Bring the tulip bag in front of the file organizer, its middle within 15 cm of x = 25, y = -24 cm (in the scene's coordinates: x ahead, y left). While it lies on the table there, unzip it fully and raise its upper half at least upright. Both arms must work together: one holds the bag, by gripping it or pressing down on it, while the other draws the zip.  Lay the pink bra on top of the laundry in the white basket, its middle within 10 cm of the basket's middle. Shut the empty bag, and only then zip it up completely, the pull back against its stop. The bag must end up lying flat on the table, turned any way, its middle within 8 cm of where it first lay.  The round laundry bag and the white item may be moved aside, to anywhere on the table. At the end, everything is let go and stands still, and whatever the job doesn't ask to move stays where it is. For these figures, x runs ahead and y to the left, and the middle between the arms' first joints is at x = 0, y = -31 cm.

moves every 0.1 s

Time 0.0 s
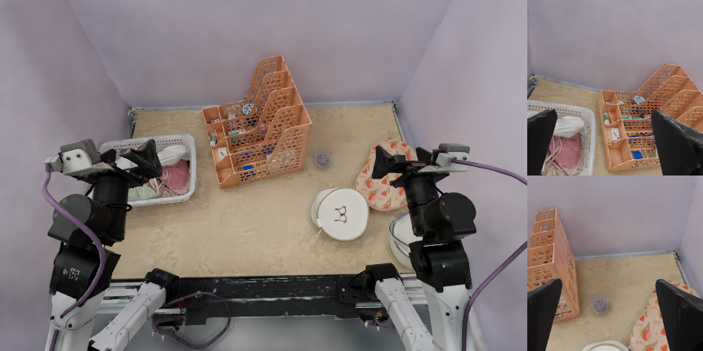C560 R574637351499488599599510502091 L428625344491489599596474506092

R497507501496498498500
R495513502491496496500
R489528504481491492500
R482539505472486488500
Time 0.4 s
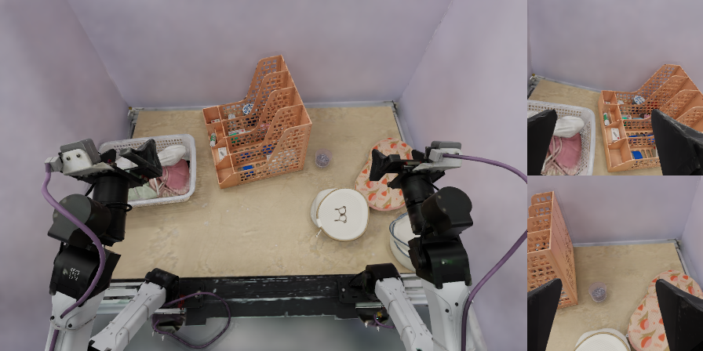C560 R573643352496500600600506504091 L428625344491489599596474506092

R478545503466482486500
R475550501463480485500
R474554498462479484500
R474555495462479484500
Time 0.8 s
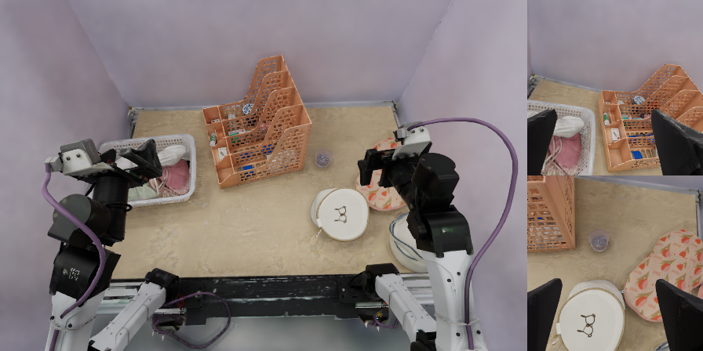C560 R568659356484538591598496519091 L428625344491489599596474506092

R473554493462478484500
R474552493462478484500
R476549492463479485500
R477547493464479485500
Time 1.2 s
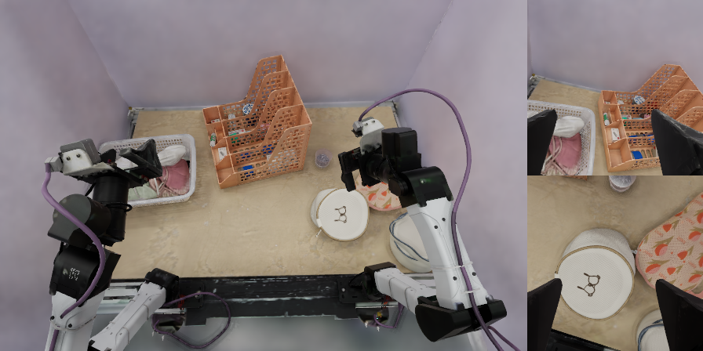C560 R560677358478574563591492541091 L428625344491489599596474506092

R477550495463479486500
R477550497463480486500
R477550501469483488500
R477548503476486491500
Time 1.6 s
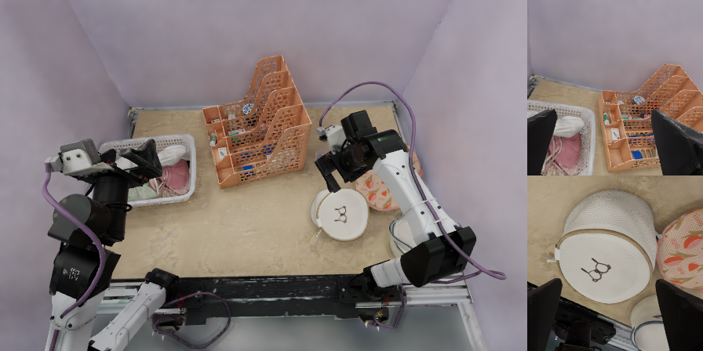C560 R553696360483595527581498558091 L428625344491489599596474506092

R479544507486491495500
R479540514495495498500
R482532516
R484528515
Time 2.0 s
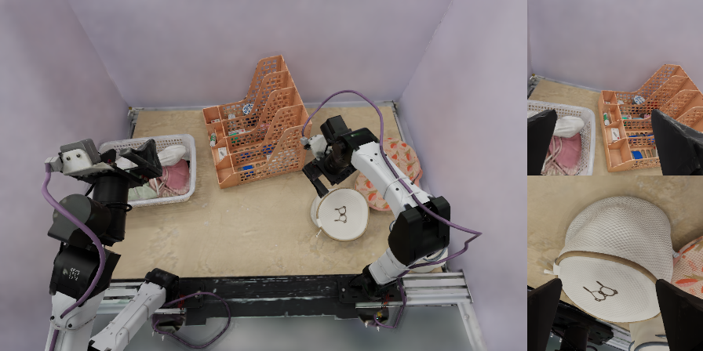C560 R548709362486598516577501563091 L428625344491489599596474506092

R489515511
R492506507
R495501503
R496501500
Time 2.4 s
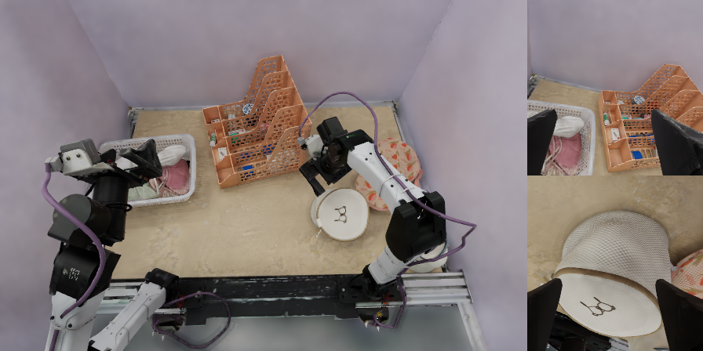C560 R546712365485597518577500564091 L428625344491489599596474506092

R496501499
R497501498
R498501498
hold
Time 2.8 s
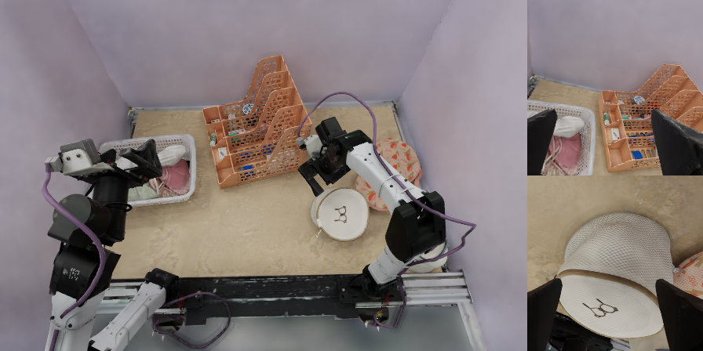C560 R545712365485597519577500563091 L428625344491489599596474506092

hold
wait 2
R501502504498503503500
R503504508496507506500
R505511518492517514500
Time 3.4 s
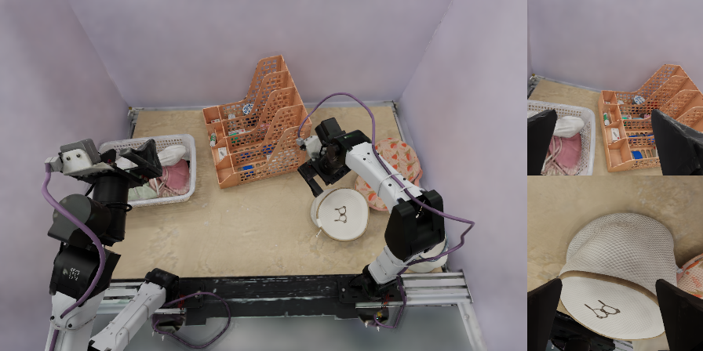C560 R545714364484597516579503561091 L428625344491489599596474506092

R506515528489525521500
R505523529492524520500
R499529526496518517500
R495532510500509512500
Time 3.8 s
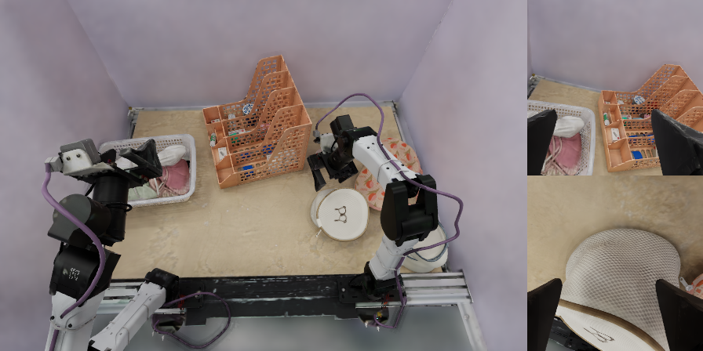C560 R549723371475596511589519541091 L428625344491489599596474506092

R496537497501504509500
R506526483502502503500
R512511476506501498500
R512494482508500495500
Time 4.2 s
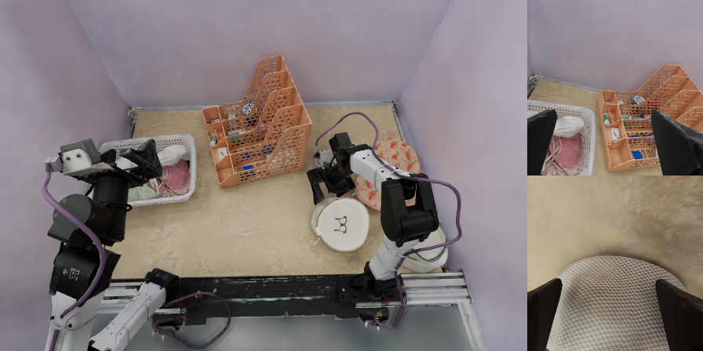C560 R551735362474596507590521538091 L428625344491489599596474506092

R510483492512500492500
R489484500514485489500
R470494495514471485500
R471500483511463488500
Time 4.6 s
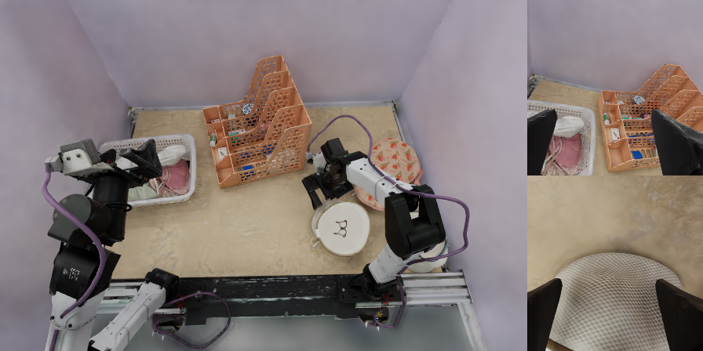C560 R546733359482597514584508554091 L428625344491489599596474506092

R484502478508463493500
R514498477506476497500
R531492478505487499500
R538490476505493501500
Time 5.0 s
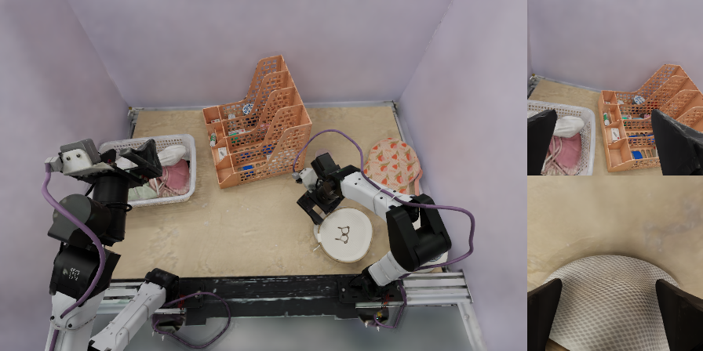C560 R548735350484598513569502573091 L428625344491489599596474506092

R541490475504496502500
R541492473502496502500 L507508500497504503495
R539494470501496501500 L514517501494508505495
R526486479500496501500 L529536502486517511485
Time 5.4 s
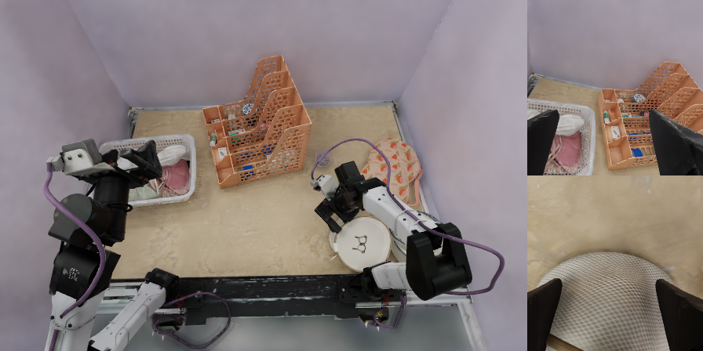C560 R560734343483597517569499572091 L429626344493491599597475504086

R513477487499495501500 L544553502479525517488
R500460498498495501500 L555568503474531522480
R496444504498496502500 L561578504471535526487
R510446520500507502500 L561583504470536527480
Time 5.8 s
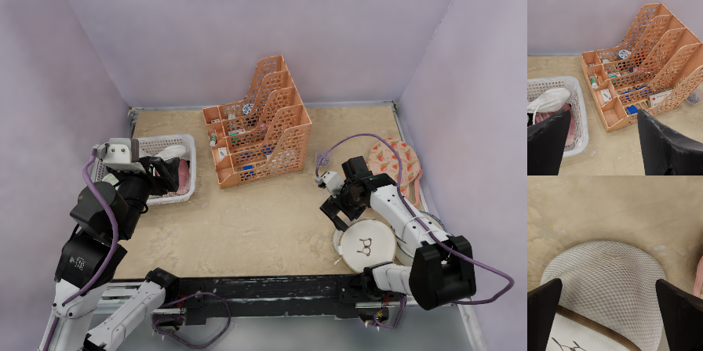C560 R561723344483597518568498574091 L443642346519514597598490482063

R527459530500518502500 L559583501470536527488
R546480538498528501500 L559579497471537526480
R554492545497533501500 L558576494472537525487
R555494552500535501500 L556573493473537524480
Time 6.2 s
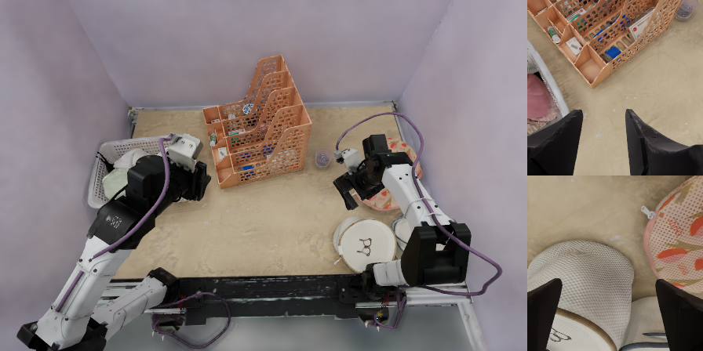C560 R574718357487597521585500553091 L460666348540550577588503452041

R556492558503536501500 L554569493474537522488
R557490562506537500500 L555558494477536520482
R558489565507538499500 L558550496479535519489
R558491564507539499500 L564536499492529514492
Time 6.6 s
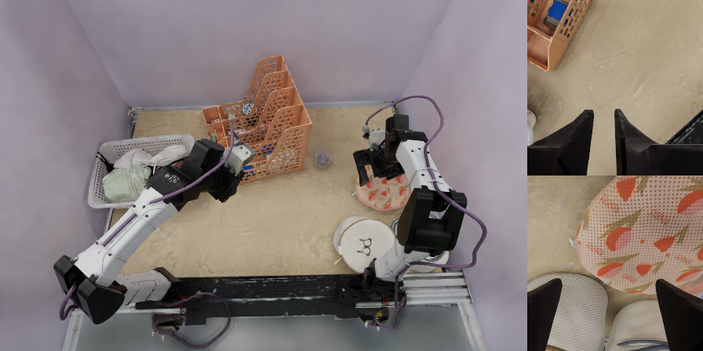C560 R590718375496597525598499519091 L478689350545578543567503426022

R559493563506539499500 L567531503503522511500
R549500549500537500460 L568526506511517508500
R540505535495534502460 L570519517516512505500
R523507514490526504460 L557511523516508503500
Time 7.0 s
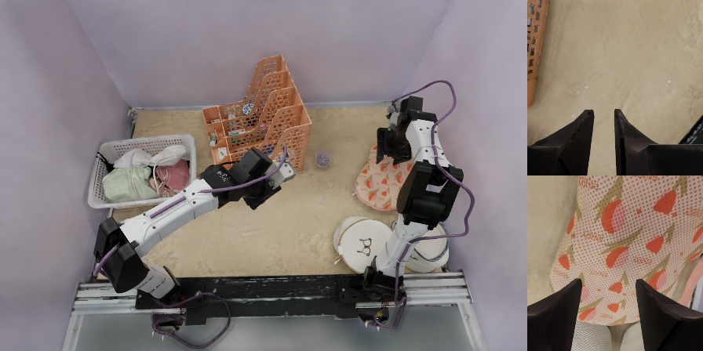C560 R603720393505597526599499486051 L499701348543583535550510414021

R512507498487519505460 L545503525515505501500
R506501490489512504460 L526493519512502499500
R505495489493508503467 L515487515509501497500
R505493491496505501488 L509486510507501497500
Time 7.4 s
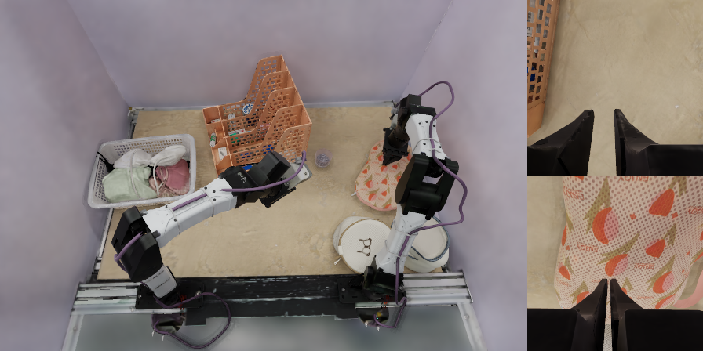C560 R604723392503599516597501475002 L506703352542581540548518414021

R507492494498504500500 L506489508505501498500
R508492497500503500500 L506490506504501498500
R508492498 L506490505504501498500
R507493498 L505491504503501498500
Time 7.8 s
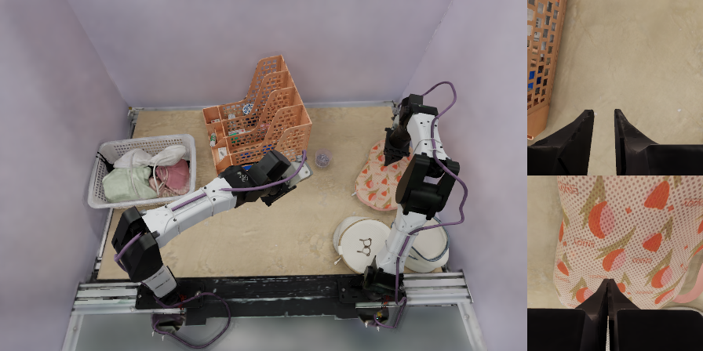C560 R605722392503599515596501473000 L507702354543580542548519414021

R505495498 L504495503
R501497499 L502498501
R500497500
R500498501
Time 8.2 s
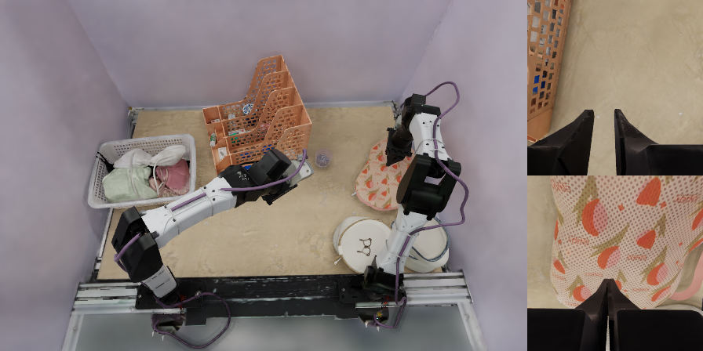C560 R606722391503599515596501472000 L507701354544579543548520414021

R500498501
R500498501
R500498501
R500498501
R500498501
R500498501
R500498501
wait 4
R500505501
R500512500
R500522500
R499533498
R498537493496500501500
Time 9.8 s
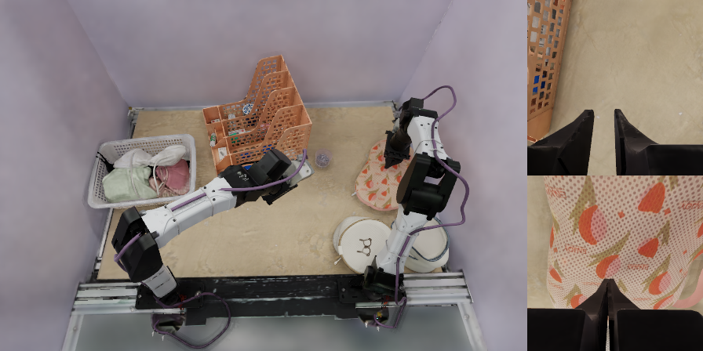C560 R605727390503599514596501472000 L507701354544579543548520414021

R497537491494499502500
R492533492494499502500
R487535491492499503500
R477533493492499504500
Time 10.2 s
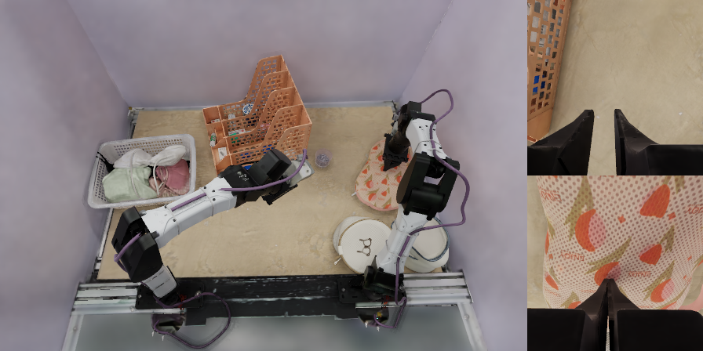C560 R605729390503599514596501472000 L507701354544579543548520414021

R470532495493499505500
R461532497493499506500
R453532499494499508500
R448532500494499509500
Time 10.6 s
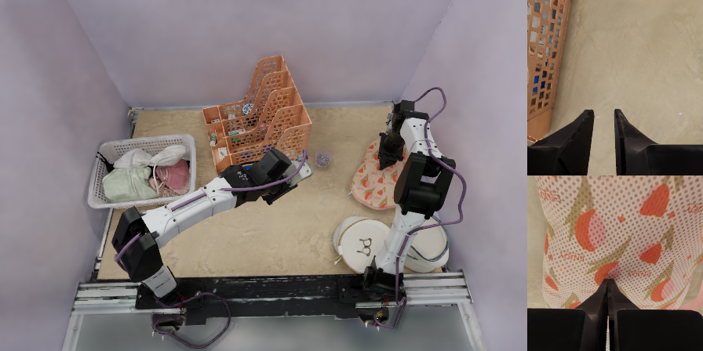C560 R601729392505599514596499473000 L507701354544579543548520414021

R445532501495499510500
R445532500495499511500 L510502502
R445532500495500511500 L520504504
R451528500495500511500 L544507510501501499500
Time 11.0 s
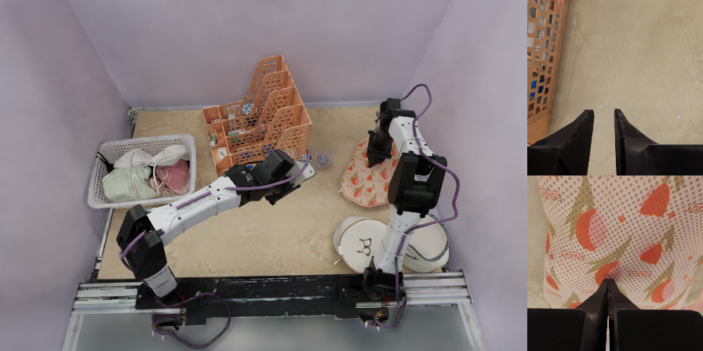C560 R592729394503599516597501474000 L511702355544579542546520414021

R456525500496500510500 L561509514
R472515501497501506500 L572509518502499497500
R487506502499502503500 L575510519502498496500
R496490506500502502500 L564513520502497497500
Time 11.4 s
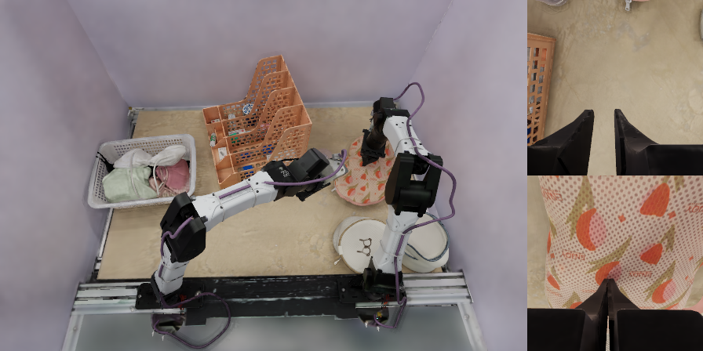C560 R587728395502599517596503473000 L535707360547578542544521413021

R501475511 L554517519501496497500
R511469523504501500500 L538529519500496499500
R518477529506500499500 L528539519500496501500
R528499533508500497500 L520544519500497501500
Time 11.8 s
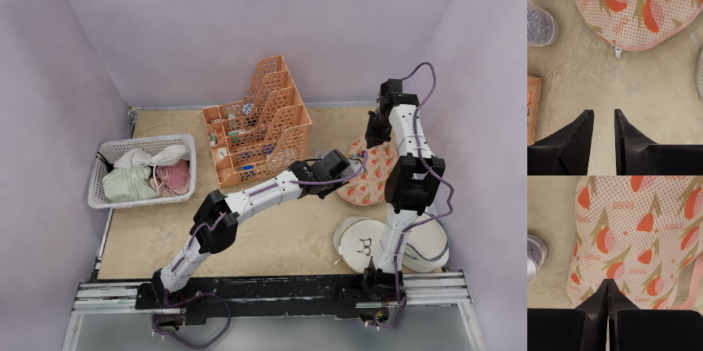C560 R590714406503595530596505473000 L548718366547578543545521413021

R538513539510500496500 L519543520
R542517546514500494500 L515529519501498498500
R543513556519500493500 L514515517502498496500
R534509551518499494500 L511500513502498495500
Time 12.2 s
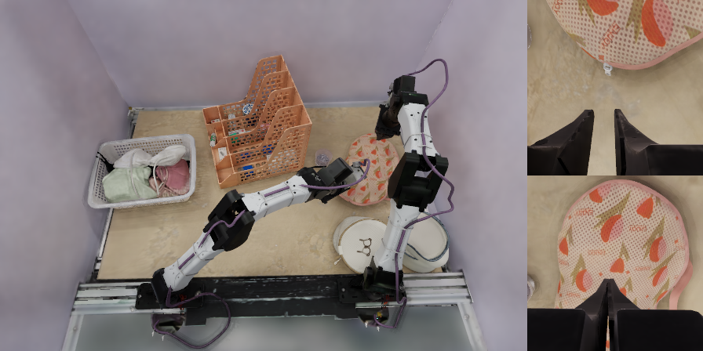C560 R601715416508591541596505472000 L552732368544579541545521413021

R526506545516498495500 L507492511503498495500
R516508531510498497500 L504490510502498496500
R509510520506498498500 L502492508502498497500
R504512514503499499500 L501493508501498498500
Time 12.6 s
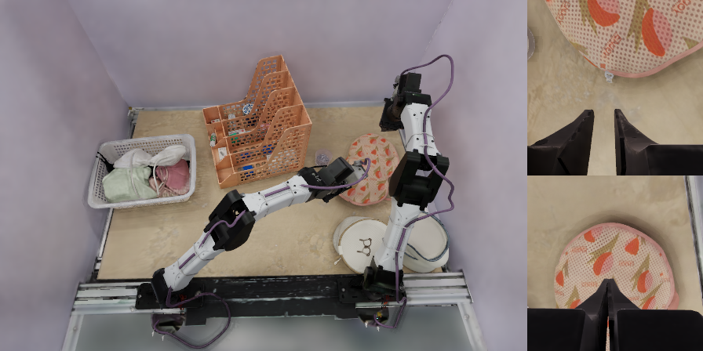C560 R605714424511586551596504473000 L554731369546578542545521413021

R503513510 L500494507
R502514508 L500494507
R502514508 L498498505
R502514506 L497500504
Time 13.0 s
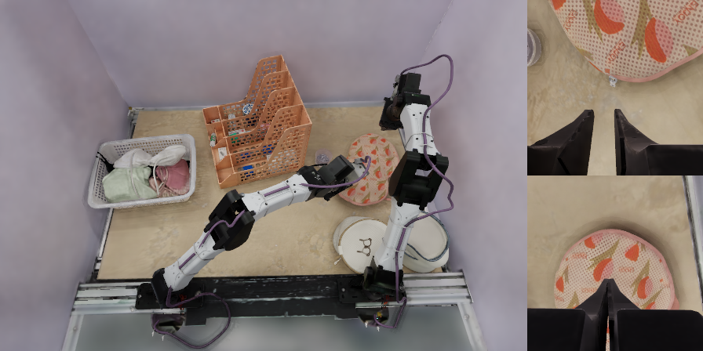C560 R606715425511585552596504473000 L554729370547577543546521414021

R501511503 L497501503
R501505501 L498501501
hold
hold
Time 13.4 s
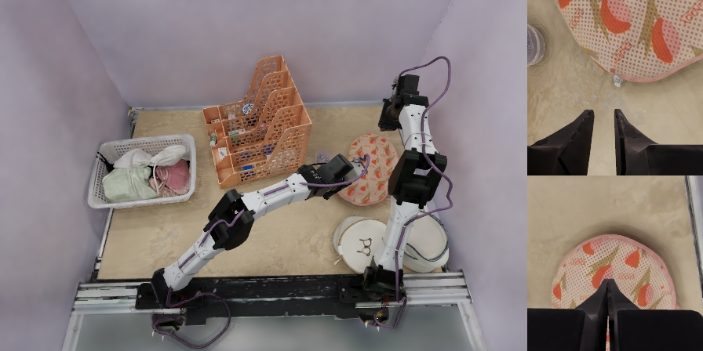C560 R606717427511585552596504473000 L554729371547577544547521414021

R500500498
R499501498
R499501498
R499501498
R499501498
R499501498
R499500498
hold
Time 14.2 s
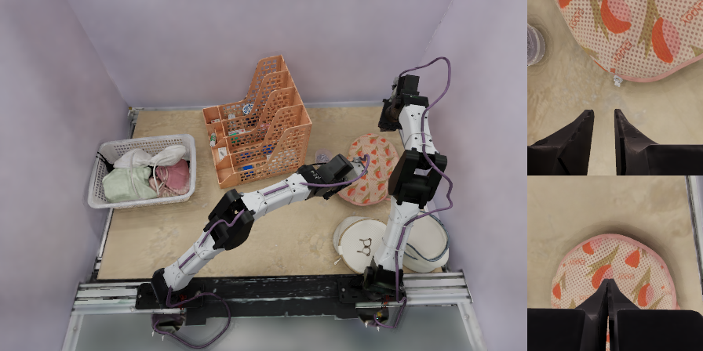C560 R606717426511585552596504473000 L554729371546577544547521414021

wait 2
L502502500
L503503500501500499500
L507507500501499498500
L510510500501498497500
L512514501502498497500
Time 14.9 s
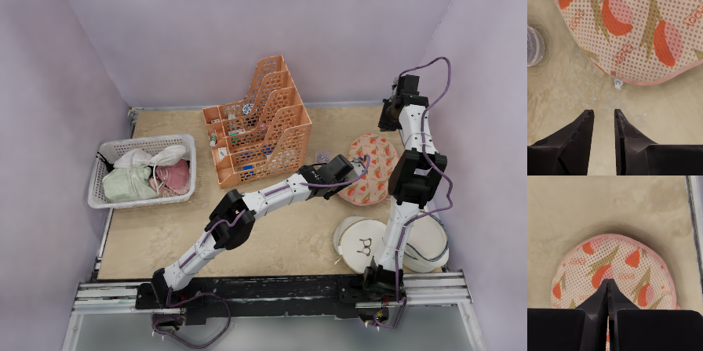C560 R606717426511585552596504473000 L554731372546577545548521415021

L513516503502498497500
L513513504502499497500
L515509504502499496500
L515504504502500496500
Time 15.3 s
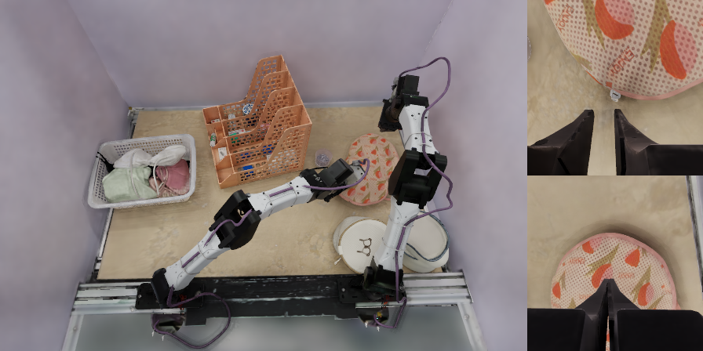C560 R606718426511585551596504473000 L556737373545577545550521416021

L514502504502500496500
L511501502502500496500
L509500501502500497500
L508498501502500497500
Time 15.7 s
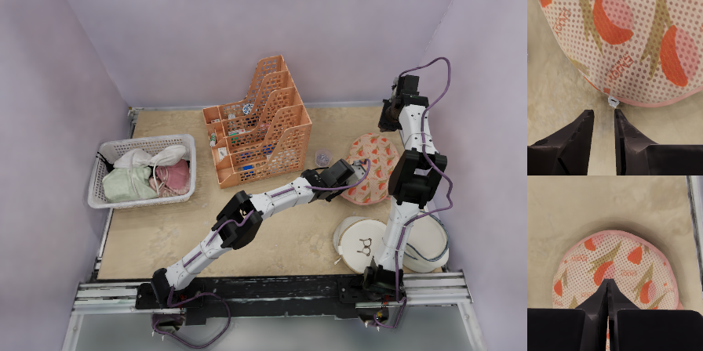C560 R606718426510585551596504473000 L557739374545577546550521416021

L508498500502500497500
L508497500502501497500
L508496500502501497500
L507496500502501497500
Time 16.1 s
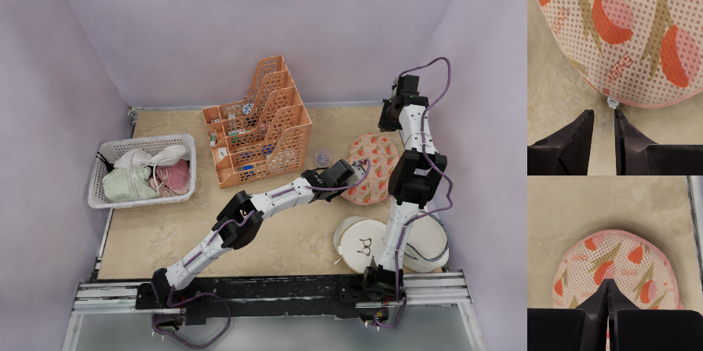C560 R606718426510585551596504473000 L557739374545576546550521416021

L507496500501501497500
L506497499
L503498499
L502499499
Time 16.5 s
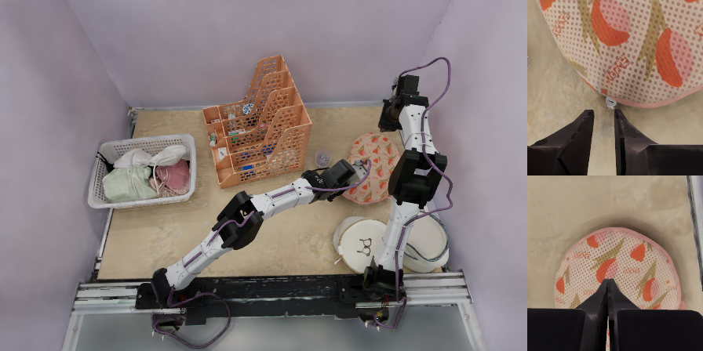C560 R606718426510585551596504473000 L559738374547575547550521416021

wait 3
L499499499
L499497498
L497493497
L495489497
L494485495
L492481494
L491477493
L491471492
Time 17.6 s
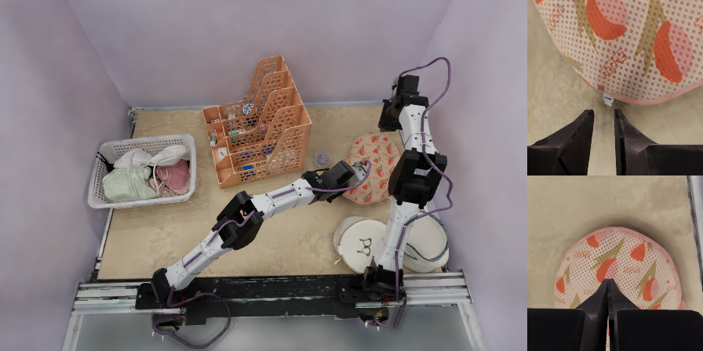C560 R606718426510585551596504473000 L558739373546575546550521416021

L491465493
L491464492
L490469492
L490476492
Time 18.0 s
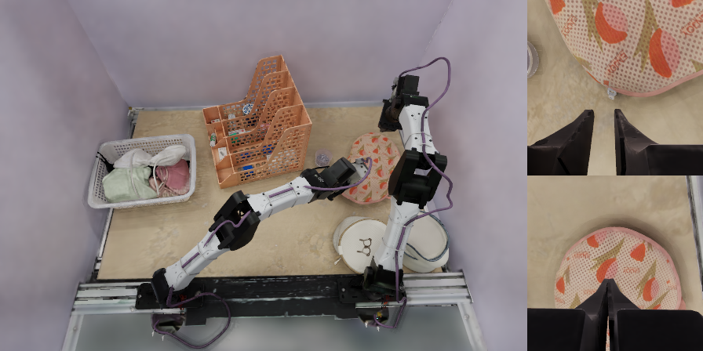C560 R606718426510585551596504473000 L558733373548574547550521416021

L489483493
L489486494
L490486494
L491485495
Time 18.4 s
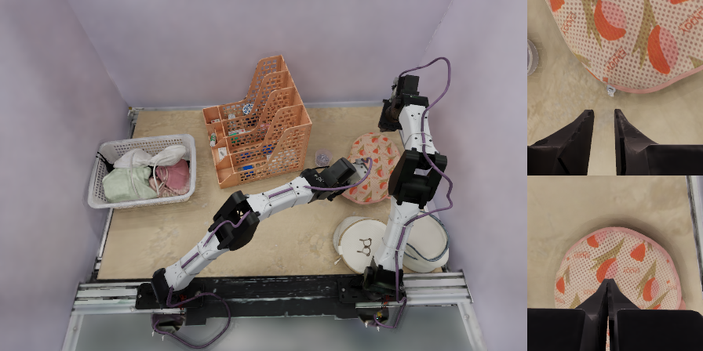C560 R606718426510585551596504473000 L558733372548574547550521416021

L491484495
L493484496
L496487498
L499494499
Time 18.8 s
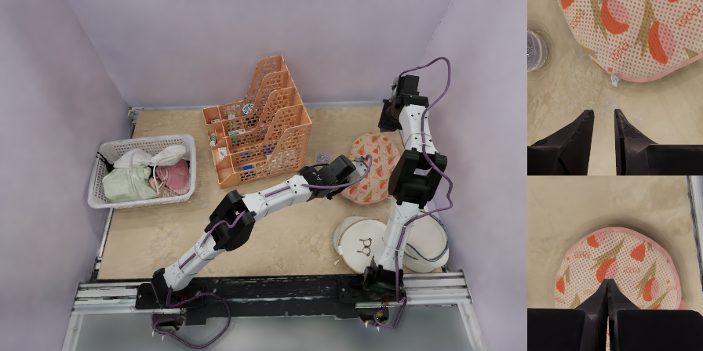C560 R606718426510585551596504473000 L556727371548574547550521416021

L499503499
L499508499
L499507499
L500506500
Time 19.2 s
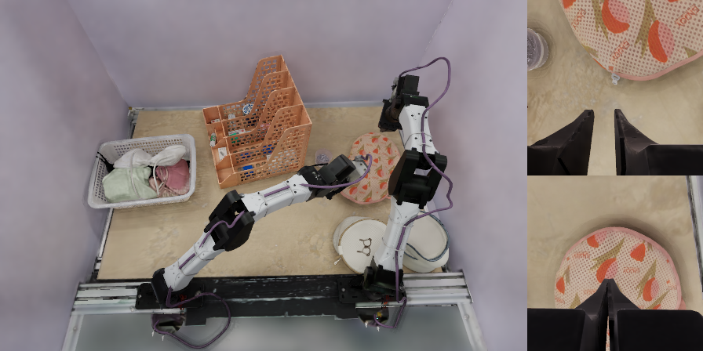C560 R606718426510585551596504473000 L556727371548575547550521416021

L500506500
L501505500
L501505500
L501504500
L501504500
L500504500
L500504500
L500504500
L500504500
L500504500
L500504500
L501503501
L501502501
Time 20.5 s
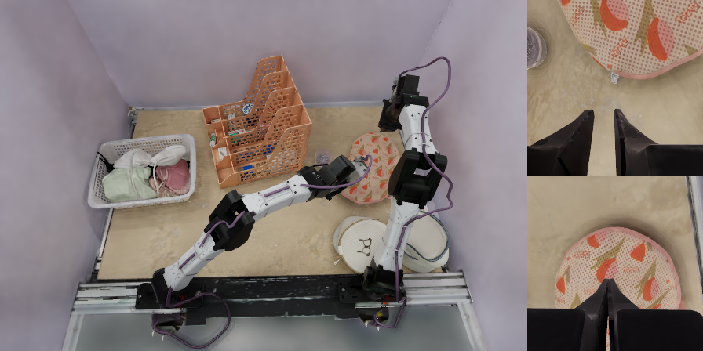C560 R606717426511585551596504473000 L555728371547575546550521416021

L501502501
L501501501
hold
L502502502
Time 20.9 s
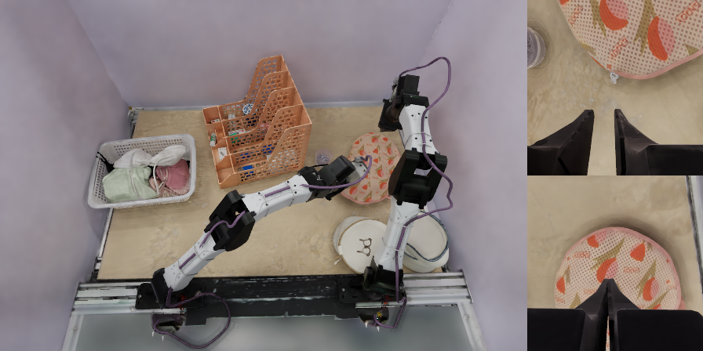C560 R606717426511585551596504473000 L555728371547575546550521416021

L503503502501500498500
L507506503502501497500
L509508504503501495500
L511511505503502495500
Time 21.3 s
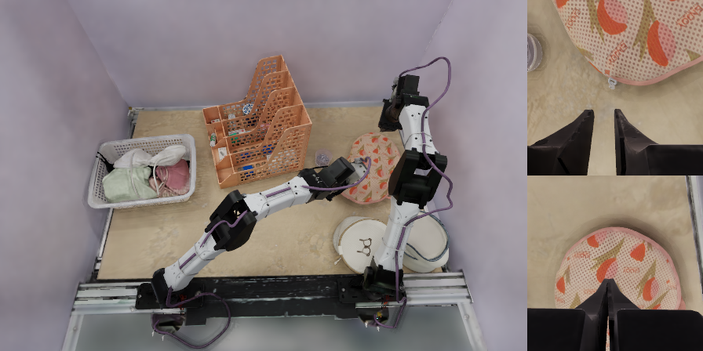C560 R606717426511585551596504473000 L557731371549573547550521416021

L512513506504502495500
L512513507503502496500
L511513507502502497500
L509511507502502498500
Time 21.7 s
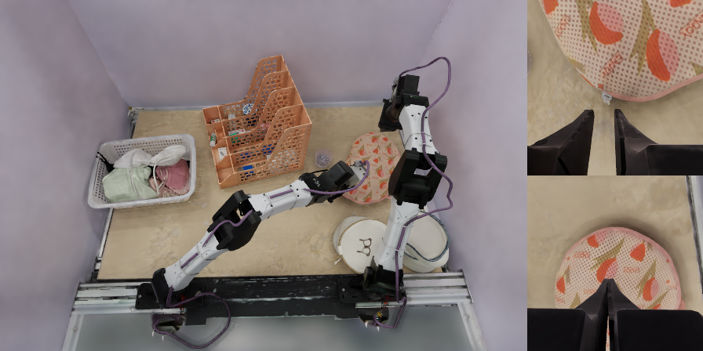C560 R606717426511585551596504473000 L559737373550572548551520416021

L508507507
L508498507502502498500
L508491508503501497500
L507490507502501497500
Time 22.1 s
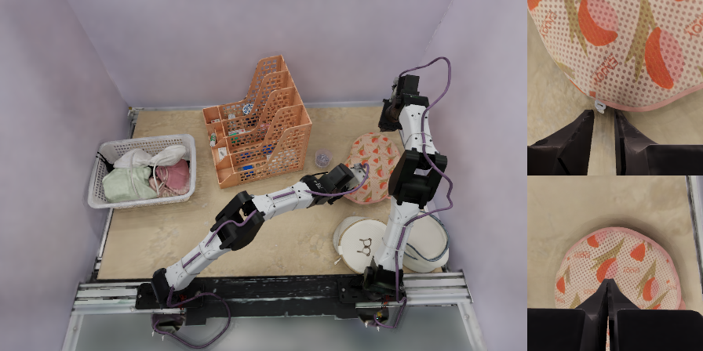C560 R606717426511585551596504473000 L560740373550572548551520416021

L505490506502501498500
L505490506502501498500
L504490505502501498500
L503490505
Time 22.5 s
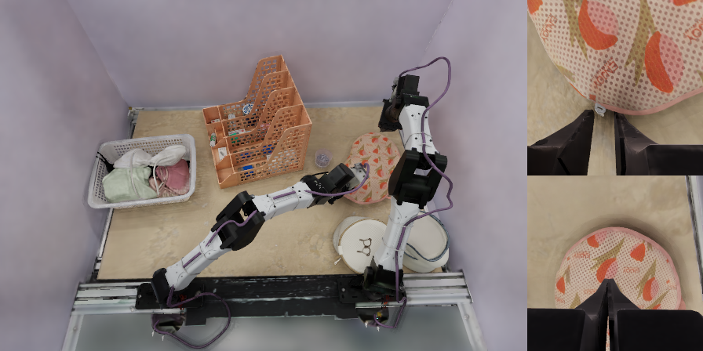C560 R606717426511585551596504473000 L561740373551571548551520416021

L503491504
L503491503
L502494502
L500497501
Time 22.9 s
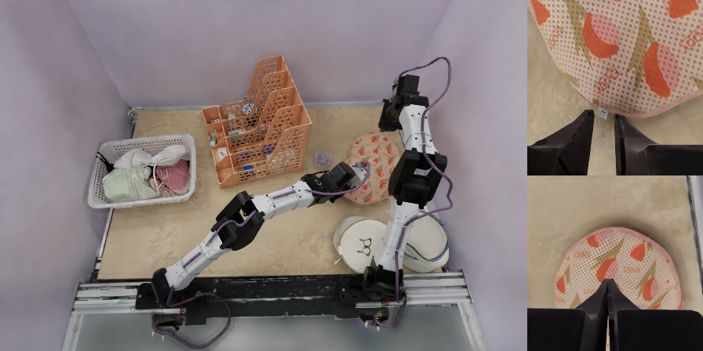C560 R606717426511585551596504473000 L562738374552570549550521416021

hold
hold
L500499499500500500494
L500499499500500500494
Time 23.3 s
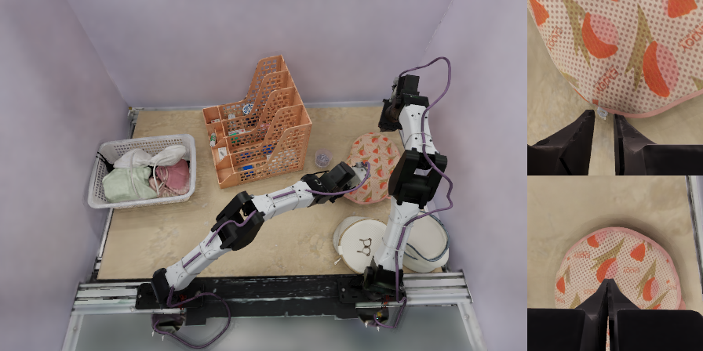C560 R606717426511585551596504473000 L562738374552570549550521416018

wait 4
L499500500
L498500500
L498500499
L498500499
L498500499
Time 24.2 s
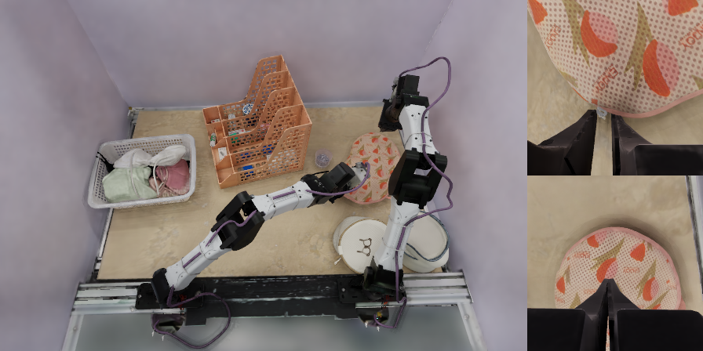C560 R606717426511585551596504473000 L562739374552570548550521416016

L499498500
L499497500
L499497499
L499497499
L500496500
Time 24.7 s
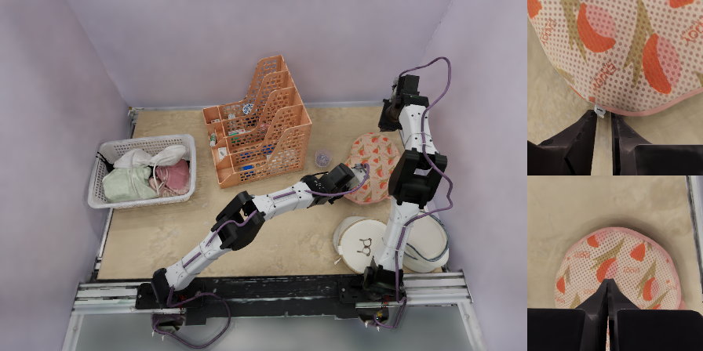C560 R606717426511585551596504473000 L561740374551571548550521416016

L501493501
L501492501
L501493501
L501493501
L501494501
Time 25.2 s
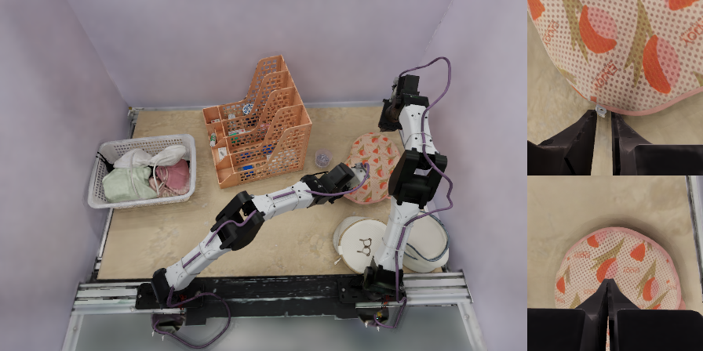C560 R606717426511585551596504473000 L561739374552570548550521416016

L501497500
hold
hold
hold
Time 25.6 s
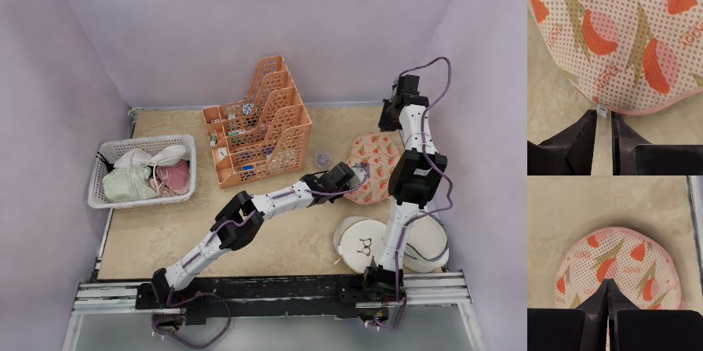C560 R606717426511585551596504473000 L561738374552570548550521416016

L500501501500500500484
L500501500500500500484
L500501500500500500489
L500501500500500500490
L500501500500500500490
L497494501500502501490
L495487502499503502490
L488487505498507505490
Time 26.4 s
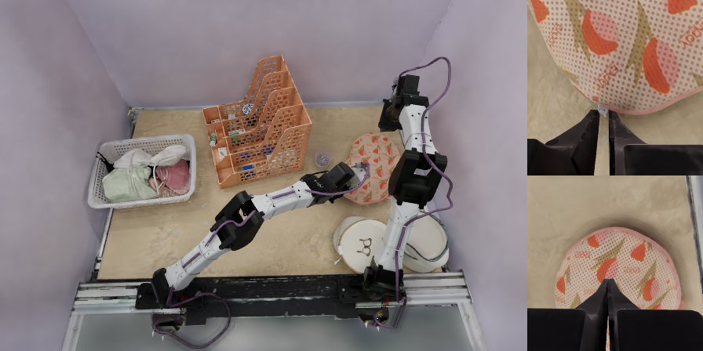C560 R606717426511585551596504473000 L561738374552570548549521416011

L481488508496511508490
L472489512495517512490
L464491514494521515490
R494500492 L456495512494524519490
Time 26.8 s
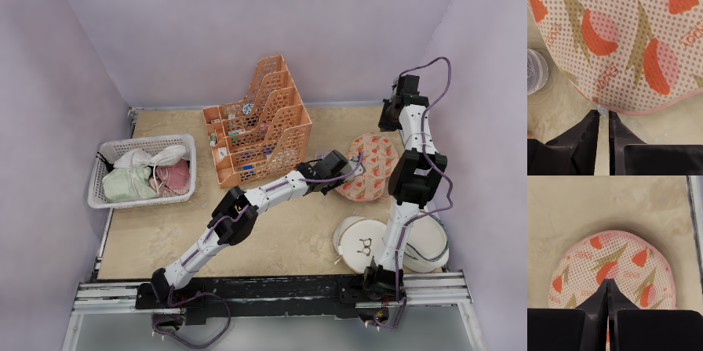C560 R606717426510585551596504473000 L555734379552576540537522410011

R488499484 L450502507493526521490
R474496466 L445509498493526523490
R464486457504500499500 L440515489493526524490
R452480452506500499500 L437517479493523522490
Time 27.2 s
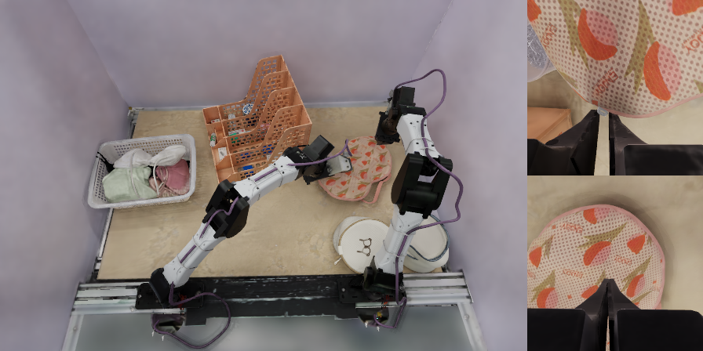C560 R599720411510588546596503474000 L541734383545584529515524404011

R448477454508500499500 L435512473494521519490
R450481456508501499500 L437505472496517513490
R453489453505503500500 L443501476498514509490
R454495449503504500500 L447500480499511504490
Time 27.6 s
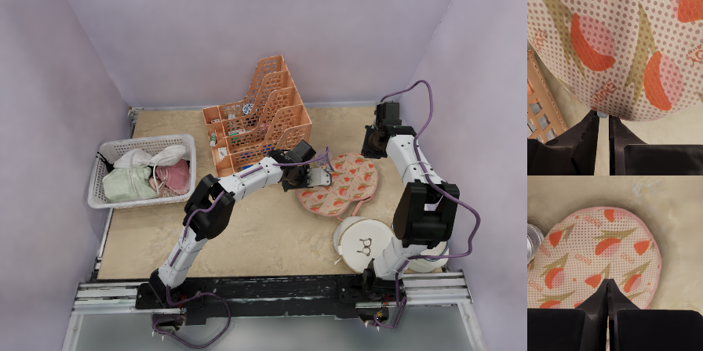C560 R583713393509586551597503477000 L522735374536591519498521402011

R453495448502504500500 L451501483499509501490
R453495446502505500500 L452502485499507497490
R454495445501505500500 L453502486499506495490
R455498440499506500500 L454501487499506493490
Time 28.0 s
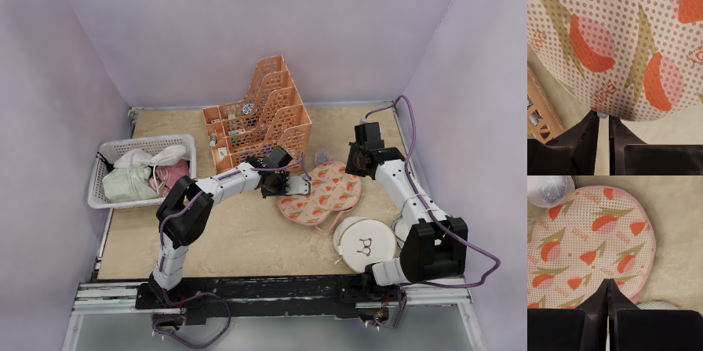C560 R567709375507583555598505479000 L504736368536592517493520402011

R457501437497506500500 L457499489499507491490
R458504434496507499500 L458498492499509490490
R460504433496508499500 L459498493498511489490
R462505434495509498500 L460499493498515489490
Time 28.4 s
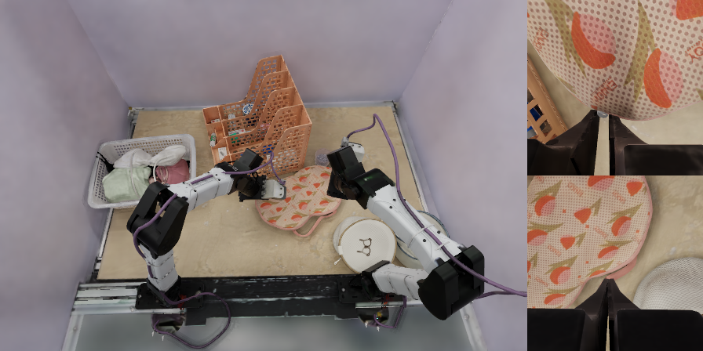C560 R550706356504583556598508482000 L487735365542589515491521403011

R465505435495510497500 L460500491498519489490
R467510445493511497500 L462501488497525489490
R467512456492512497500 L462502484495530490490
R463516477486513502500 L468503479493533490490
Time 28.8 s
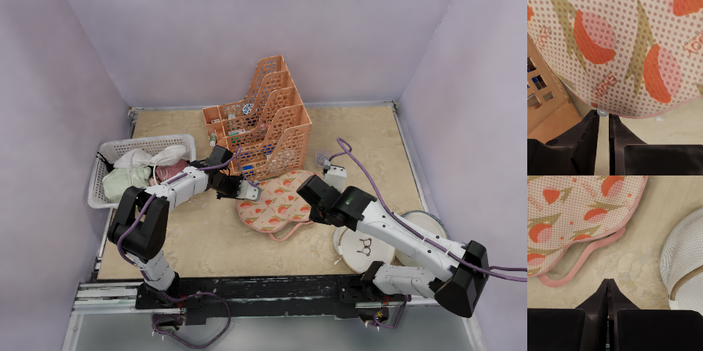C560 R536708338503586551598508482000 L472734367550586510476524406011

R456520494480513506500 L474504472491535490490
R450526507474512511500 L484504468490533490490
R446530511471509514500 L492503469489530490490
R444531514470508516500 L499503473489524491490
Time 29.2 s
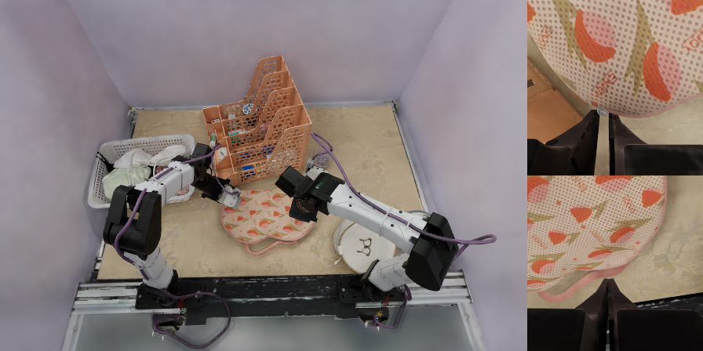C560 R522714339499595531595511470000 L464734363553584496453526416011

R441530515471506518500 L501504476488518492490
R450523511476504515500 L503509478488511493490
R460518507481503512500 L504514480488507494490
R476510502487502508500 L505513482489504495490
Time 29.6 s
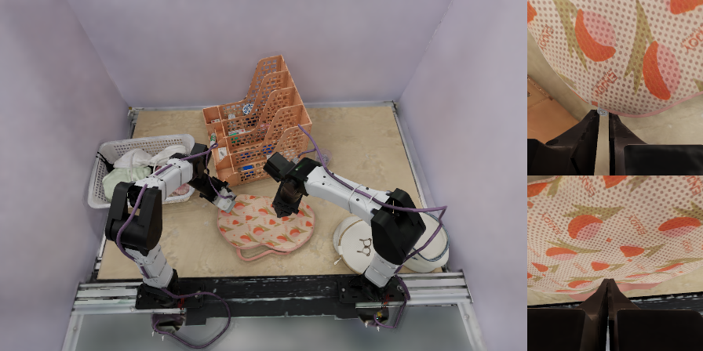C560 R509721343487599512592516465000 L464734362555583489444527421011

R486506500491502504500 L504512483489502496490
R493506501494503502500 L503510484489501497490
R496507502495503500500 L503510483489501497490
R498508502496503499500 L503510483489501497490
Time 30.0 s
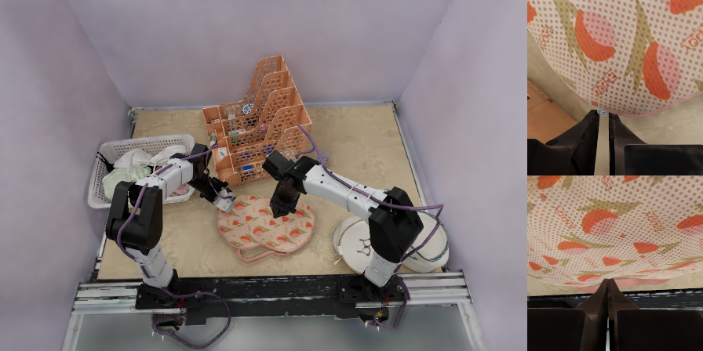C560 R507720342483598508591519464000 L464735362555583489444527422011

R498508503496503498500 L503510484489501497490
R499508502496502498500 L502509484489500497490
R500505501497501499500 L502506487491500498490
R502502498 L501501492495500498490
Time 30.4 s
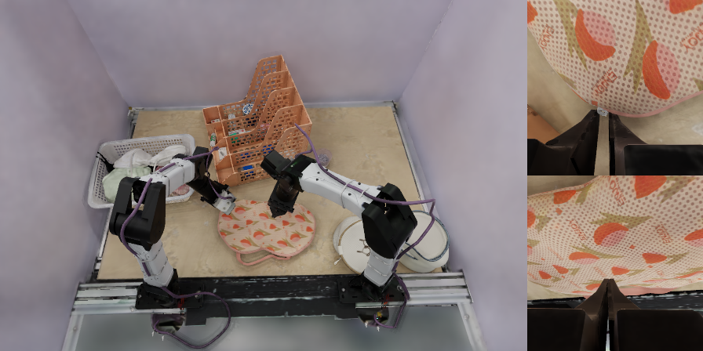C560 R506723343484599506591517462000 L465738358556581482443521420011

R502499498 L501498496
R502499497 L501498498
R502499498
R501499498
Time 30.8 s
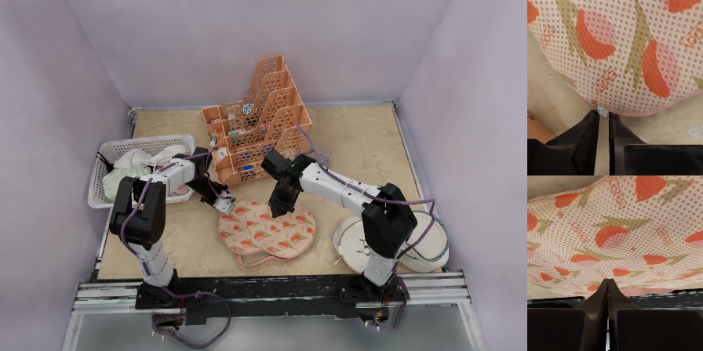C560 R506723343485599505591516461000 L465737357557579480444521420011

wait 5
R500505501 L500506501
R501511502 L499512501
R502521504 L500512501
R503531505 L499511501
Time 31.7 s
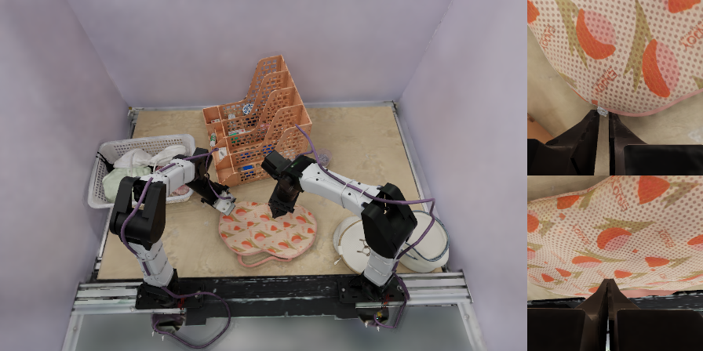C560 R506724343485599505591516461000 L465738357558579480444521420011

R509536501499499496500 L498510502
R514537498497498493500 L498509502
R518536495496497490500 L498509502
R523536492495496488500 L498509502
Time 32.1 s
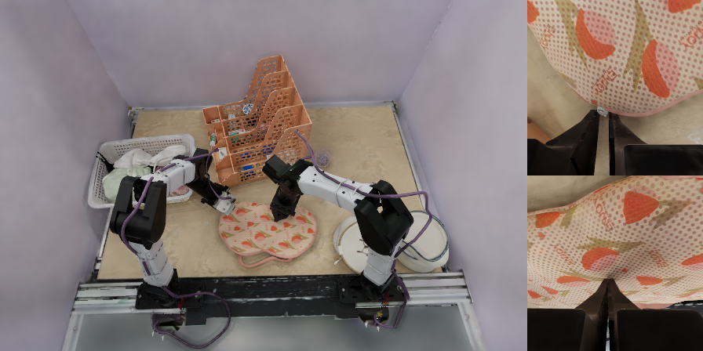C560 R508730343487599503591513461000 L465739357558579480444521420011

R529538489494496485500 L499507502
R535545486493496481500 L498506502
R539549484492496479500 L498506502
R543553482491495477500 L498505501
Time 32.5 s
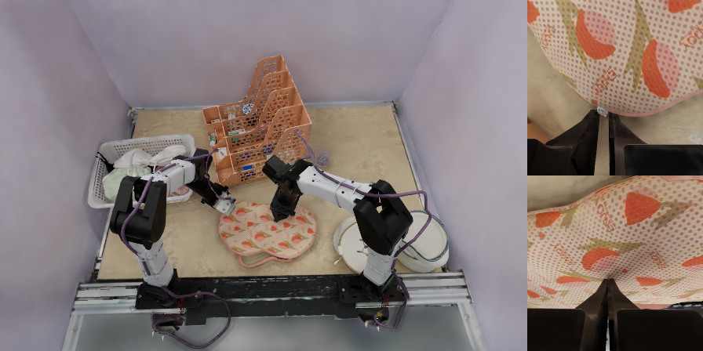C560 R508731343487599503592513463000 L465739357559579480444521420011

R543552482491496477500 L490505492498495504490
R543551483491496478500 L482504483496489506490
R542551483492497478500 L477504471495481506490
R542551483492497478500 L474504463494475507490
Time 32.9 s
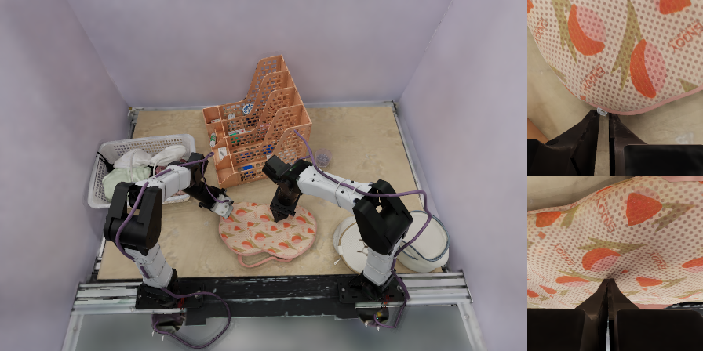C560 R508731343487599503592513463000 L463739354561578487453523415011

R542550484492497478500 L478504456492469509490
R541550484492497478500 L483504454489465510490
R541550484492497478500 L487505452486463511490
R541550484492497478500 L490505452484462510490
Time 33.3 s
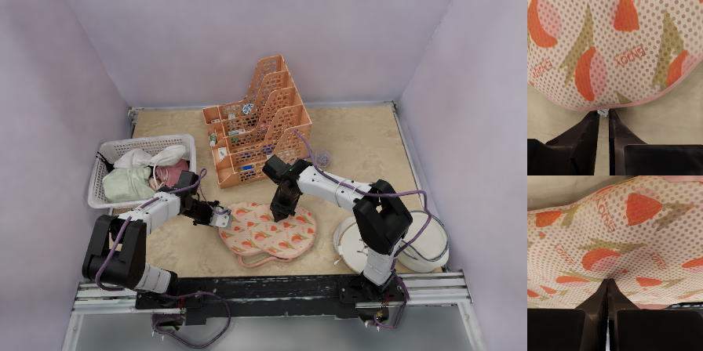C560 R508731343486599502592514464000 L459739343560580503478520404011

R542551484492497478500 L493504453483459509490
R542551483492497478500 L496504453482455508490
R542551483492497478500 L502504455483450507490
R541550484492497478500 L507503459484446505490
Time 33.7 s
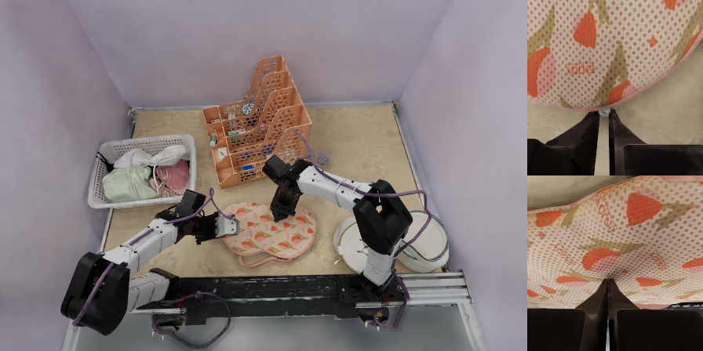C560 R508731343486599502592514464000 L460739330553584514512509401011

R541550484492497478500 L512503463486445504490
R541550484492497478500 L514502470488444504490
R542551484492497478500 L515501474490445503490
R542551484492497477500 L515500478492447503490
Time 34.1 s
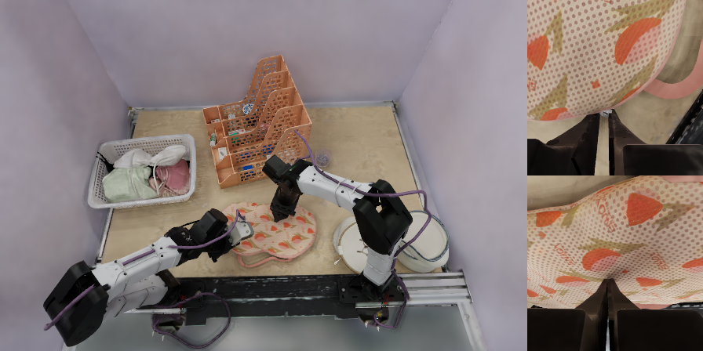C560 R508731343486599502592514464000 L468739319544586524547501412010

R542550484492497478500 L519498483494450501490
R542550484492498478500 L523496487495453500490
R542551483492498477500 L532492492497455497490
R541550484493498478500 L538490494498457495490
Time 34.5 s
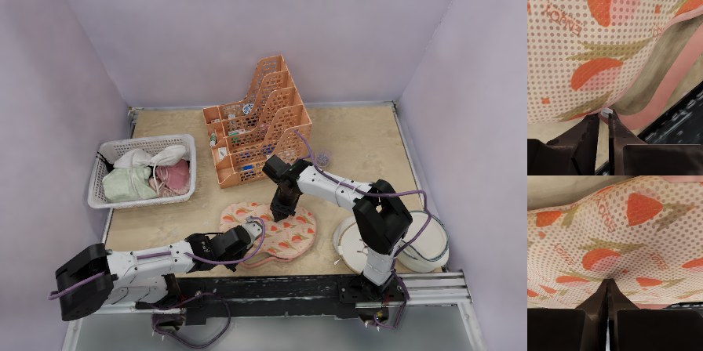C560 R508731343486599502592514464000 L478739313534588533573497432010

R541550484493498478500 L541490497499459494490
R542551484493498477500 L546489500499462493490
R542550484493498477500 L549489501499463492490
R542550484492498477500 L552488501499465491490
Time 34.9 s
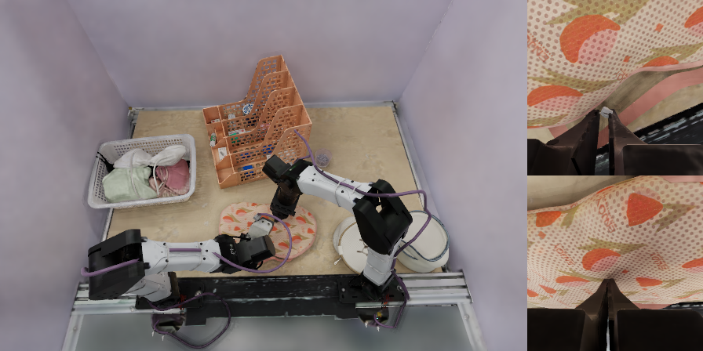C560 R508731343486599502592514464000 L489739312522589541591497459010

R542550484493498477500 L551489501499468491490
R541550484493498478500 L551489501500470490490
R542551483492498477500 L547490501501475490490
R541550484493498478500 L545490502502479489490
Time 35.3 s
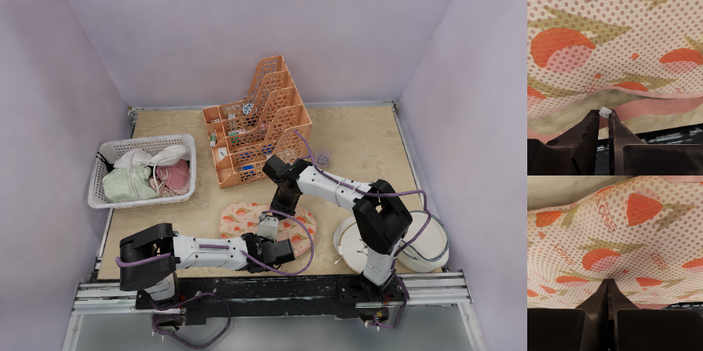C560 R508731343486599502592514464000 L496739312508590543599499485010

R541550484493498478500 L539490502503486488490
R541550484493498478500 L534490503503491487490
R542550484493498477500 L531490503504495487490
R542550483492498477500 L530490503504496488490
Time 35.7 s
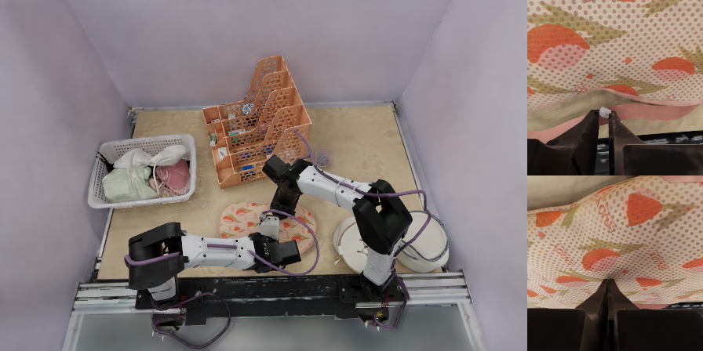C560 R508731343486599502592514464000 L498740312504590543600499492010

R542550484492498477500 L530490503504497488490
R542550484493498478500 L530489503504497488490
R542550484493498478500 L529490503504498488490
R542551484493498477500 L529490503504498488490
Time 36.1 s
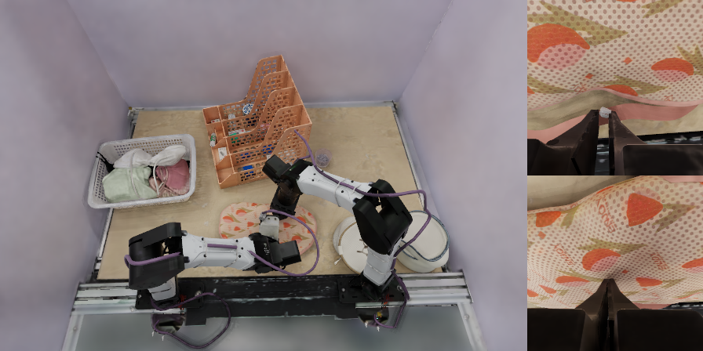C560 R508731343486599502592514464000 L498739312504590543600498493010

R542550484493498477500 L529490503504498488490
R542550484492498477500 L514495501502499494514
R542550484493498477500 L500500500500500500508
R537545486494498480500 L500498499500500500510
R533541487495498482500 L496495500
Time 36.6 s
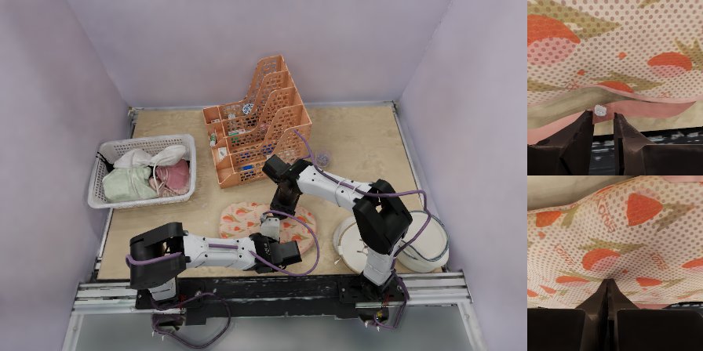C560 R508731343486599502592513464000 L499740310506591540600496493020

R523530492497498488500 L496475497503500501500
R514519495499499493500 L495456494504500501500
R505507498501499497500 L481449505496494497500
R496495502503499502500 L471445516489488491500
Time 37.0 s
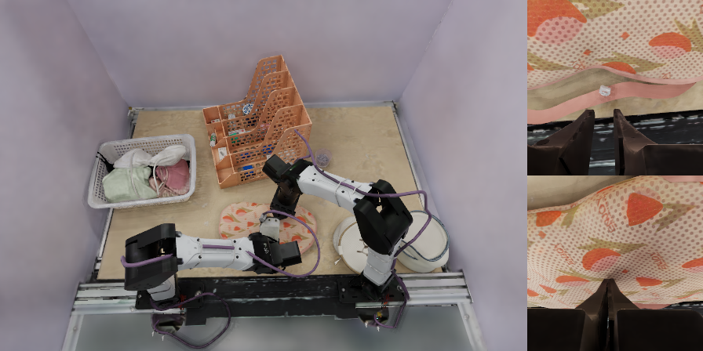C560 R508730343486599502592514464000 L498734309506593536600496494020

R504479500503499502514 L453454530479481488500
R513463499503499502507 L439467536473479489500
R535465491503499501519 L447481532472484492500
R554472486503499501510 L464487526474490493500
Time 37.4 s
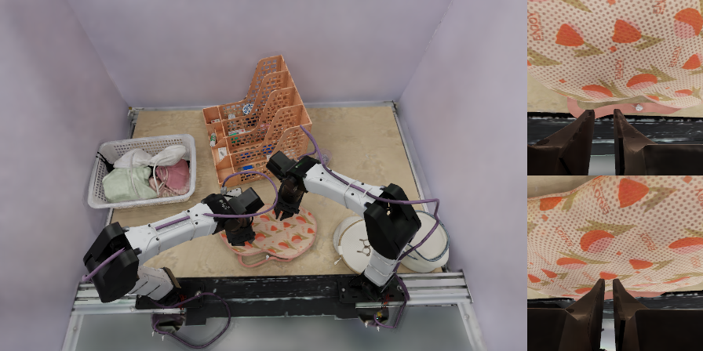C560 R512723342484599505592517464014 L481725324512598516595484526020

R556489470501499500517 L496488526483499495490
R548503455499498498508 L520486533491504496490
R520509439498496498506 L536485540498506497488
R500508432499496499500 L540486544502505498495
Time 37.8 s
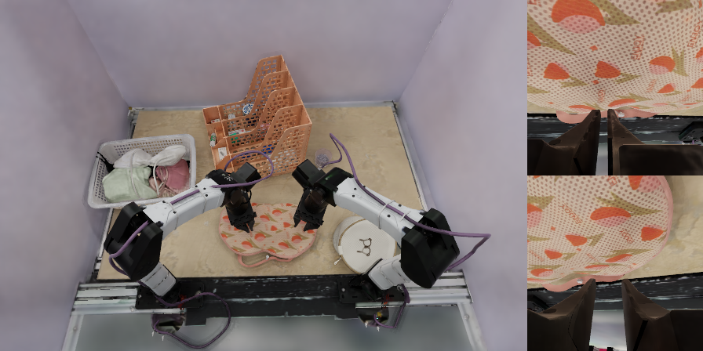C560 R525721330484599505592517464026 L487725334517598503594483529006

R482508435502495498500 L530494535503503500491
R476510444506497496500 L520502526503502501500
R466516464516496489500 L506512513502502502500
R459520478525493484500 L502518509503502502500
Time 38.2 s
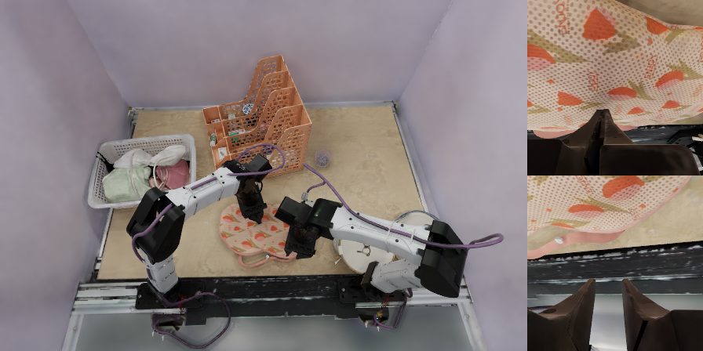C560 R517723310488599509597514478026 L493728340517599501595484528000

R453522495532491482500 L494518505503502505500
R448519508536490483500 L485521500501502509500
R459513516532493488500 L477526496500502513500
R471508517527495491500 L471533492498502517500
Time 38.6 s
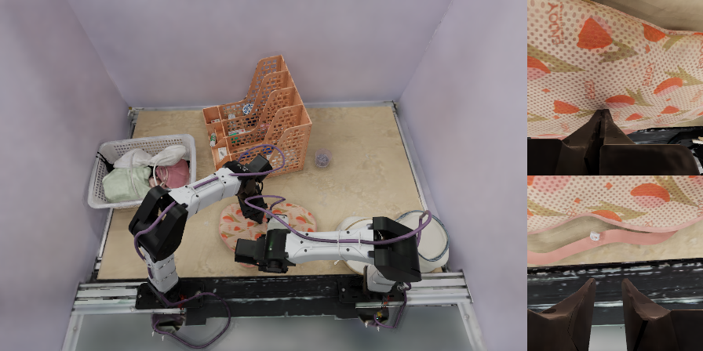C560 R502729306500594533600502494026 L493730341518598501595483527000

R488503516519498494500 L464540489497502520500
R496500513513500496500 L459546487496503524500
R501500509509500497500 L455549486495503526500
R502501506506500497500 L452552484495503527500
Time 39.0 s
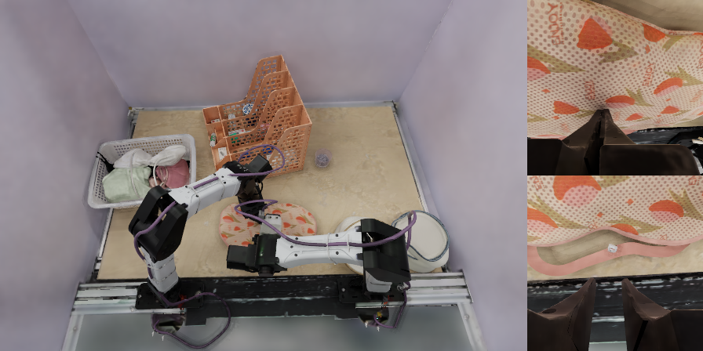C560 R499729309501591542600501494026 L493730341518598501595483527000

R503502505505500497500 L453549485496503526500
R502502504505500497500 L454548486496503526500
R502502503504499498500 L453548485495503526500
R501501502503499498500 L453548485495503527500
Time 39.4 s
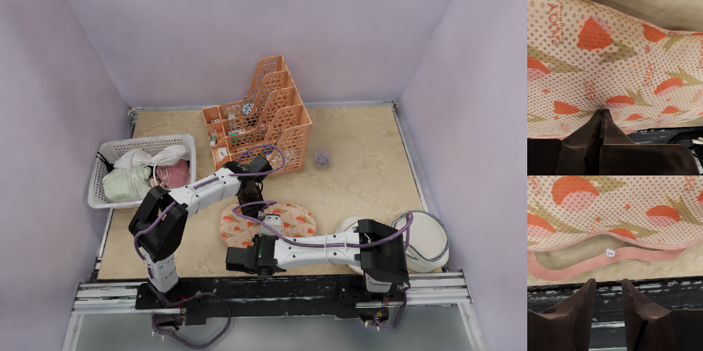C560 R499729309503589545600500495026 L493730341518598501595483527000

L453548485495503526500
L454548486496503526500
L454548486496503526500
L454548486496503526500
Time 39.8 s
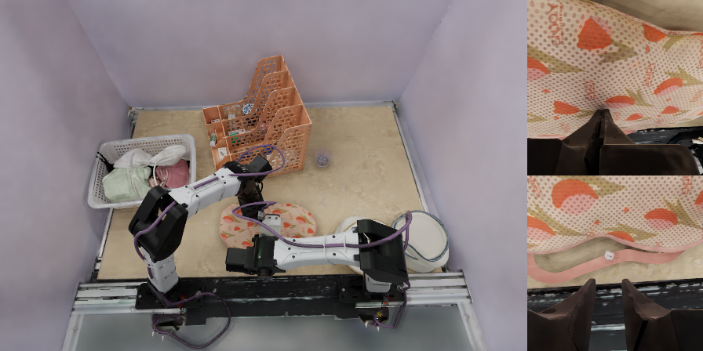C560 R500729310503588547600499495026 L493730341518598501595483527000

L454548486496503526500
R499508501 L453548486496503526500
R498516502 L453548485496503526500
R498526505 L453548485496503526500
R500533508 L453548485495503527500
R502531509 L453548485495503527500
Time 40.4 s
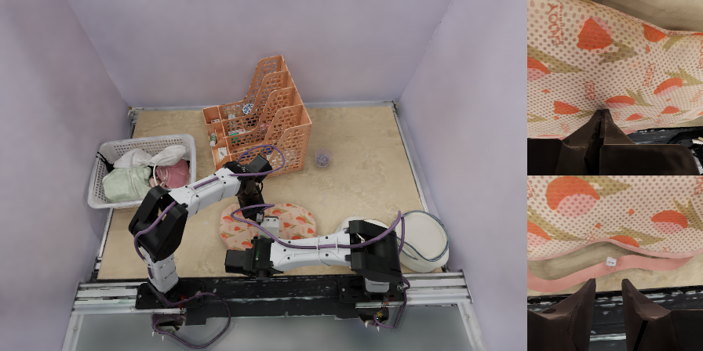C560 R499735310504588547600497496026 L493730341518598501595483527000

R501525508 L453548485495503527500
R500515508 L454548486496503526500
R501509506 L454548486496503526500
R503507505 L454548486496503526500
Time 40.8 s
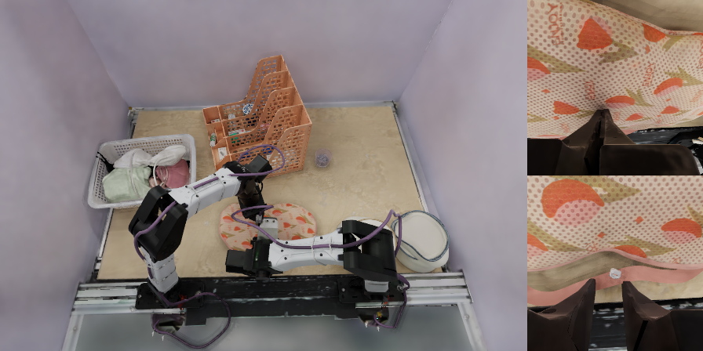C560 R498738311503588547600499496026 L493730341518598501595483527000

R505507504 L454548486496503526500
R506507504 L454548486496503526500
R506507504 L454548486496503526500
R505505504 L453548486496503526500
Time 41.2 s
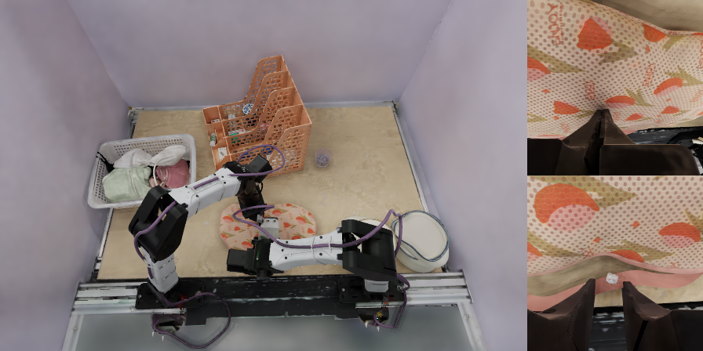C560 R499739312504588547600498496026 L493730341518598501595483527000

R502502502 L453548485496503526500
L453548485496503527500
L453548485495503527500
L453548485495503527500
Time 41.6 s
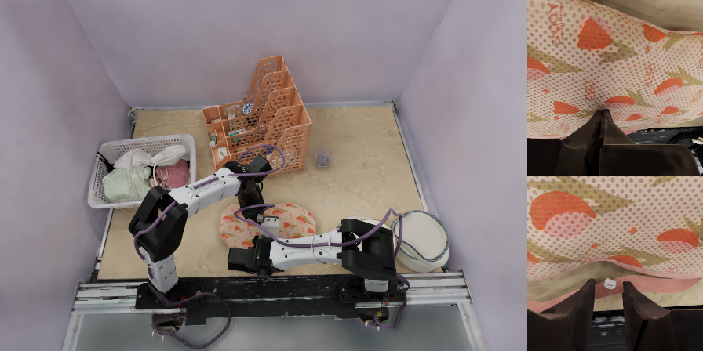C560 R499740312504588547600498496026 L493730341518598501595483527000

L454548486496503526500
R500500499499500501474 L454548486496503526500
R500500499499500501474 L454548486496503526500
R500500499499500501483 L454548486496503526500
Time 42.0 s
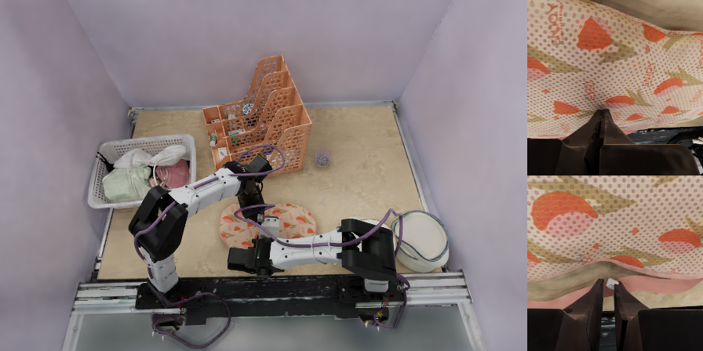C560 R499740312503588547600499496010 L493730341518598501595483527000

R501500498499500500491 L454548486496503526500
R501500498499500500491 L454548486496503526500
R501500499499500500491 L454548486496503526500
R527504497497495491491 L453548485496503526500
R552508495495489482491 L453548485496503526500
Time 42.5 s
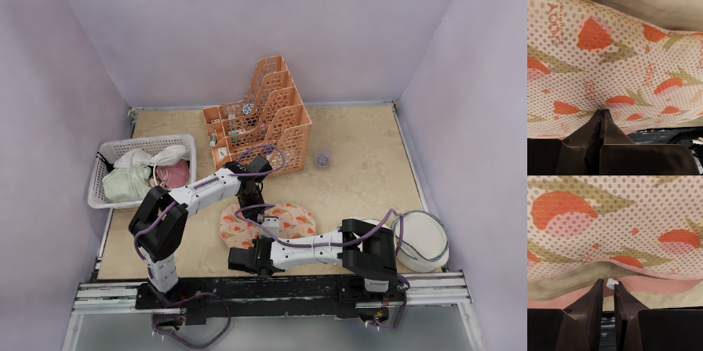C560 R499740312502588547600499498010 L493730341518598501595483527000

R562509494495481483491 L453548485496503527500
R571509493494476482491 L453548485495503527500
R574509493495473483490 L453548485496503527500
R571509492495472483490 L452548486496503527500
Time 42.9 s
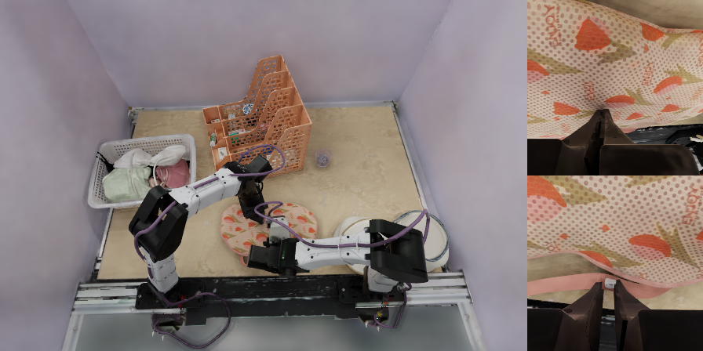C560 R509740312490589545598502519010 L494730341520598500594481527000

R566508495496471484490 L451548487496503528500
R560507498497471486491 L451548487496503528500
R553506503498470489491 L451548487496503528500
R549505507499470491491 L450548486496503528500
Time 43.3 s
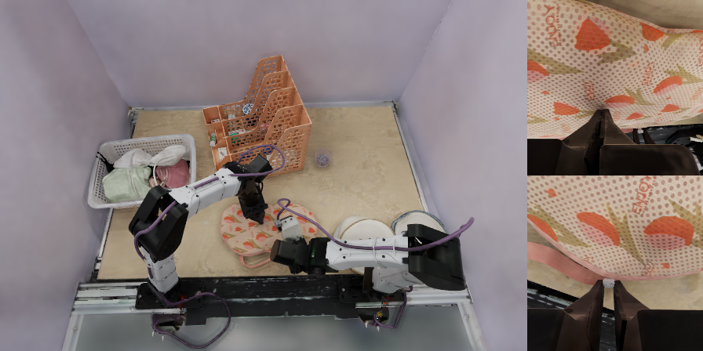C560 R521740312479590539589501545010 L494730341520598500594481527000

R547505513499469492491 L450548487497503528500
R544504516500467492491 L450548487496503528500
R540503521500466493491 L450548487497503528500
R537503523501465494491 L451548487497503528500
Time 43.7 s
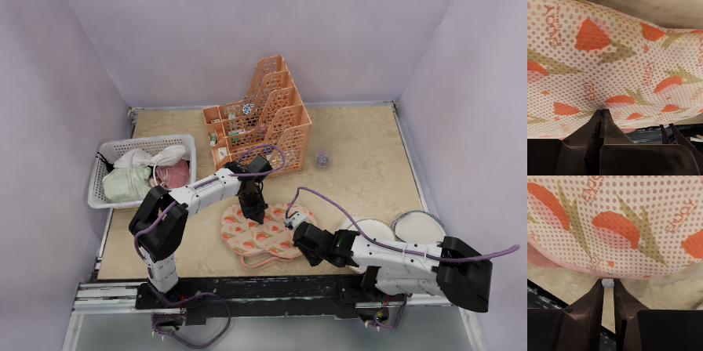C560 R532740317470590530572501569010 L494730341520598500594481527000

R532502527502463495491 L450548486496503528500
R526500531503461496491 L450548486496503528500
R519499534504460497491 L450548487497503528500
R513498537505458498491 L450548487497503528500
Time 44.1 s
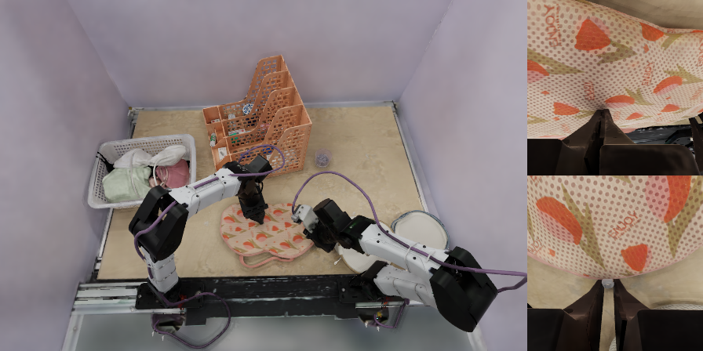C560 R540740327462590520549501587010 L494730341520598500594481527000

R508498539504457498491 L450548487496503528500
R505497541505456498491 L450548486496503528500
R499497541505455499491 L450548487497503528500
R494497540506455500491 L450548487497503528500
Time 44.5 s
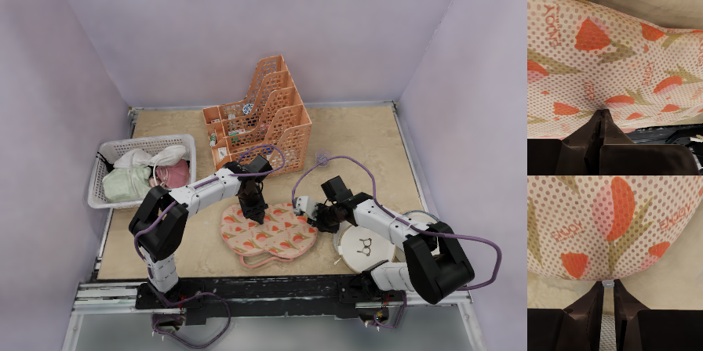C560 R542740340458591508517500599010 L494730341520598500594481527000

R487497538506454501491 L450548486496503528500
R481497537506454502491 L450548487496503528500
R475497534506452503491 L450548487497503528500
R472497531506451504491 L450548486497503528500
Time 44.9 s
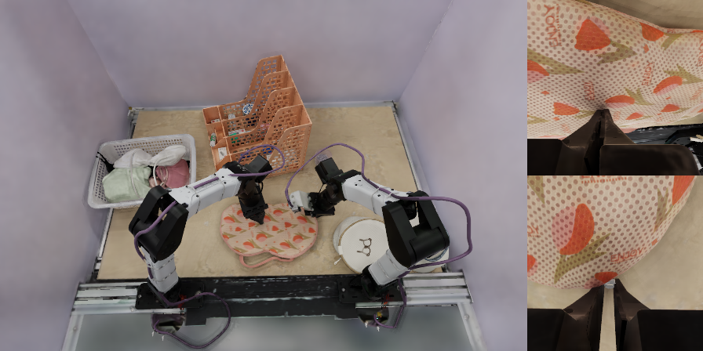C560 R538740351458590494477496597010 L494730341520598500594481527000

R467497527506451505491 L450548487497503528500
R465497525508451505491 L450548487496503528500
R461496525511454506491 L450548487496503528500
R456494525514457507491 L450548487497503528500
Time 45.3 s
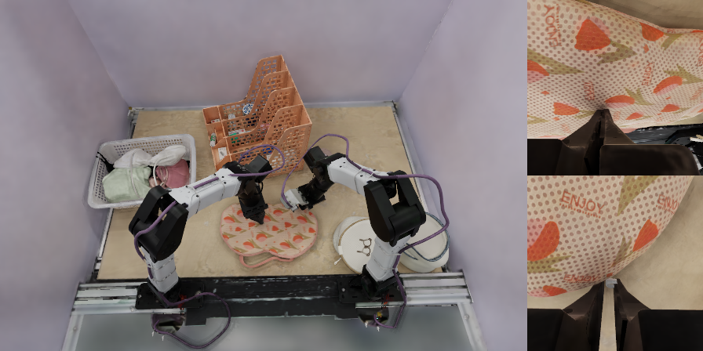C560 R529740358458589480442491581010 L494730341520598500594481527000

R458493522513465508491 L450548487497503528500
R461493522512472508490 L450548486497503528500
R471493518510481507490 L450548487496503528500
R472493517510486508490 L450548486496503528500
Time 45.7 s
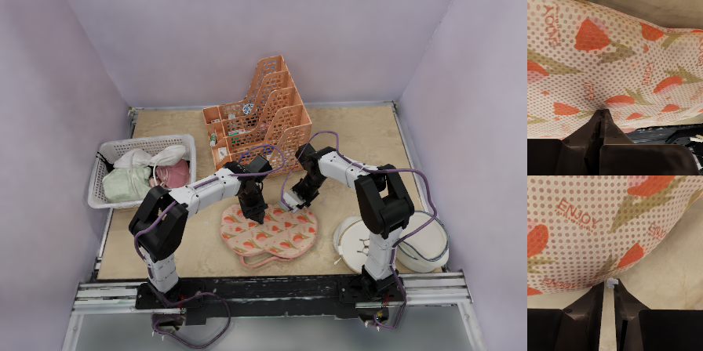C560 R525740360462589474427489567011 L494730341520598500594481527000

R472493518510489508490 L450548486497503528500
R472493518510491508490 L451548486497503528500
R472493518509492508490 L451548486497503528500
R472493518509492508490 L450548486496503528500
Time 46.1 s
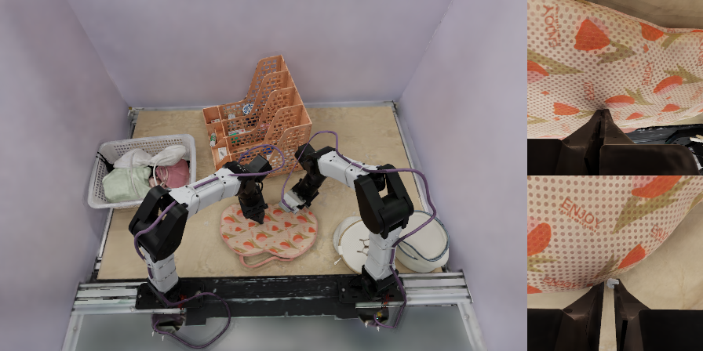C560 R525740360463589474425488565011 L494730341520598500594481528000

R472493517509493509490 L451548486496503528500
R473493516508494509490 L451548486497503528500
R474493516508494509490 L451548486497503528500
R473493516508494509490 L451548486497503528500
R487496508504497504514 L451548486497503528500
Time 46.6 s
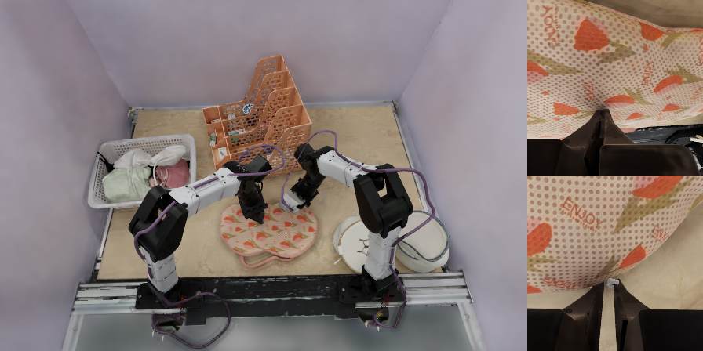C560 R525740360464589474424488564011 L494730341520598500594481528000

R500499501500500500508 L451548486497503528500
R500497501500503500510 L451548486496503528500
R503495499498506499500 L451548486497503528500
R507476501498512499500 L455543488497503526500
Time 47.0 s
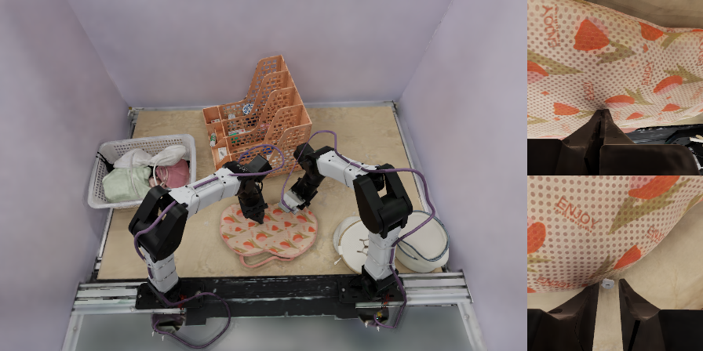C560 R524740361463589475424486563020 L494730341520598500594481528000

R512456503498518499500 L459538491498502524500
R514443485498517500500 L469527496500501518500
R514435467499515500500 L479515502503500512500
R514443449498511500500 L489503508505498507500
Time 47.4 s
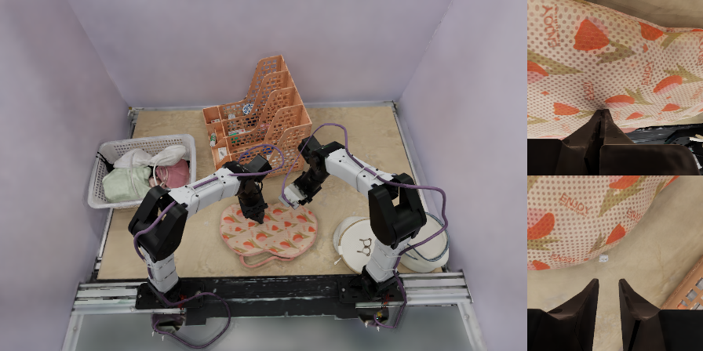C560 R526726360459590484431481570020 L494730341520598500594481528000

R514459435494508498500 L497494512506497502500
R507477434500515496511 L488477509505497503500
R501487439509524495511 L480459508505497504500
R495493447519534494520 L455457506505497504500
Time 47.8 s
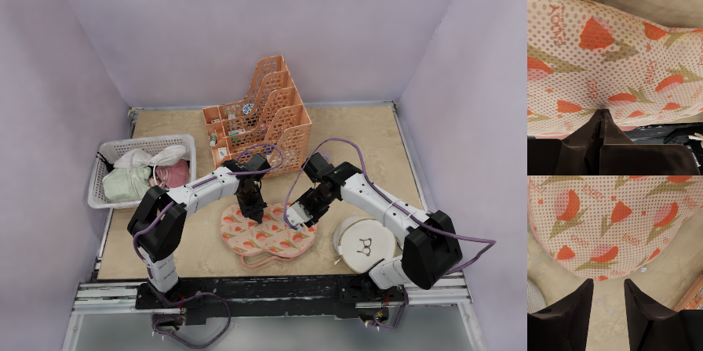C560 R527718339460591491435479573032 L492728341519598499594482529000

R489491463528540496512 L434456503506498503500
R486493479532546498520 L429464499506500503500
R488497488533550499512 L434476492504502504500
R490498493535553501519 L452486490507516505514
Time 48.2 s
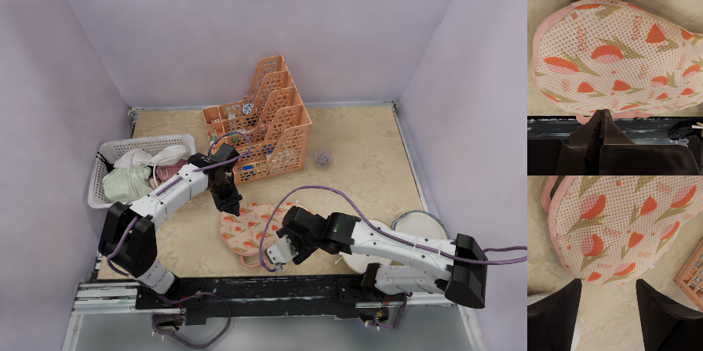C560 R521717324467591527451460577055 L474719343520598505592479533000

R491495494538554503511 L462491490510528504509
R493498494540553504519 L467490492514538503517
R492495493542552506512 L469488495517544502508
R492496497538544509514 L470487496519547501517
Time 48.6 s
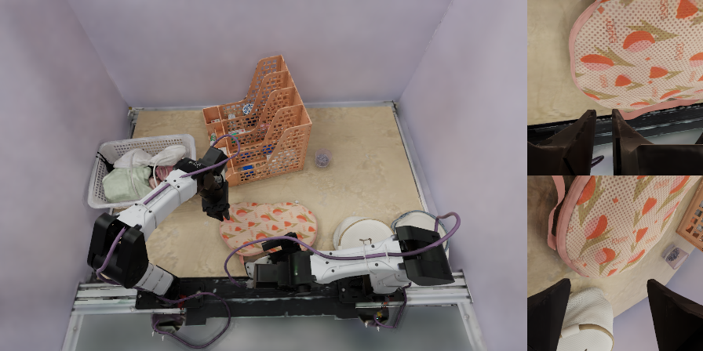C560 R515722317489577563476437574075 L465718339520598507598480502018

R495500499534536510506 L471487496519549501511
R501510504525525509500 L472488497520549500518
R502517505518516507500 L473488498520549499511
R500516506512509507500 L475489498521550499518
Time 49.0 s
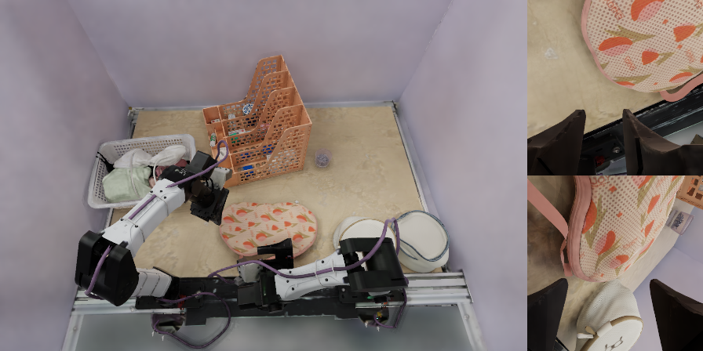C560 R514728316503564577493423564080 L458717337526596511589481458038

R498513506510505506500 L477489498521550499511
R498507505508503506500 L481489499521551499518
R500501505508502504500 L484489499520551499511
R502498505507502503500 L485490499520551499517
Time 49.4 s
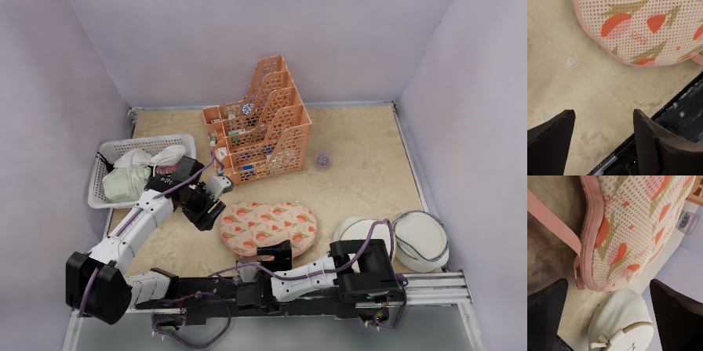C560 R513732316502563578498422563080 L452715336533593514561490421058

R503496505507502502500 L485491497519550500511
R504496505507502501500 L485492494518549500516
R504496505507501500500 L486492493517548500510
R504496505506501500500 L490493493514540500510
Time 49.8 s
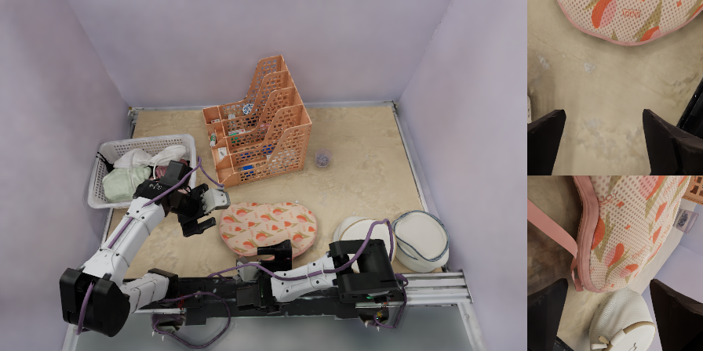C560 R513732316502561579500420561080 L448714336539591513523504403076

R503497503505501500500 L493493493511533500505
R501497502 L497494493507522500500
R501498501 L498494493505514500500
L498495493503508500500
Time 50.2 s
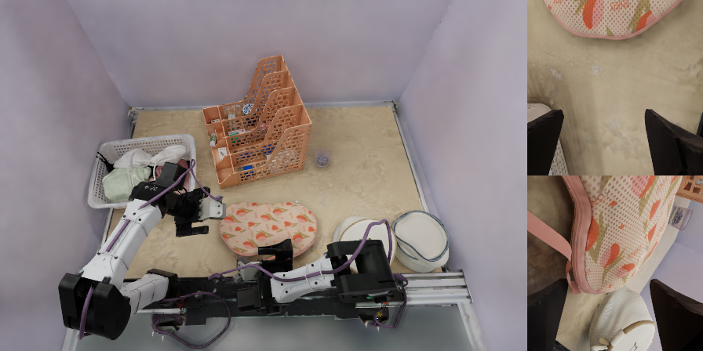C560 R513731317502557582501418557080 L447714336542590511502512401079

L498495494502504501500
L498495494
L498495494
L498495495
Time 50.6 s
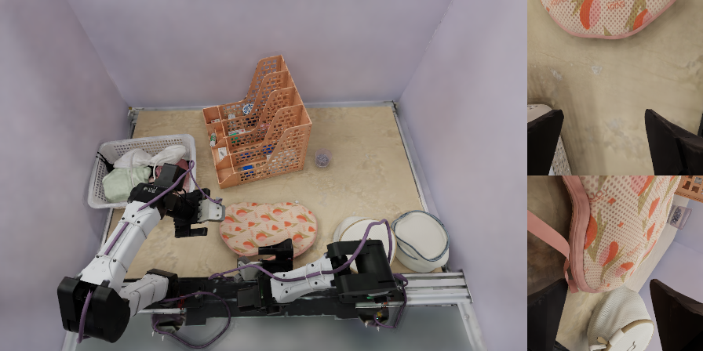C560 R514731317503557582501418557080 L447713335542590512500513401079

L498497497
L499499499
hold
hold
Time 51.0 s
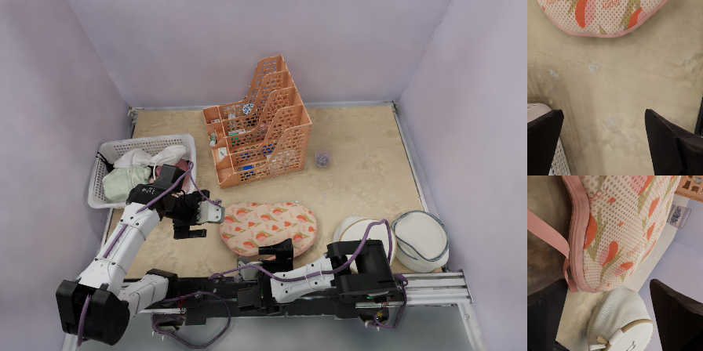C560 R514731317503557582500418557080 L447713334542590511499512401079

L499499502
L499499502
L499499502
L499499502
L499499502
L499499502
L500499502
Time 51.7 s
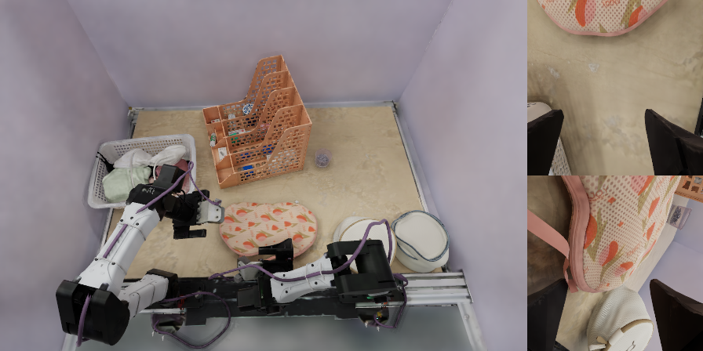C560 R514731317503557582500418557080 L447713334542590511499513401079

L500499502
L501499501
L501499501
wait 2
R501500504
R504500509
R504500516
R505500520
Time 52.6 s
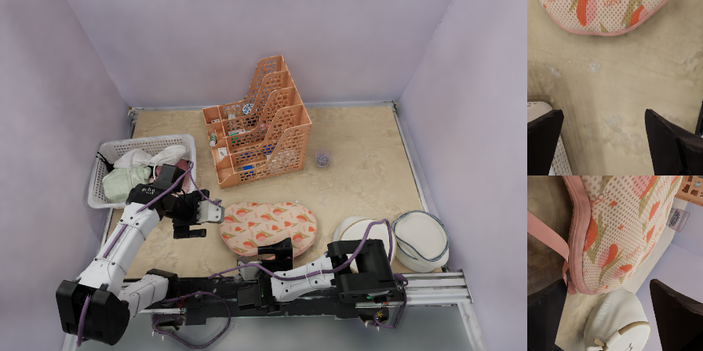C560 R514731319503558582498418558080 L447713334542590511499513401079

R505494523
R504489521
R502482519
R504479518500499501500
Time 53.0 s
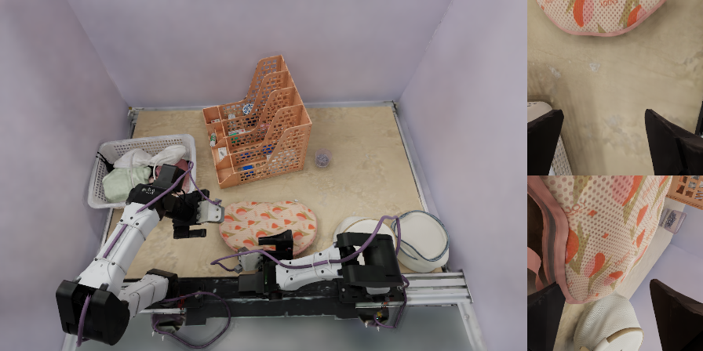C560 R514728324503559581498419559080 L447713334542590511499513401079

R505474520498498501500
R506470522495496501500
R504463527488491507487
R501459531482486511487
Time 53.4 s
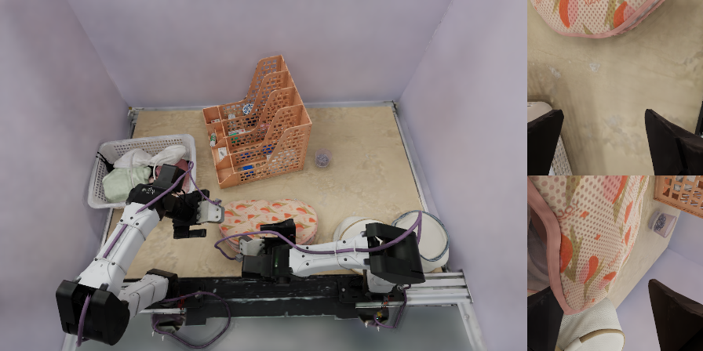C560 R515718331498564577499423564073 L447713334542590511499513401079

R498459537478480518478
R495464540476476521487
R490473542475473524481
R485477542475471526490
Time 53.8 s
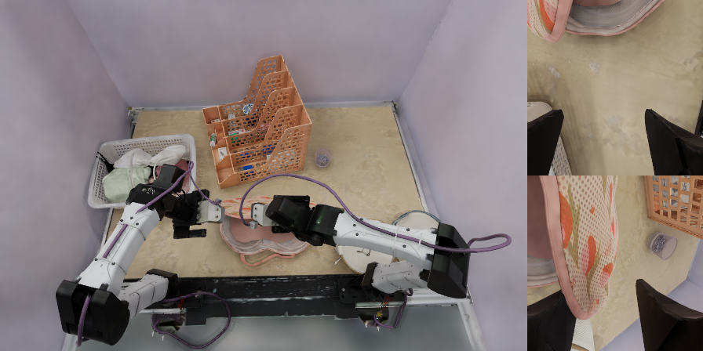C560 R520706345477578558505441581050 L447713334542590511500513401079

R477478541477471528491
R473476540480473531500
R472482536482475530500 L509501500
R474491532482477527500 L518501500
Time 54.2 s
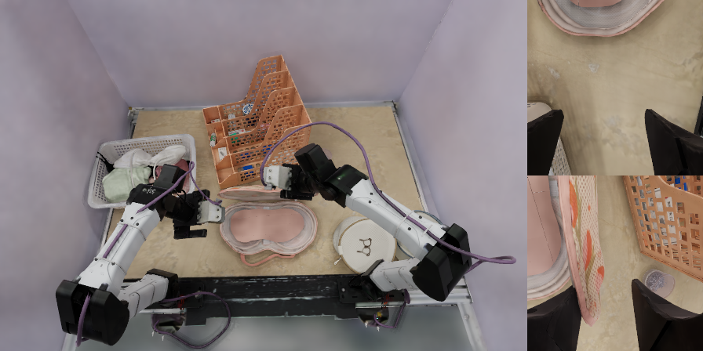C560 R519700361450578537506460592045 L448713333542590510499512401079

R478496527484481523500 L540504501
R480496524486485520500 L557505504501497501500
R483495517489488516500 L570506507502495501500
R486495511492491513500 L575505511503491501500
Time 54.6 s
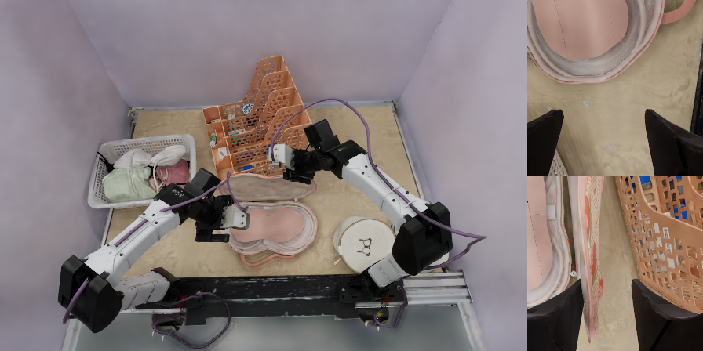C560 R515700370437574521502474597045 L465715331539592505491509401079

R489497504495493510500 L573504515504489500500
R491497500497494508500 L571503516504488499500
R493497500498496506500 L556501515504489498500
R494497501498497505500 L542500513504490498500
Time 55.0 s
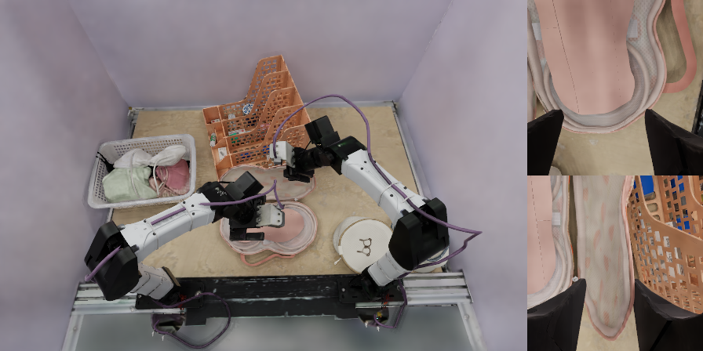C560 R514700370433573517499477597045 L486718332537593506495509400079

R495498502499498505500 L522498511504492497500
R495499503499498505500 L511498509504494498500
R496499503499498504500 L505498508503496498500
R496499503500499503500 L504498507503498498500
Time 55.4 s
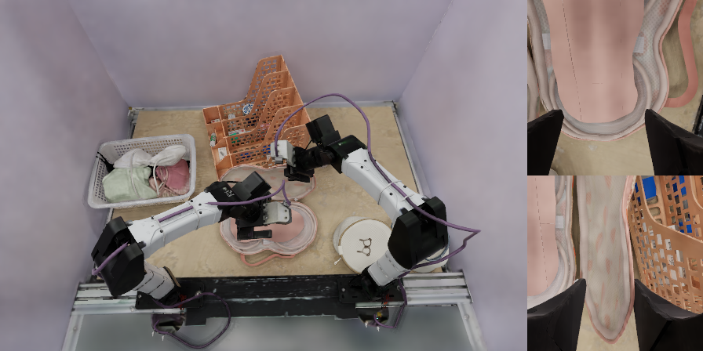C560 R514700370431571514498479598045 L489718334537593509501510400079

R496498503 L504498507503499498500
R497497502 L504498507503499498500
R498497502 L504498506503499498500
R499498501 L503499504
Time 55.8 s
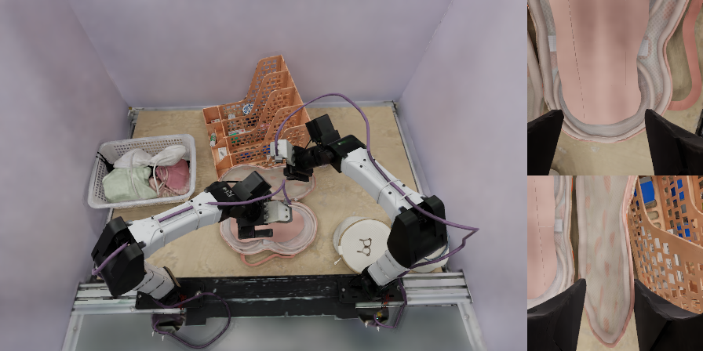C560 R513700370430570514498478598045 L490717335538592511502512401079

L502499502
L500500501
hold
hold
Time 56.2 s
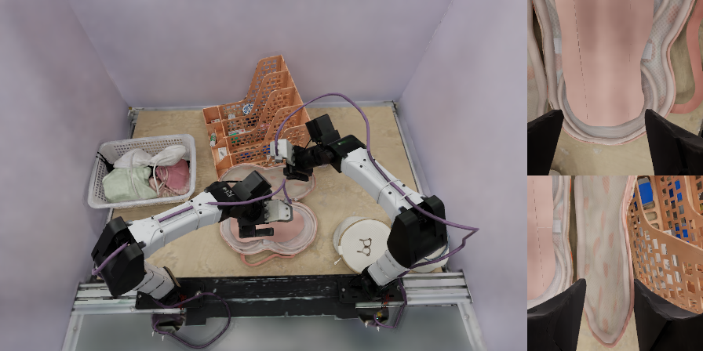C560 R513699371430570515498478598045 L490717336539591513502513401079

L499501499
L498501499
L498501499
L499501499
L499501499
L499501499
L499501499
L499501499
L499501499
L499501499
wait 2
L499501499
L503511495499501501493
L507521491499501501493
L514535485499501500483
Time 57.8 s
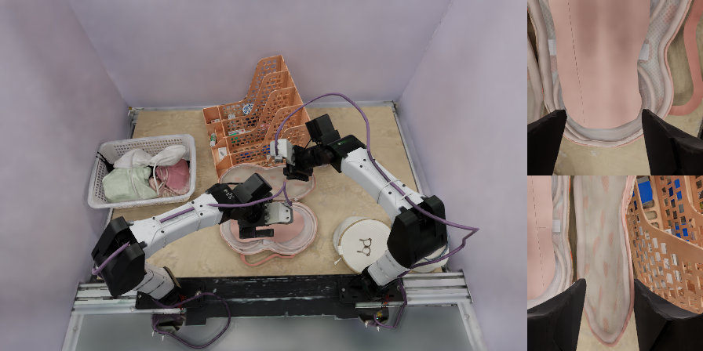C560 R513699371430570515499478598045 L491720334538592512501512401072

L519544483500500500487
L519545489501499499490
L517541496502498498500
L513533503502497497500
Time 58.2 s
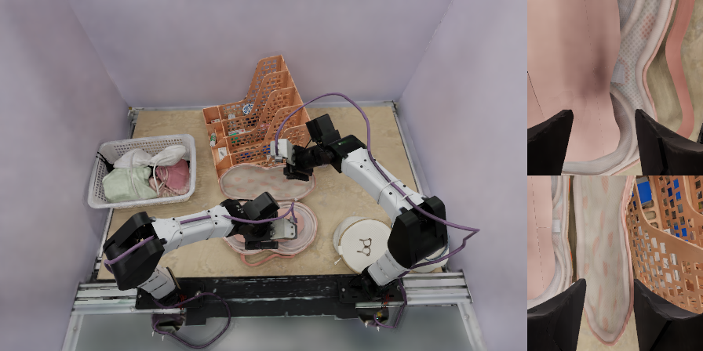C560 R513699371430570515499478597045 L494734328536593509499510401061

L509527506502497498500
L507520504
L504514503
L503509501
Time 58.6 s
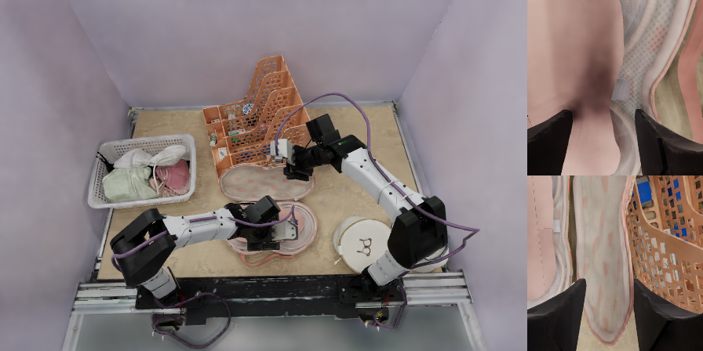C560 R513699371430570515499478597045 L495739329538592511501512401061

L501508500
L500507499
L499507498
L499507498
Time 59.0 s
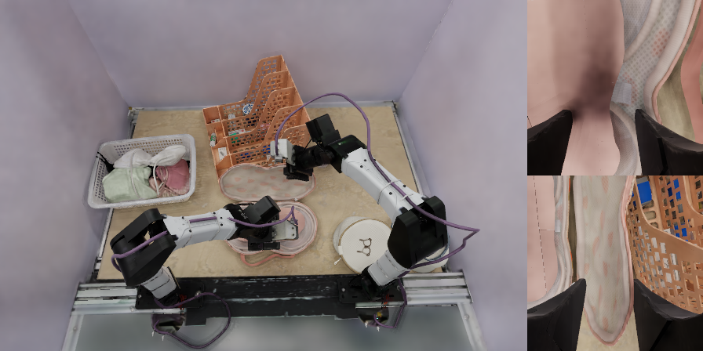C560 R513699371430570515499478597045 L496739330539591512501513401061

L499507498
L498506498
L498506498
L498506497
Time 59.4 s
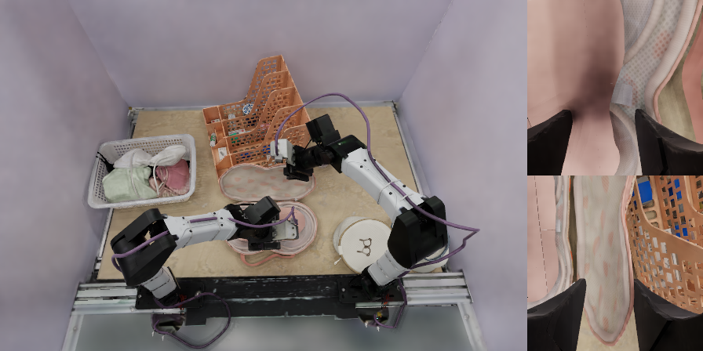C560 R513699371430570515499478598045 L496739330539591513502513401061

L498505492498500502479
L497505487498500502479
L496505481497501502465
L494507476496500503475
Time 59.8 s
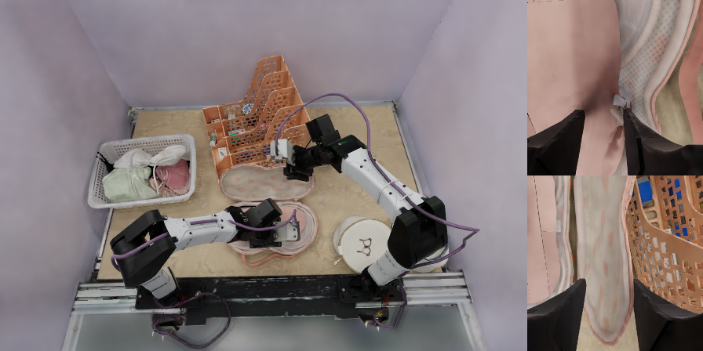C560 R513699371430570515499478598045 L497738329539591515501516401032

L493507474495500503462
L492508475495499503475
L491508478494500503480
L490509481493500504486
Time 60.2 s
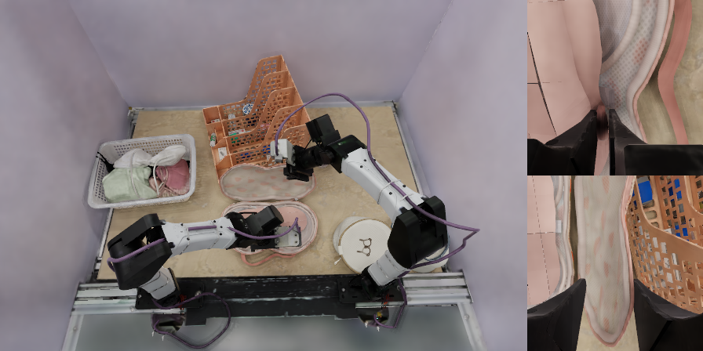C560 R513699371430570515499478598045 L498738326540590517502518402011

L489509483493500504490
L489508484493501504490
L489504485493501504490
L489500487493501504490
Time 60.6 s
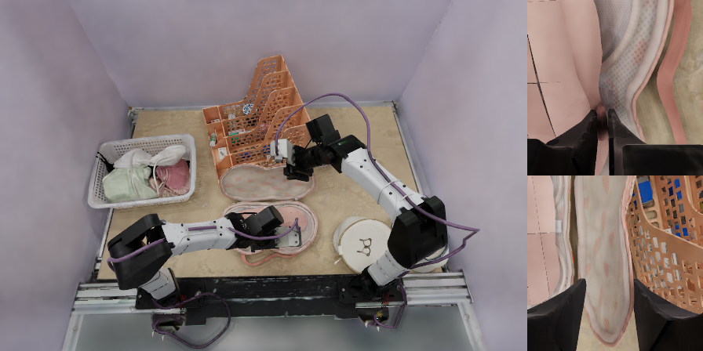C560 R513699371430570515499478598045 L498738326540590518503518402010

L489491489493501504490
L490483492494501503490
L488473493494501502490
L487464494495501501490
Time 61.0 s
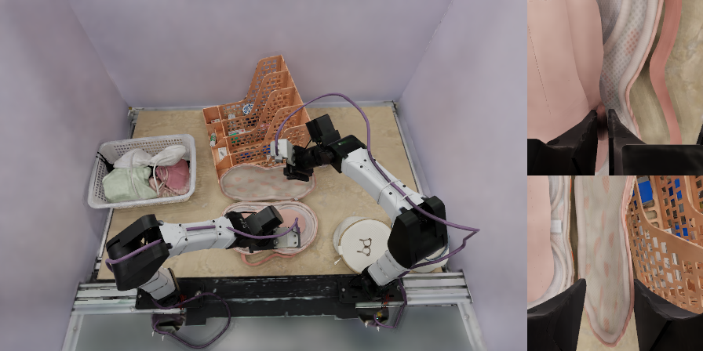C560 R513699371430570515499478598045 L496737324537592514501514401010

L485453496497501500491
L486444501
L485439506500501497491
L481441509
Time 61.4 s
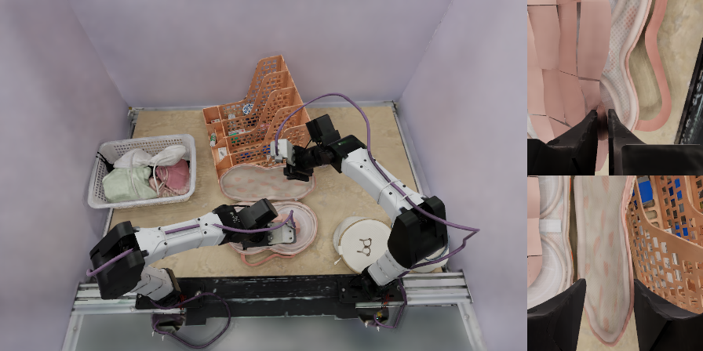C560 R513699371430570515499478598045 L492725324537592513503512401010

L479442514
L477442517500503499491
L480448514500504499491
L483454511500505498491
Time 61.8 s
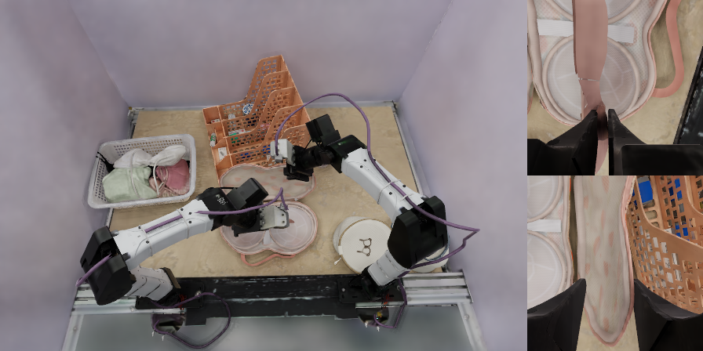C560 R513699371430570515499478598045 L486713329536592513505512401010

L488467503500505498491
L492475500501505498491
L496479499501504497491
L499479500502504496491
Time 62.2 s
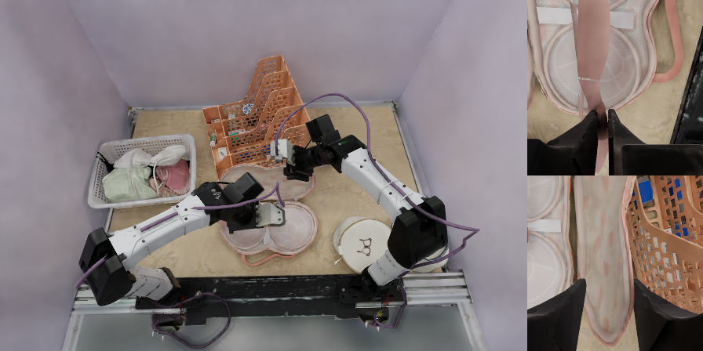C560 R513699371430570515499478598045 L483711329534594510503510401010

L501479501503503495491
L502478503503503494491
L503480503503502495491
L502487502502501496491
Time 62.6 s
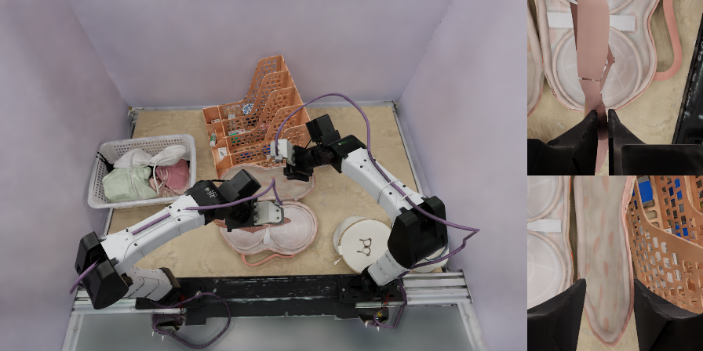C560 R513699371430570515499478598045 L484705330538592512502512401010

L501496500
L499503499
L499504499
L499504500
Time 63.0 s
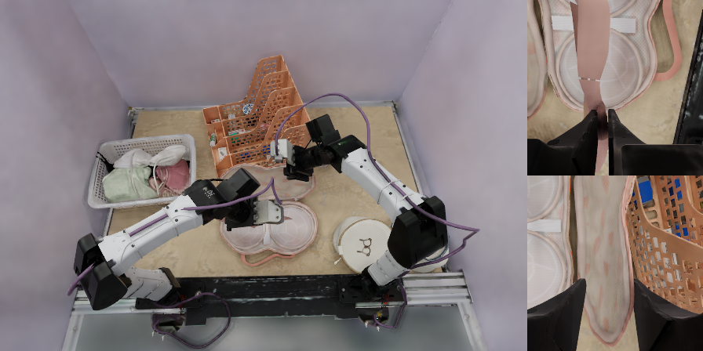C560 R513699371430570515499478598045 L484704330539591512501513401010

L499504500
L499503500
L499503500
L499504500
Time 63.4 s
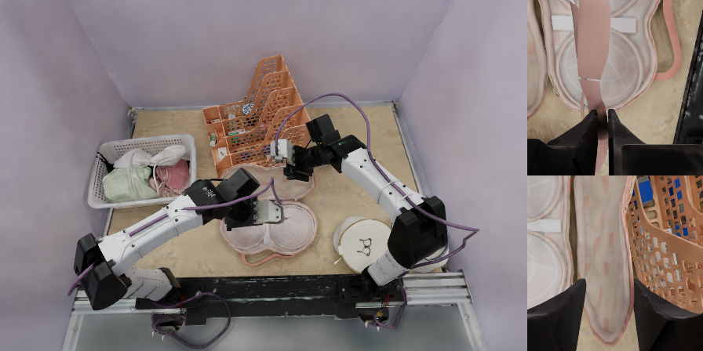C560 R513699371430570515499478598045 L484704330539591512501513401010

L500503500
L499503499
L500503499
L500503500
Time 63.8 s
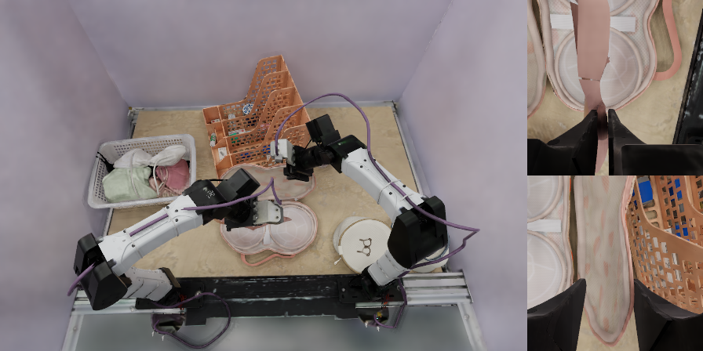C560 R513699371430570515499478598045 L483705330539591512501512401010

hold
hold
hold
hold
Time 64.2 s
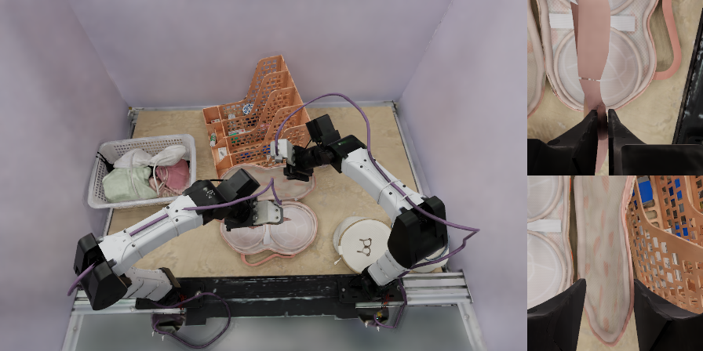C560 R513699371430570515499478598045 L483705330539591512501512401010

hold
hold
hold
hold
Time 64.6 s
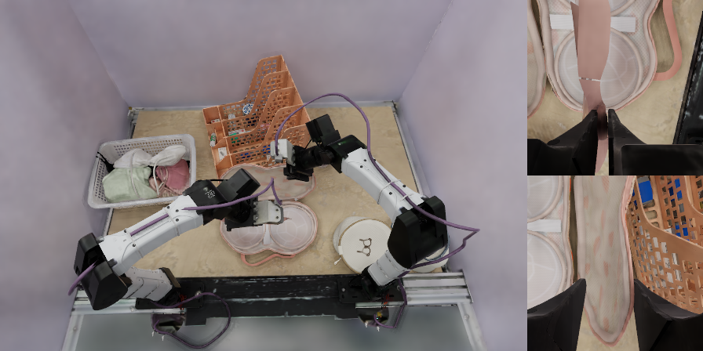C560 R513699371430570515499478598045 L484705330539591512501512401010

hold
hold
hold
hold
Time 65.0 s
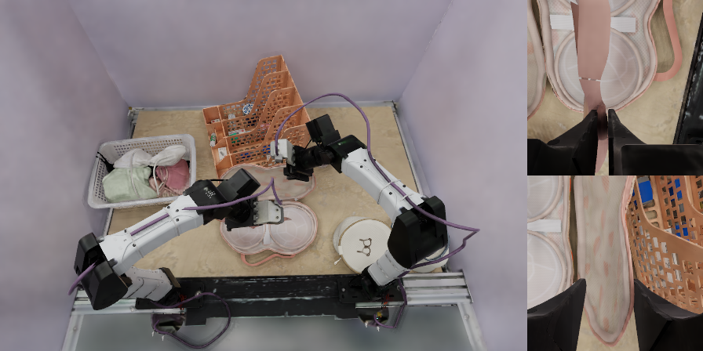C560 R513699371430570515499478598045 L484705330539591512501512401010

hold
hold
hold
hold
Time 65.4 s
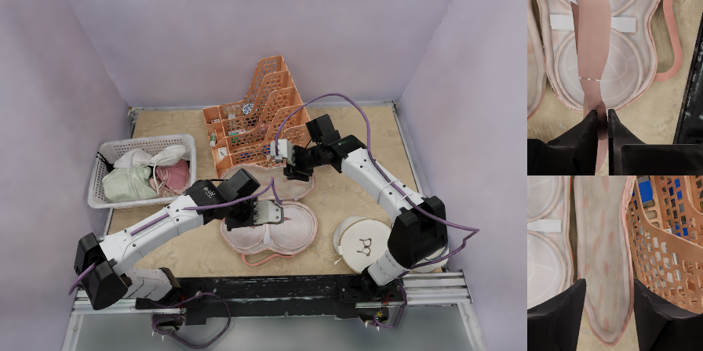C560 R513699371430570515499478598045 L484705330539591512501512401010

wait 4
L492494500
L485488500
L467474501
L451459500
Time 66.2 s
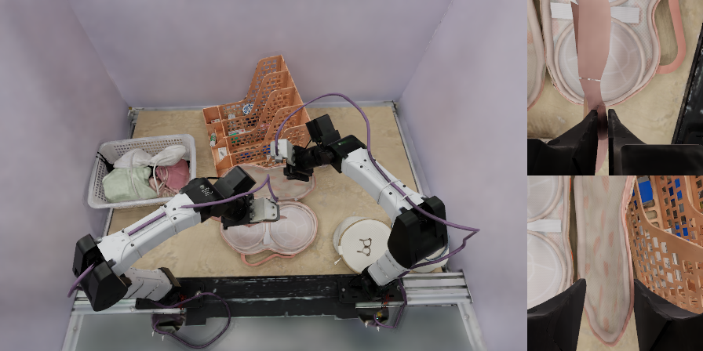C560 R513699371430570515499478598045 L479704331537592512504511401010

L440447501501503499491
L437441501501505498491
L436451503500506500491
L436463505499506502491
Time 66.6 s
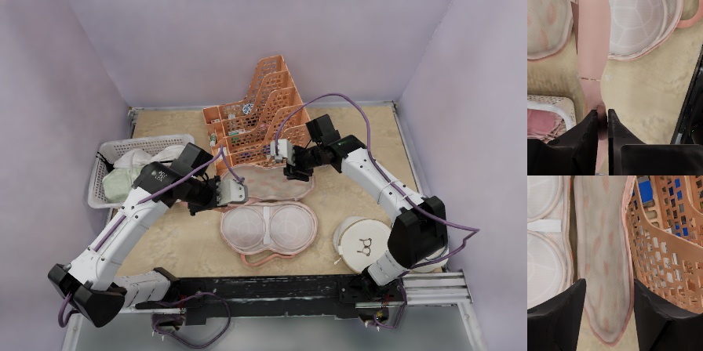C560 R513699371430570515499478598045 L459688337538591518510515402009

L438476513500504502491
L441483521501503502491
R500500494502500498500 L444490533503502501491
R501500489504501497500 L447494541504502501491
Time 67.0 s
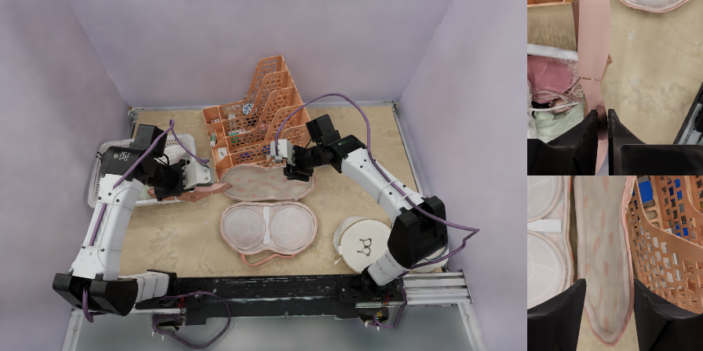C560 R513700370431570515499478598045 L437684346533592522517517403009

R503501475508502493500 L447495546506501500491
R502499464513504490500 L448494550508500500491
R501501455519507484500 L448493552509500500491
R501504454524512478500 L448491555510499500491
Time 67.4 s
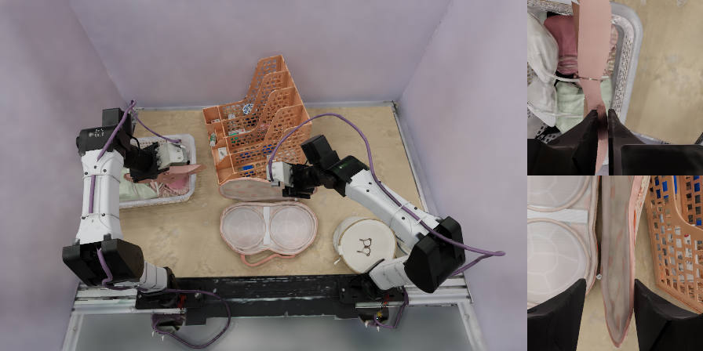C560 R513701354438576520493469595045 L418685361529592528524521405009

R503514457529518473509 L448491558511498500491
R507522462532525470509 L447491558511497501491
R512531471534531470520 L452493552511497501491
R515532478537536472514 L456495547511496501491
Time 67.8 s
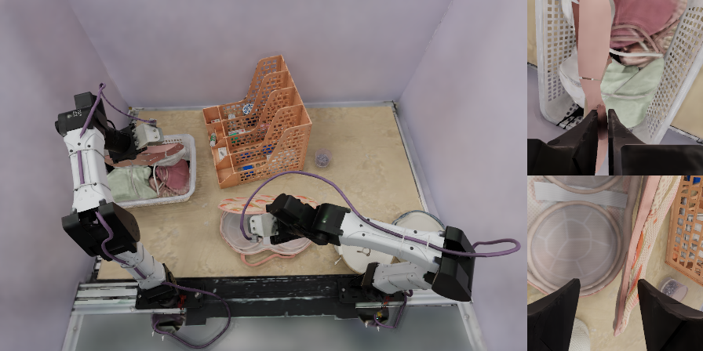C560 R511710334464583543486449585061 L399686378524590536531528409009

R517535488539538476521 L466504532509498500491
R519539490540537479512 L473511522508499499491
R521535495535529488511 L482523507506501499491
R517527498530520496500 L488535496504503499491
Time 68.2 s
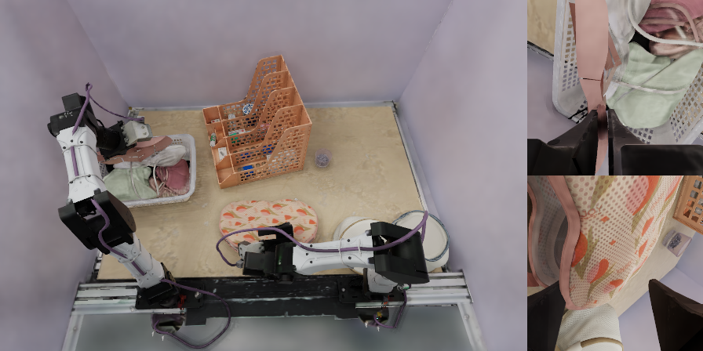C560 R514726327497571570490430571078 L389693384522589541535532412009

R511510495523512503500 L493543487503503499491
R505501489517507505500 L494535484505503500491
R504491482513504504500 L494523489509503502491
R508483480510503502500 L495517492510503502491
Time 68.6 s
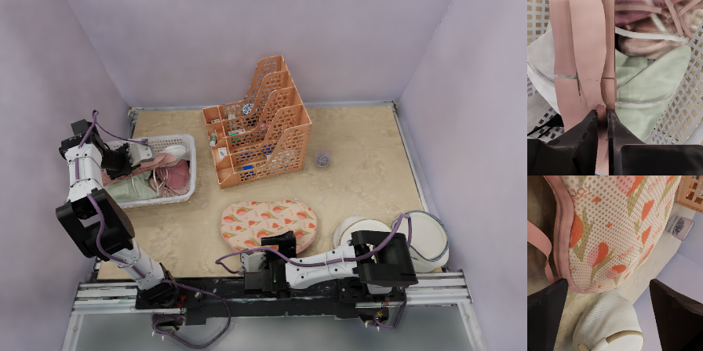C560 R516729321498564576497424564079 L387710377524589538535528411010

R516467491508502500500 L497511496509503502514
R521452503507501500500 L498509497507503501514
R523451518498490502489 L499505499504503501526
R522457526488480504489 L501502500503503500515
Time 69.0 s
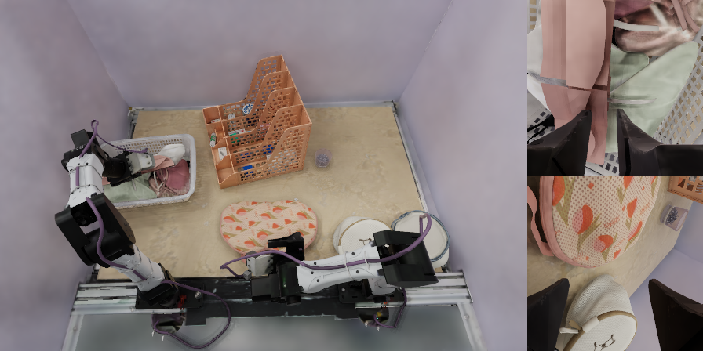C560 R521719320494566575497425566073 L386714375522588542534533412030

R522475532481470501481 L507483495503503499510
R514491533477464498489 L511468489502502499500
R503502528475458497482 L523460479499496497500
R497507525473454497489 L534454473497490496500
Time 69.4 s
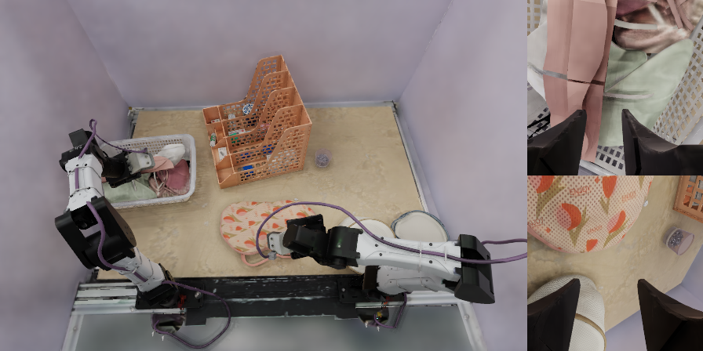C560 R531713331477582553483443581053 L387709373522588543535534413035

R496508522472451500482 L550464467492478494493
R494505521471450503489 L562479463486468492493
R491501522471449506481 L566495458481460490489
R489503522470449507488 L564507454477454488494
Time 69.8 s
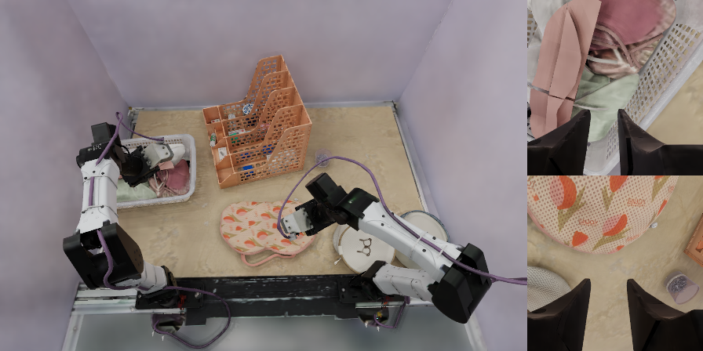C560 R534715342465592516455468584032 L407702367519590540555524420026

R490509519472453507486 L559509453476450489491
R491512516475459507493 L558507453477448490494
R490515516483470506495 L558505453478447491490
R490517519490480505500 L558504453479447492494
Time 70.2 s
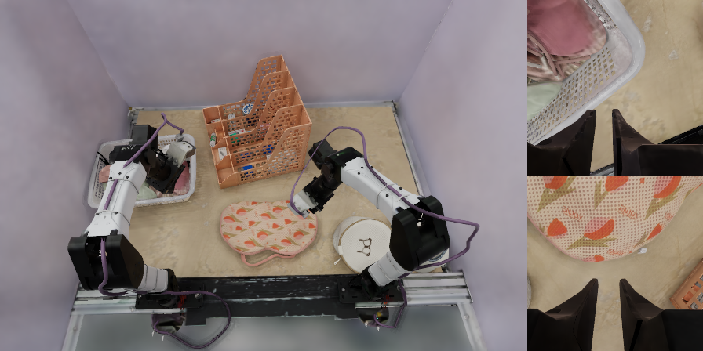C560 R532720352461591484431483570022 L427705357515595528584503446016

R490522524494488503500 L558504453479447492492
R490525531496493502500 L558504454478447492495
R492522530497497501500 L558504456478447493494
R494518525 L557504459478447493500
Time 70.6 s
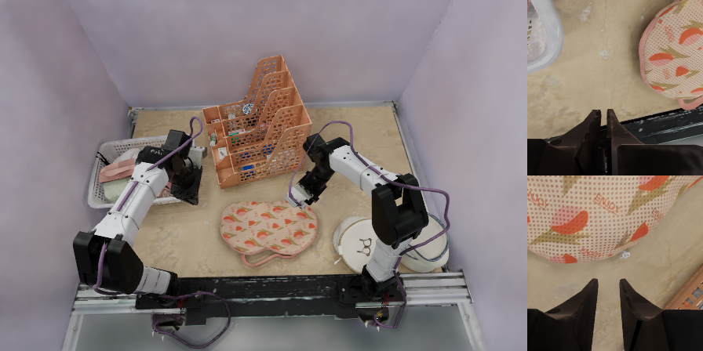C560 R529727360462589477426485566022 L447706347515597517598487486006

R497509515 L557508465479452494492
R498504509 L557513471480456495495
R499502506 L559518481485468497500
R499503505 L561520489490479499500
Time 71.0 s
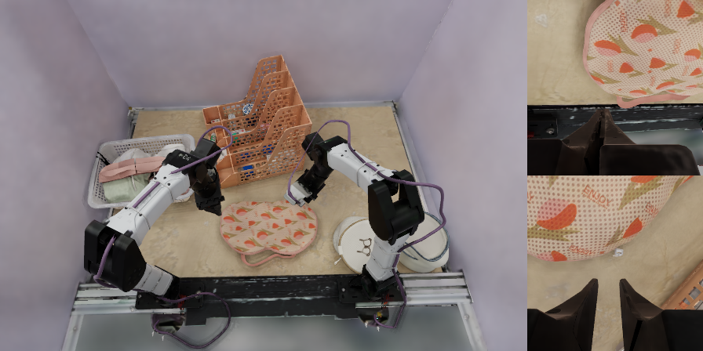C560 R528728362462589477426484565022 L465710340516598507596483522000

R499503504 L562522500495487500500
R499503504 L562522508498491500500
R500503503 L559519515501492499500
R500502502 L558515519503493498500
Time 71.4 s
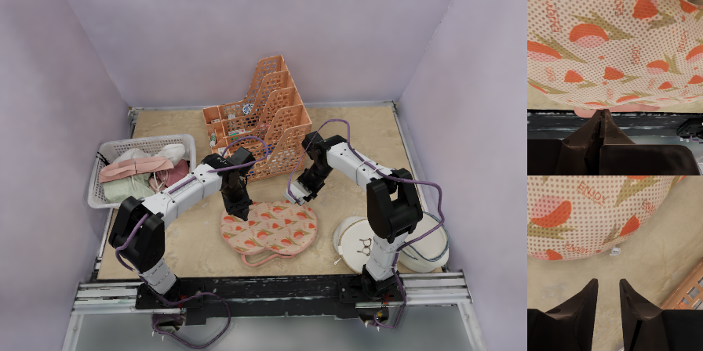C560 R528728363461589477426484565022 L484720340516599501595485528000

L544517516504494499500
L531521513503495499500
L514524508503496501500
R501500498 L504526505502497502500
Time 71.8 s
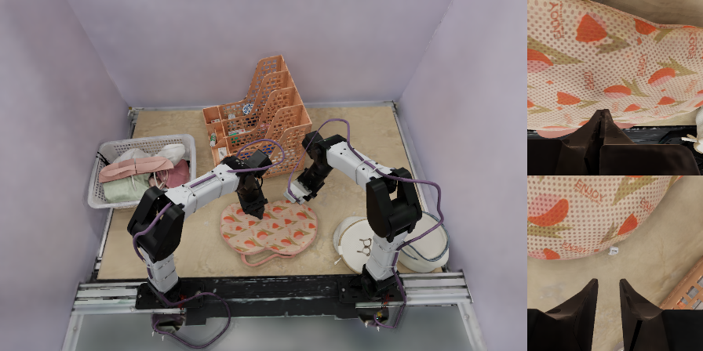C560 R528728363461589477426484565022 L494727343518598503593482531000

R501500498 L491528498500499507500
R501500498 L483529493498500511500
R501500498 L477529490497500514500
R501500498 L470536486495500518500
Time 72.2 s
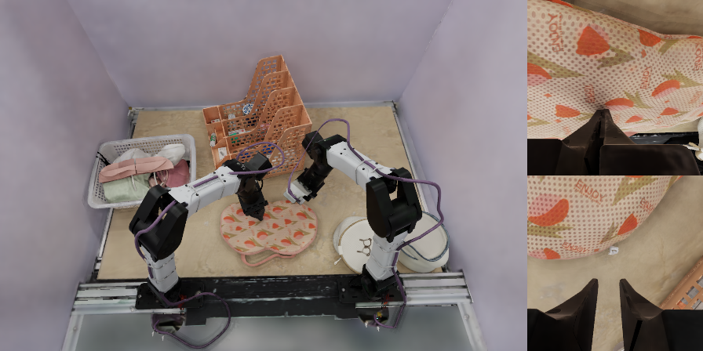C560 R528728363461589477426484565022 L494730344518598504593482531000

R501500498 L464543483494501522500
L457550480492501525500
L455552480492501527500
L452555478491501528500
L453552479492501527500
L453551480493501527500
L453551480493501527500
L453551480493501527500
L453551480493501527500
L453551480493501527500
L454551480493501527500
L453551480493501527500
R498506501 L453551480493501527500
R496511502 L453551480493501527500
R493520502 L453551480493501527500
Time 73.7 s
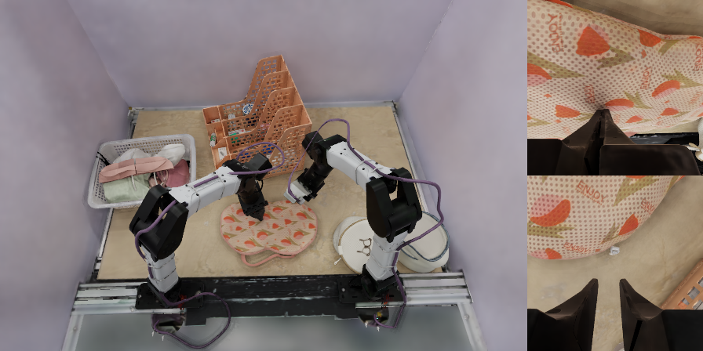C560 R528729363461589477426484565022 L494730344518598504593482531000

R491529503 L453551479493501527500
R491533500 L454551480493501527500
R490532499 L453551480493501527500
R489524499 L453551480493501527500
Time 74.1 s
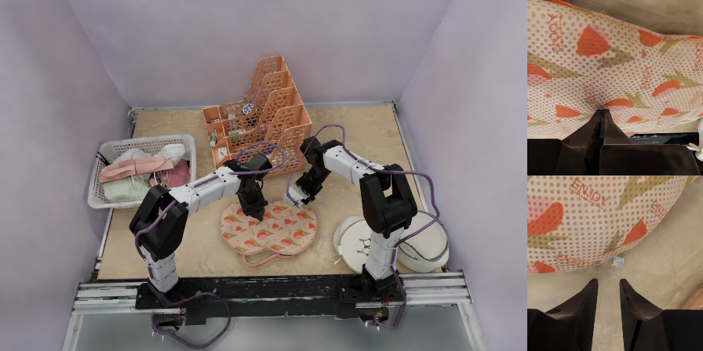C560 R527736363461589476426485566022 L494730344518598504593482531000

R489517500 L453551480493501527500
R491512500 L453551480493501527500
R493509499 L454551480493501527500
R495508498 L453551480493501527500
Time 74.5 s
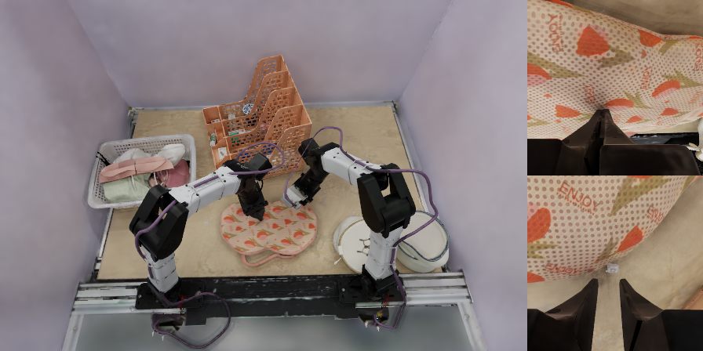C560 R526738364460589478426484565022 L494730344518598504593482531000

R495508497 L453551480493501527500
R495508496 L453551480493501527500
R496507496 L453551480493501527500
R498505498 L453551480493501527500
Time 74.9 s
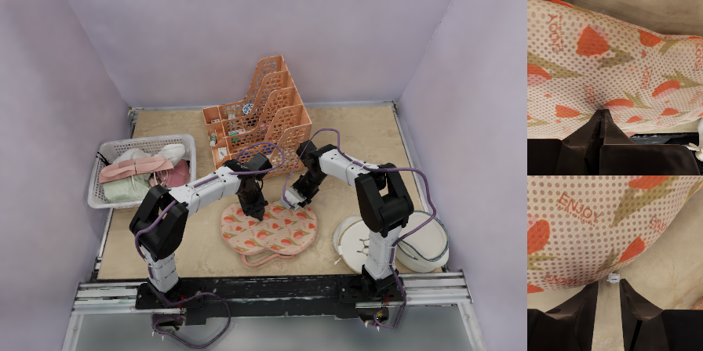C560 R525740363461589476426485565022 L494730344518598504593482531000

L453551480493501527500
L453551480493501527500
L453551480493501527500
L454551480493501527500
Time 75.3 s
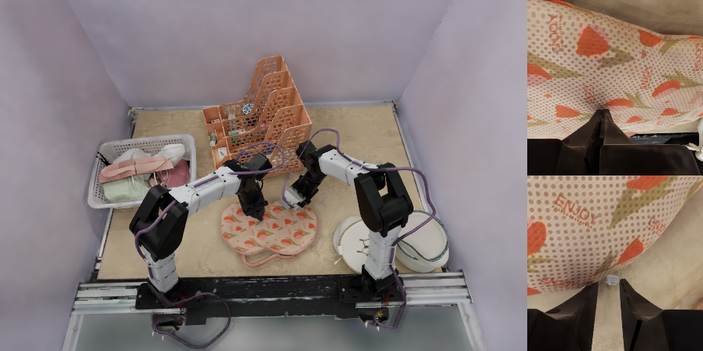C560 R525740363461589477426484566022 L494730344518598504593482531000

L453551480493501527500
L453551480493501527500
R500500500500500500494 L453551480493501527500
R500499500500500500494 L453551480493501527500
R500500500500500500495 L453551480493501527500
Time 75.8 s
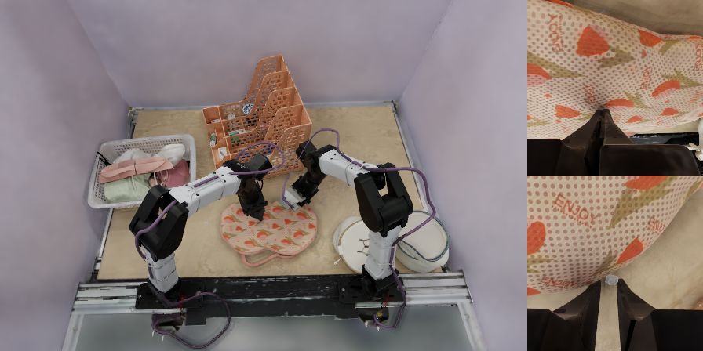C560 R525740363461589477426484566017 L494730344518598504593482531000

L453551480493501527500
L454551480493501527500
L453551480493501527500
R499500499 L453551480493501527500
R499500498 L453551479493501527500
R499500498 L453551479493501527500
L454551480493501527500
R498499500 L453551480493501527500
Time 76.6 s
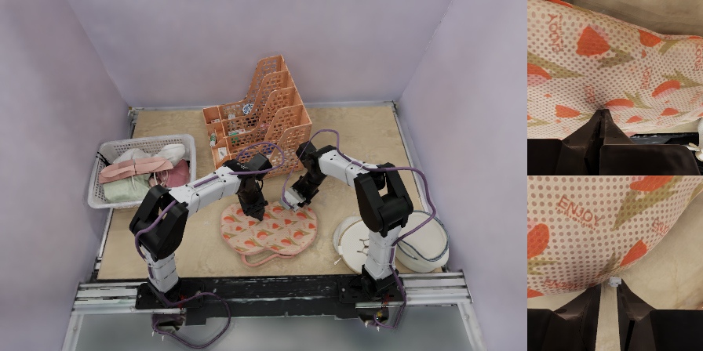C560 R525741363461589476426485566016 L494730344518598504593482531000

R498498500 L453551480493501527500
R498498500 L453551480493501527500
R498499500 L453551480493501527500
R499498500 L453551480493501527500
L453551480493501527500
L453551479493501527500
L453551480493501527500
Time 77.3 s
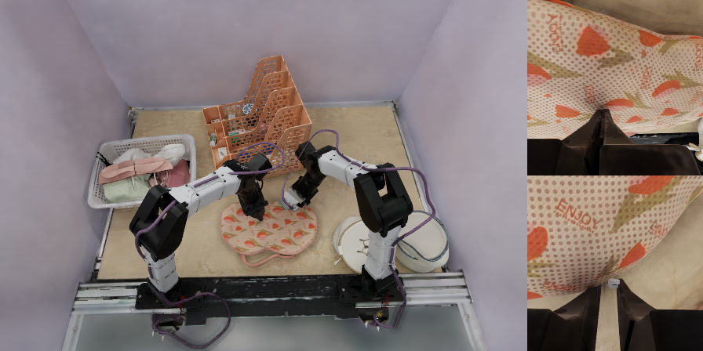C560 R525741363461589476426485566016 L494730344518598504593482532000

L453551480493501527500
L454551480493501527500
L454551480493501527500
L453551480493501527500
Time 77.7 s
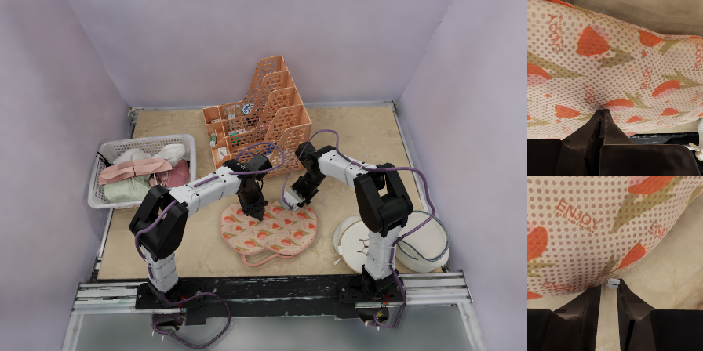C560 R525741363461589476426485566016 L494730344518598504593482532000

L453551480493501527500
R500499501501500501484 L453551480493501527500
R500499501501500501484 L453551480493501527500
R500499500501500500490 L453551480493501527500
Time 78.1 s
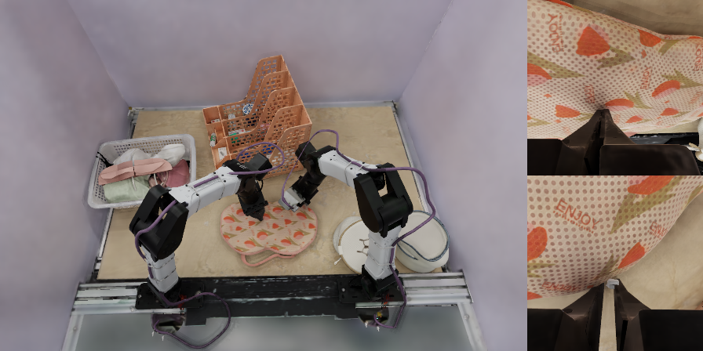C560 R524741363461589477426485566011 L494730344518598504593482532000

R500499500500499500490 L453551480493501527500
R500499500500499500490 L454551480493501527500
R512503493497501496490 L453551480493501527500
R524507485493502492490 L453551480493501527500
R533506479491511491490 L453551480493501527500
R540506471488519490490 L453551480493501527500
R544506463485529489490 L454551480493501527500
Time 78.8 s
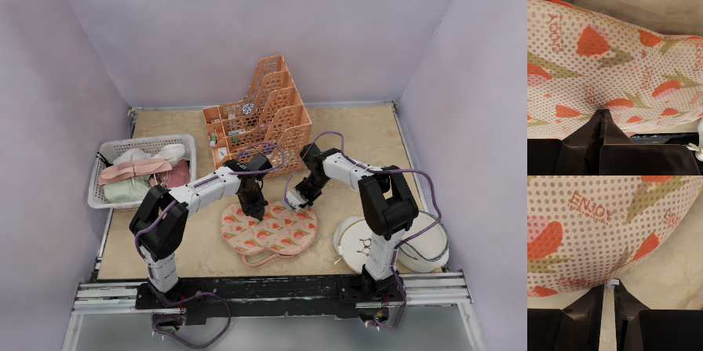C560 R529741361459589480432486572011 L494730344518598504593482532000

R543505458483535488490 L453551480493501527500
R538505453482539489490 L453551480493501527500
R534505453482542490490 L453551480493501527500
R526505452484542493490 L454551480493501527500
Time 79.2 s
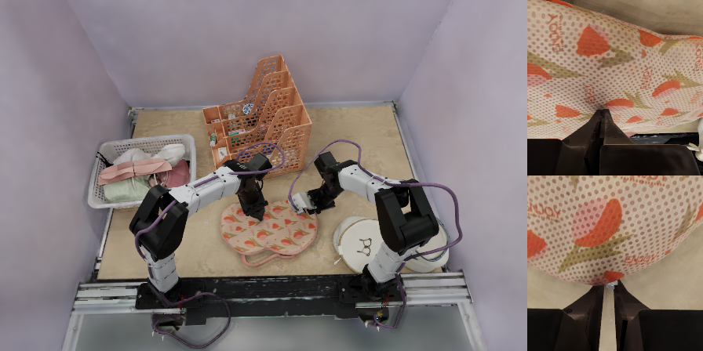C560 R539741352459590486460496592011 L494730344518598504593482532000

R518504451485541496490 L453551480493501527500
R510504453488539498490 L453551480493501527500
R504504456490538498491 L453551480493501527500
R499504461492538497491 L453551480493501527500
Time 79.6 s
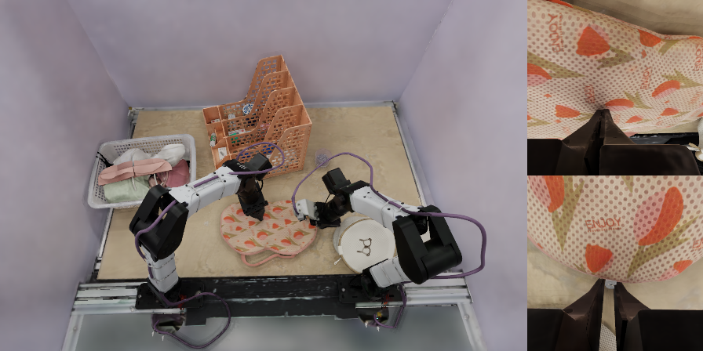C560 R542741338455589495492502600010 L494730344518598504593482532000

R498504463493538496491 L453551480493501527500
R495504466494539496491 L453551480493501527500
R494503469495541496491 L453551480493501527500
R489502473496542497491 L453551480493501527500
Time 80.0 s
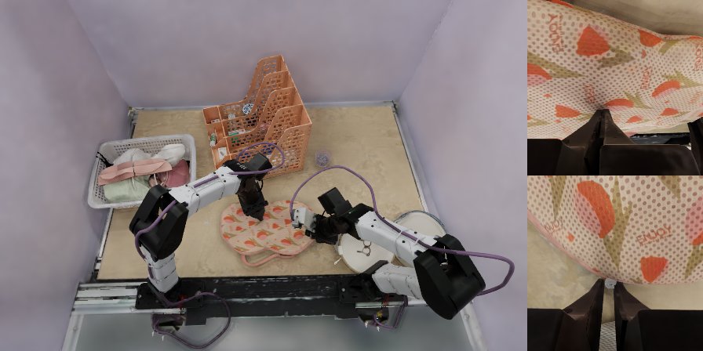C560 R539741327456589507521503598010 L494730344518598504593482532000

R487501476497543497491 L453551480493501527500
R483501480497544498491 L453551480493501527500
R481500483497545498491 L453551480493501527500
R478500486498546498491 L453551480493501527500
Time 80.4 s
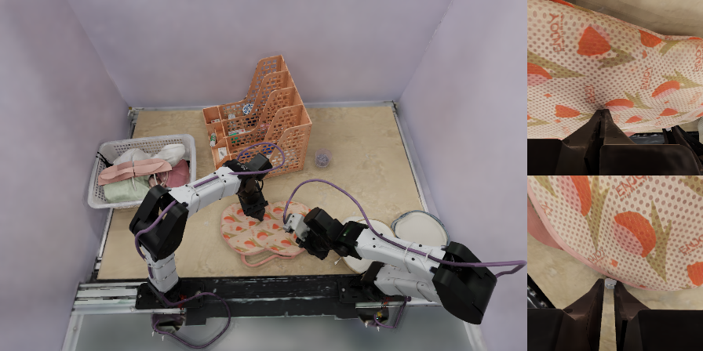C560 R532740319460590519548503588010 L494730343518598503593482531000

R475499489499547499491 L453551481493501527500
R468497494499547501491 L452551482493501527500
R462495497499546503491 L452551482493501527500
R457494502500544505491 L452551482493501527500
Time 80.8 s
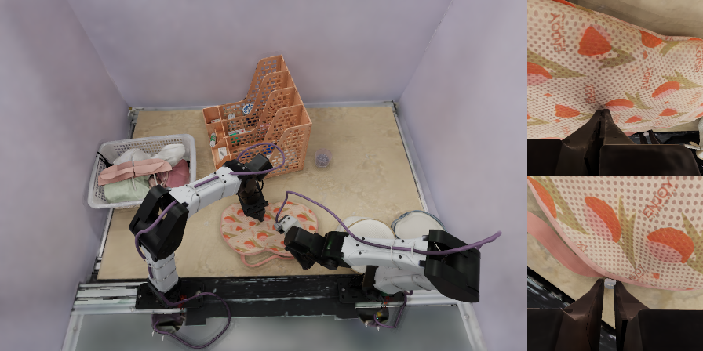C560 R523741313469590530574503567010 L494730343518598503593482531000

R451492506501542507491 L453551481493501527500
R447491510502539509491 L453551481493501527500
R442490512502537510491 L453551481493501527500
R441491512503536510491 L453551481493501527500
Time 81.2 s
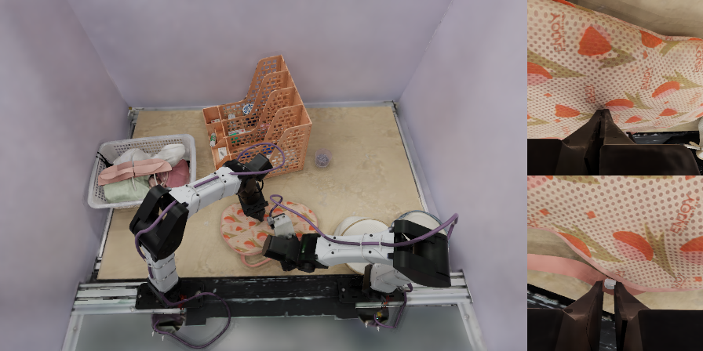C560 R513741313482591537592503538010 L494730343518598503593482531000

R439491511503535510491 L453551481493501527500
R439492511504533511491 L453551481493501527500
R438493510505531512491 L453551482493501527500
R441493510505526513491 L453551482493501527500
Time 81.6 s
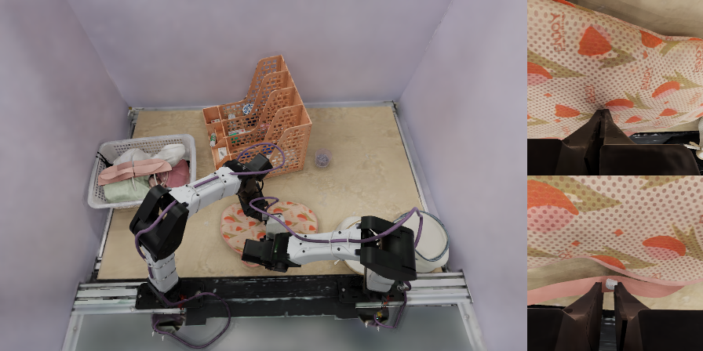C560 R505741313498592540600499509010 L494730343518598503593482531000

R445493510506521513490 L453551481493501527500
R451493510506513514490 L453550481493501527500
R456493510506508514490 L453551481493501527500
R459493510507504514490 L453551482493501527500
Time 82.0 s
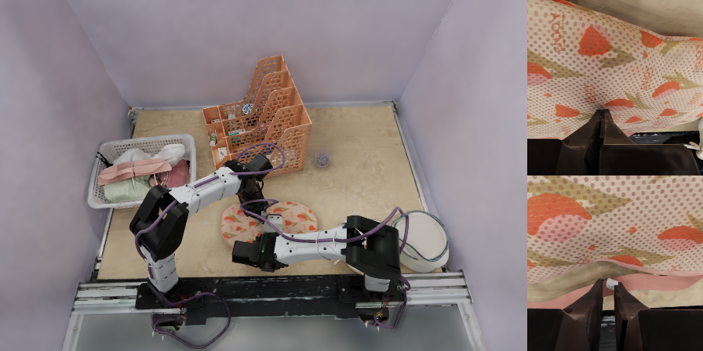C560 R502741313503591541600499496010 L494730343518598503593482531000

R461493510507502514491 L453551482493501527500
R461494510507502513491 L453551482493501527500
R462494510507501513491 L453551481493501527500
R463494510506501512491 L453550481493501527500
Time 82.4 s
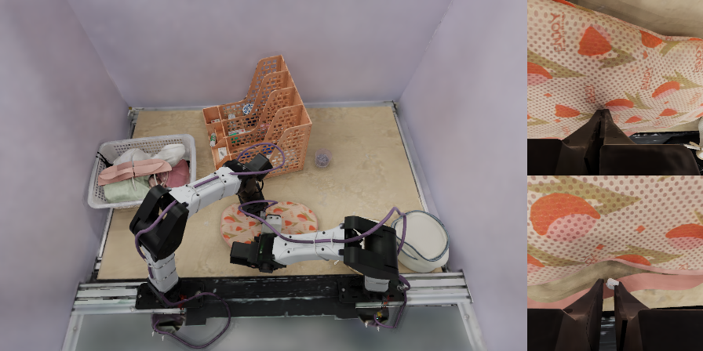C560 R500741313502591542600500494010 L494730343518598503593482531000

R468494509505500512491 L453550481493501527500
R470494509505500512490 L453550482493501527500
R472494509505500511491 L453551482493501527500
R472494509505500511491 L453551481493501527500
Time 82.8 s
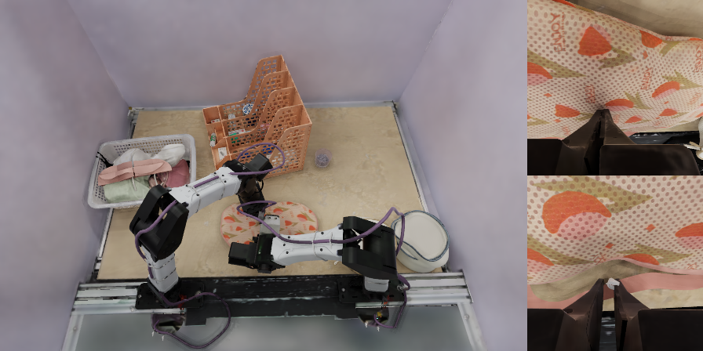C560 R498741313501591542600501494010 L494730343518598503593482531000

R474494509505500510491 L453551481493501527500
R476494509505500510491 L453551481493501527500
R477494509505500510491 L453550482493501527500
R478494509505500509491 L453550482493501527500
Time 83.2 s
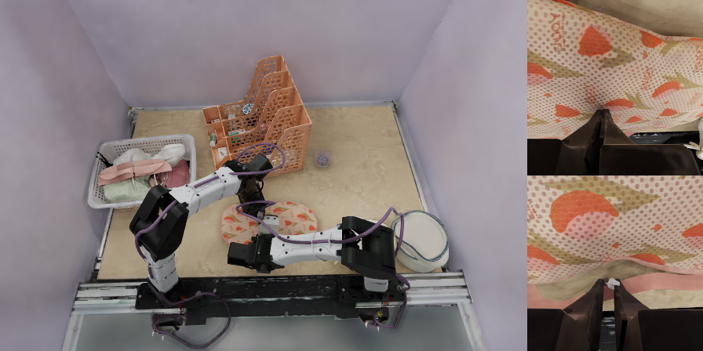C560 R497741313500591542600502494010 L494730343518598503593482531000

R479494509504500509491 L453551481493501527500
R479494509504500509491 L453551481493501527500
R479494509504500509491 L453551481493501527500
R492497505502500504514 L453550482493501527500
R506499501500501498509 L453551482493501527500
R506498500500501498510 L456546484494501525500
R512497499499501496500 L460541485495501522500
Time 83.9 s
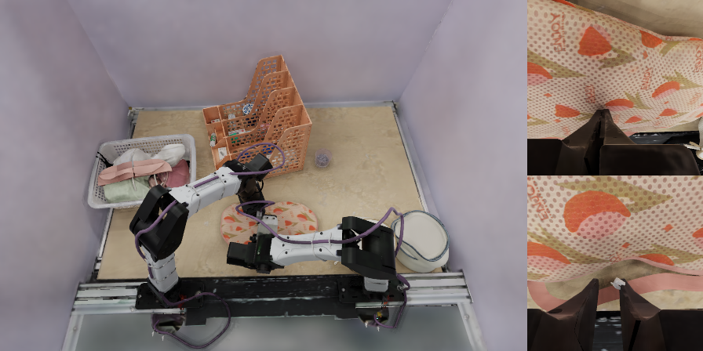C560 R495740313498590543600505494021 L494730343518598503593482531000

R512478494499501495500 L470529490498500516500
R513460490499501495500 L479517494500500511500
R531454497492504500500 L487506497501500506500
R553457507484508504500 L496494501503500501500
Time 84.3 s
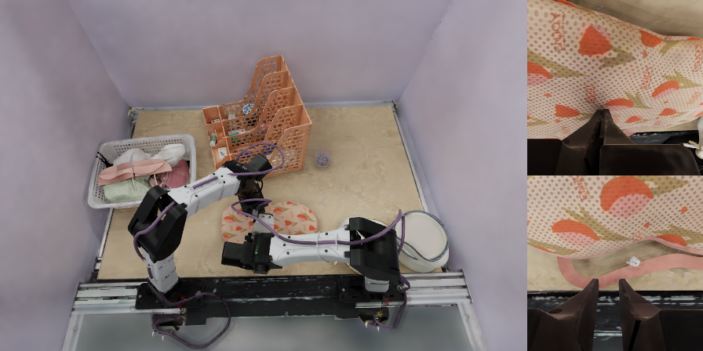C560 R492731311491591541599512494021 L494729343519598504593481531000

R584470519475512505500 L487480499502500502514
R600485525468513504500 L479463497501500502507
R588499521467509502500 L457465493501500503520
R567504513467503503500 L439470490502500502512
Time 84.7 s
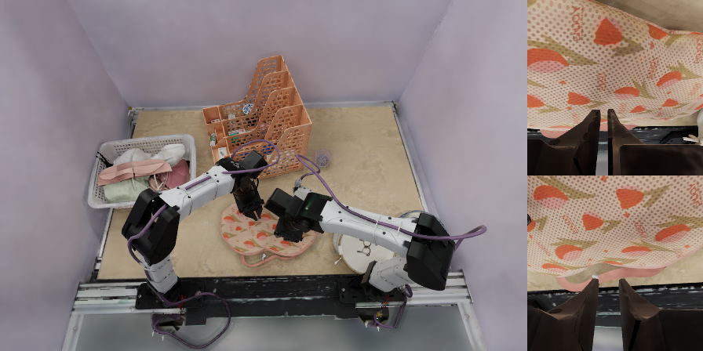C560 R512720328484596524592523470021 L489724343519598505592480533014

R532507512474497500491 L441482473502501502517
R509509514480493498491 L449495454499503504506
R487508521486492496489 L475501438499504504500
R479507526489493496495 L493501431499504503500
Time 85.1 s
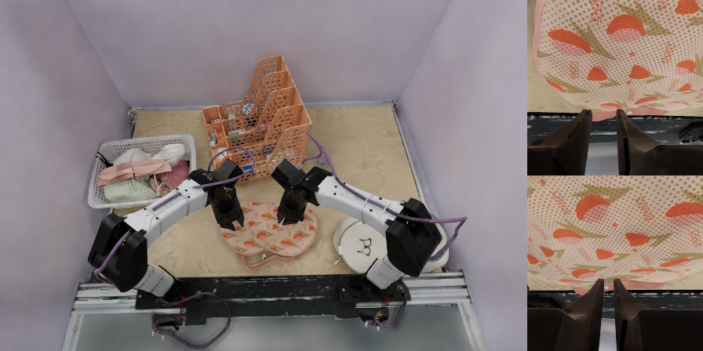C560 R509721339480597513592523469008 L476722331518598506593481532025

R487511521490496495490 L508502436504506505500
R496516516490498494494 L515503446509505506500
R510528501490499493500 L524508464519508511500
R516535493490499493500 L531513476527511514500
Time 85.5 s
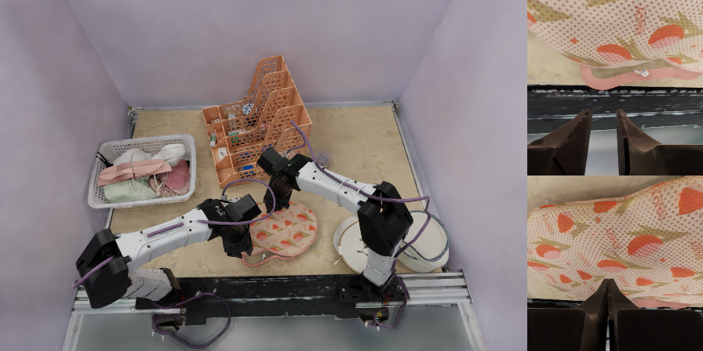C560 R501724348479597511593523471000 L484724311515598510597484516025

R525537485490499490500 L535514491534513515500
R533540481489499487500 L538513503537513515500
R540542477487500483500 L533504514533509510500
R545541475487500481500 L526497518528506506500
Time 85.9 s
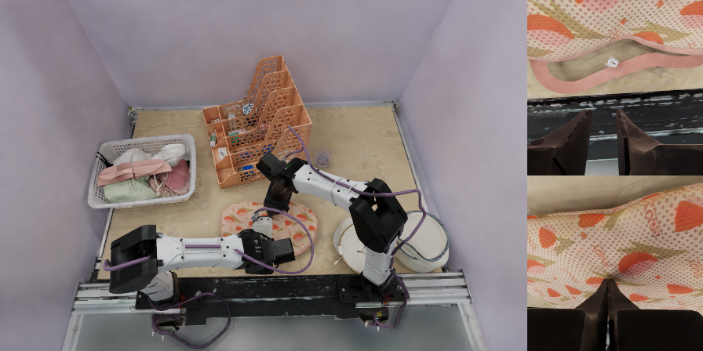C560 R502729347482598509594520471000 L495731305505594533600497494025

R549542473486500479500 L513493519520501502500
R556550470485500475500 L505491516514500501500
R559553468484500473500 L501491512509499501500
R563557467483500472500 L501492509507499501500
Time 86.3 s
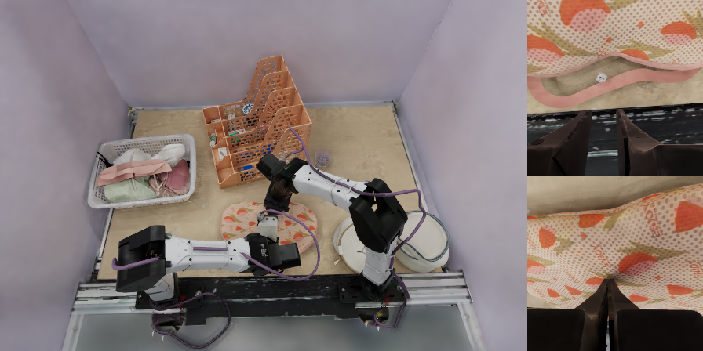C560 R502730347481598509594520471000 L497731308503591542600499493025

R563556467483500472500 L501492508506499501500
R562556467483500472500 L501492507506499501500
R561554468484500472500 L501493506505500501500
R561554467484500472500 L498496503503500501500
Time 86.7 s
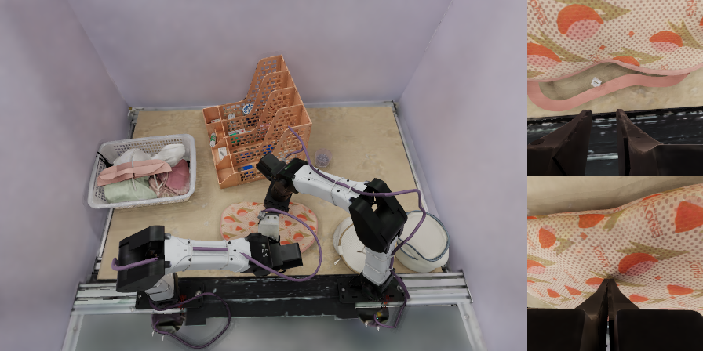C560 R502730347481598509594520471000 L498729310505589546600498494025

R561554468484500472500 L496499501
R561554468484500472500 L495501500
R561554468484500472500 L497501500
R561554467484499472500 L498501499
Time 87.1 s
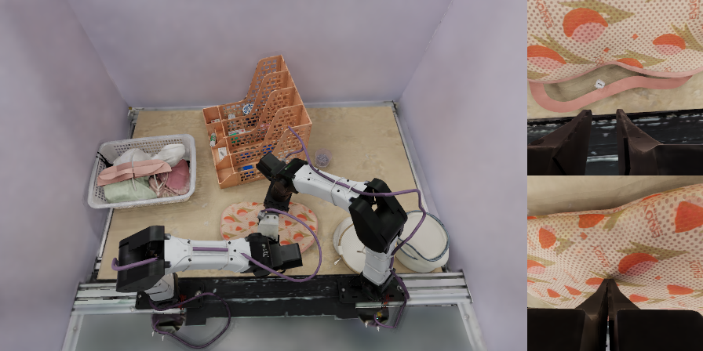C560 R502730347481598509594520471000 L497729310503588547600500494025

R561554468484500472500
R561554468484500472500
R561554468484500472500
R561554468484500472500 L497505501500502500500
R561554468484500472500 L495510503500504500500
R561554468484500472500 L493518506500507500500
R561554468484500472500 L493524508500509500500
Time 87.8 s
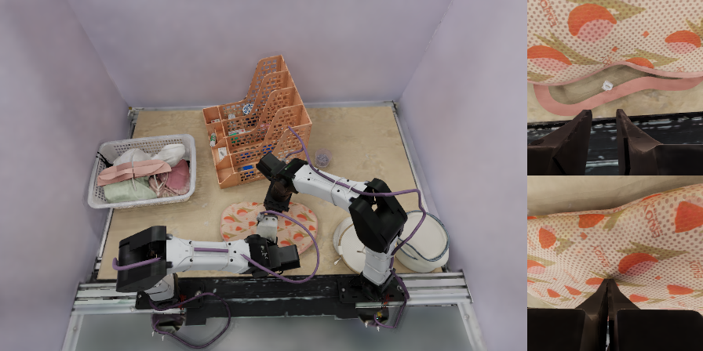C560 R502730347481598509594520471000 L495732310502588547600503491025

R561554468484500472500 L498522510500507498500
R561554468484500472500 L504519510500505496500
R561554468484500472500 L508514507499504496500
R561554467484500472500 L507512505499503497500
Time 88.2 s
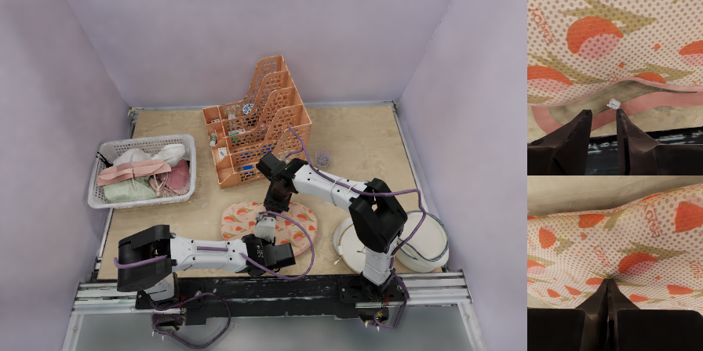C560 R502730347481598509594520471000 L494737312504588548599502488025

R561554468484500472500 L505509503499503498500
R561554468484500472500 L502508501498502499500
R561554468484500472500 L500507500
R561554467484500472500 L499506500
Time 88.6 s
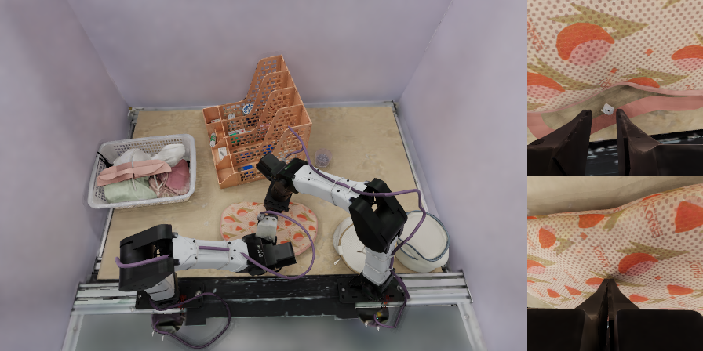C560 R502730347481598509594520471000 L495738313506587548599500487025

R561554468484500472500 L499506500
R561554468484500472500 L498506500
R561554468484500472500 L499506500
R561554468484500472500 L499504499
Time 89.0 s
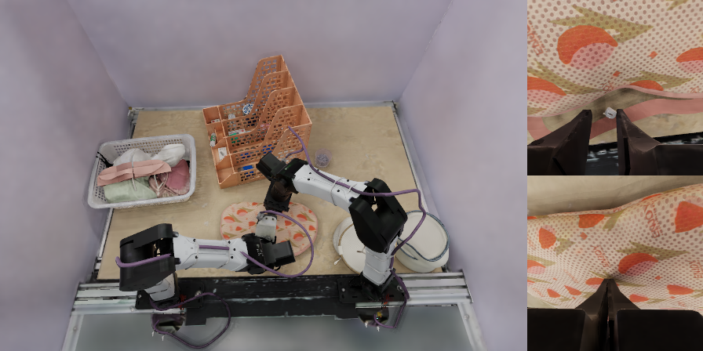C560 R502730347481598509594520471000 L495739313506588547599500486025

R561554468484500472500 L501502499
R561554468484500472500
R561554467484499472500
R562554467484500472500
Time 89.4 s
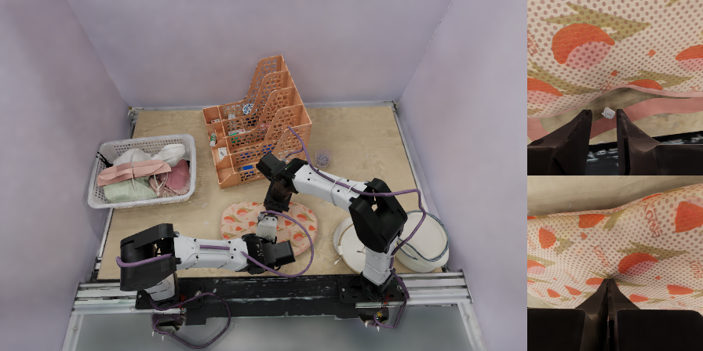C560 R502730347481598509594520471000 L495739313507589546599500486025

R562554467484500472500
R561554468484500472500 L499500500501500500475
R561554468484500472500 L499500500501500500475
R561554467484500472500 L499500500500500500484
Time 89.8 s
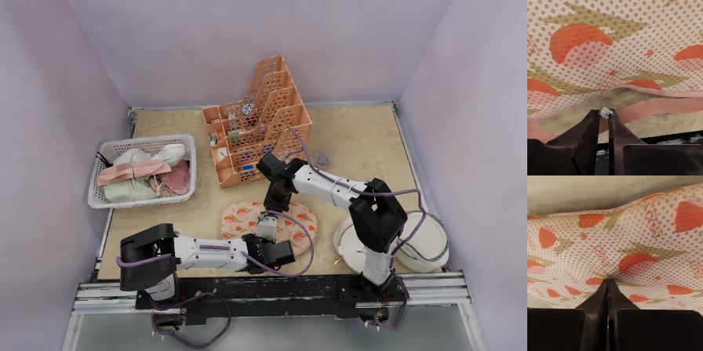C560 R502730347481598509594520471000 L495739313507589546599500485010

R561554467484500472500 L498500500501500501490
R562554467484500472500 L498500500501500500490
R562554468484500472500 L498500500501500500490
R561554467484500472500 L472506498499504510490
R561554467484499472500 L446512495498509519490
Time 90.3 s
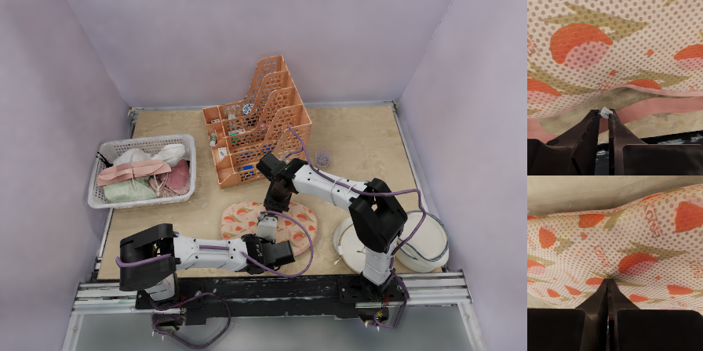C560 R502730347481598509594520471000 L495739313508588546599499484010

R562554468484500472500 L440511496498515517490
R562554468484500472500 L435511496497519515490
R562554467484500472500 L434509498497521513490
R564554467484500471500 L436509499496521512490
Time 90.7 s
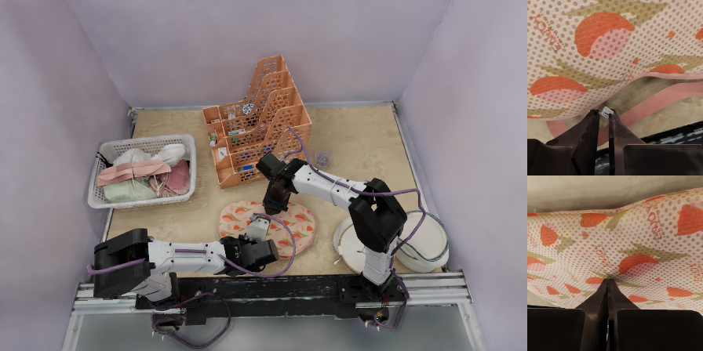C560 R500730348479597509593523471000 L486739314517587547594499467011

R566554467484500470500 L441509501496522512490
R567554467484500469500 L448508504497523510490
R567554467484500469500 L453507509499524509490
R567554467484500469500 L458505515501525507490
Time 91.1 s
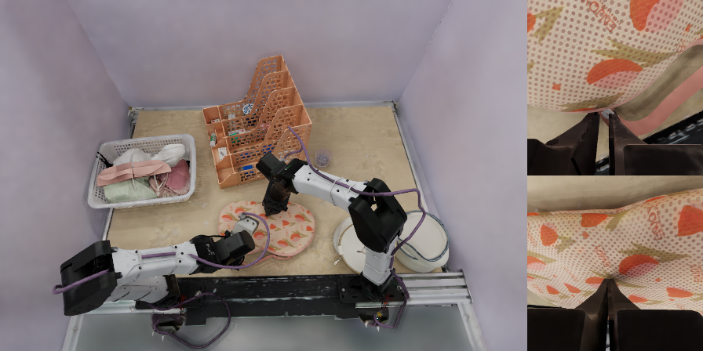C560 R500730348478597509593523471000 L474739316526587542585499448011

R568554466484500469500 L462505519502527507490
R568554466484500469500 L466504523503530506490
R568554466484500469500 L470504524504535505490
R567554467484500469500 L474503526506539504490
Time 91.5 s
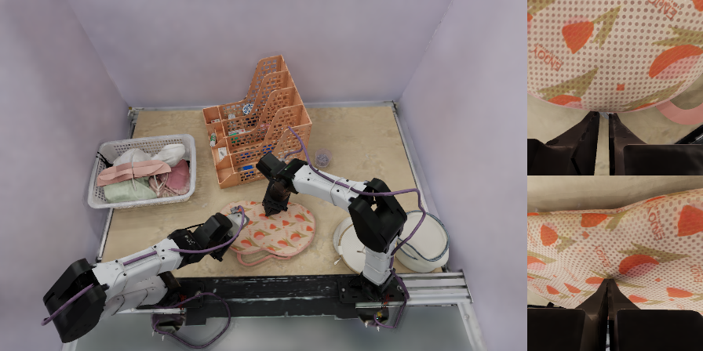C560 R500730348478597509593523471000 L464739323534587537571502430011

R567554467484500469500 L479502528507547503490
R567554467484500469500 L484501528509553502490
R568554466484500469500 L491500530510557501490
R568554466484500469500 L499497531511560499490
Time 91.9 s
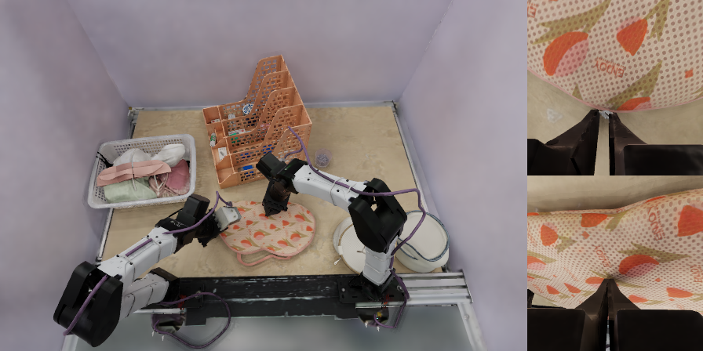C560 R500730348478597509593523471000 L457739335545584530542509410011

R568554466484500469500 L505497530511557498490
R567554467484500469500 L506498528510553498490
R567554467484500469500 L508500524509550497490
R567554467484500469500 L508500524508548497490
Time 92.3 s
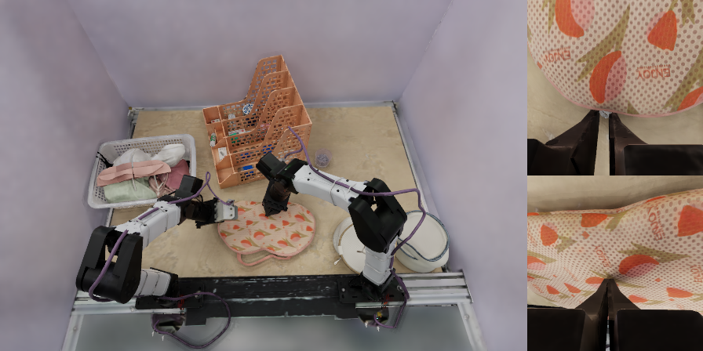C560 R500730348478597509593524471000 L458739347555582515500518402011

R568554466484500469500 L512500525507546496490
R568555466484500469500 L516499525505545495490
R568554466484500469500 L522497524505538495490
R567554467484500469500 L527495523505532494490
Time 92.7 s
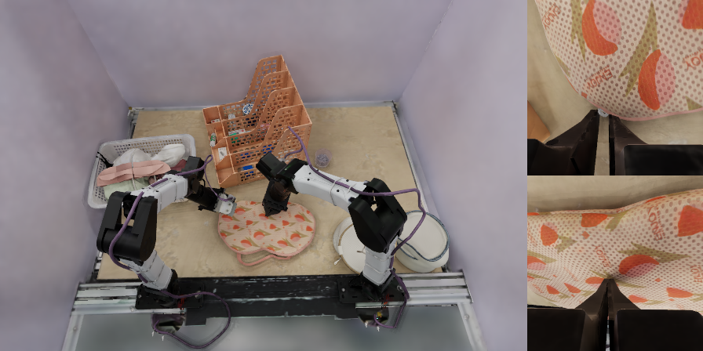C560 R500730348478597509593524471000 L463739357560580497465523409011

R567554467484500469500 L525494519506523495490
R567554467484500469500 L523493519507517496490
R568554466483500469500 L517494515506511496490
R568554465483499469500 L516494514507509495490
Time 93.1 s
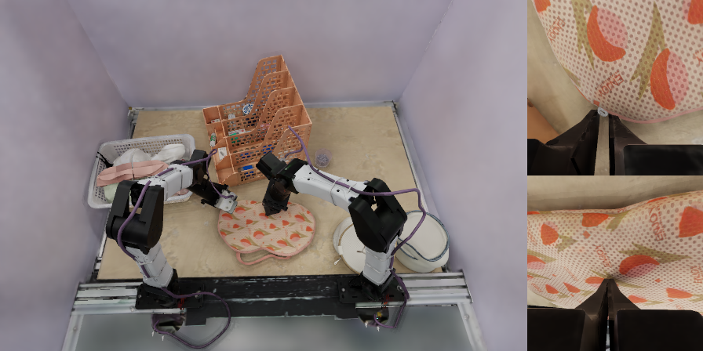C560 R500730348478597510593524471000 L465739360560580490455523414011

R568555464483499469500 L515494512507507495490
R568555464483499469500 L515494511507507495490
R568555464483499469500 L515494511507507495490
R567554465483499469500 L515494512506506495490
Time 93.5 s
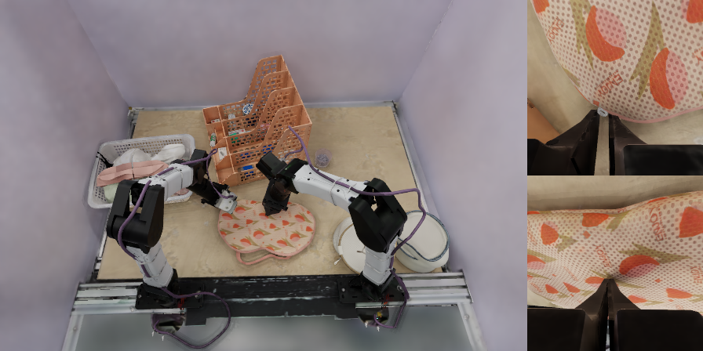C560 R500730348478597510593524471000 L465739360559580489453523415011

R567554465483499469500 L515494511506506495490
R567554464483499469500 L514494511506505495490
R567555464483499469500 L514494510506505495490
R568555463483499469500 L514494510506505495490
R563550466484500471500 L507497505503502498490
R559545469485501474500 L499500500500500500490
R549532476487503480500
R540521481489505485500
R532507486491507490500
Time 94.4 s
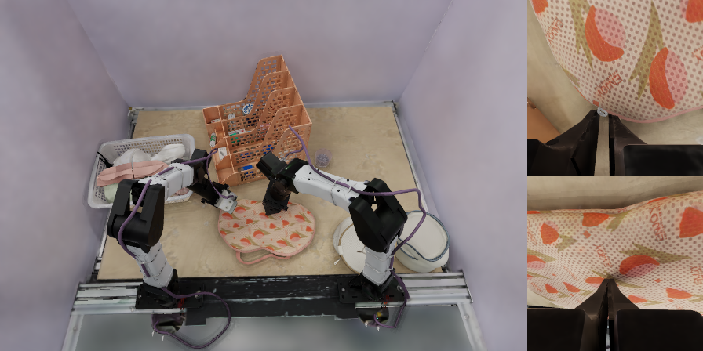C560 R500730348478597510593524470000 L465739360559580489453524415011

R525492491493508494500
R535478492493505493500
R544463495493501493500
R563463499494495494500 L501495499500498500490
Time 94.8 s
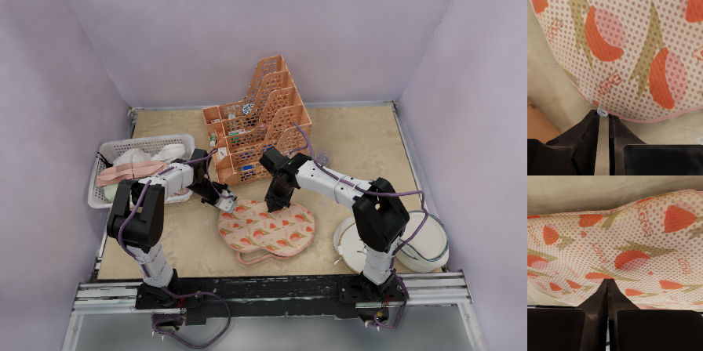C560 R503725351480597510591523466000 L465739360559580489452524415011

R578468499495490494500 L503488498500496500490
R589480495493485493500 L507489495500491500490
R590489490491482493500 L511490493500485500490
R588494486489479493500 L522490494500477499490
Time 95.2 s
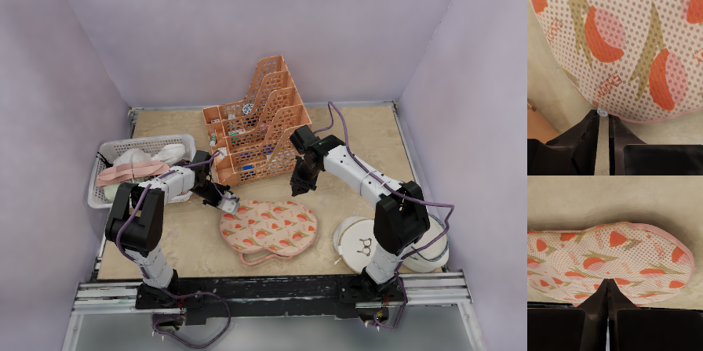C560 R524716360481597513594522474000 L467739359559581493456524414011

R585495483489478495500 L530490498499471498490
R582491483489477496500 L541490509499469497490
R579487484491477498500 L547490518499469496490
R573485487492476499500 L551491525499472496490
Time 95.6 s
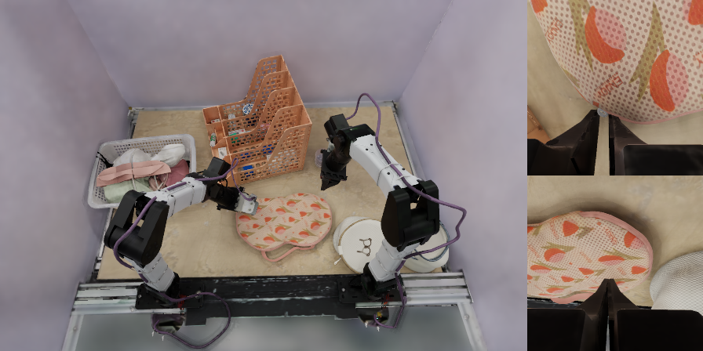C560 R547715365484598508598517488000 L478739358557582505474524407011

R569487489491476500500 L554492528499475496490
R563493493490476499500 L557491528499478495490
R559500496488477500500 L558491525500480495490
R554508500491476497500 L557492519499482495490
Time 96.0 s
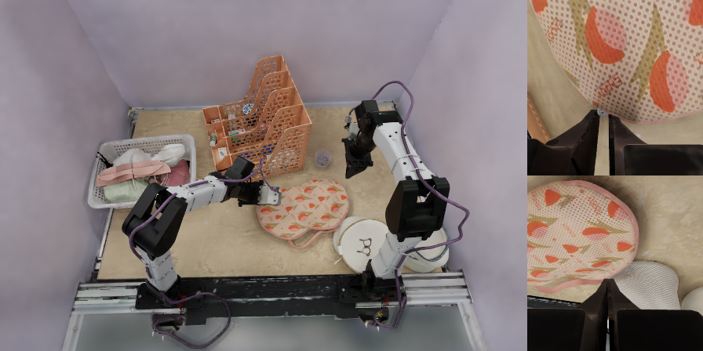C560 R566711374485598509599514505000 L494739363556582514488525404011

R551510503495476496500 L558492516499483495490
R546511510500476494500 L558492517499485496490
R545512519504477493500 L558493517499486496490
R543517529506478493500 L557493520499487496490
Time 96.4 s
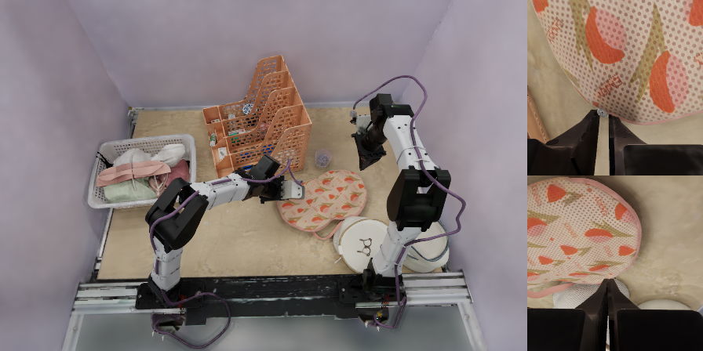C560 R579713383489598514596507526000 L512739368555581520496526403011

R542521534507478492500 L555493521498487496490
R541522538507479492500 L552494522498486496490
R540522539508479492500 L551494522497485497490
R539521539509479492500 L551495519497483497490
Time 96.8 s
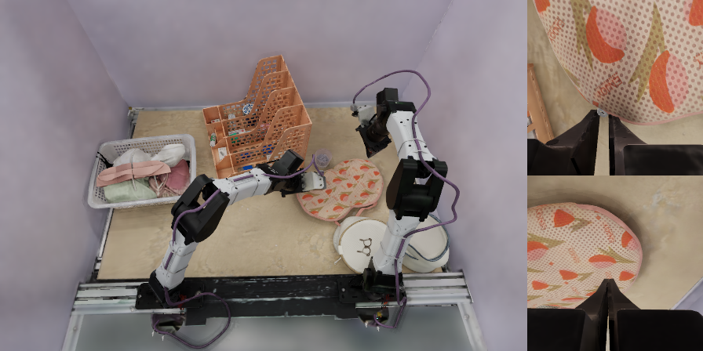C560 R588718399493596526590495543000 L528739375555580525505527404011

R539521537509480492500 L551495516497481497490
R532518526506483494500 L549496505497475497490
R526514518504487496500 L546496496496471498490
R516511505500491498500 L537497489496470498490
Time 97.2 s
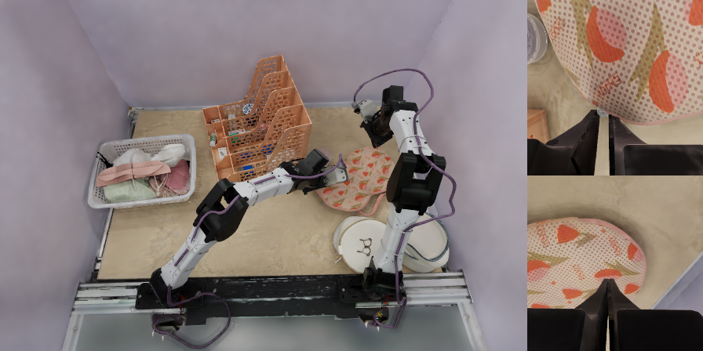C560 R596721411496593536582483555000 L544739378550579535522528407011

R510508496497494500500 L529497485496471498490
R506508490495497501500 L515497488497475498490
R505510487494498502500 L508497493497479498490
R505512485493499503500 L501502499497485498490
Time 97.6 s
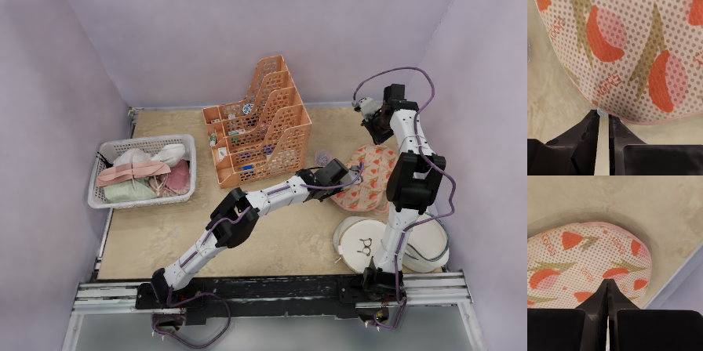C560 R597721414496592538580480557000 L552739373544579543537527411011

R504512484493499503500 L499506501497489498490
R503512484493499503500 L498506502497492498490
R501510485494500503500 L499506502498493498490
R498508488495500502500 L499506502498494498490
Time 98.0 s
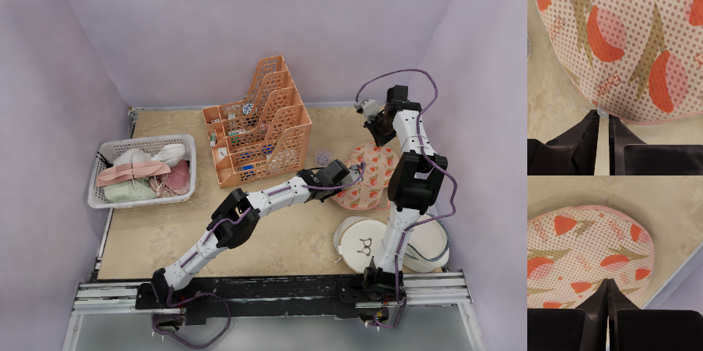C560 R599722412495593536580482557000 L552739373543579544541526413011

R496507490496500502500 L499506502498494498490
R497505493497500501500 L499506502498494498490
R498502496 L499506502498494498490
L499506502498495499490
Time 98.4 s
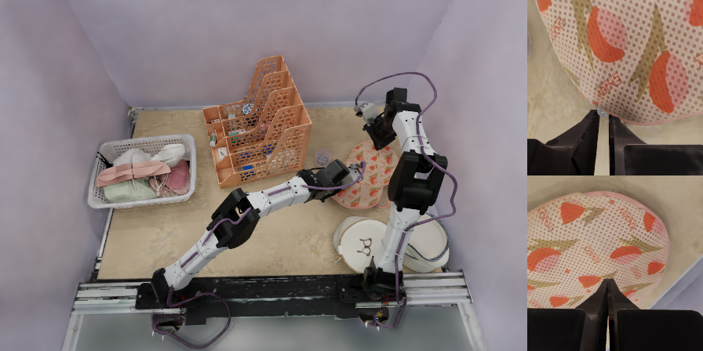C560 R598724409494594532580485558000 L552739373543578545544525414011

L499505501498497500490
R500499501 L499505499
R500498502 L498505499
R500498502 L497505498
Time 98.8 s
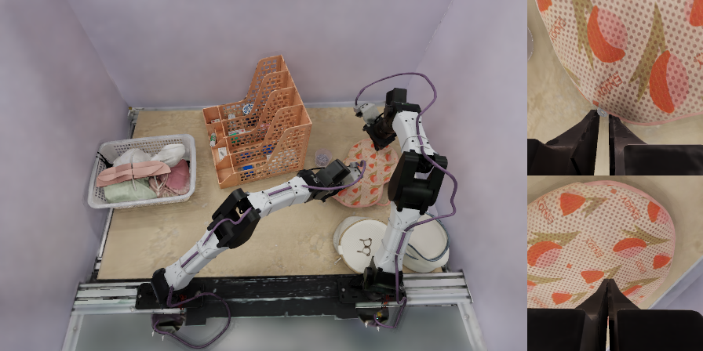C560 R598724409494594532580486558000 L552739374543578546546525415011

R500498502 L497504498
R500498502 L497504498
R500498502 L497504498
R500498502 L497504498
R500498502 L497504499
R500498502 L497504499
R501498502 L497504499
R501498502 L497504499
R501498502 L497504499
R501498502 L497504499
R501498502 L498502499500500501514
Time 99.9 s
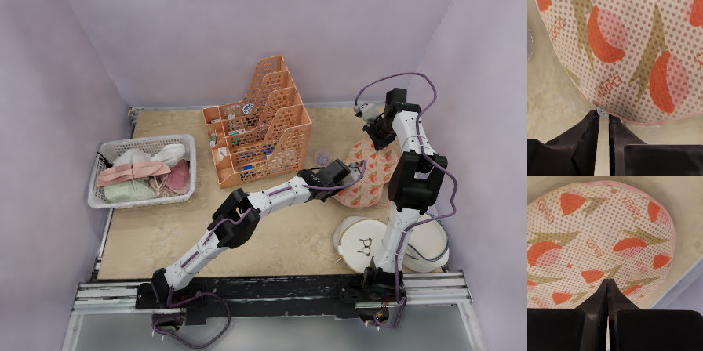C560 R598724409494594532580486558000 L552739374542578546546525415011

R501498502 L499500500500500500506
R500498502 L499499499500500500509
R501498502 L500492500
R502505500 L493483493
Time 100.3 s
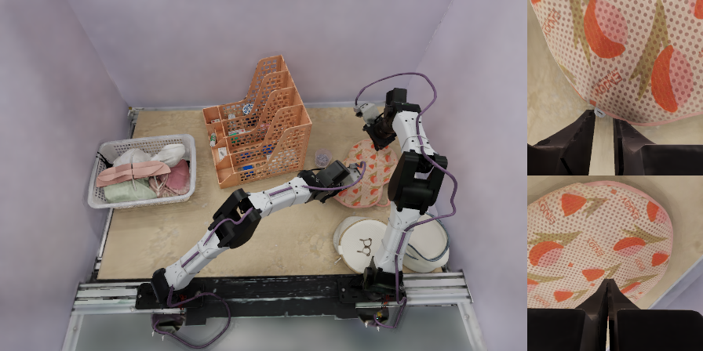C560 R598724409494594532580486558000 L552741374541579545546524415019

R504512499 L485474485
R504522495499500500500 L477459476502501497519
R504530489496500501500 L471443470502501496519
R502531484493501502500 L476432473504502493533
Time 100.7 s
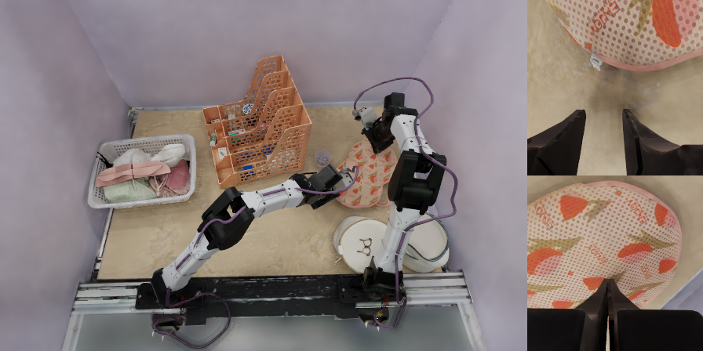C560 R598729408494595531580486558000 L542740367537583543546524414040

R501531481491502503500 L487421477507503488520
R501533478488503503500 L499421486508503486520
R500540473485503504500 L504429492508502486508
R509540472486504503500 L509444498507501487506
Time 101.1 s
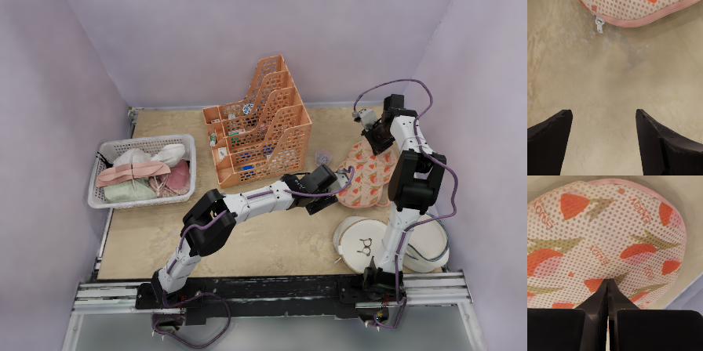C560 R598730408493595531580486558000 L538728362541580544545524414062

R517539472486504501500 L508459499506501490500
R524539471486505500500 L508465499506501491500
R531539471487505498500 L509463500506502491500
R536539470487505496500 L510462500506502490500
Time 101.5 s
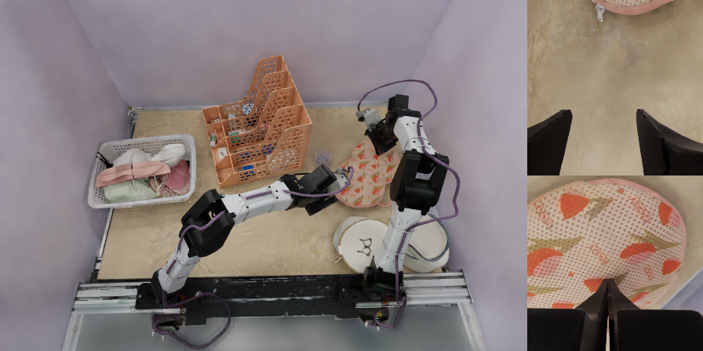C560 R602730408494594533582486556000 L537728361541580543546523414063

R538539470487504496500 L510461501506501490500
R537539469486504495500 L510462501506501491500
R537539469486503495500 L509466502505501492500
R536539469486503495500 L506476503504501494500
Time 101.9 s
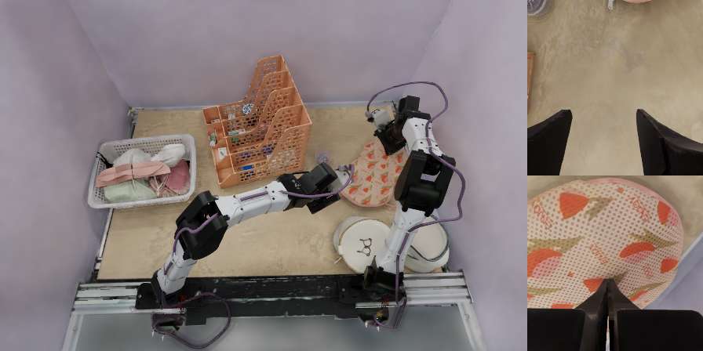C560 R611730408498594534582482554000 L539720361546576546546524415063

R535539469486503495500 L502489504502500497500
R527531476489502496500 L500499503
R519524482492501498500 L498505502
R506512493496499500500 L498506501
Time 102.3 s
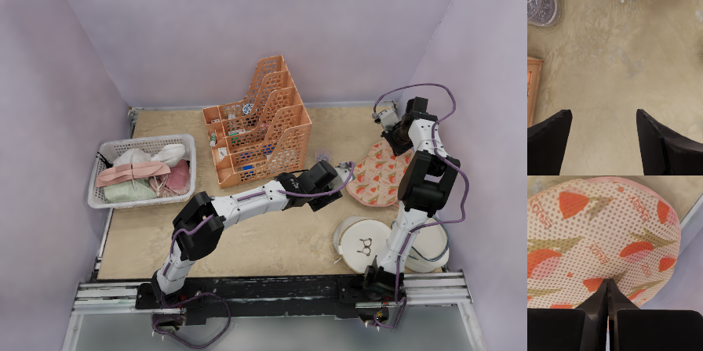C560 R617730407503594535582478553000 L540717361549573547547524415063

R496500503501497502500 L498505501
R495477499500498502514 L499505500
R496454494500498501510 L499505500
R496437478500498501540 L499505499
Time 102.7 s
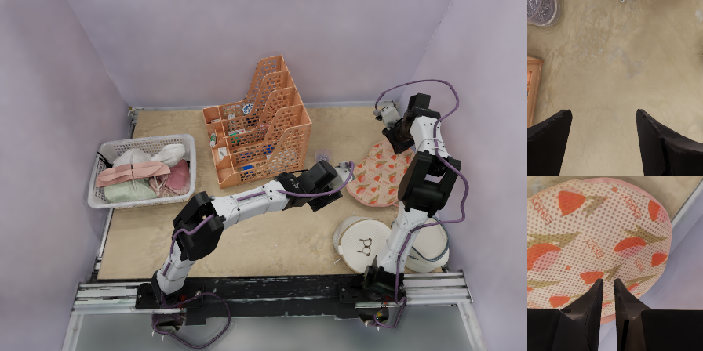C560 R618724408503593536582477553015 L540717361549573547547524415063

R495431460499498502540 L499505500
R494435447498499502540 L499505500
R496437445499499502539 L499505500
R496456454498499502538 L499504499
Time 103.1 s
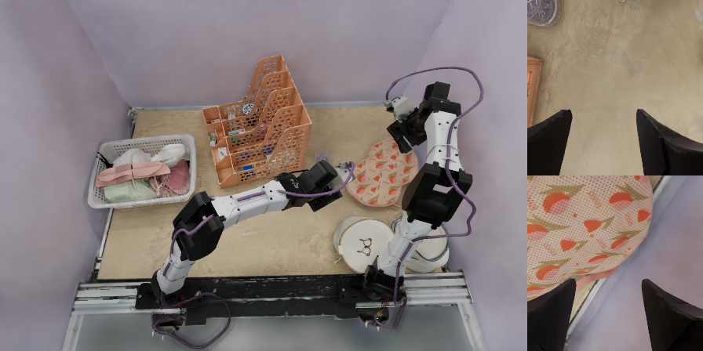C560 R618703399504592540581474552074 L540717361549573547547524415063

R494476463495499503527 L499504499
R493495474494499504508 L499504499
R494502481494499504500 L500504500
R496501486496499503500 L500503500
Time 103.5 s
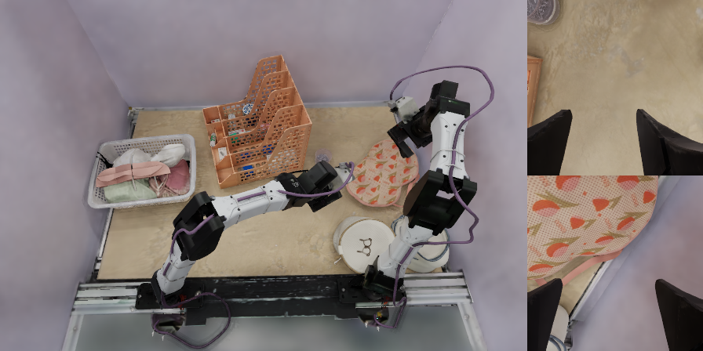C560 R618699393503593537581476553090 L540718361548574547547524415063

R497500489497499503500 L500502500
R497500490498499503500
R497500491498500502500 L501498500
R498499492 L501498501
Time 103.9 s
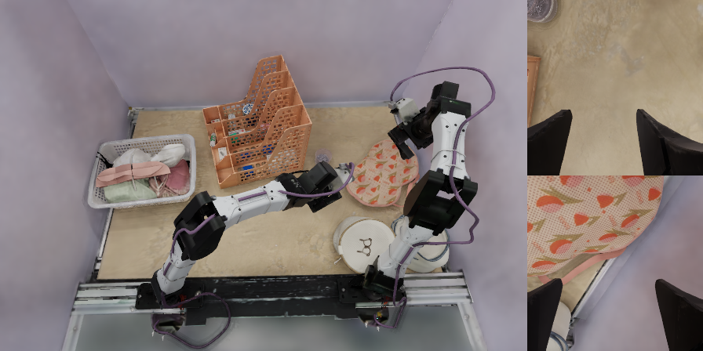C560 R617700392502593536581478554090 L540718361548575547546524415063

R498499494 L501498501
R498498495 L501498501
R499498497 L501498500
R499498499 L501498500
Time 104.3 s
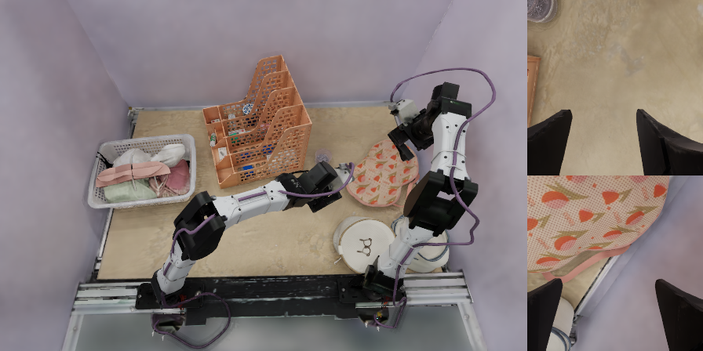C560 R617699391501594535581479554090 L540718361548575547546524415063

hold
hold
hold
hold
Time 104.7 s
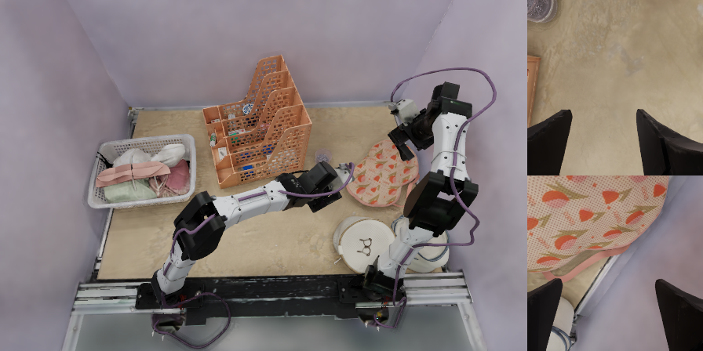C560 R617699390501594535581479554090 L540718361548575547546524415063

hold
hold
hold
hold
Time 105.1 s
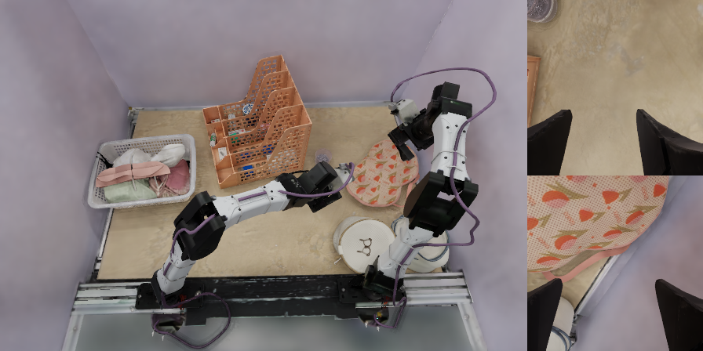C560 R617699390501594535581479554090 L540718361548575547546524415063

hold
hold
hold
hold
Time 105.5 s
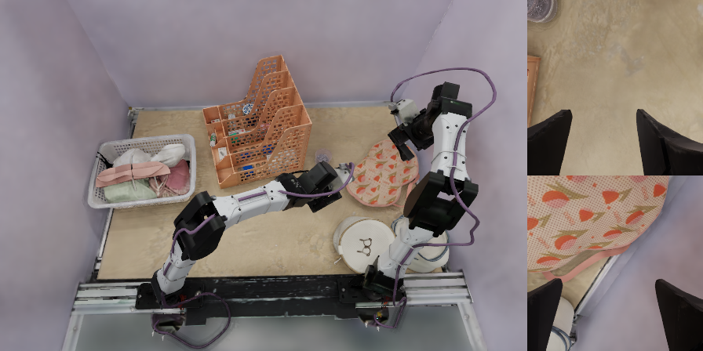C560 R617699390501594535581479554090 L540718361548575547546524415063

hold
hold
hold
hold
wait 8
done
